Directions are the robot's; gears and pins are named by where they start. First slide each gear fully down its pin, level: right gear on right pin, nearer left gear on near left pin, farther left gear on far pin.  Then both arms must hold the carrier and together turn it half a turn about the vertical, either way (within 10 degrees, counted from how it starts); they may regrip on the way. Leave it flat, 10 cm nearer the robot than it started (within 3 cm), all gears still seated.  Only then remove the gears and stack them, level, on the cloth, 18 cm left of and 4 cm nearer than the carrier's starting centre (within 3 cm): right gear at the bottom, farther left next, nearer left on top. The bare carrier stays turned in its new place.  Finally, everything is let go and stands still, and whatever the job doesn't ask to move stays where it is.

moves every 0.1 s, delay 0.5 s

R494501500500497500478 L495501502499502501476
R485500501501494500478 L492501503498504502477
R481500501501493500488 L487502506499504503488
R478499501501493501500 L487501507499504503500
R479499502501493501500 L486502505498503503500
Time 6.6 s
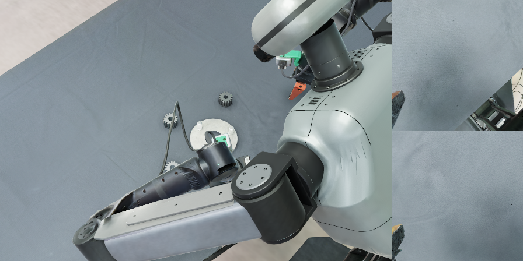C556 R574755460473596500526507596091 L525754386523590537594470515091

R479499502501493501500 L486502505498504503500
R479498502502494501500 L487502505498504503500
R479498502502493501500 L486502506498503503500
R479499501501492501500 L487501506498503502500
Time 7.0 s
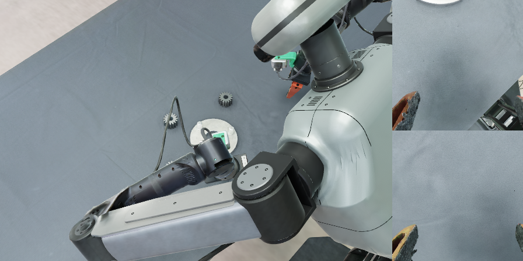C556 R570756460475597498519507598070 L521754388522591535596474509068

R479499501501493501500 L487501506498504502500
R479499501501493501500 L486502505498504503500
R480499501501493501500 L486502505498503503500
R480498502501494501500 L488502505498503502500
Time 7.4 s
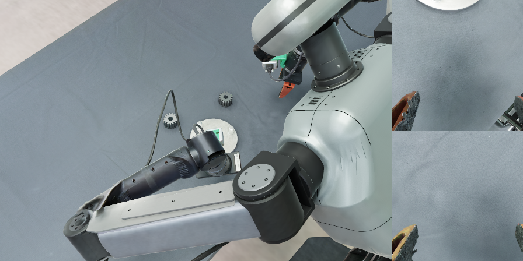C556 R564757461476597498511505599069 L516755390519593532598479503068

R480498501501494500500 L487501506499504502500
R479498501502493500500 L487501505498504503500
R479499501501492501500 L487502505498503503500
R479499501501493501500 L488502506498503503500
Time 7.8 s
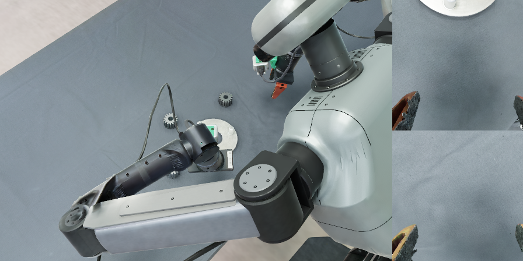C556 R558757462477597496502504600069 L511756392517594529598483497068

R480498502501494501500 L488502505498503502500
R479498500501493501500 L488501505498504502500
R480498501501493501500 L487501505498504502500
R479498500501493501500 L488501506499504502500
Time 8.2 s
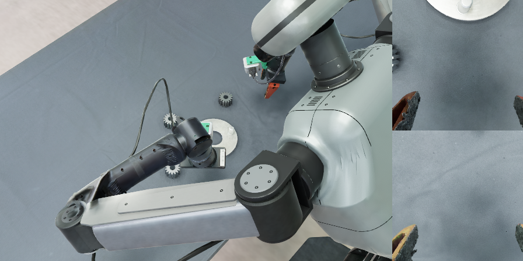C556 R552758463480598495492503600069 L505756395514595526599488491068

R479498501501493501500 L488501506499503503500
R479498501501493501500 L489502505498503503500
R480498501501494500500 L490502505498504502500
R481498500501494500500 L490501506498504502500
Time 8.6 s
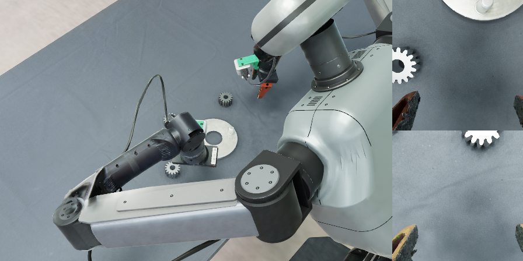C556 R547759463481598495485502599069 L501757396512597523599491485068

R481498500501494501500 L490501505498503502500
R483498501501494501500 L491501505498503502500
R484498501501495501500 L492501504499503501500
R485497501501495501500 L493501504499502501500
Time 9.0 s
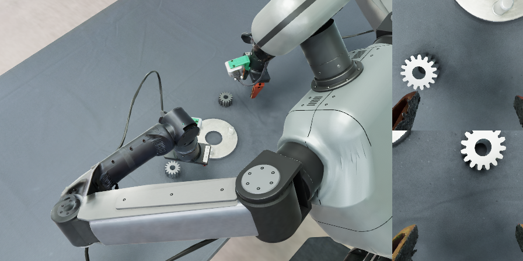C556 R541759464483598494477502597069 L496758398509597521598496479068

R486497500501495501500 L494501503498502501500
R487497501501496501500 L495501503
R488497501501497501500 L496501503499502501500
R488497501501497501500 L496501502
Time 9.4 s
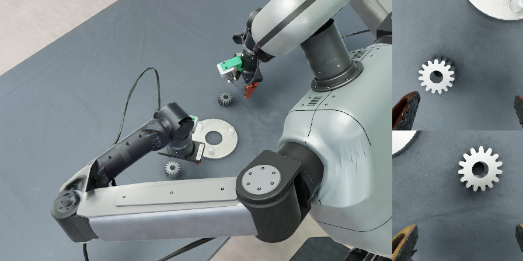C556 R536760464484598493470502595069 L491758400506598519597499474068

R489497500501497501500 L497501502499501500500
R492497500 L498501502
R493498500 L499501501
R492499501 L499502501
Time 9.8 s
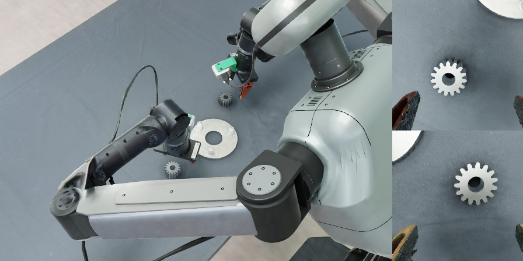C556 R532760464485599493465501594069 L489758401505598518596501471068

R491499501 L498503501
R491500500 L498503502
R492500500 L498504501
R492500500 L499504501
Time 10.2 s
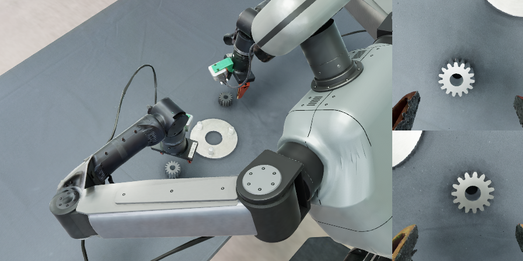C556 R531761464485599493464501593069 L487759402504598517595502470068

R492500500 L498504501
R492500500 L498504501
R491500500 L499504500
R491500500 L499504500
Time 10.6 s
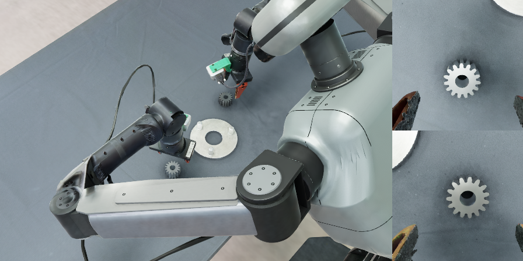C556 R529761465485599494464501593069 L486759402503598517595502470068

R493499499 L500504500
R495498498 L501503499
R496498499 L503502498
R496498499 L503502499
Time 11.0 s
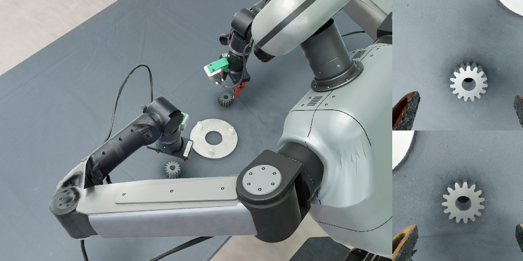C556 R528762466485599494464500593069 L484760403503598517595502469068

R497498499 L503502499
R498499500 L503502499
L502502499
hold
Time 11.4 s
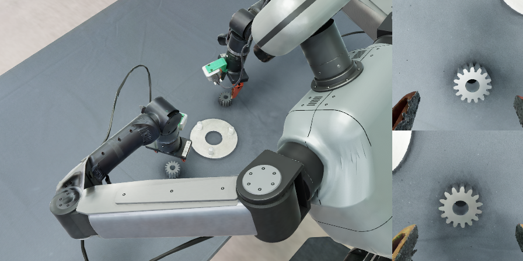C556 R527762465485599494463500593069 L484760404503598517595502469068

hold
hold
hold
R500505500 L501505499
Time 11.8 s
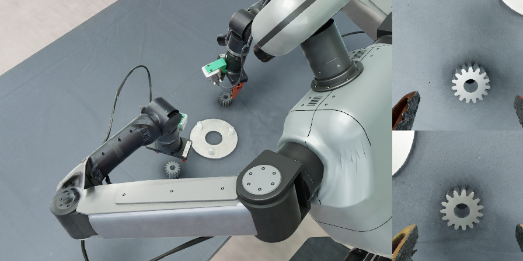C556 R526762465485599494463500593069 L484761403504598517595501470068

R499509499 L501510499
R500512498 L501513499
R501512497 L501512500
R501511498 L501511500
R501510498 L501510500
R501508499 L501508500
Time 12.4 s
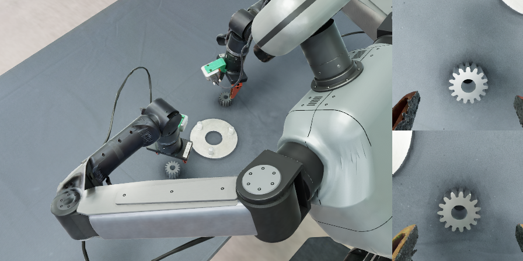C556 R525763466484599494463499593069 L485763403505599516595500470068

R501507498 L501507500
R501506499 L501506501
R501507498 L501506501
R501506499 L500506501
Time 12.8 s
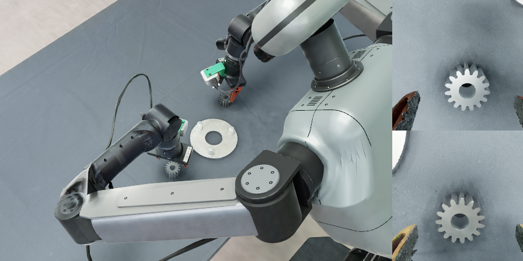C556 R525767465484599494463499593069 L485767402505599516596500471068

R501506498 L500505501
R501506499 L500505501
R501506498 L500505502
R501506499 L501505502
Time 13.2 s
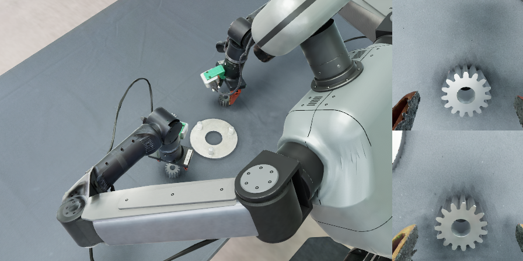C556 R525769465484599494463499593069 L485769402505599516596500471068

R500505499 L501505501
R501505499 L501505501
R501505499 L500505501
R501506499 L500505501
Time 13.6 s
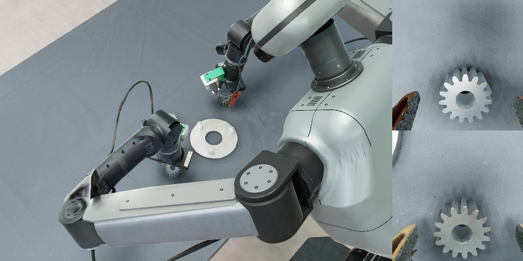C556 R525771465484599494463499593069 L485771402505599516596500471068

R501506499 L500505501
R501505498 L500504501
R501503499500500499460 L500502502501501501460
R501502499500500500460 L500501502501501501460
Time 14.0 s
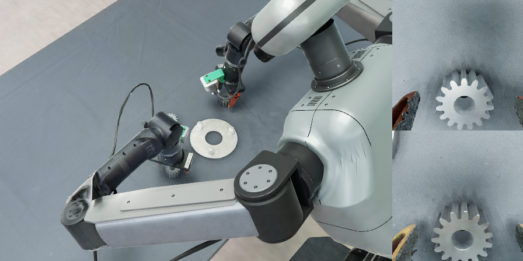C556 R525772465484599494463499593069 L485773402505599516596500471068

R501501499500500500460 L500500502501501501460
R501501500500500500460 L501500501500501500460
R501501500500500500460 L501500501500501500460
R501501500500500500460 L500500501500500500460
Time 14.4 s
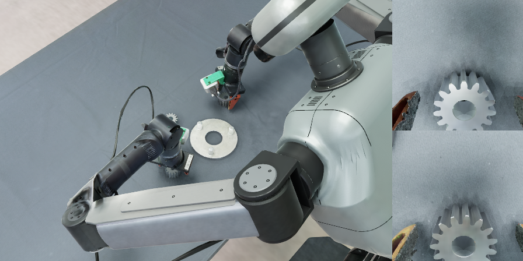C556 R525774464484599494463500593055 L485775402505599516596500470054

hold
hold
hold
hold
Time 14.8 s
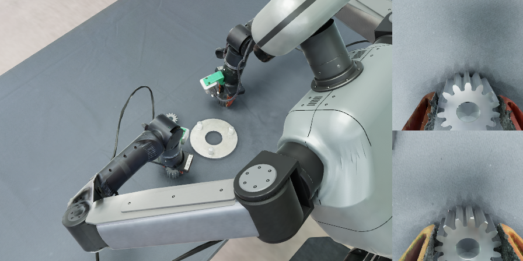C556 R525774464484599494463500593042 L485775402505599516595500470042

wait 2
R502496496500498499490 L500497500500502500490
R502490493500496499490 L500494500500504500490
R502486491499495500490 L500492500501505501490
R501483491499495501490 L499490501501505501490
R499481494501495501490 L498489501501505501490
R499481496501495501490 L498488501500505500490
R499481495501495501490 L499488500500505500490
R498485497501497501490 L498490501501504501490
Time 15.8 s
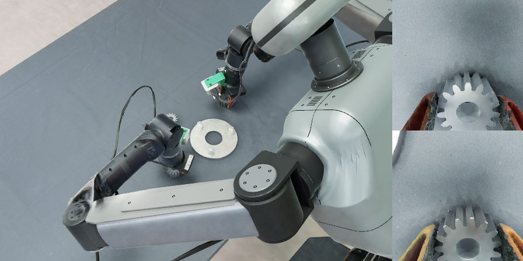C556 R527773461485599492459501591042 L485774402505599516594500467042

R499488495501497501490 L499490501501504501490
R502489492501495501490 L501489500501505501490
R503489489500494501490 L501488500501505501490
R502489488500495500490 L500488500500505501490
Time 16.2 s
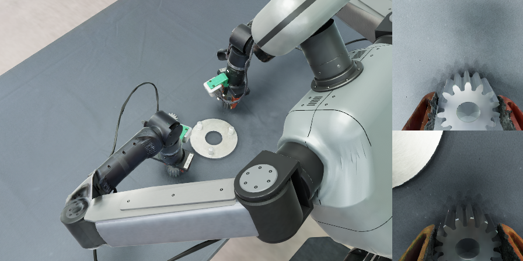C556 R528768458485599491453501588042 L486772402507599515592500461042

R502489488501495500490 L500488500500506501490
R502489487501494501490 L500488500501506501490
R502489487500494501490 L500488500501505500490
R503492488500495501490 L501490500501505500490
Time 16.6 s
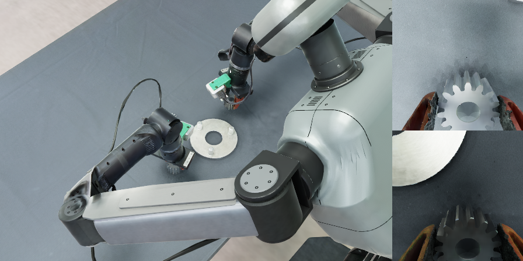C556 R529766455486598490449501586042 L487769403508598516590500456042

R503493488501495501490 L502492501501505501490
R504495488501495501490 L504493500501505501490
R504496488500496501490 L504494500500505500490
R504496490500497500490 L503494500500504500490
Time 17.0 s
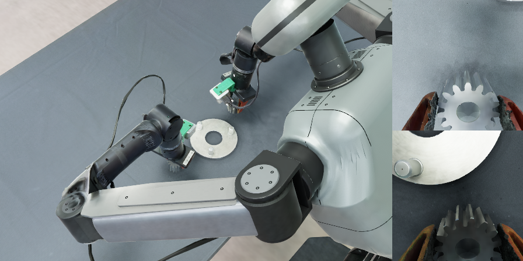C556 R531764449487599489443501582042 L487766402508599514586500450042

R503496491500497500490 L501494500500504501490
R502496491500497500490 L501494500501504501490
R502496492501497500490 L503495500501503500490
R501496493 L502495500500503500490
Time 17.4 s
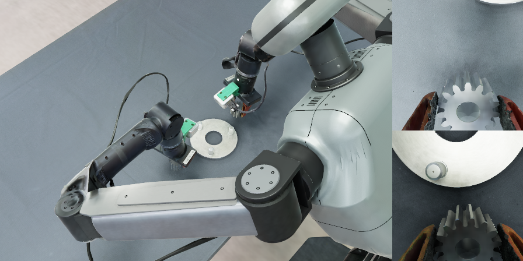C556 R533763445487598488438501578042 L488765402509599514584500445042

R501497494500498501490 L502495500500503500490
R501497494500497501490 L501495500501503501490
R501497496 L501496500
R499496496 L501496500
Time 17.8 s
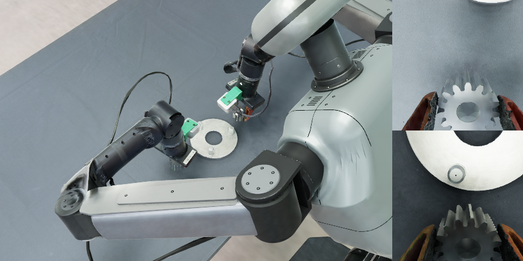C556 R535763442488599488435501576042 L488764402509599514582500442042

R497495497 L500496500
R495494497 L500496500
R495494497 L500496500
R494494499 L500497500
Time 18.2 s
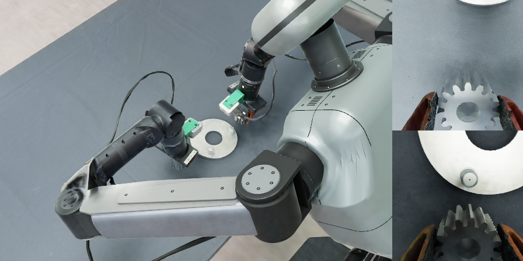C556 R536763439488599488434501575042 L489764402510599513580500440042

R494494499
R494494499
R494494499
R494494500
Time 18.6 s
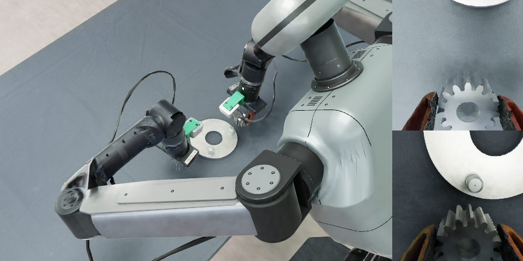C556 R535763438488598488433501574042 L490763402510599514580500440042

R494494500
R495495501
R496496502
R497496503
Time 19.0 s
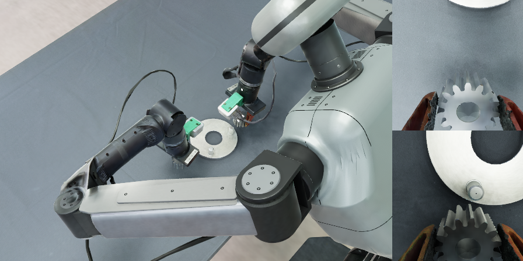C556 R534762436487598487433501574042 L490763402510599514580501440042

R497496503
R497496503
R498497502
R499498501
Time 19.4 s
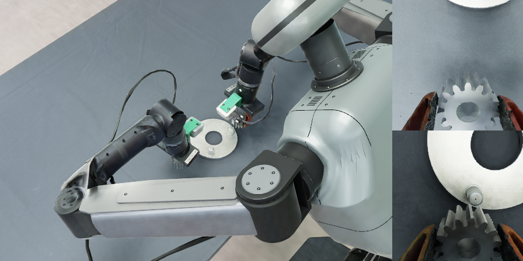C556 R533762436487598487433501574042 L490763402510599514580501439042

hold
hold
hold
hold
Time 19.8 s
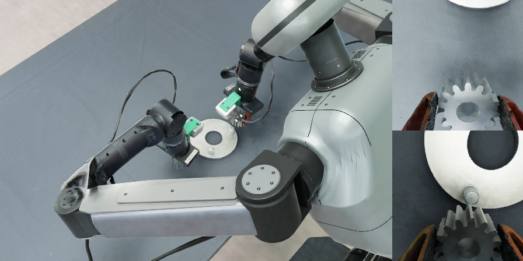C556 R533761436487598488433500574042 L490763402510599514580501439042

R498501499
R497502498
R497503497
R498503497
R498504497
R498504496
R498504496
R498503496
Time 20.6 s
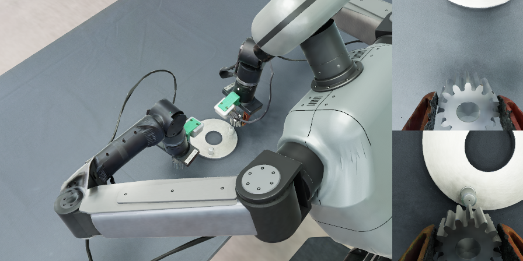C556 R532761436487598488433500574042 L490763402510599514580501439042

R498504497
R498504497
R498504497
R498504497
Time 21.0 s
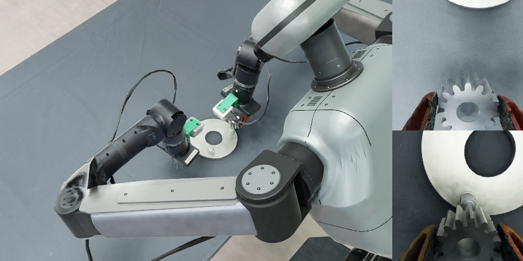C556 R531762435487598488433500574042 L490763402510599514580501439042

R499505497
R500506498
R500506498
R500505499
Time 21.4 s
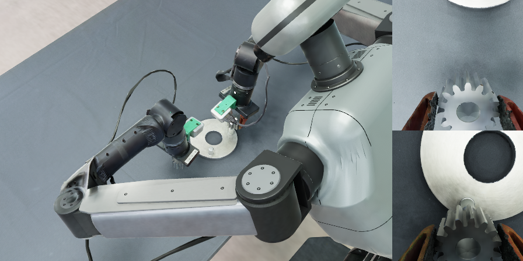C556 R530762434487598488433500574042 L490763402510599514580501439042

R501505498
R501505499
R501506499
R501506499
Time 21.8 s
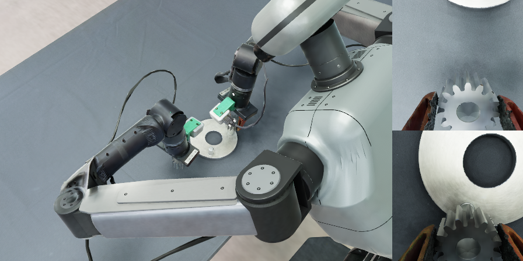C556 R529764434487599488433500575042 L490763402510599514580501439042

R500505499
R499504498
R498504499
R498504499
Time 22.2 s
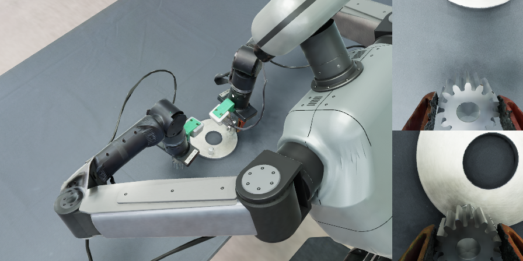C556 R529765434487599488434500575042 L490763402510599514580501439042

R500505499
R501505499
R502506499
R502505499
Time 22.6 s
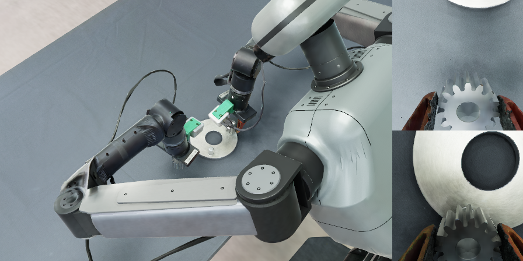C556 R528766434487599489434500575042 L490763402510599514580501439042

R503506499
R502506500
R502507500
R502506499
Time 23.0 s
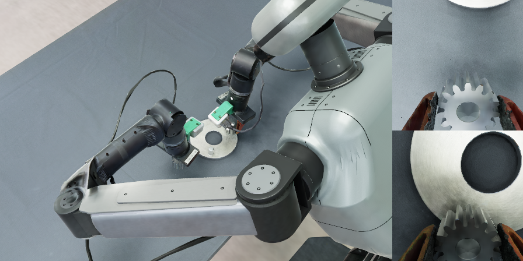C556 R528768434488599489434500575042 L490763402510599514580501439042

R502506499
R502506499
R501507499
R501506499
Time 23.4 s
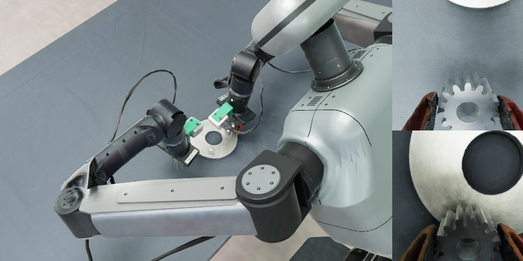C556 R528769434488599489433500575042 L490763402510599514580501439042

R501506499
R502506499
R502506500
R502506500
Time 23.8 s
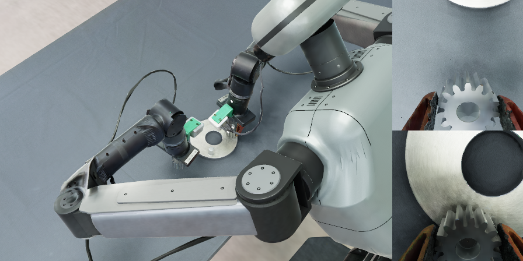C556 R528771434488599489433500575042 L490763402510599514580501439042

R501505500
R501504500
R501504500
R501504500
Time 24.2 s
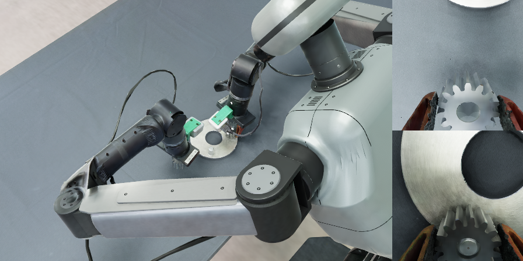C556 R528772434487599489433500574042 L490763402510599514580501439042

R501504500
R501504501
R501503500
R501503500
R500503500500500500516
R500503500500500500516
R501503500499500500514
R502500499
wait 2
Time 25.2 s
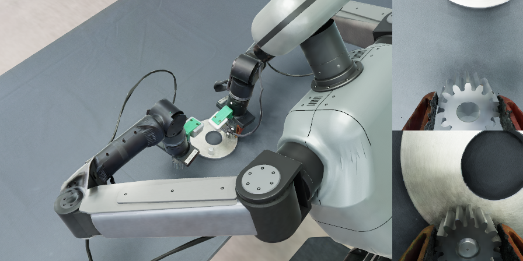C556 R528773434487599489433499574049 L490763402510599514580501439042

hold
R500493500
R500487500
R500484500
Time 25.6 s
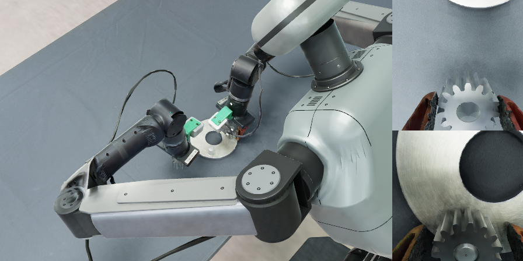C556 R528773434487598489433499574057 L490763402510599514580501439042

R498483502
R499485502
R500488506499493500500 L503500501
R502491510497487500500 L506500503
R501494511498492501500 L506500503
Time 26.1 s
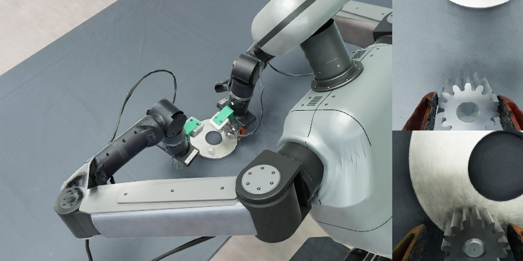C556 R529770433487598487432501574057 L490763402510599514580501439042

R501494514498492500500 L509500504
R503493512497486500500 L510500504
R500494512498491501500 L509500504
R501494513498492501500 L509500504
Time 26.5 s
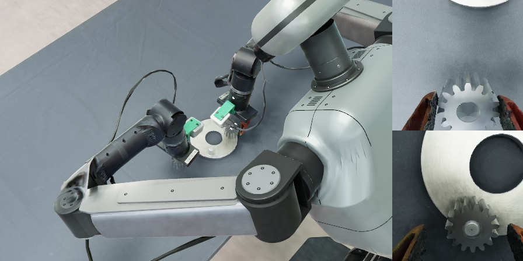C556 R530765435489598484424503565057 L490763402509599513580501440042

R502493513497487500500 L509500504
R501495512498492500500 L508500503
R500494512498492500500 L509501503
R502493512497486500500 L510501503
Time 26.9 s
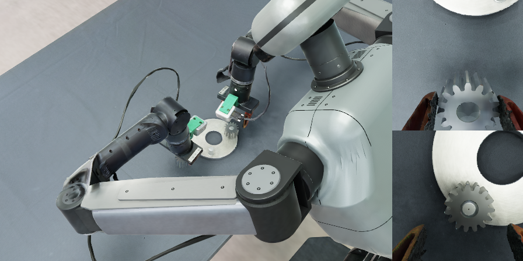C556 R531763438492597478415505552057 L493762404510599514580500440042

R500494511498491501500 L509501503
R500494512498492501500 L509500504
R502493512496487500500 L509500504
R500494511498492500500 L508500503
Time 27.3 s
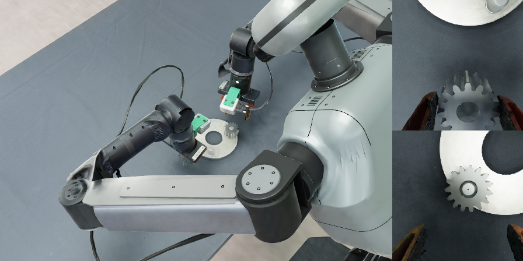C556 R532761442497596473407507535057 L495762405509599514580501440042

R500494511498492500500 L509501504
R503493511496486500500 L510501504
R501494512498491500500 L509501503
R500494512498492501500 L509500503
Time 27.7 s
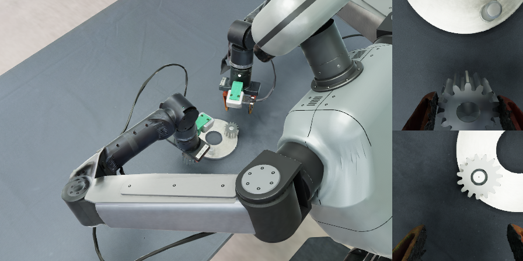C556 R534759445501595468402508519057 L497762406510599514580500440042

R502493512497486501500 L509500504
R502495511499491500500 L508500504
R501494511498491500500 L509500504
R503493512496486500500 L510501504
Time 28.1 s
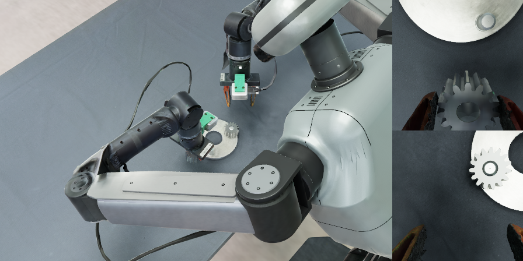C556 R534757448506593465400508505057 L500762407510599514580501439042

R501494511498492500500 L508501503
R500494510499492500500 L509501503
R502494510498488500500 L508501503
R501494510498490500500 L509500503
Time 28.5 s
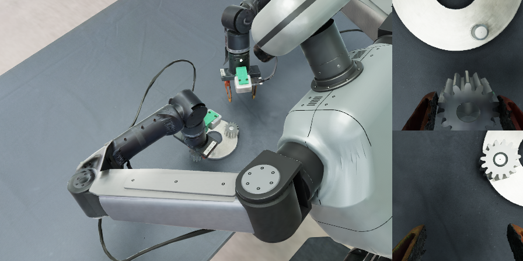C556 R536755452511592462401507486057 L502761408510599514580501440042

R500494509498491500500 L507500504
R500494508498491500500 L506499505
R500495508498491500500 L506499506
R500496506498493500500 L504499505
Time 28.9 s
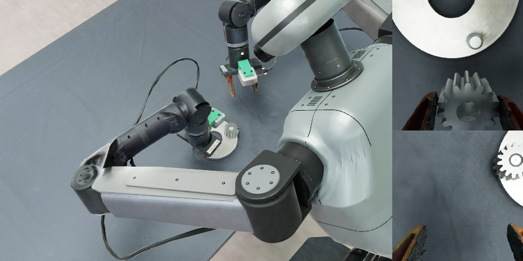C556 R537753456518590461405506469057 L504761409510599514580501439042

R500496505499494500500 L503499504
R500496505499493500500 L501499504
R500496505499493500500 L501499504
R499496505499495500500 L501499503
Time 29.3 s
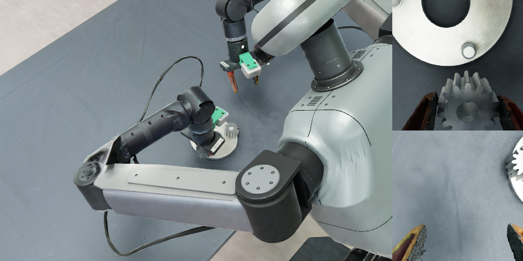C556 R538751459523589460410504457057 L507761410510599514579500439042

R499496504499495500500 L501499503
R499496504499495500500 L501500503
R499497502499497500500 L501500502
R499497503499497501500
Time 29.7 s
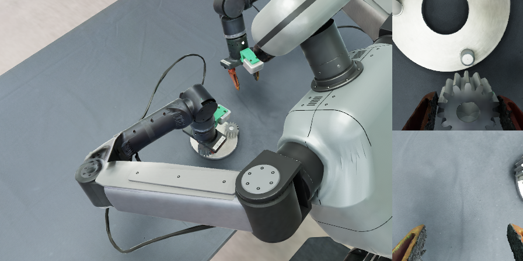C556 R539750461527588461414503449057 L507760412510598514579501439042

R500497504499496502500 L501500502
R500496505499496501500 L501500502
R500496505499496501500 L501500502
R500497505499496502500
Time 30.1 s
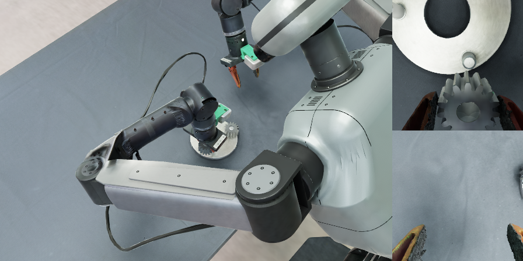C556 R539749463529587461418502443057 L508760412510598515579501439042

R501497505499496502500 L501499501
R501496506499496501500 L501499502
R500497504
R499498503
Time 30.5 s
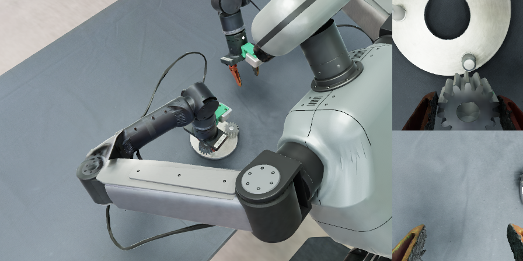C556 R539749464530587461421499438057 L508760413510598515579501439042

hold
hold
hold
hold
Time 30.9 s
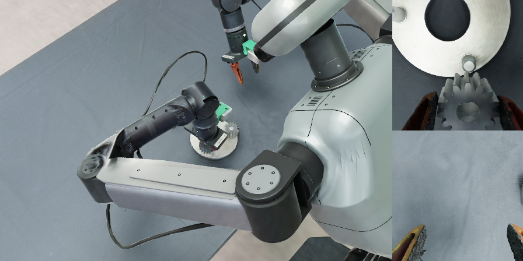C556 R540748465531587461425497434057 L508760413510598515579501439042

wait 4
L501502501
L503504502
L504505502
L506506501
L506506502
L505505502
L505506503
L505507503
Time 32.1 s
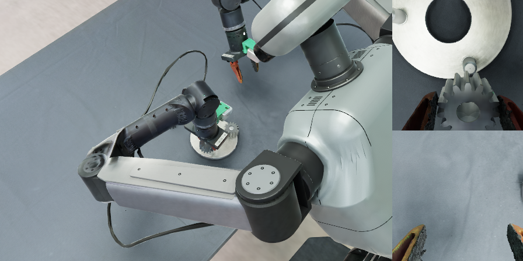C556 R539748465531587461425497434057 L509761414510599514579500439042

L505506502
L504506501
L503508501
L502507500
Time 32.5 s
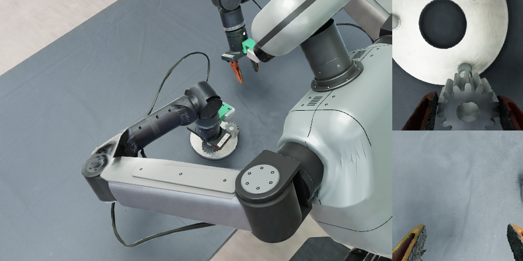C556 R539748465531587461425497434057 L510762414510599514579500439042

L502506499
L501505500
L500505500
L501505500
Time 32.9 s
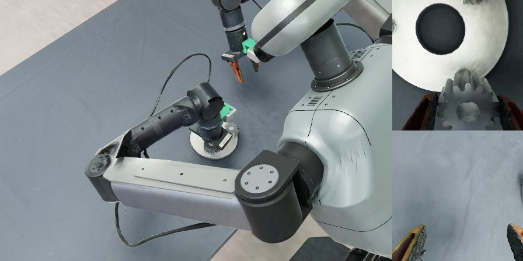C556 R539748465531587461425497434057 L511764415510599514580500440042

L501505501
L501504502
L500504503
L499505504
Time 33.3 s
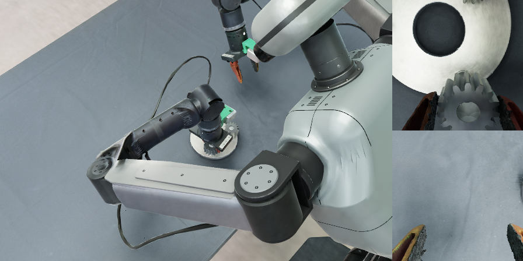C556 R539748465531587461425497434057 L511766415510599514580500440042

L499507501
L501508498
L501507497
L501508497
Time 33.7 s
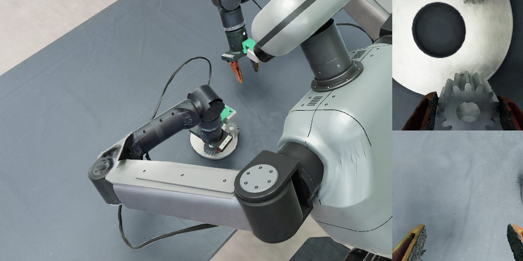C556 R539748465531587461425497434057 L511766416510599514580501439042

L501509497
L501508497
L501508498
L501508498
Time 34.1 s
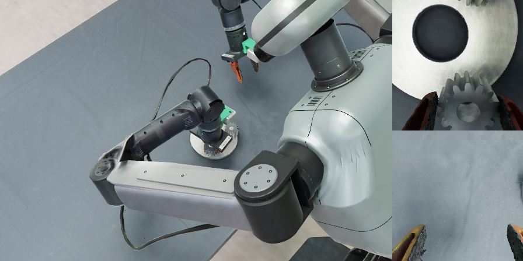C556 R539748465531587461425497434057 L511768416510599514580501440042

L501507498
L501507498
L502509499
L501508499
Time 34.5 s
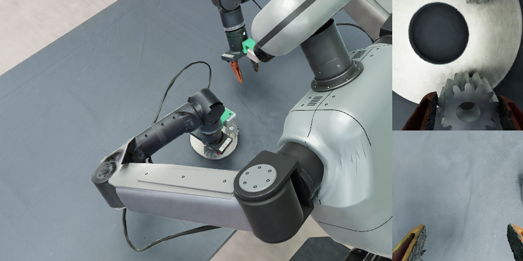C556 R539748465531587461425497434057 L511770416509599514579501439042

L501505499
L501505498
L501505498
L501505498
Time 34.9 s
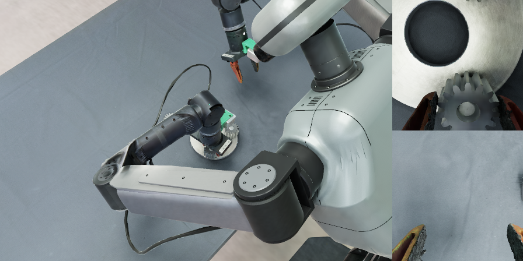C556 R539748465531587461425497434057 L511772416509599514579501439042

L501505499
L502505499
L502505499
L501505499
L501505498500500499518
L501505498500500499518
L501504498499500500515
L500502499
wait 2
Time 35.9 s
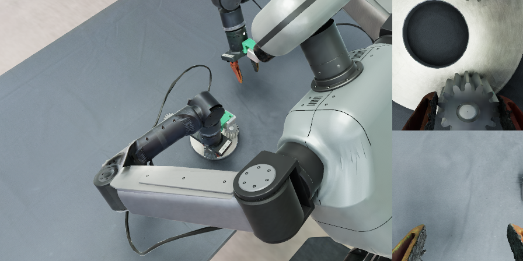C556 R539748465531587461425497434057 L512773416510598514579501439050

hold
L500485500
L500470500
L487464513501495500509
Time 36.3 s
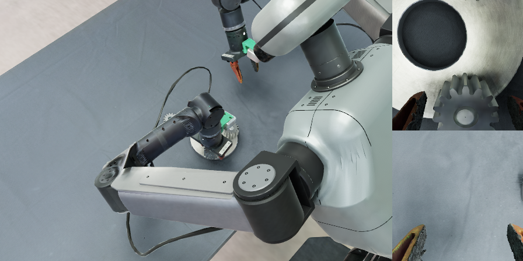C556 R539748465531587461425497434057 L512774416510599514579500439058

L473467526502490501509
L466478531502489502505
L467487531501490502500
L474493524500491501500
L477495523500492500500
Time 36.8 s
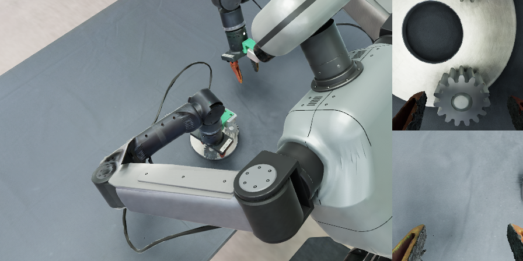C556 R539748465531587461425497434057 L511767416511599513580499441062

L476496526500491500500
L477497524500492500500
L480496522501493500500
L483496519501494500500
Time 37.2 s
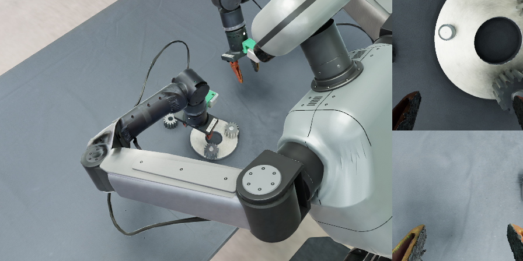C556 R539748465531587461425497434057 L499762426507599515588501453067

L485497517500495500500
L488497515500496500500
L492497512500497500500
L495499509
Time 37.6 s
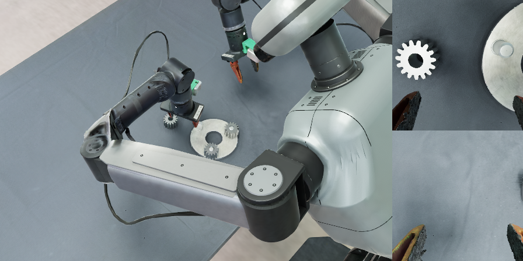C556 R539748465531587461425497434057 L489761436505599516593501465067

L497501507
L497502506
L498503505
L498504505
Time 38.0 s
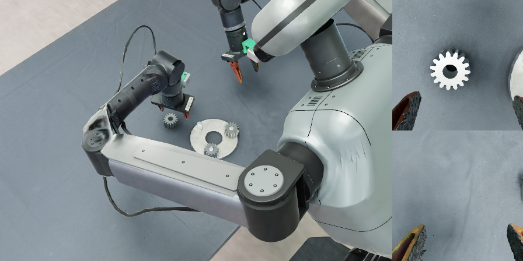C556 R539748465531587461425497434057 L484761440504599516595501470067

L499504505
L500503503
L502502501
L503501500
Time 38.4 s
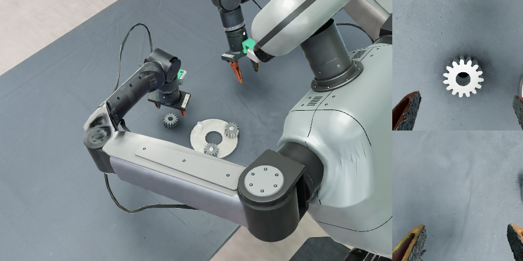C556 R539748465531587461425497434057 L482762443503599517595502470067

L503500500
L503500501
L503500501
L502499501
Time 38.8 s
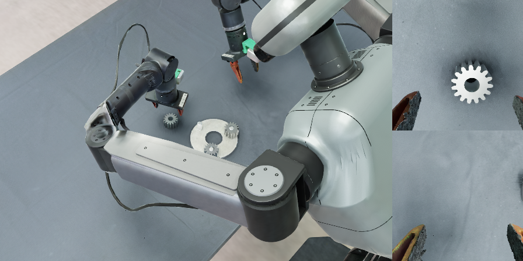C556 R539748465531587461425497434057 L481763444503599517595502470067

hold
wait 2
L500509500
L500516499
L502520497
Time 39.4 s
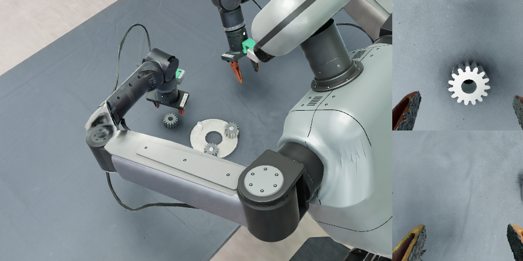C556 R539748465531587461425497434057 L482763444504599516595501470067

L502514498
L501511499
L500510500
L500510499
L501510499
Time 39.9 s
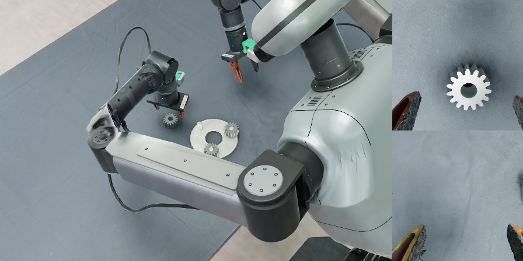C556 R539748465531587461425497434057 L482767444505599516595501470067

L500509500
L500509500
L500508500
L500506500500500500460
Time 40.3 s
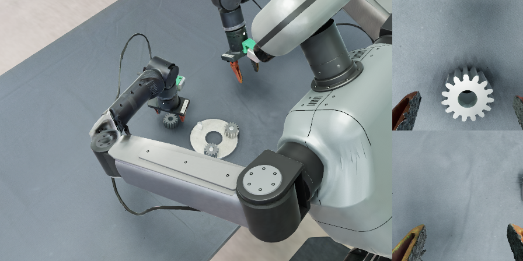C556 R539748465531587461425497434057 L482771443505599516595500470067

L500503500500500500460
L500501500500500501460
L500501500500500500460
L500501500500500500460
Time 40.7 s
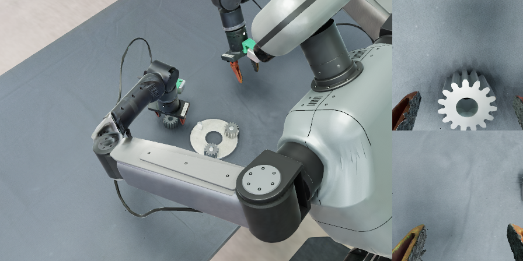C556 R539748465531587461425497434057 L482774443505599516595500470060

L500500500500500500460
hold
hold
hold
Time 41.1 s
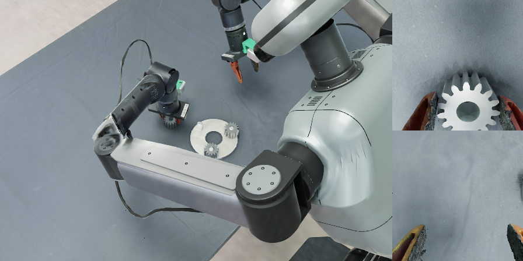C556 R539748465531587461425497434057 L482775443505599516595500470042

hold
L506483496500507500490
L513466492500513500490
L519462486501516501490
L518466484503517502490
L519480480502514501490
L513490480500510501490
L510495484500507501490
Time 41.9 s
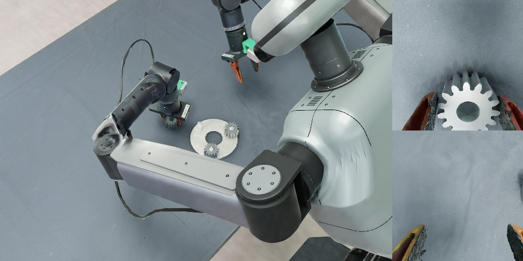C556 R539748465531587461425497434057 L486771441507599514592498462042

L510497487500506500490
L509497489500505500490
L504498493501503500490
L503497500
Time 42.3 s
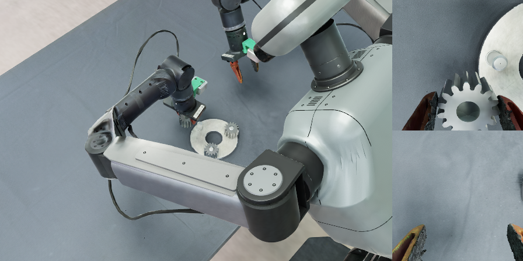C556 R539748465531587461425497434057 L495763435509599514583500444042

L501496504
L502495506
L502494506
L502493507
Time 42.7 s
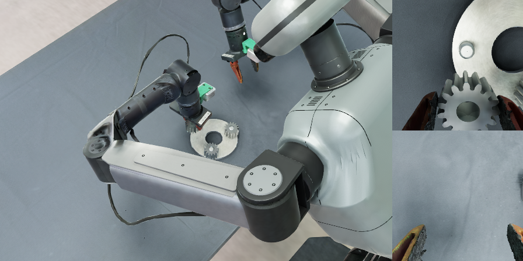C556 R539748465531587461425497434057 L499762430511599513579499439042

L501494507
L500494507
L500495505
L499496503
L498496502
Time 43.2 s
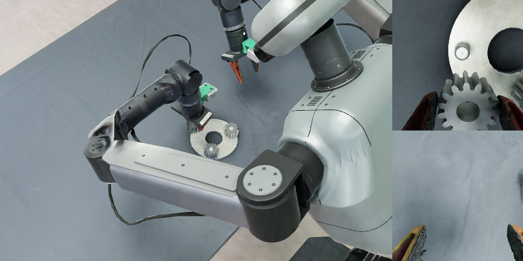C556 R539748465531587461425497434057 L500762431511599513579500439042

L498496502
L498496502
L497496501
L498497501
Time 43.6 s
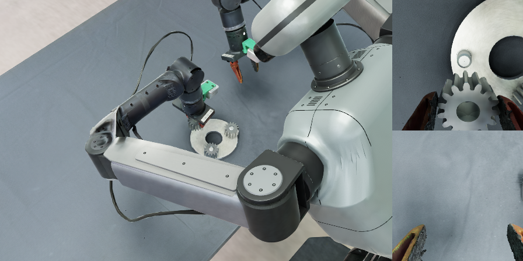C556 R539748465531587461425497434057 L500761433511598514579500438042

hold
hold
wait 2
L502502502
L503503503
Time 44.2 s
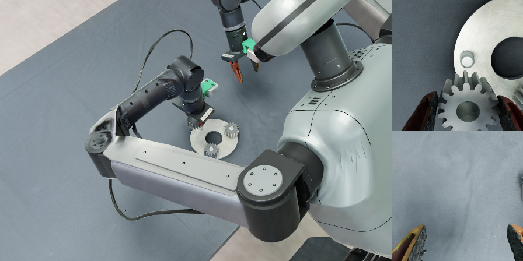C556 R539748465531587461425497434057 L500760433510598514579501439042

L505504504
L507505504
L507506504
L507505504
L506505505
L506506505
L506506505
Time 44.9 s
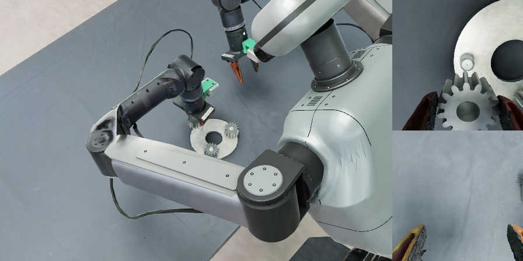C556 R539748465531587461425497434057 L501761434510598514579500439042

L506507504
L505508503
L504508502
L503507501
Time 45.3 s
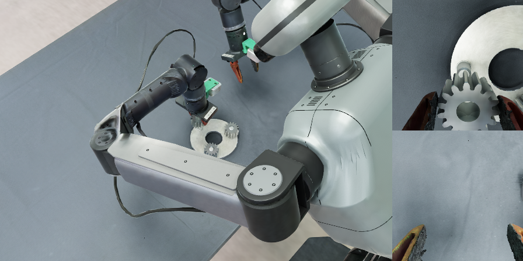C556 R539748465531587461425497434057 L503763436510599514579500439042

L502506500
L502506500
L501506500
L501505501
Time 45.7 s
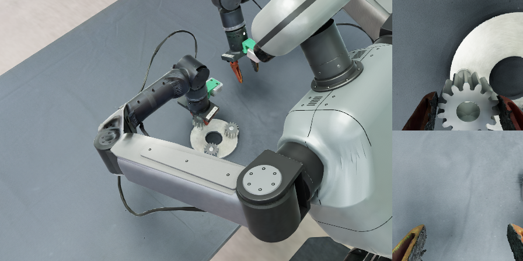C556 R539748465531587461425497434057 L503764437510599514580500440042

L502504502
L501504504
L501505504
L501507502
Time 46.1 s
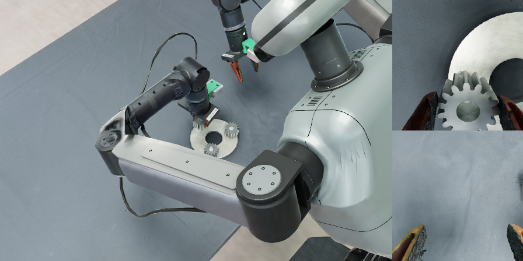C556 R539748465531587461425497434057 L504766437510599513580500440042

L502508498
L502507498
L502508498
L502510498
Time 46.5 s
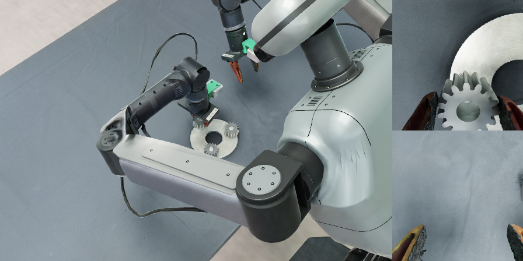C556 R539748465531587461425497434057 L503767438510599514580500440042

L502509498
L502508498
L502509499
L502508499
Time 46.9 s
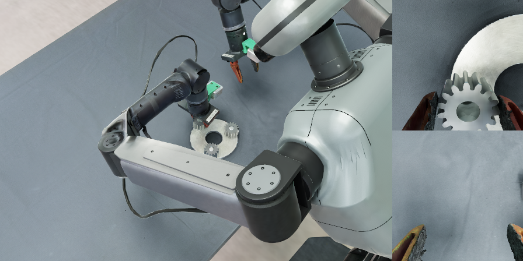C556 R539748465531587461425497434057 L503768438510599514580501439042

L502509499
L502509499
L502508499
L502505499
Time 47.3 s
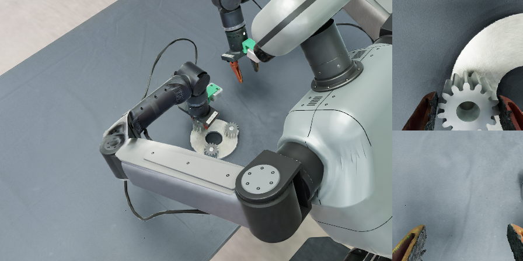C556 R539748465531587461425497434057 L503771437510599514580501439042

L502505499
L502505499
L502505499
L502505499
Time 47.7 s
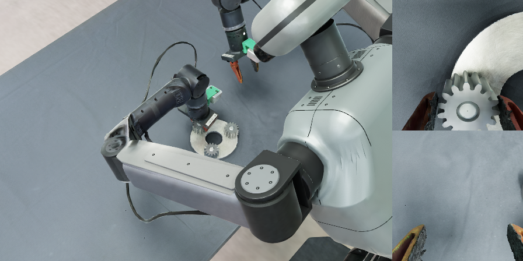C556 R539748465531587461425497434057 L503773437510599514580500439042

L502505499
L502504499
L502505499
L502505499500500500515
L502504499500500500515
L502504499499500500513
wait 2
L499498500
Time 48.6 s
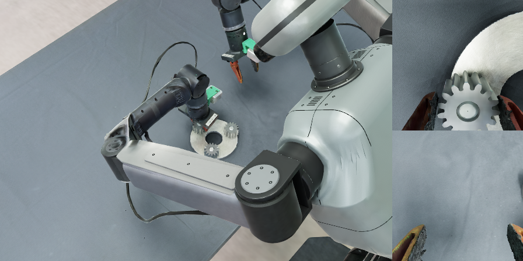C556 R539748465531587461425497434057 L503773437510599514579501439043

hold
L499493500
L499487500
L499483500
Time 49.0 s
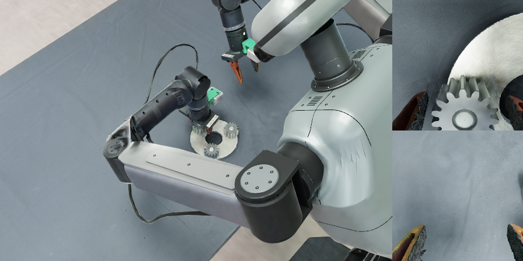C556 R539748465531587461425497434057 L504774437510599514579501439056

L499482501
L499483500
L499483500
R497503495 L499488498502496499500
R494505491500499500500 L499493496504492499500
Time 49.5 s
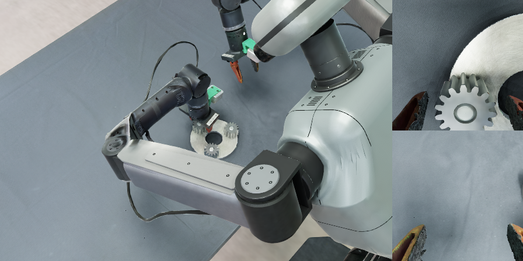C556 R539748465531587461425497434057 L504770438510599514579501439056

R492506488 L498498493504491499500
R491506487 L497500492504491499500
R492508487 L498501491504491499500
R492508486500499499500 L499501490504491499500
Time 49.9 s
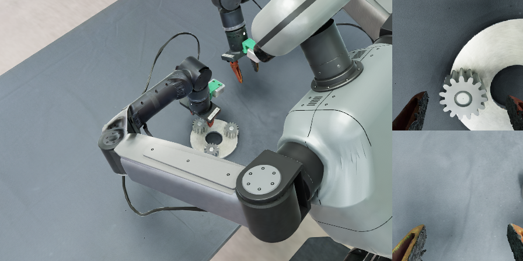C556 R539748465531587461425497434057 L505765438510598515581501441056

R492508486 L499501491504491498500
R492508486 L500501491503492498500
R492508487 L499501491503491498500
R492508487 L500500491504491499500
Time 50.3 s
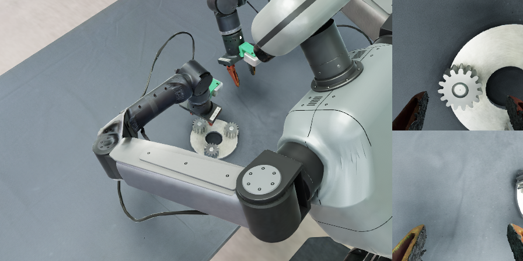C556 R536749461531587462426497433057 L504764436508597523588504452056

R492508486500499499500 L499500491504491499500
R492507486 L500501491503492498500
R492507486 L499501491503491498500
R492508487 L499501491504490499500
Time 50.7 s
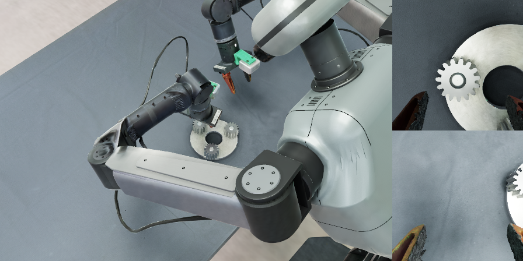C556 R533752457532587463426498432057 L504763434508596528592504462056

R492508487 L499501490504491499500
R492508486499499499500 L500501490503492498500
R492507486 L500501490503491498500
R492508486 L499501491504491499500
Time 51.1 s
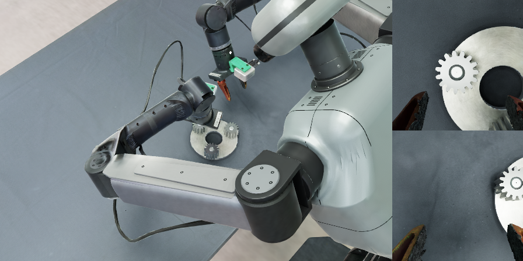C556 R530754453533587463427499432057 L504762432505593536597504476056

R492508487 L500501490503492499500
R493507487 L500502490503492498500
R495505490 L501501494502494499500
R495505491500499499500 L501502493501495499500
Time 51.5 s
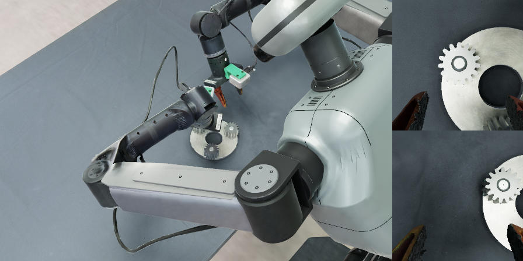C556 R527756449534586463427499431057 L504762430502591541599503487056

R495505492 L501500495502494499500
R495505490 L501500494503494499500
R496505491 L501501494502495499500
R496505492 L501502493501495498500
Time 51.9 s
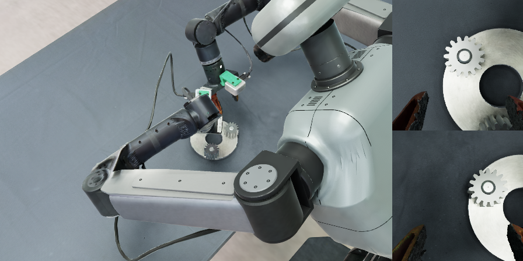C556 R524759445534586463428499431057 L503762427499589546600503498056

R496505492 L500501494502495499500
R497504493 L500500495502496499500
R498503495 L501501495501497499500
R501503496 L500502499
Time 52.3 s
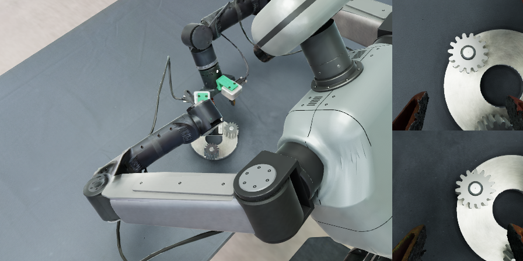C556 R522760442535586463428499430057 L503762426496588548600502504056

R502504496 L500503501
R503505495 L500504502
R504504495 L499504503
R504504495 L500504503
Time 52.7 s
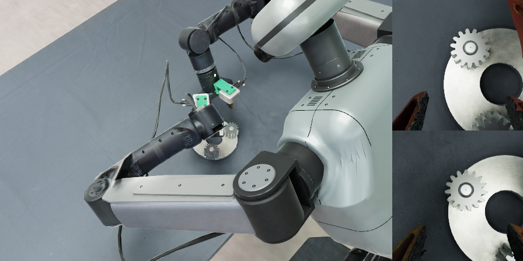C556 R521761441535586463428499430057 L503761425495586550600501510056

R504504495 L500504504
R504504495 L500504504
R504504495 L500504504
R504504495 L500504504
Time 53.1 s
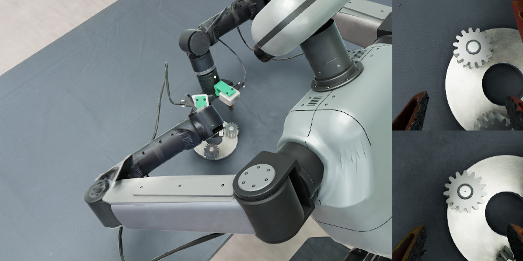C556 R522762440535586464428500430057 L502762425494586550599501511056

R504504496 L500504504
R503504496 L501504503
R502503498 L501502502
R502502498 L502501501
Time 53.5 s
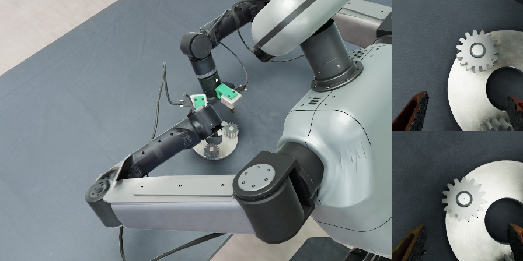C556 R523763438535586464429500430057 L502764426494587550599501511056

R501501498
R501501498
R501501498
hold
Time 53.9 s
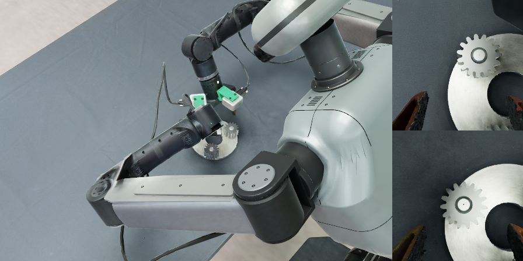C556 R523764437535586464429500430057 L502765427494587550599501511056

hold
hold
hold
hold
R500505501 L500505500
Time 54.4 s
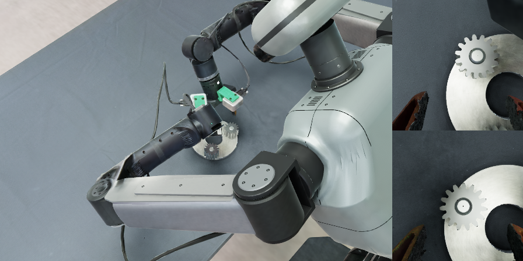C556 R524764437535586464428500430057 L502765428494587550599501511056

R499509502 L500508500
R499511501 L501510499
R499510501 L501509499
R499509501 L501508499
R498508500 L500508499
R498508499 L500507499
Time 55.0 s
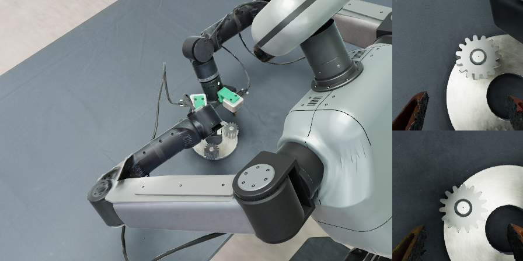C556 R524766437535586464428500431057 L502766428493586550599501512056

R498507499 L500507498
R499506499 L500507499
R499505499 L500506499
R499505499 L500506499
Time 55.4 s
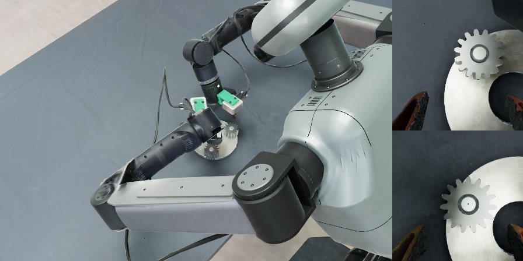C556 R524769438535586464428500431057 L502769428494586550599501511056

R499505499 L500505499
R499505499 L500505499
R499505499 L500505499
R499505499 L500505499
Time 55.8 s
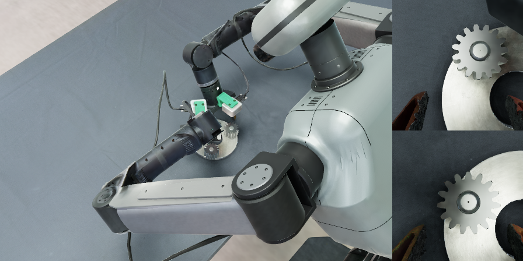C556 R524772438535586463428500431057 L502772428494586550599501511056

R498505499 L500505499
R498505499 L499505499
R499505499 L499505500
R499505499 L500506500
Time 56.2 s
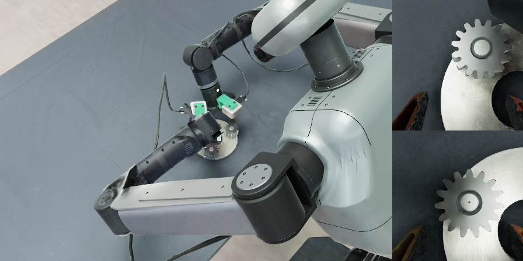C556 R524774438535586463428500431057 L502773428494586550599501511056

R499504499 L500504499
R499502499 L500502499
R499502500
R499502499
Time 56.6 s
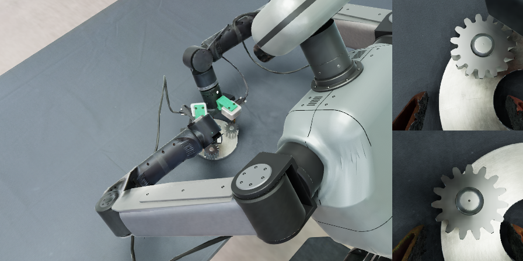C556 R524775438535586463428500431057 L502775428494586550599500511056

R499502499
R499502500
R499502500
R499502500
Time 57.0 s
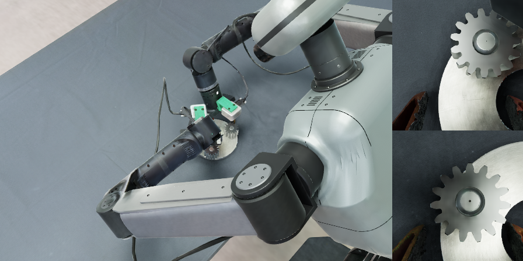C556 R524776438535586463428500431057 L502776428494587550599501511056

R499502500
R499501500500500500460 L500501500500500500460
R499500500500500500460 L500501500500500500460
R500501501501500500460 L500501500500500500460
R500501501501500500460 L500501500499500500460
R500501501501500500460 L499501499499500500460
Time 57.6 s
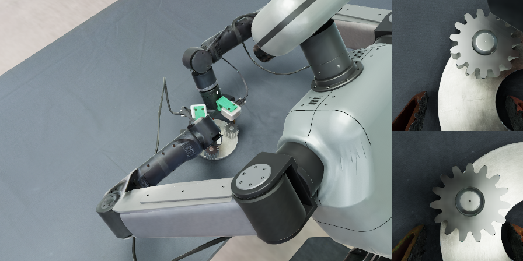C556 R524776438536586463428500431057 L502776428494587550599501511056

hold
hold
R502500499501504500490 L499500502500505500490
R503499497501509500490 L499499503500509500490
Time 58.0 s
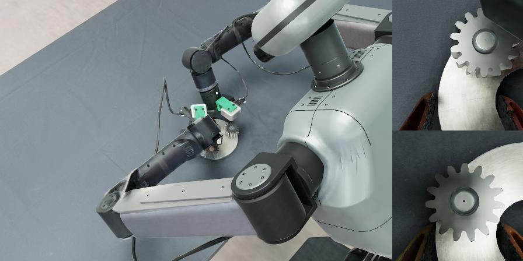C556 R523776438536586463428500430045 L502776428494586550599500511044

R505499494500515501490 L499499504500515501490
R506500491499519501490 L500499503500518500490
R507500490499520500490 L501499503499519500490
R507500490499519500490 L502499503499519499490
R507500491499519500490 L503499504499519499490
R507500491499519500490 L504499504499518499490
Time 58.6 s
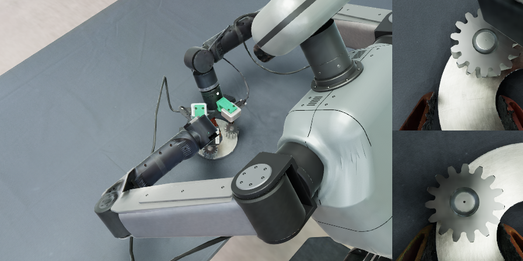C556 R524776437531587461421501439044 L502776429499586551600502498044

R507500491500519500490 L505500503499518498490
R507500491500519500490 L507499504499519498490
R506500491500519499490 L507499503499518498490
R506500491500519499490 L508499503499518498490
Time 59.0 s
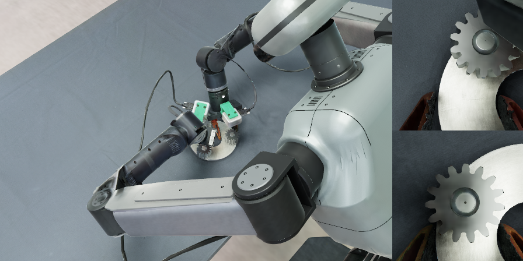C556 R525776432518586453407500464044 L502776431513587548595503470044

R506500491500519499490 L509499503499518499490
R506500492500519499490 L509500503499518499490
R505500492500519499490 L509500503499518499490
R504500491499519499490 L509500502498518499490
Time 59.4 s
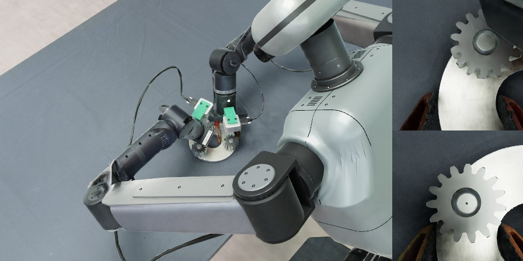C556 R526776427504587450400499492044 L503776433526587543583503444044

R504500491500519499490 L509500502498519499490
R504500491500519499490 L510500501498519499490
R503500491500519499490 L511499500498518500490
R502501491500519499490 L512499500498518500490
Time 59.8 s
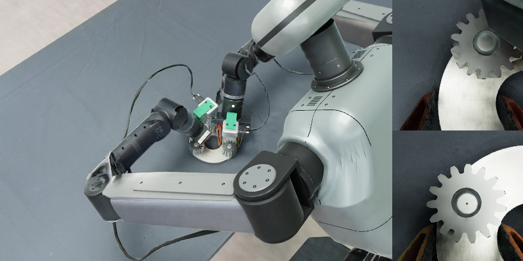C556 R526776423489587451402499520044 L506776435537587534564503423044

R501500491500518499490 L512499499498519499490
R501500491500516499490 L512499499498518499490
R502500494500510499490 L510499499498511499490
R502501494500510499490 L509499498498510500490
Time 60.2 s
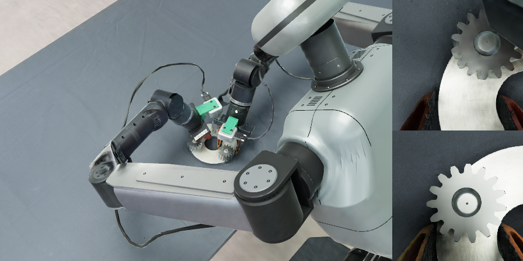C556 R525776419475586456412499547044 L509776436544587522540503408044

R502501494500512498490 L510499497499513500490
R502501494500512498490 L509499497499513500490
R501501494500511498490 L509499497499512499490
R501500494500510498490 L508500497499511500490
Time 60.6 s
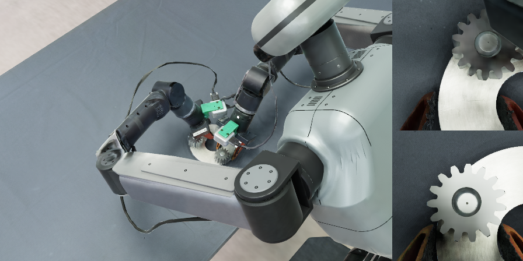C556 R524776416465586463425499566044 L512776436548587511518502402044

R501500495500509498490 L507500497499510500490
R502501495500509498490 L507500497498510500490
R501501496500509499490 L507500497498510500490
R501501496500509499490 L507500496499509500490
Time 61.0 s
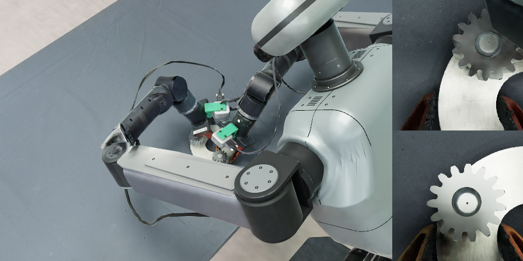C556 R522776414459586469438499578044 L514776435549587502501502400044

R502501495500509498490 L507500496499509500490
R502501495500509498490 L507499496499510500490
R502501497500506498490 L506499497499507500490
R502501497500506498490 L506499497499507500490
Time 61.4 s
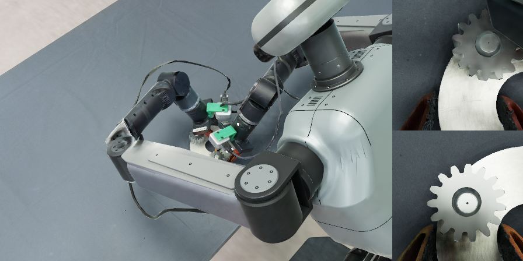C556 R521776413455586475449498586044 L516776435549587495488501401044

R501501496500508498490 L506499496499509500490
R500501496500509498490 L506500496499510500490
R500501496500509498490 L506499496499510500490
R502501497500506498490 L505499496499507500490
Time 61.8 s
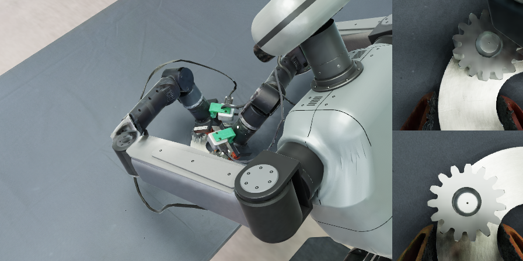C556 R520776412452586481460498591044 L517776434548587489476501403044

R503501498 L503499497499503500490
R504501499 L502499498
R504501499 L501500498
R504501499 L501500498
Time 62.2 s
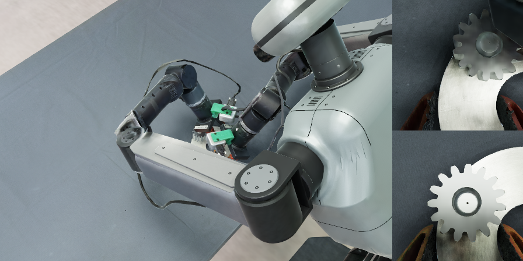C556 R519776411450586487472498596044 L519776433546587483463501407044

R504501499 L501500498
R503501499 L501500498
R503501499 L500500498
R503501499
R503501500
R502501500
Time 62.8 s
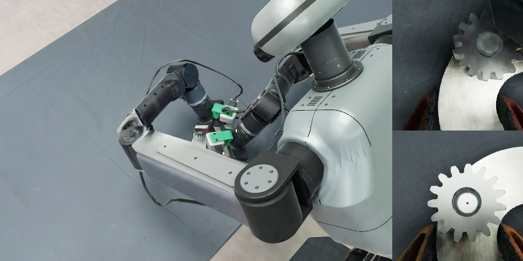C556 R519776411450586488473498596044 L519776433546587482462501407044

R502501499
R502501499
hold
hold
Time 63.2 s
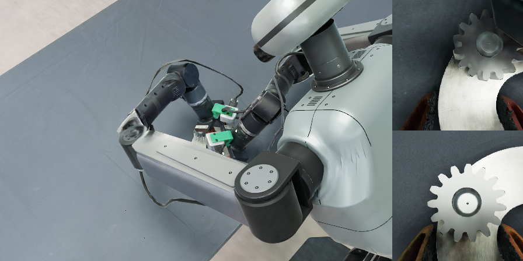C556 R519776410451586488474498596044 L519776432546587482462501407044

R501501499499499500515 L500500499500500500514
R501501499499499500515 L500500499500500500513
R501501501500500499512 L500500500500500500511
R497499503 L503499504
R497499503 L502499503
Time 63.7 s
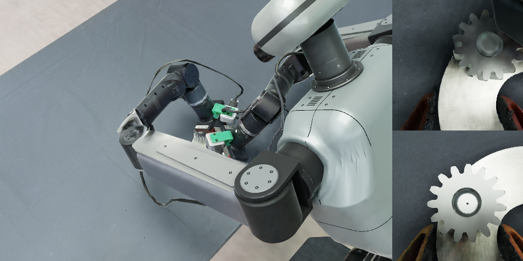C556 R519776410451586488473498596044 L519776432546587482462500407044

R497499503 L501500503
R497500503
R498480503 L500480501
R498459503 L500460500
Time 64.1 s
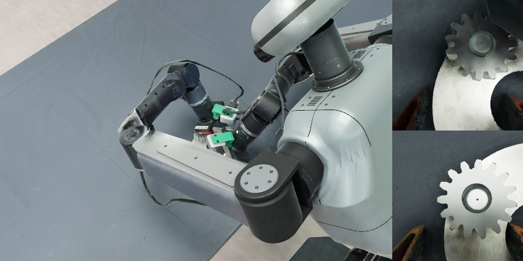C556 R520776409452587486472501596057 L519776431545587480461499408055

R498462500499491503500 L494464503501492500500
R497475500499482505500 L486481506501484501500
R503488505500480502500 L484493502500480501500
R504491507500481501500 L486495499500480501500
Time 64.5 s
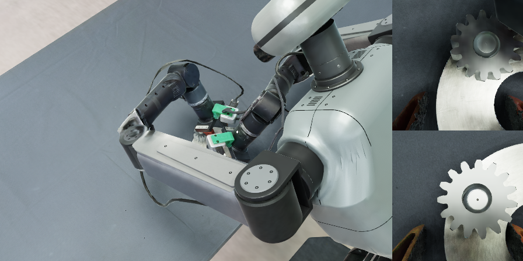C556 R522773410455588488474500597057 L521772431546587481462500408055

R501490508500481502500 L487495499501481501500
R501491508500481502500 L485496499501481501500
R501493509500482502500 L485497498500480501500
R501493509500482502500 L485497497500480501500
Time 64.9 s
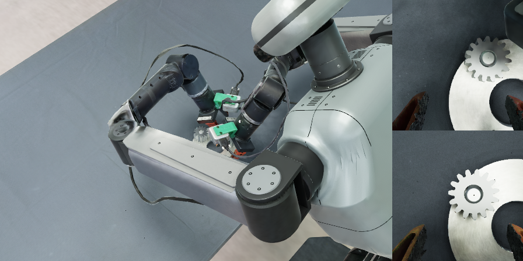C556 R523766410457588478456501590057 L520765433549586489479499402055

R500494510500482502500 L486498497501481500500
R499495510500482502500 L487499496501481500500
R499496510500482502500 L488501495500480501500
R498496509500481502500 L489502493500481501500
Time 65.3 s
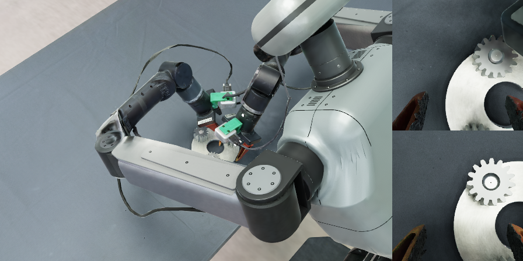C556 R526764411465587466432501573057 L516763433550587503508499400055

R497496510500482501500 L491501493500481500500
R496496509499482501500 L491501493500481500500
R496496509499482502500 L491501492500481500500
R495496509500482502500 L492502492500481500500
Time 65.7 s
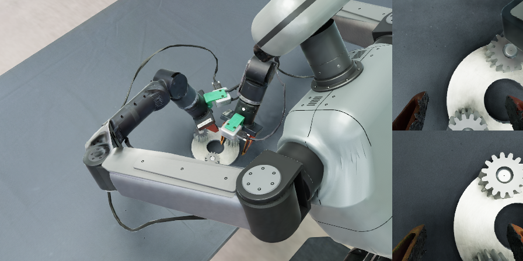C556 R528764414476587457414501551057 L512762433546587518536500407055

R495496508500482502500 L493502491500481500500
R494495507500481502500 L494501491500482500500
R494496507500481501500 L494501490500482500500
R492496507500481502500 L494502490500481500500
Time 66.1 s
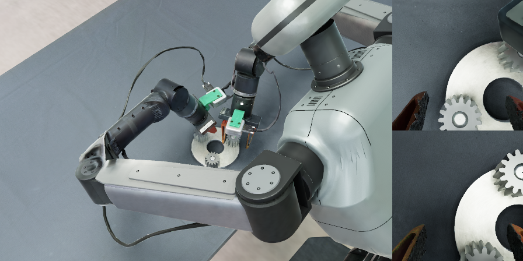C556 R530764419491587451402502521057 L509762431538587532564500423055

R492496507500481502500 L496502490500481500500
R492497506500481501500 L497503490500482500500
R492497503500489502500 L499502493500490501500
R492497501500491502500 L500503493500491500500
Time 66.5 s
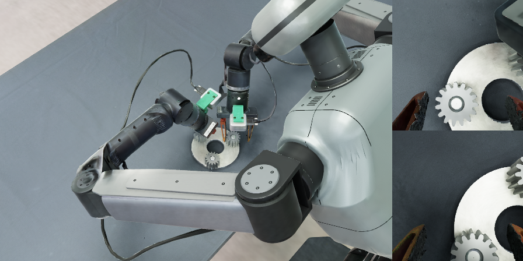C556 R530764422503586449400502497057 L507762430530587541581500441055

R493498503500487502500 L499503494500487500500
R492499503500488502500 L500504493499488500500
R492498501500489502500 L501503493499490500500
R493499502500489501500 L501502495500490500500
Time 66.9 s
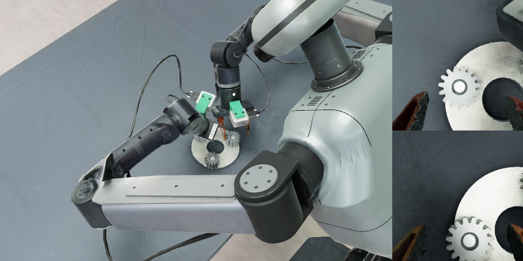C556 R529764425515586451403502474057 L505762427519587546592501461055

R492499502500489502500 L501502495500490500500
R492498501500491502500 L502503495500492500500
R492498501500491502500 L502503496500492500500
R492498501500490502500 L502502495500491500500
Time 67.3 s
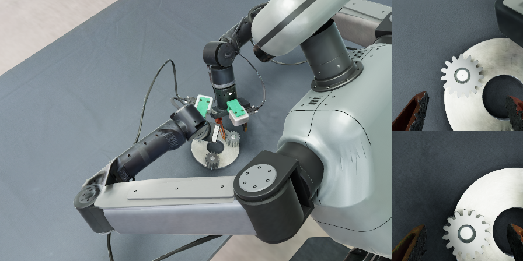C556 R529765427522586454409501458057 L504763425510587549598500478055

R492498501500490501500 L503502496500491500500
R492498501500490502500 L504502496500492500500
R491499500500490502500 L504502496501491499500
R491499501501489502500 L505502496501490499500
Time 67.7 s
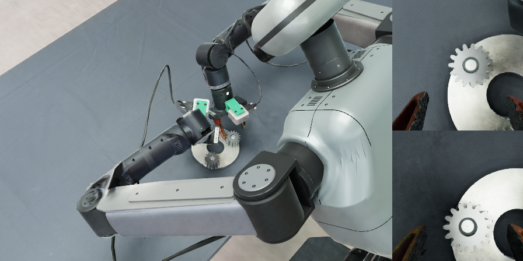C556 R528765428529586457416501446057 L502764422503587549600501493055

R491499500500489502500 L504503495500490500500
R491498500500490502500 L505502497500492500500
R493498500500495502500 L505501499500496499500
R494497498 L504500500
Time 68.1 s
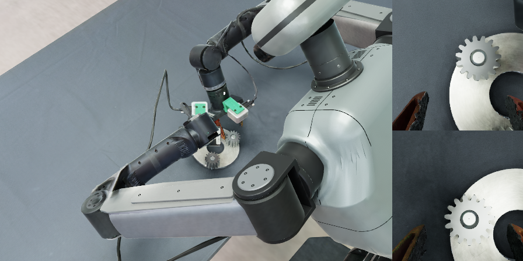C556 R527766429534585461424501435057 L502765421496587550600501507055

R495497499
R495497499
R495497499
R495497499
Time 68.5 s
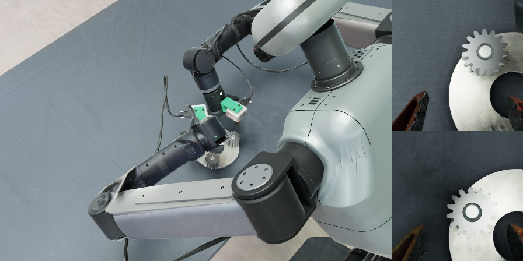C556 R526766430539585465433501426057 L503766419490587549598501518055

R496498499
R498499499
hold
hold
hold
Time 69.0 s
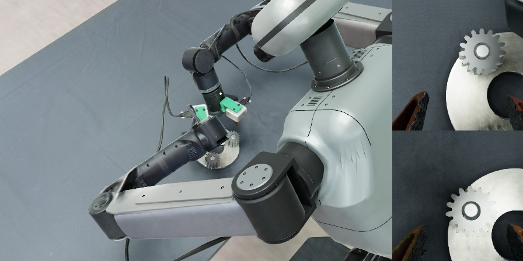C556 R526766430538586466433501426057 L503766419490587549598501518055

R499504500500502500500 L500504501500503500500
R498508500500504500500 L500507502500504500500
R498510500500505499500 L498509501500504500500
R499510501500505499500 L496510501499504501500
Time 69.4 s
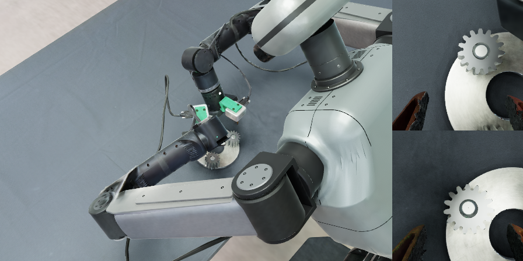C556 R525766430538586466433500426057 L503766419491587549598500517055

R500509500500505499500 L496509501499503501500
R501508500500503499500 L496508500
R501508501 L497508499
R501509501 L497508499
R501508500 L496508499
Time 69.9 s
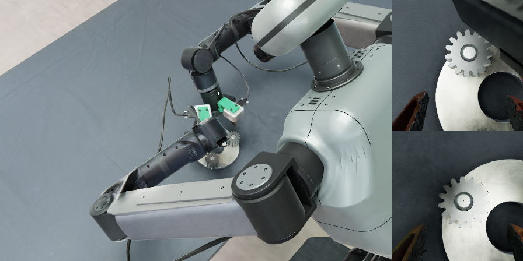C556 R523768430535586464430499429057 L505768421495586550599500511055

R502507500 L496507500
R502507499 L496507500
R501507499 L497507500
R501507499 L497506499
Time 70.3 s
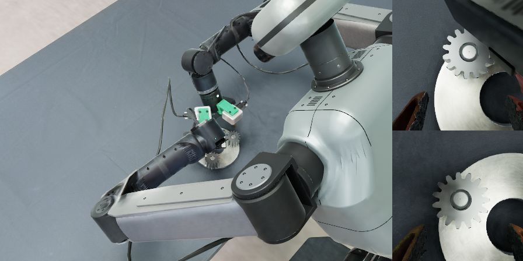C556 R523770431535586464428500430057 L505770421495587550600500510055

R501507499 L497506499
R501507499 L497506500
R501507500 L496507500
R501507499 L497507500
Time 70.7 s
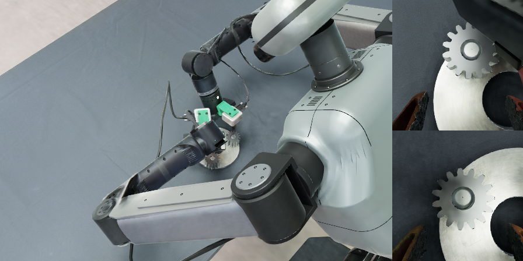C556 R523772431535586464428500431057 L505772421495587550599500510055

R501507499 L497507500
R501506499 L497506499
R501504499 L497504500
R501502499 L497502500
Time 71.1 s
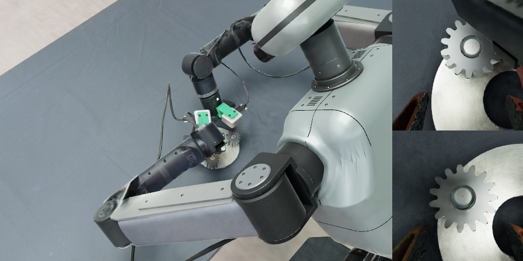C556 R523774431535586464428500431057 L505774421495587550599500510055

R501502499 L497502500
R501502500 L497502500
R501502500 L497502500
R501502500 L497502499
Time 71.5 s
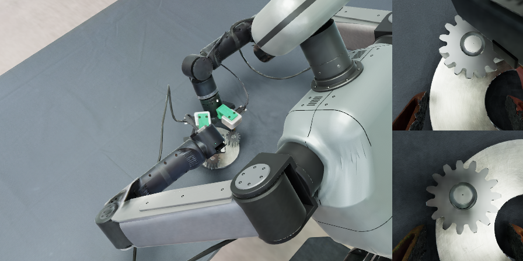C556 R523775431535586464428500431057 L505775421495587550599500510055

L497502499
L498501499
L498501499
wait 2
R500500500500500500460 L499500499500500500460
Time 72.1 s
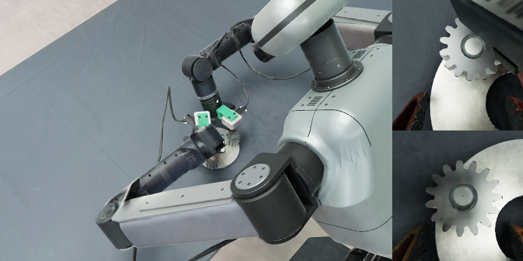C556 R524776431535586463428500431057 L505775421495586550600500510055

R500501500500500500460 L499500499500500500460
R500501500500500500460 L503500499500500499460
R500501500500500500460 L503500499500500499460
R500501500501500500460 L503500499500501499460
L503500499
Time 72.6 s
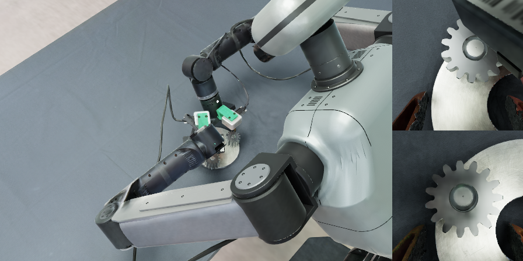C556 R524776430535586463428500431045 L503775421493586551599502511043

L503500499
L502501500
L502501500
L503501499
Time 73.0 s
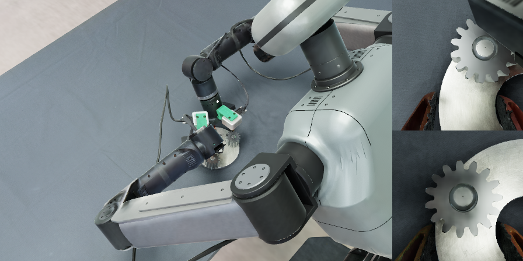C556 R524776430535586463428500431045 L503775421493586551599501511043

L503500500
L502501500
L502501500
R502500499500503500490 L504500500500503500490
R504499498500505500490 L505499500500505500490
R508499494499510500490 L507499501499510500490
R512499492499514500490 L507500500499513500490
R512499494499513500490 L505500501499511500463
R514499494499512499490 L501501502500510501483
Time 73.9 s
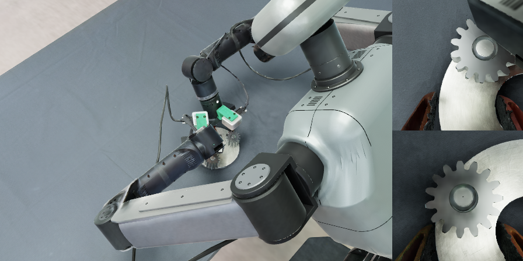C556 R524776430535586464428501431045 L503775421494586551600501510043

R516499493499514498490 L498500505501512503500
R516500493498512498490 L498500504500510503500
R517500492498512498490 L498500504500510503500
R518500490499514498490 L500500505500512503500
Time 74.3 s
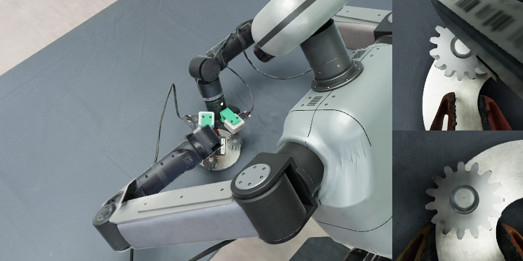C556 R526776428528587460418499442045 L509775421506586550600497492000

R517500491498512498490 L499500505500510502500
R517500491498512498490 L499501505500510502500
R518500490498514498490 L500501505501512503500
R518500491498511497490 L499501505501509503500
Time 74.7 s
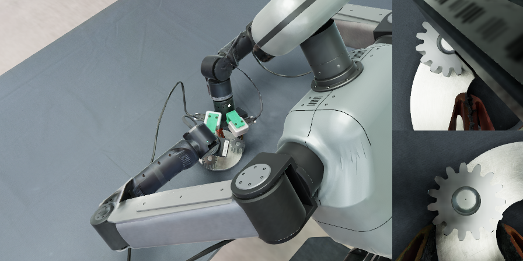C556 R530776425518588455408499461044 L512775421515586548596499472000

R517501491498510497490 L499501505500509503500
R517500489498512497490 L500501505500511503500
R517500489498512497490 L501501505500510503500
R517500489498510497490 L501501505500509503500
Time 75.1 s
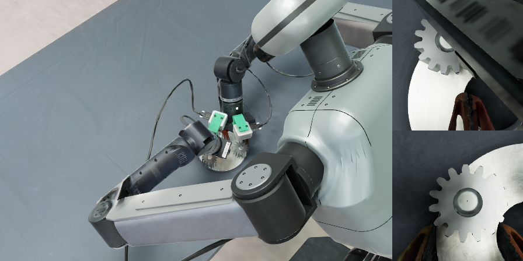C556 R532775422509588453403498477044 L515775421523586546590499457000

R516501490498509497490 L501502505501509503500
R516501490498509497490 L501502505501509503500
R515500490498508497490 L500502505500508502500
R513501492498504497490 L498502505500504502500
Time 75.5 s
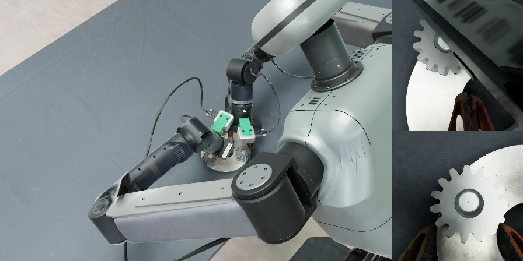C556 R535775419500587451400497494044 L518775422529586541583499444000

R512501492498504497490 L497502505500503503500
R513501492498505497490 L497502504501505504500
R513501491498506497490 L498502504501506503500
R513501491498505497490 L498502504500505503500
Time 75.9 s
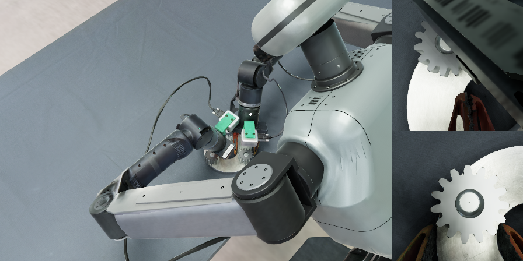C556 R538776417493587452400496507044 L521775422535586537574499433000

R513501491498505497490 L498502504500504503500
R512501492498505497490 L498502504500505503500
R511501493498503497490 L496502504500503503500
R511501493498503497490 L496502504501503503500
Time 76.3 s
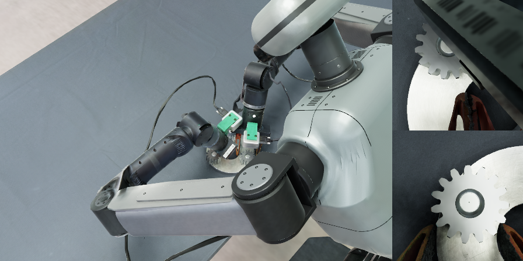C556 R539775416489587452401496515044 L523775422538586535569499427000

R512501492499504496490 L497502504501504504500
R512501492498504496490 L497502504500505504500
R512501492498504497490 L498502504500505503500
R512501492498505497490 L499502504501505503500
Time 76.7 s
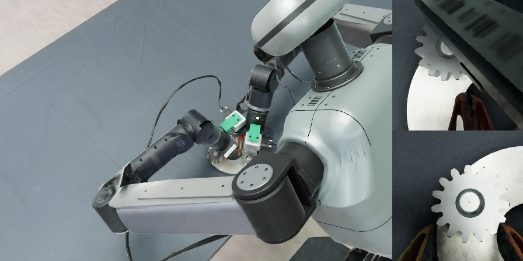C556 R540775414486587453403496522044 L525775422540586532563499423000

R513501492498505497490 L499502504501505503500
R512501492499504497490 L498502503501505503500
R511501493499502496490 L496503504500503503500
R510501495499500496490 L494503504500500503500
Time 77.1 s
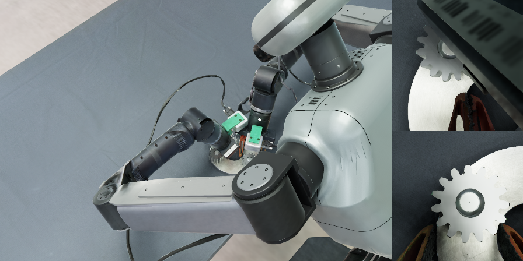C556 R541775413482587454404496529044 L526775422542586529558499418000

R509501496498499497490 L493502504501500504500
R509501496498499497490 L493503504501500504500
R509501495498500496490 L493502503500500503500
R509501495498500496490 L493502503500500503500
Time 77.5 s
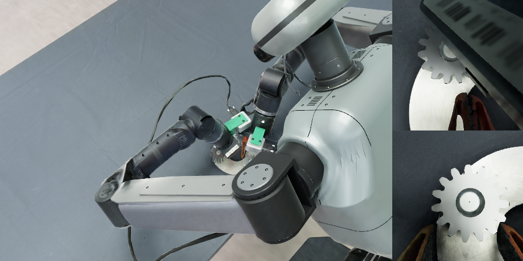C556 R542775412480587455406496534044 L528775422544586526553499415000

R509501495498500496490 L494502503501499503500
R509501496498500496490 L494502502
R509501495498499497490 L495502502
R509501495498499497490 L496502502
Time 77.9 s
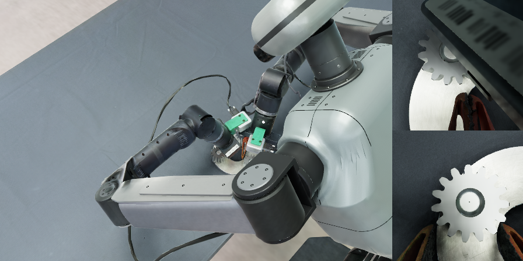C556 R542775412479587455406496534044 L528775422544586526553498415000

R508501495498500496490 L496495502
R508501495498500496490 L496489502
R509501496499499497490 L497489502
R509501495499499497490 L499491504
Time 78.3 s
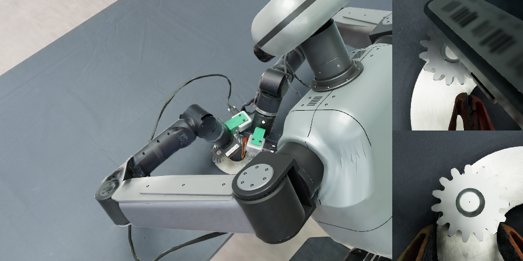C556 R542775412479587455406496534044 L528775422544586526553499415000

R508501496499500497490 L500494503
R508501497499500497490 L500495502
R507501497499500497490 L500495502
R506501498499500497490 L500495502
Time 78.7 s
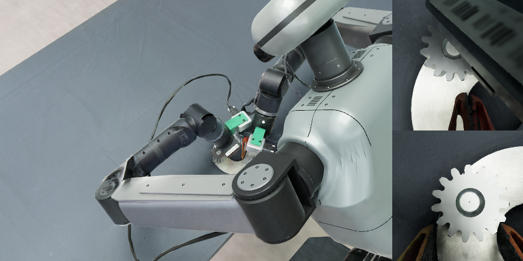C556 R542775412479587455406496534044 L527774422542587526553499415000

R506501498499500497490 L500496502
R506501498499500497490 L500498501
R505501499
R503501500
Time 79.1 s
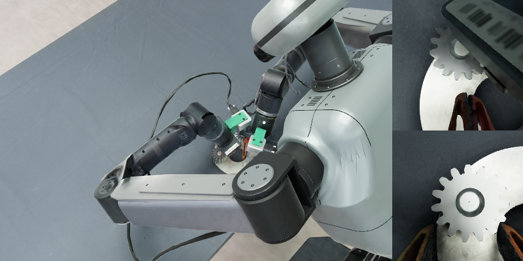C556 R543775411480587454406496534044 L527773422542587526553500415000

hold
hold
hold
L497499504500500500540
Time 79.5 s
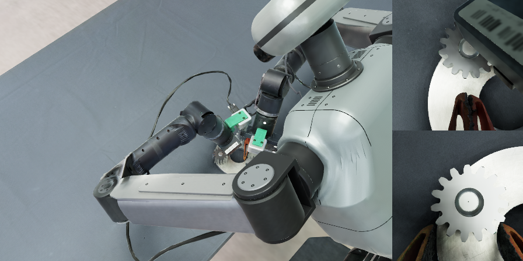C556 R544775410482586453406498534044 L527773423542587527553501415000

L493500506500500500540
L493500506500500500540
L495501503499500500526
L498501501499500500513
L498504500500500501505
L498508500
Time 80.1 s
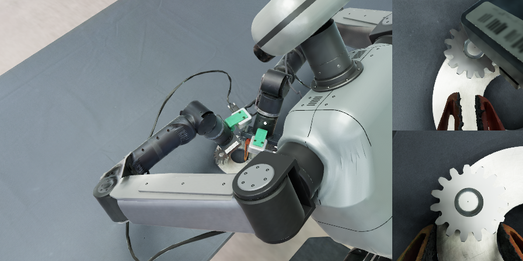C556 R544775410482586453406499534044 L526772424542587527553501415030

L499510499
L499511499
L500511499
L499508500
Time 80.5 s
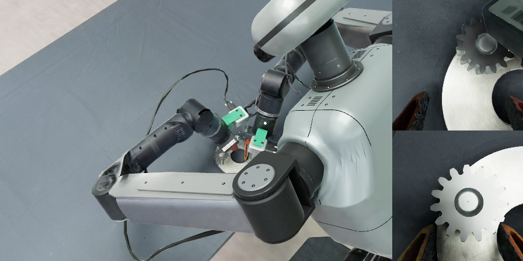C556 R544775410482586453406499534044 L525772424542587527553500415056

L499505500
L499503500
L499503500
L499503499
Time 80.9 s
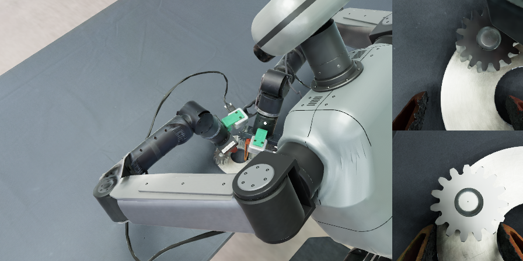C556 R544775410482586453406499534044 L525775424542587527553500415056

hold
hold
hold
hold
L500500500500500500460
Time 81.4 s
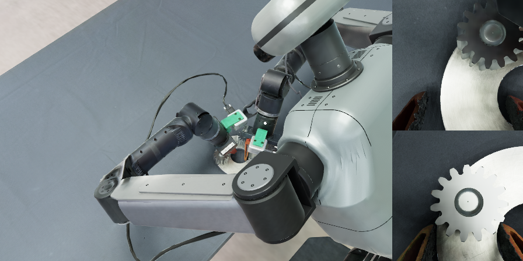C556 R544775410482586453406499534044 L524776424541587527553500416056

L500501500500500500460
L499501501500500500460
L499501501500500500460
L499501501500500500460
L499501501
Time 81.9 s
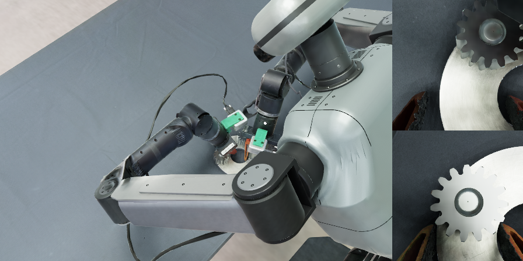C556 R544775410482586453406499534044 L525776424542587526553500415045

L498501501
L498501501
L498501501
L498501501
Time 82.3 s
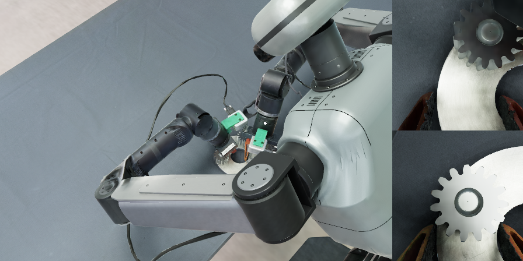C556 R544775410482586453406499534044 L525776424542587526554499416046

R501500501500497500490 L498500500500497501490
R503500501500494500490 L498500498500494501490
R503500500500495500490 L499500498501496501490
R502500500500494500490 L500500497501496500490
R503500500500492500490 L500499496501494500490
R502500501500494500490 L500499497501496500490
R500500500500497501490 L499500498
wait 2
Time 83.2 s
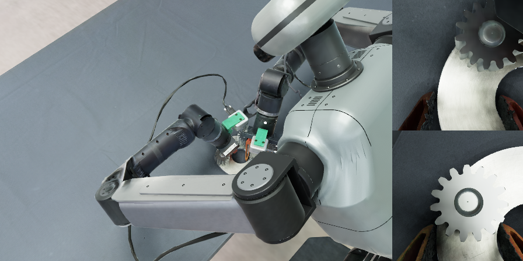C556 R545775411485586452404500529044 L525776423540587529559499419045

hold
hold
hold
hold
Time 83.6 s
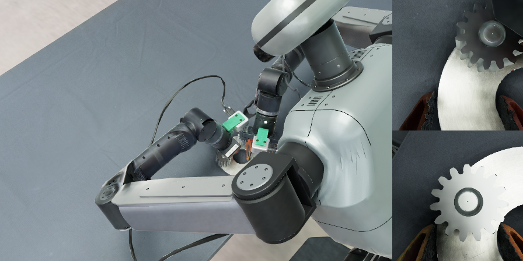C556 R546775411488586451403500525044 L526776423540586531562499422045

R499500500501499501515 L499500500500500501514
R499500500501499501515 L499500499500500501512
R499500500500499501512 L499500499500500500510
R494499502500499503500 L502500498
R494499502 L501500499
R495499502
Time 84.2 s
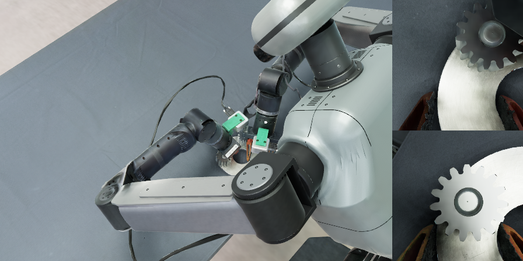C556 R546776411488586451403500525044 L526776423540586531562500422046

R495499502
R496478502 L501478499
R497457502 L501458500
R500462505 L499463502501502502511
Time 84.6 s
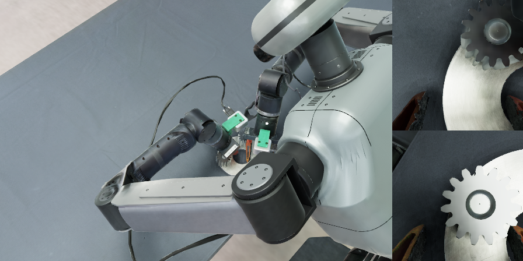C556 R547776410490587451403502523057 L525776423539586532562502421056

R503480511501500502500 L496481502500503505511
R507490513 L499493499498503505507
R509490512 L502494498498503503500
R507490511 L503493499498504503500
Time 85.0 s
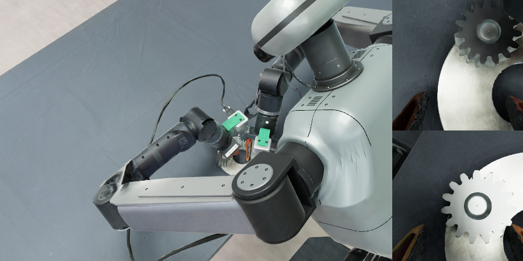C556 R547769409490586450403502524057 L526770421540587530562499422056

R507490512501501501500 L502493498498504503500
R507490511 L503493499499503503500
R508490511 L503493499499503503500
R508490511 L503494498498504504500
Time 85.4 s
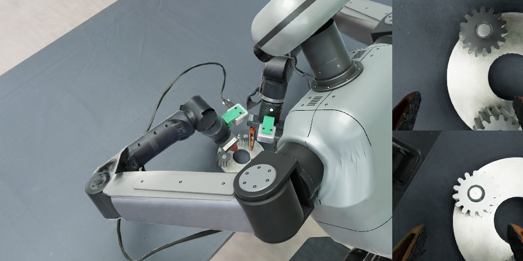C556 R549763413489587451403501524057 L522766420534590527560501420067

R507490512500501501500 L503494498498504504500
R507490512 L503493498499504503500
R508490512 L503493498498503503500
R508489511 L502494498498503503500
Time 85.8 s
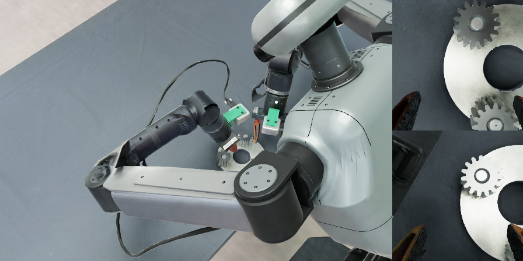C556 R552760417488587452403501526057 L522764419530593523557501418067

R507490511500501501500 L503494499499503503500
R507490511 L503494498498504503500
R508490511 L503494498498504503500
R508490511501501501500 L503494499499504504500
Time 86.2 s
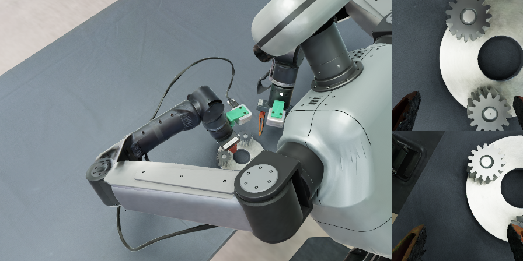C556 R555757421488587452404501526057 L521763417525595518554501416067

R507490511 L503494498498503504500
R508490511 L504494498498504503500
R507490511500501500500 L503494499498504503500
R507491510 L502494498499503503500
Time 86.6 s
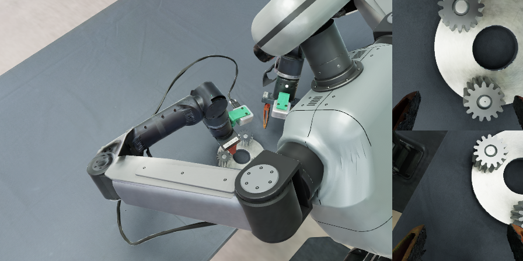C556 R559754425487586451404501527057 L520761415521597514551501414067

R504493507 L503495499
R504493506 L503498499
R504493506 L502501499
R504493506500501501500 L502502498
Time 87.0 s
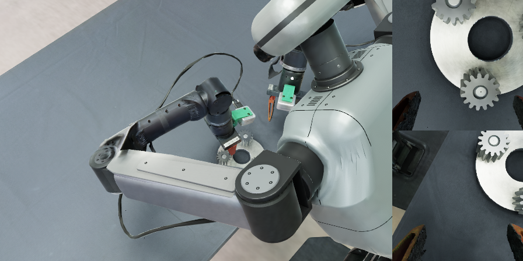C556 R562751429487587452404502529057 L520760414516598509548500412067

R504493506 L502502497
R504493505 L503502497
R504494505 L502502498
R503495504 L501502498
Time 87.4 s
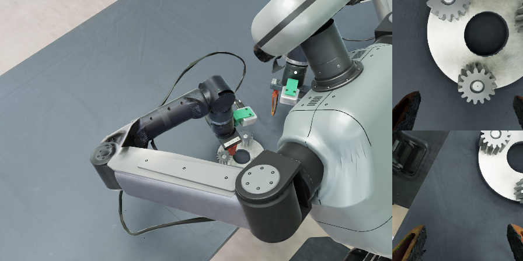C556 R564749432487587452404502529057 L520759413514599509546501411067

R503495504 L501502498
R502495503 L502502499
R502495503 L502502499
R502495502 L502502499
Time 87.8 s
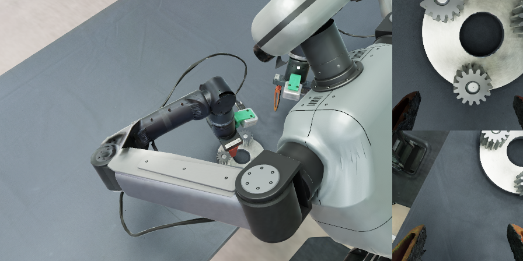C556 R565747434486587452405502530057 L521760412515599508546500411067

R502495502 L502502499
R502495503501500501500 L501502499
R502495503 L502501499
R503495503 L502501499
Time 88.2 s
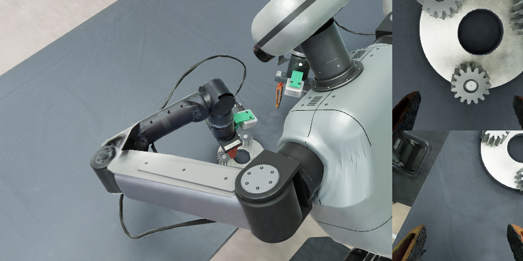C556 R566746436486587452405502530057 L520760411515599508546500411067

R503495503 L502502499
R503496503 L501502499
R502496502 L501501499
R501497501
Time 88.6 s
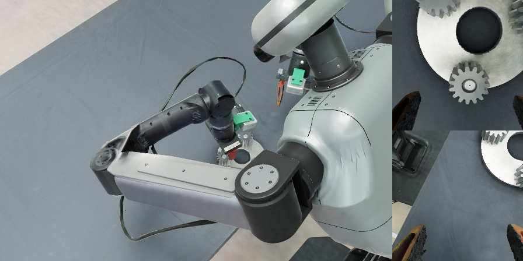C556 R567745437486587452405501531057 L520761411515599508546500411067

R500497500 L502500500
R500498499 L502500500
R500498499 L502500501
R500498499 L502500501
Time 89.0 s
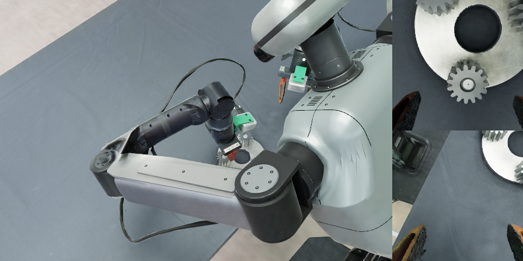C556 R568745438486587453405501531057 L520761410515599508546500411067

R500498499
hold
hold
hold
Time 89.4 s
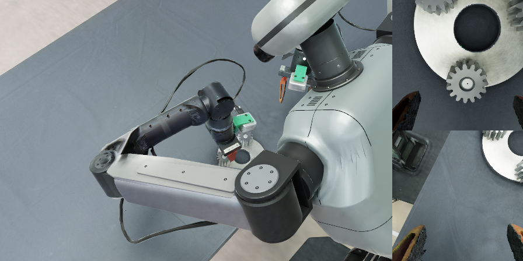C556 R568744438486587453405501531057 L520761410515599508546500411067

hold
L501509500
L501516500
L503519499
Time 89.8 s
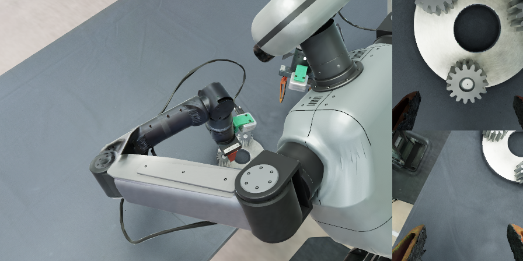C556 R568744438486587453405501530057 L520761410515599508546501411067

L501513499
L501510499
L500509500
L500510500
L500510500
L500509500
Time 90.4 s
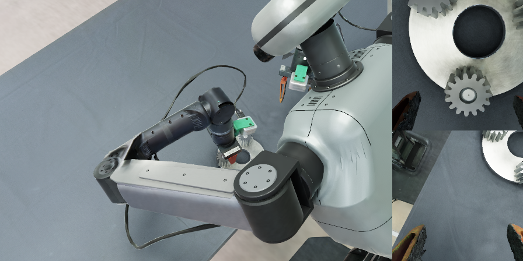C556 R568744438486587453405501530057 L521766410516598509545501411067

L499509500
L499508500
L500505500499500500460
L500503500499500500460
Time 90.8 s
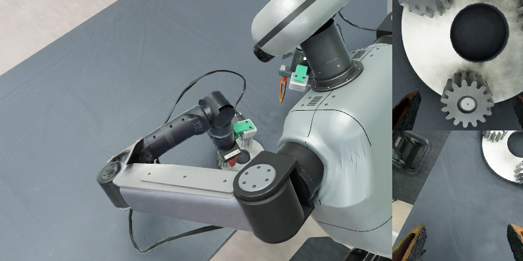C556 R568744438486587453405501530057 L521770410515598509545501411067

L499501500499499500460
L499501500499499500460
L499501500499499500460
L498501500500499500460
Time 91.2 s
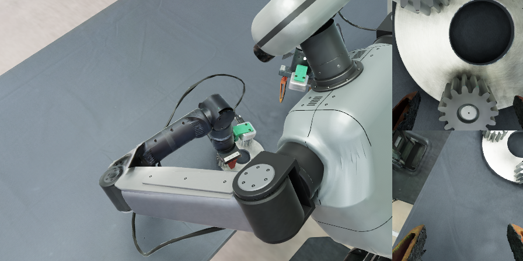C556 R568744438486587453405501530057 L521772410515598509545501411054

L498501500
hold
hold
hold
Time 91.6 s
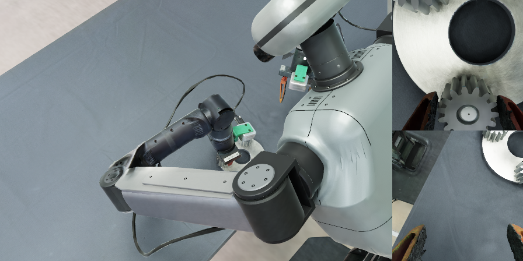C556 R568744438486587453405501530057 L521772410515598508545501411042

L499497503
L499494505
L499488504
L499482503
L498477504
L498475504502502502490
L486480495502502502490
L475485486
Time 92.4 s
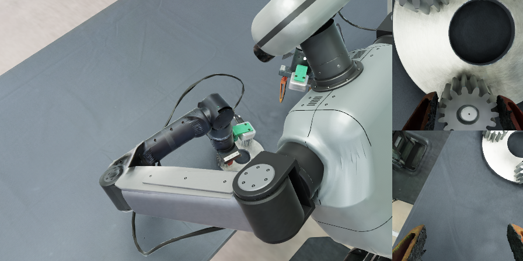C556 R568744438486587453405501530057 L521772410516598507547499412042

L468490479
L463494477
L464496476
L466497475
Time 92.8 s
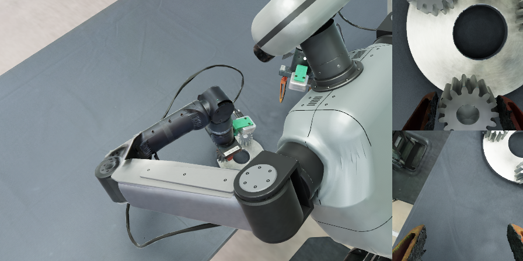C556 R568744438486587453405501530057 L520765411515599508546500411042

L468500477
L473502481
L478503484
L484502486
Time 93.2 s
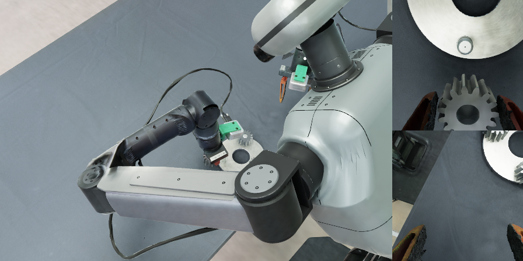C556 R568744438486587453405501530057 L507763402515599508545501411042

L487502488
L491501492
L494502494
L496503496
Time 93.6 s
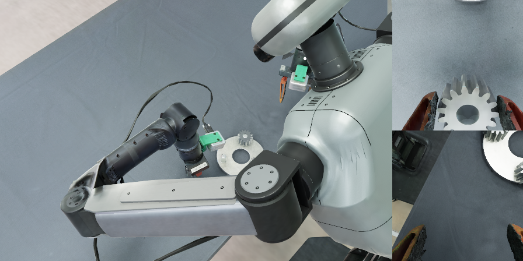C556 R568744438486587453405501530057 L497764396514599508546501411042

L497503497
L497503497
L496503497
L496503497
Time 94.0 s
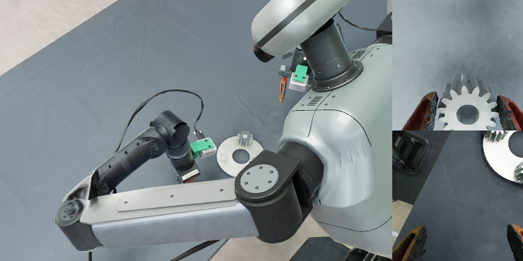C556 R568744438486587453405501530057 L494766393514599508546500411042

L498501498
hold
L501498501
L501498502
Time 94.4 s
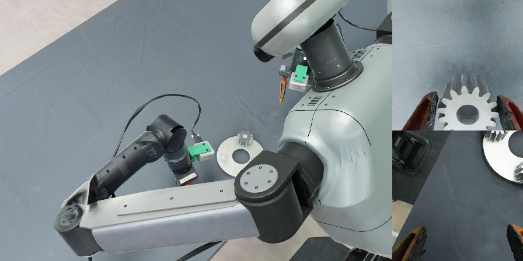C556 R568744438486587453405501530057 L493768391515599507546500411042

L501498502
hold
hold
L500502501
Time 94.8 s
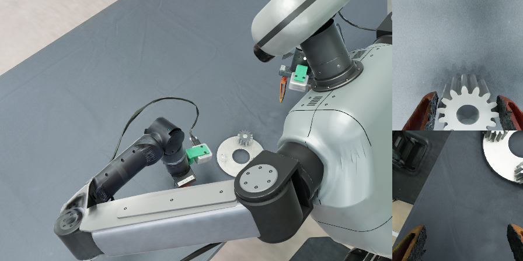C556 R568744438486587453405501530057 L492768391515599507546500411042

L500505500
L501506500
L501507499
L501508499
L501507499
L502507499
L501508499
L501507499
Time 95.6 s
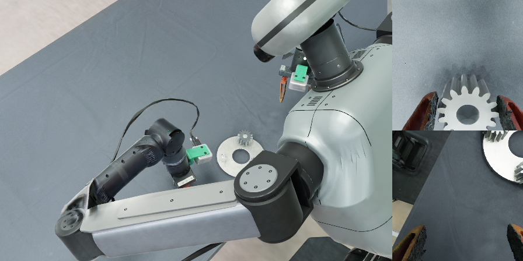C556 R568744438486587453405501530057 L492770391515599508545501411042

L501507499
L502508500
L501507500
L502504499
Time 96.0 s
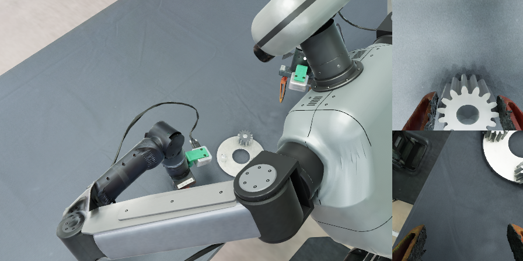C556 R568744438486587453405501530057 L491772391514599508545501411042

L501503499
L500503499
L501503499
L501503499
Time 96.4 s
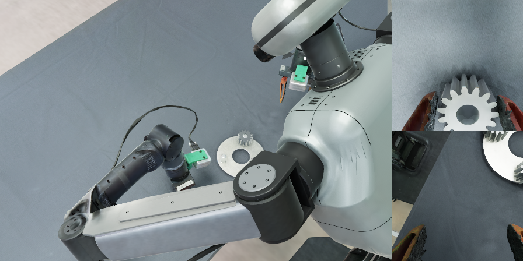C556 R568744438486587453405501530057 L491774391514599508546501411042

L500500500
hold
hold
hold
L500500500500500500520
L500500500500500500520
L500500500500500500517
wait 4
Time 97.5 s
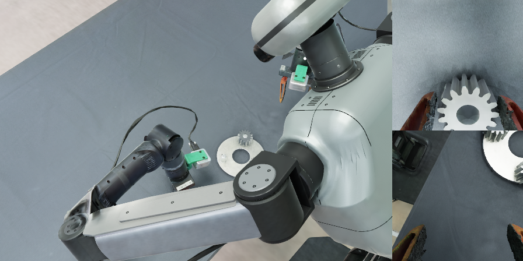C556 R568744438486587453405501530057 L491774391514599508546501411059

L500484500
L500469500
L514463506502501499500
L528465511503500498500
L537475512503501497507
L540483514503503496507
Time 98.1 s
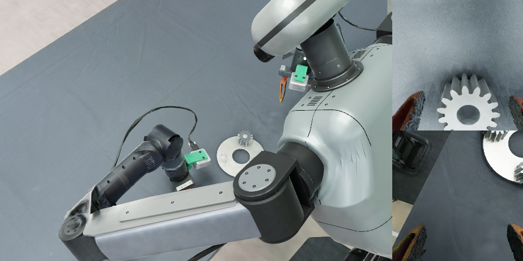C556 R568744438486587453405501530057 L491773391514599508546501411061

L535490511502503497500
L535494510502502497500
L538497510502502497500
L538498509502502496500
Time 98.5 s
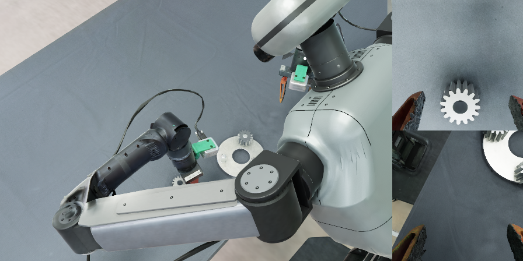C556 R568744438486587453405501530057 L500761393517598511548501412064

L540499509502502496500
L540499510502502496500
L539499509501503496500
L537499508501502496500
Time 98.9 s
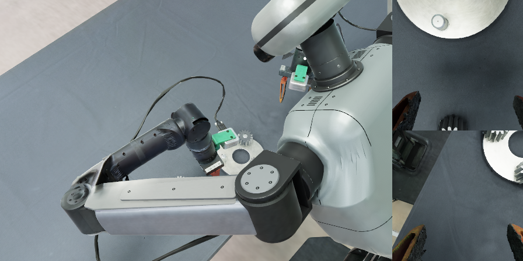C556 R568744438486587453405501530057 L512759397521597513548501412067

L533499507501501497500
L529499506501501497500
L524499505
L518500504501501499500
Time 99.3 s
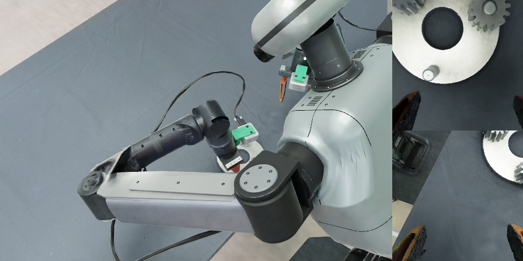C556 R568744438486587453405501530057 L526758401526596514547501412067

L510500502
L507503501
L506505502
L507506502
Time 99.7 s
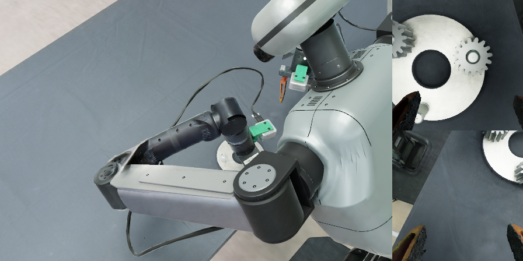C556 R568744438486587453405501530057 L536758403529594515546500411067

L508506501
L507506501
L507505501
L505504501
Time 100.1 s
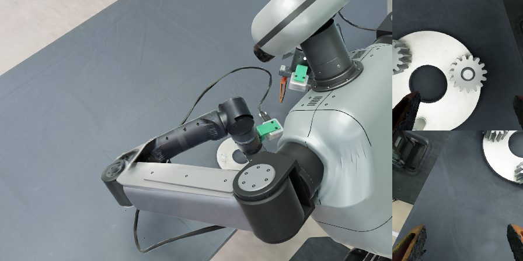C556 R568744438486587453405501530057 L540759404529594516545501411067

L503502501
L501501500
L499501500
hold
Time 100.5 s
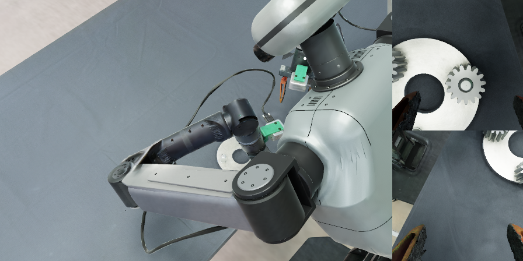C556 R568744438486587453405501530057 L543761404530594516546501411067

hold
L499510501
L499518501
L500520498
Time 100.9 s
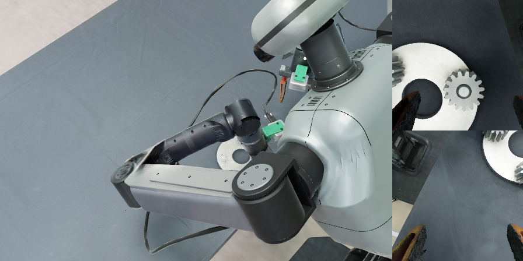C556 R568744438486587453405501530057 L543761405530594516546500411067

L501512497
L500510498
L499510500
L499510499
L500509499
L500508499
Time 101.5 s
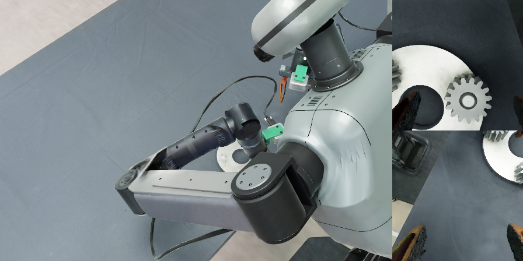C556 R568744438486587453405501530057 L544766405530594516545501411067

L500508499
L499508499
L499506499500499499460
L500503499500499499460
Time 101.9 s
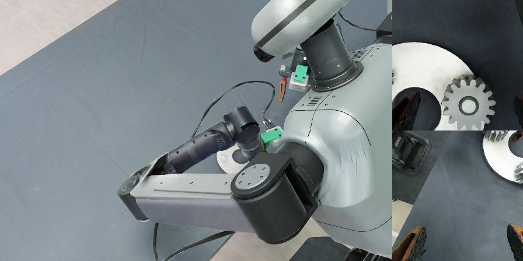C556 R568744438486587453405501530057 L543770405529594516545501411067

L499501499499500500460
L499501500500500500460
L499501500500500500460
L499501500500500500460
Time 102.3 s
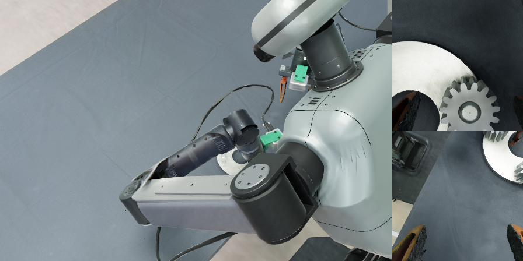C556 R568744438486587453405501530057 L543772405530594516545501411048

hold
hold
hold
hold
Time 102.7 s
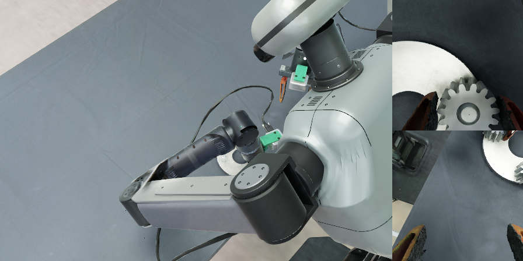C556 R568744438486587453405501530057 L543772405530594516545501411042

L499497502
L499494504
L499488504
L499482504
L499478504
L500475504
L486479500
L472485495
L462489491
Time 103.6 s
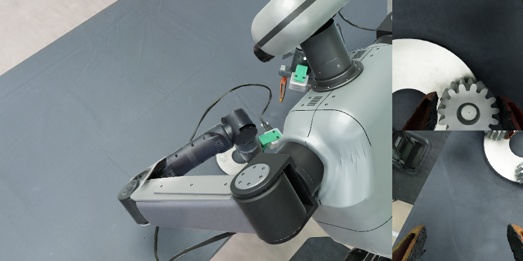C556 R568744438486587453405501530057 L542770405530594515547499412042

L469494492
L470495492
L469495490
L463495488
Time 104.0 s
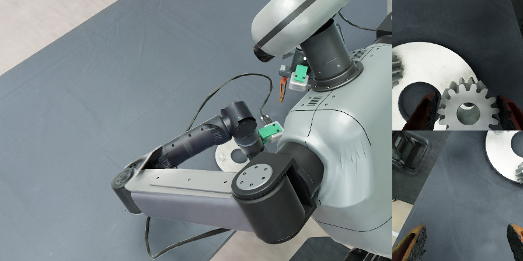C556 R568744438486587453405501530057 L540763405531594516545500411042

L470497491
L471497491
L469496490
L462495489
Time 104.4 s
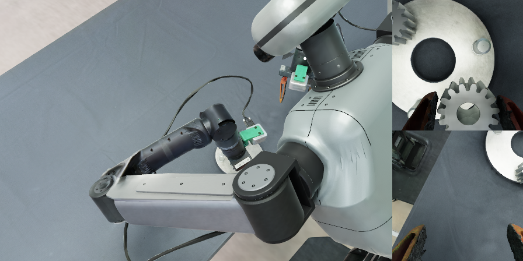C556 R568744438486587453405501530057 L526762402531594516545500411042

L469497492
L470498492
L469498491
L463498489
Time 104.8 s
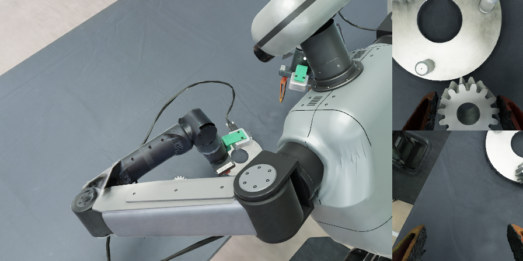C556 R568744438486587453405501530057 L517762398531594516544501410042

L470498492
L475498493
L478498493
L479498494
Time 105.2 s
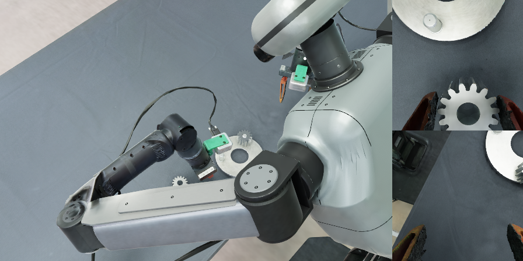C556 R568744438486587453405501530057 L506762395531594516544501410042

L481498495
L485498496
L489498497
L491497498
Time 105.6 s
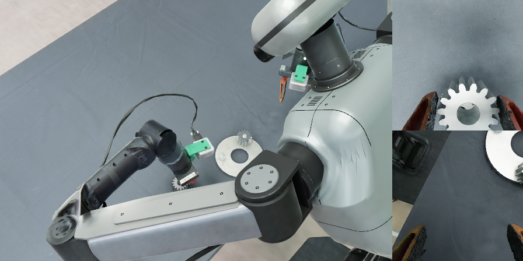C556 R568744438486587453405501530057 L494763391530594516544501410042

L493497499
L499496502
L503494504
L506493505
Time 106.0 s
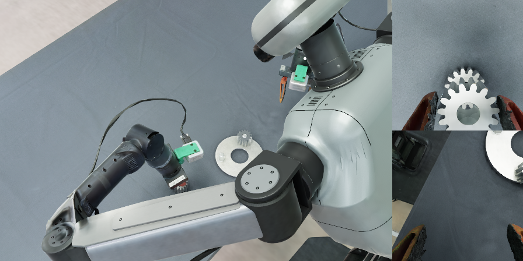C556 R568744438486587453405501530057 L489763390530594516545501411042

L506494504
L505495503
L504495503
L504496503
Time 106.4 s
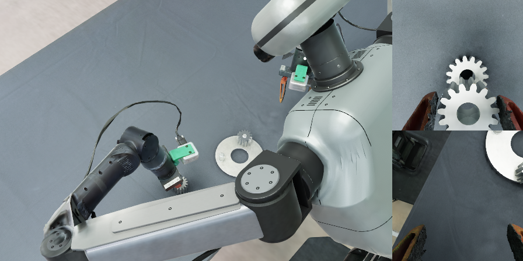C556 R568744438486587453405501530057 L487763389529594516546500411042

L504496502
L504496502
L502497502
L501498501
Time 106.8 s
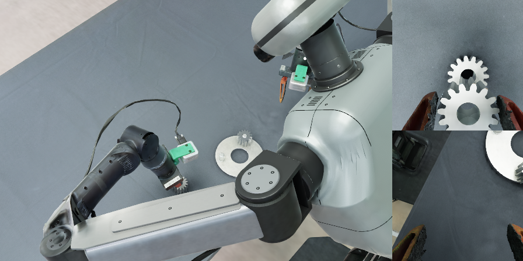C556 R568744438486587453405501530057 L487763389529594516547500412042

hold
hold
hold
hold
L502502501
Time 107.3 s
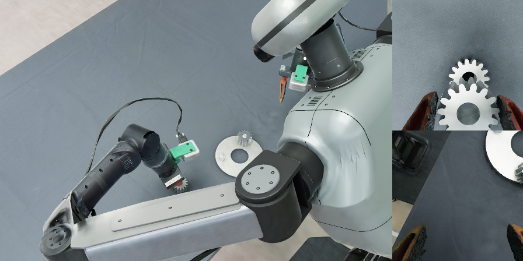C556 R568744438486587453405501530057 L488762390529594516546501411042

L504505501
L504505501
L505506500
L504507501
L504506501
L503507501
L503508501
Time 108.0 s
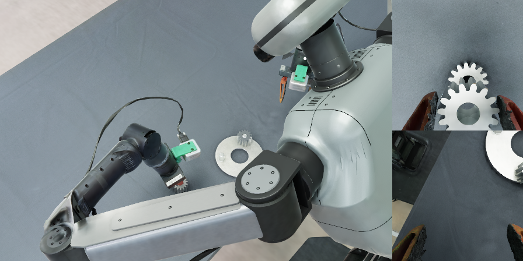C556 R568744438486587453405501530057 L489762390530594516546500411042

L502507501
L501508500
L499509500
L499508500
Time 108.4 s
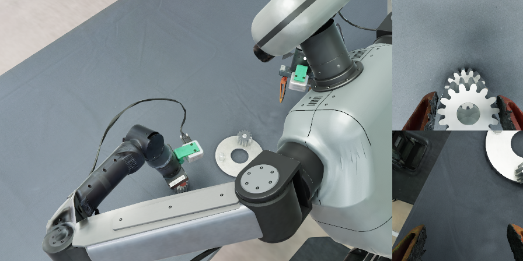C556 R568744438486587453405501530057 L491764390530594516546500411042

L499508500
L499509500
L499509500
L500506500
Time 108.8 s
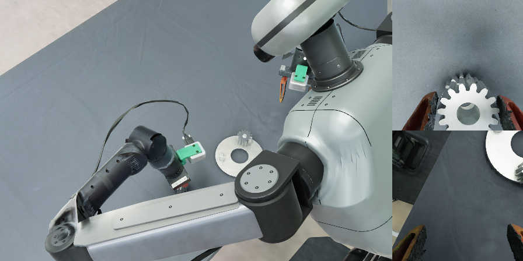C556 R568744438486587453405501530057 L492766390530594516546500411042

L499504500
L498503500
L499503500
L499503500
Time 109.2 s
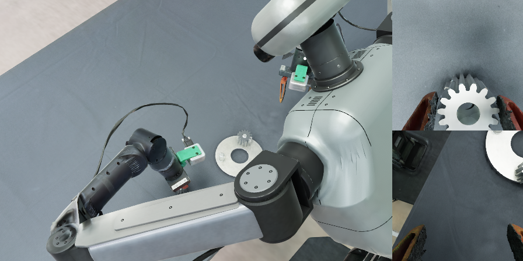C556 R568744438486587453405501530057 L492768390530594516546500411042

L500500500
hold
hold
hold
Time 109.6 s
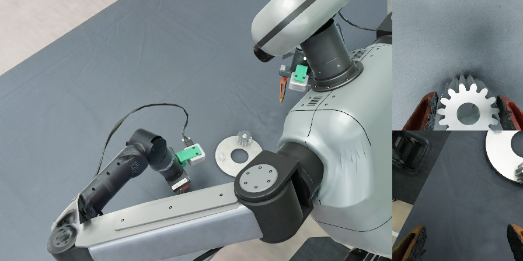C556 R568744438486587453405501530057 L492768391530594516546500411042

L500500500500500500520
L500500500500500500520
L500500500500500500517
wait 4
L499484500
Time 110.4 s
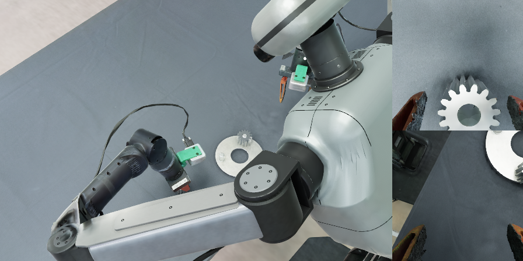C556 R568744438486587453405501530057 L492768391530594516546501411060

L499470500
L510472511500498501500
L520484521500495502500
L529491524501496502500
L535493526501498501507
L535495526500497501507
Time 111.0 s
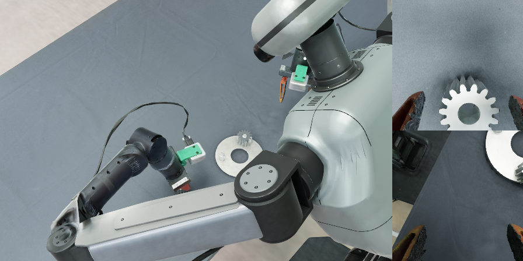C556 R568744438486587453405501530057 L493764391531594516546500411061

L534496526500497501500
L536496526501498501500
L536497527500497501500
L536498525500497500500
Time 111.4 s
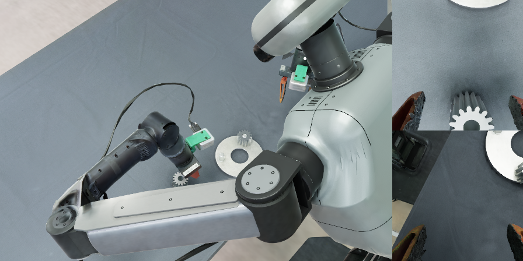C556 R568744438486587453405501530057 L499760398526595517556499417063

L536499526500497500500
L535499526500496501500
L535499525500496501500
L535498523500497500500
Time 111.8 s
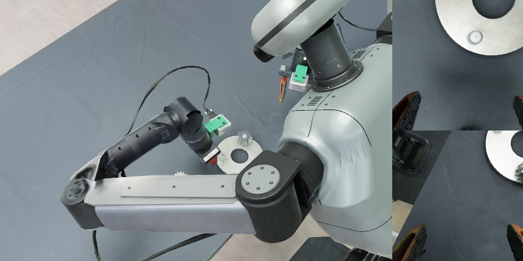C556 R568744438486587453405501530057 L510759407522596518563500422067

L531499521500498500500
L526499518500498500500
L522499514500498500500
L517499511500498501500
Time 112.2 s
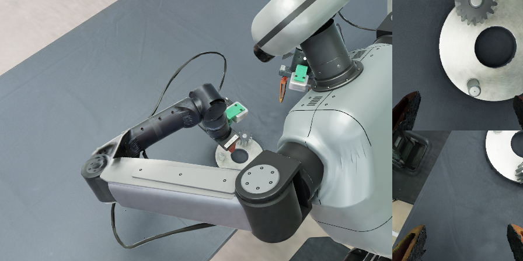C556 R568744438486587453405501530057 L521759416519596519569500428067

L511499507
L509502505
L507504505
L507505504
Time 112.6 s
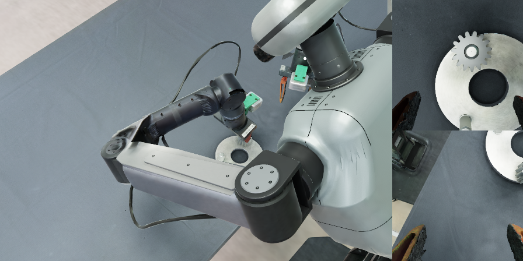C556 R568744438486587453405501530057 L530758423517597519573501432067

L507505504
L506505504
L506505504
L505504502
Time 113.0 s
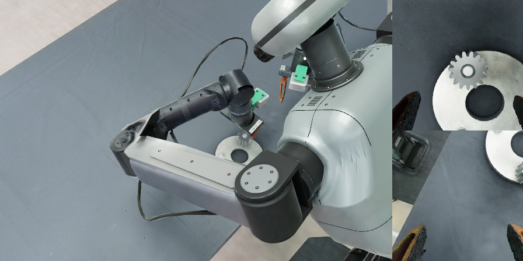C556 R568744438486587453405501530057 L533759425517597519573501432067

L504502501
L502501500
hold
hold
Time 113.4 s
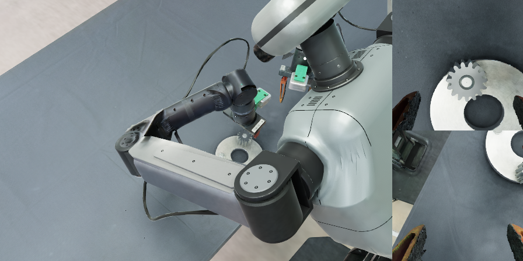C556 R568744438486587453405501530057 L535761427517597519574501432067

hold
L500509501
L500516501
L501519499
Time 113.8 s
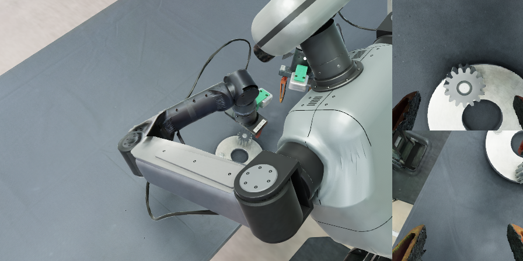C556 R568744438486587453405501530057 L536761427517597519574501432067

L501512498
L500510498
L499509499
L500510499
L500509499
L500509500
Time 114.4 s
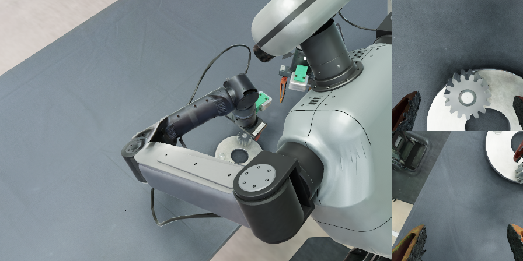C556 R568744438486587453405501530057 L536766428517597519573501432067

L500509500
L499508499
L500505499499500499460
L499502499499500499460
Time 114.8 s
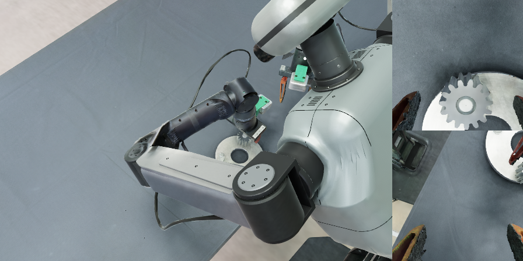C556 R568744438486587453405501530057 L536769428517597519573501431067

L499501499500500499460
L499500500500500500460
L499500499500500500460
L499500499500500500460
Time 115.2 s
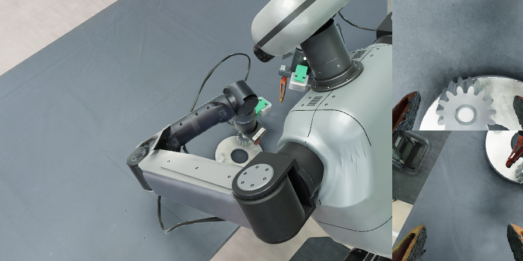C556 R568744438486587453405501530057 L537772428517597519573501431054

hold
hold
hold
hold
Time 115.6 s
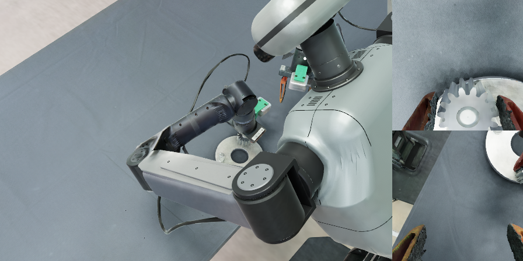C556 R568744438486587453405501530057 L536772428517597520573501431042

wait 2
L500497502
L500493504
L500487504
L500482504
L499478504
L500476504
L489480494
L479484484
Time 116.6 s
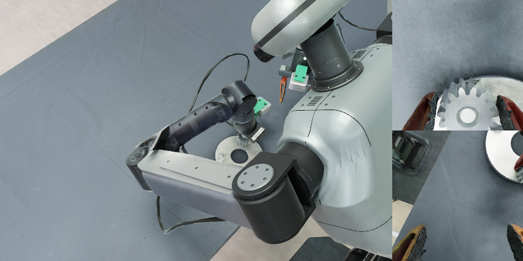C556 R568744438486587453405501530057 L536771428518597519573500432042

L474489479
L467491478
L468490477
L470490477
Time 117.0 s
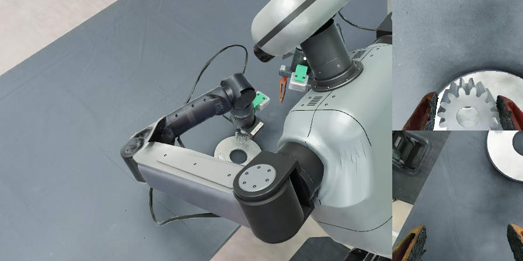C556 R568744438486587453405501530057 L535764428517597519573501431042

L469490478
L470490477
L470490478
L469490477
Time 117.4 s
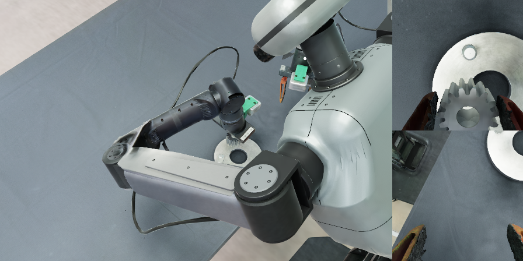C556 R568744438486587453405501530057 L525761419517597519573500431042

L468491476
L469491476
L469494476
L469496476
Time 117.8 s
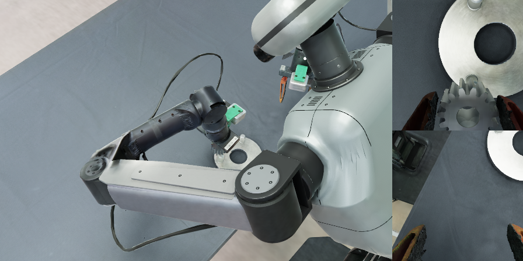C556 R568744438486587453405501530057 L513758409517597519572500431042

L470498475
L473499477
L478499482
L483499486
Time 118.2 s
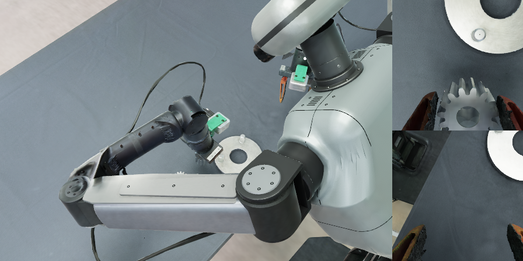C556 R568744438486587453405501530057 L504756401517597519572501430042

L487499489
L490499492
L492499494
L494499495
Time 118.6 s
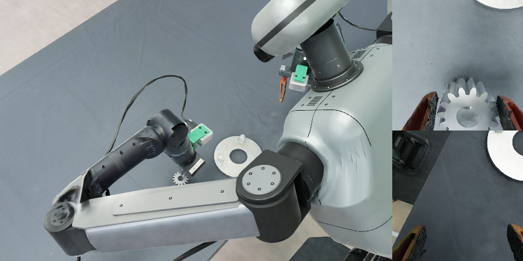C556 R568744438486587453405501530057 L493756392517597519572501431042

L496499497
L500497501
L504496504
L504496506
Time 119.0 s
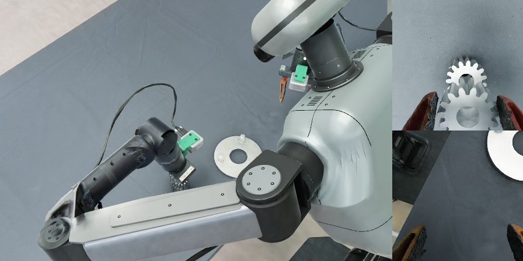C556 R568744438486587453405501530057 L489756389517597519572501431042

L504495506
L504496505
L503497504
L503497503
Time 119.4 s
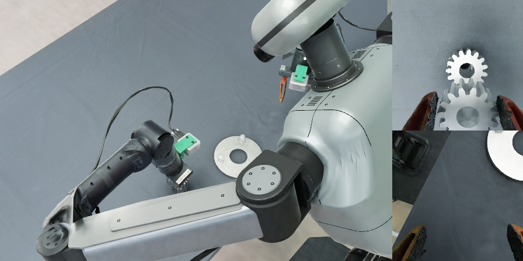C556 R568744438486587453405501530057 L488756387516597519573501432042

L503497503
L503497503
L503498503
L502498502
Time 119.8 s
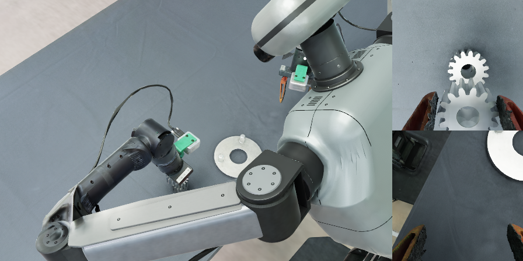C556 R568744438486587453405501530057 L488756388516597519573501432042

L501499501
hold
hold
hold
L502502502
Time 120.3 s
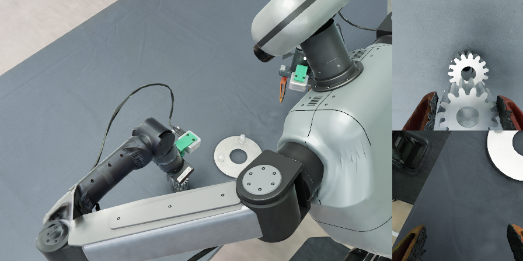C556 R568744438486587453405501530057 L488755388516597519573501432042

L503504503
L504505503
L504506503
L502507504
L502507503
L502508503
L502508503
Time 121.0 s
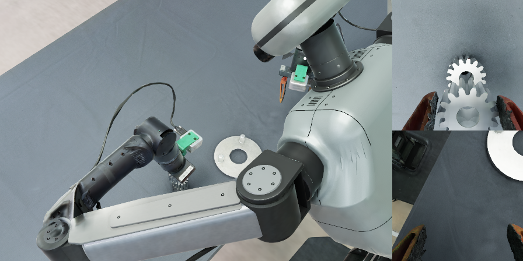C556 R568744438486587453405501530057 L490756389517597519573500431042

L501507502
L500508501
L499510501
L499509500
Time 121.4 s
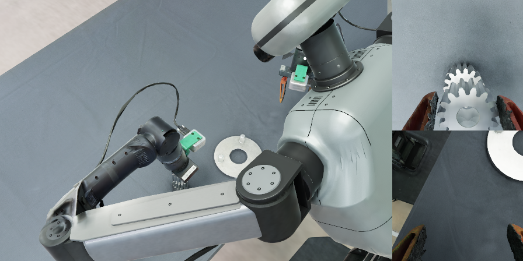C556 R568744438486587453405501530057 L492757390517597519573501431042

L500509500
L499510500
L499509500
L499506499
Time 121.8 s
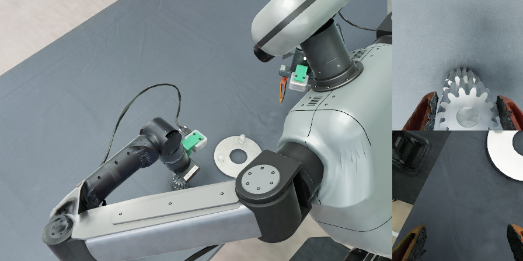C556 R568744438486587453405501530057 L492759391517597519573501431042

L498504500
L498504500
L498504500
L498504500
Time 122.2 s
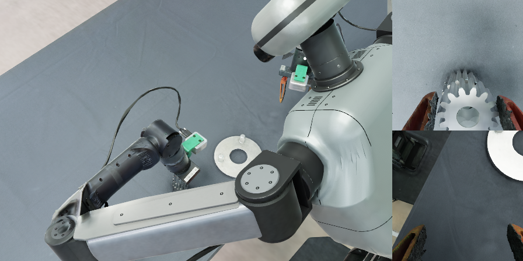C556 R568744438486587453405501530057 L492761391517597519573500432042

L500500500
hold
hold
hold
L500500500500500500522
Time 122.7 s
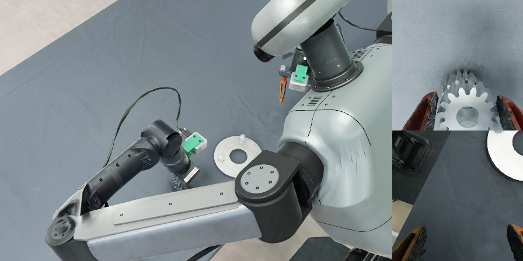C556 R568744438486587453405501530057 L492761391517597519573501431042

L500500500500501500522
L500500500500500500519
hold
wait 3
L500485499
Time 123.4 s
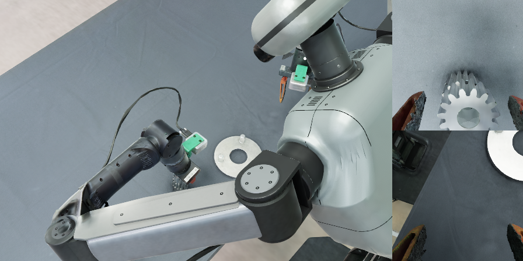C556 R568744438486587453405501530057 L492761391517597519573501431062

L500470499
L493457496
L486453492
L485469494
L490486499
L498496499
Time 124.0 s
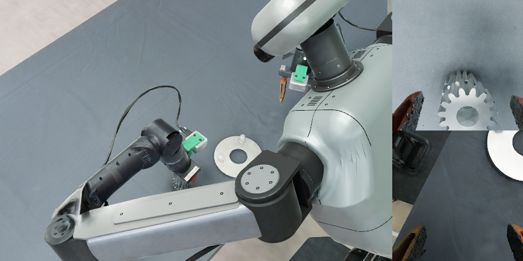C556 R568744438486587453405501530057 L494757391518596519573499431063

L501498499
L501498499
L501498499
hold
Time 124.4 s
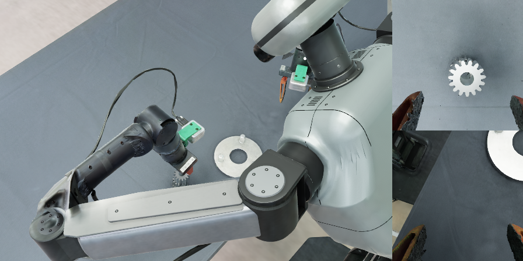C556 R568744438486587453405501530057 L489746390517597520573501432063

hold
hold
hold
hold
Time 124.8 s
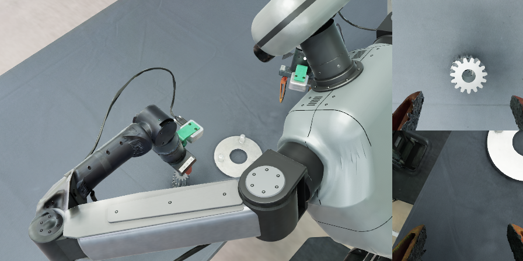C556 R568744438486587453405501530057 L490745389517597519573501432063

hold
hold
hold
hold
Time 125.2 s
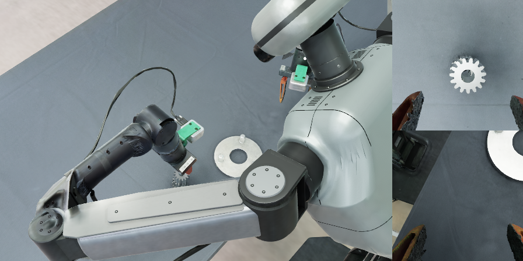C556 R568744438486587453405501530057 L490745389517597519573501431063

hold
hold
hold
hold
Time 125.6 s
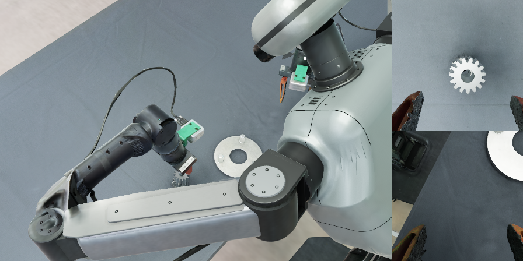C556 R568744438486587453405501530057 L490745389517597519573501431063

hold
hold
hold
hold
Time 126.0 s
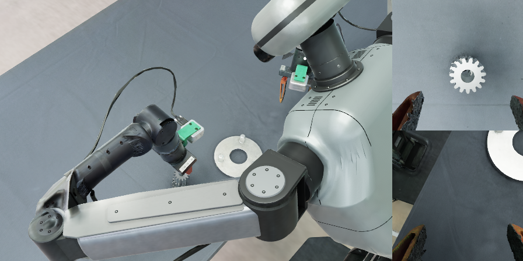C556 R568744438486587453405501530057 L490745389517597519573501431063

done
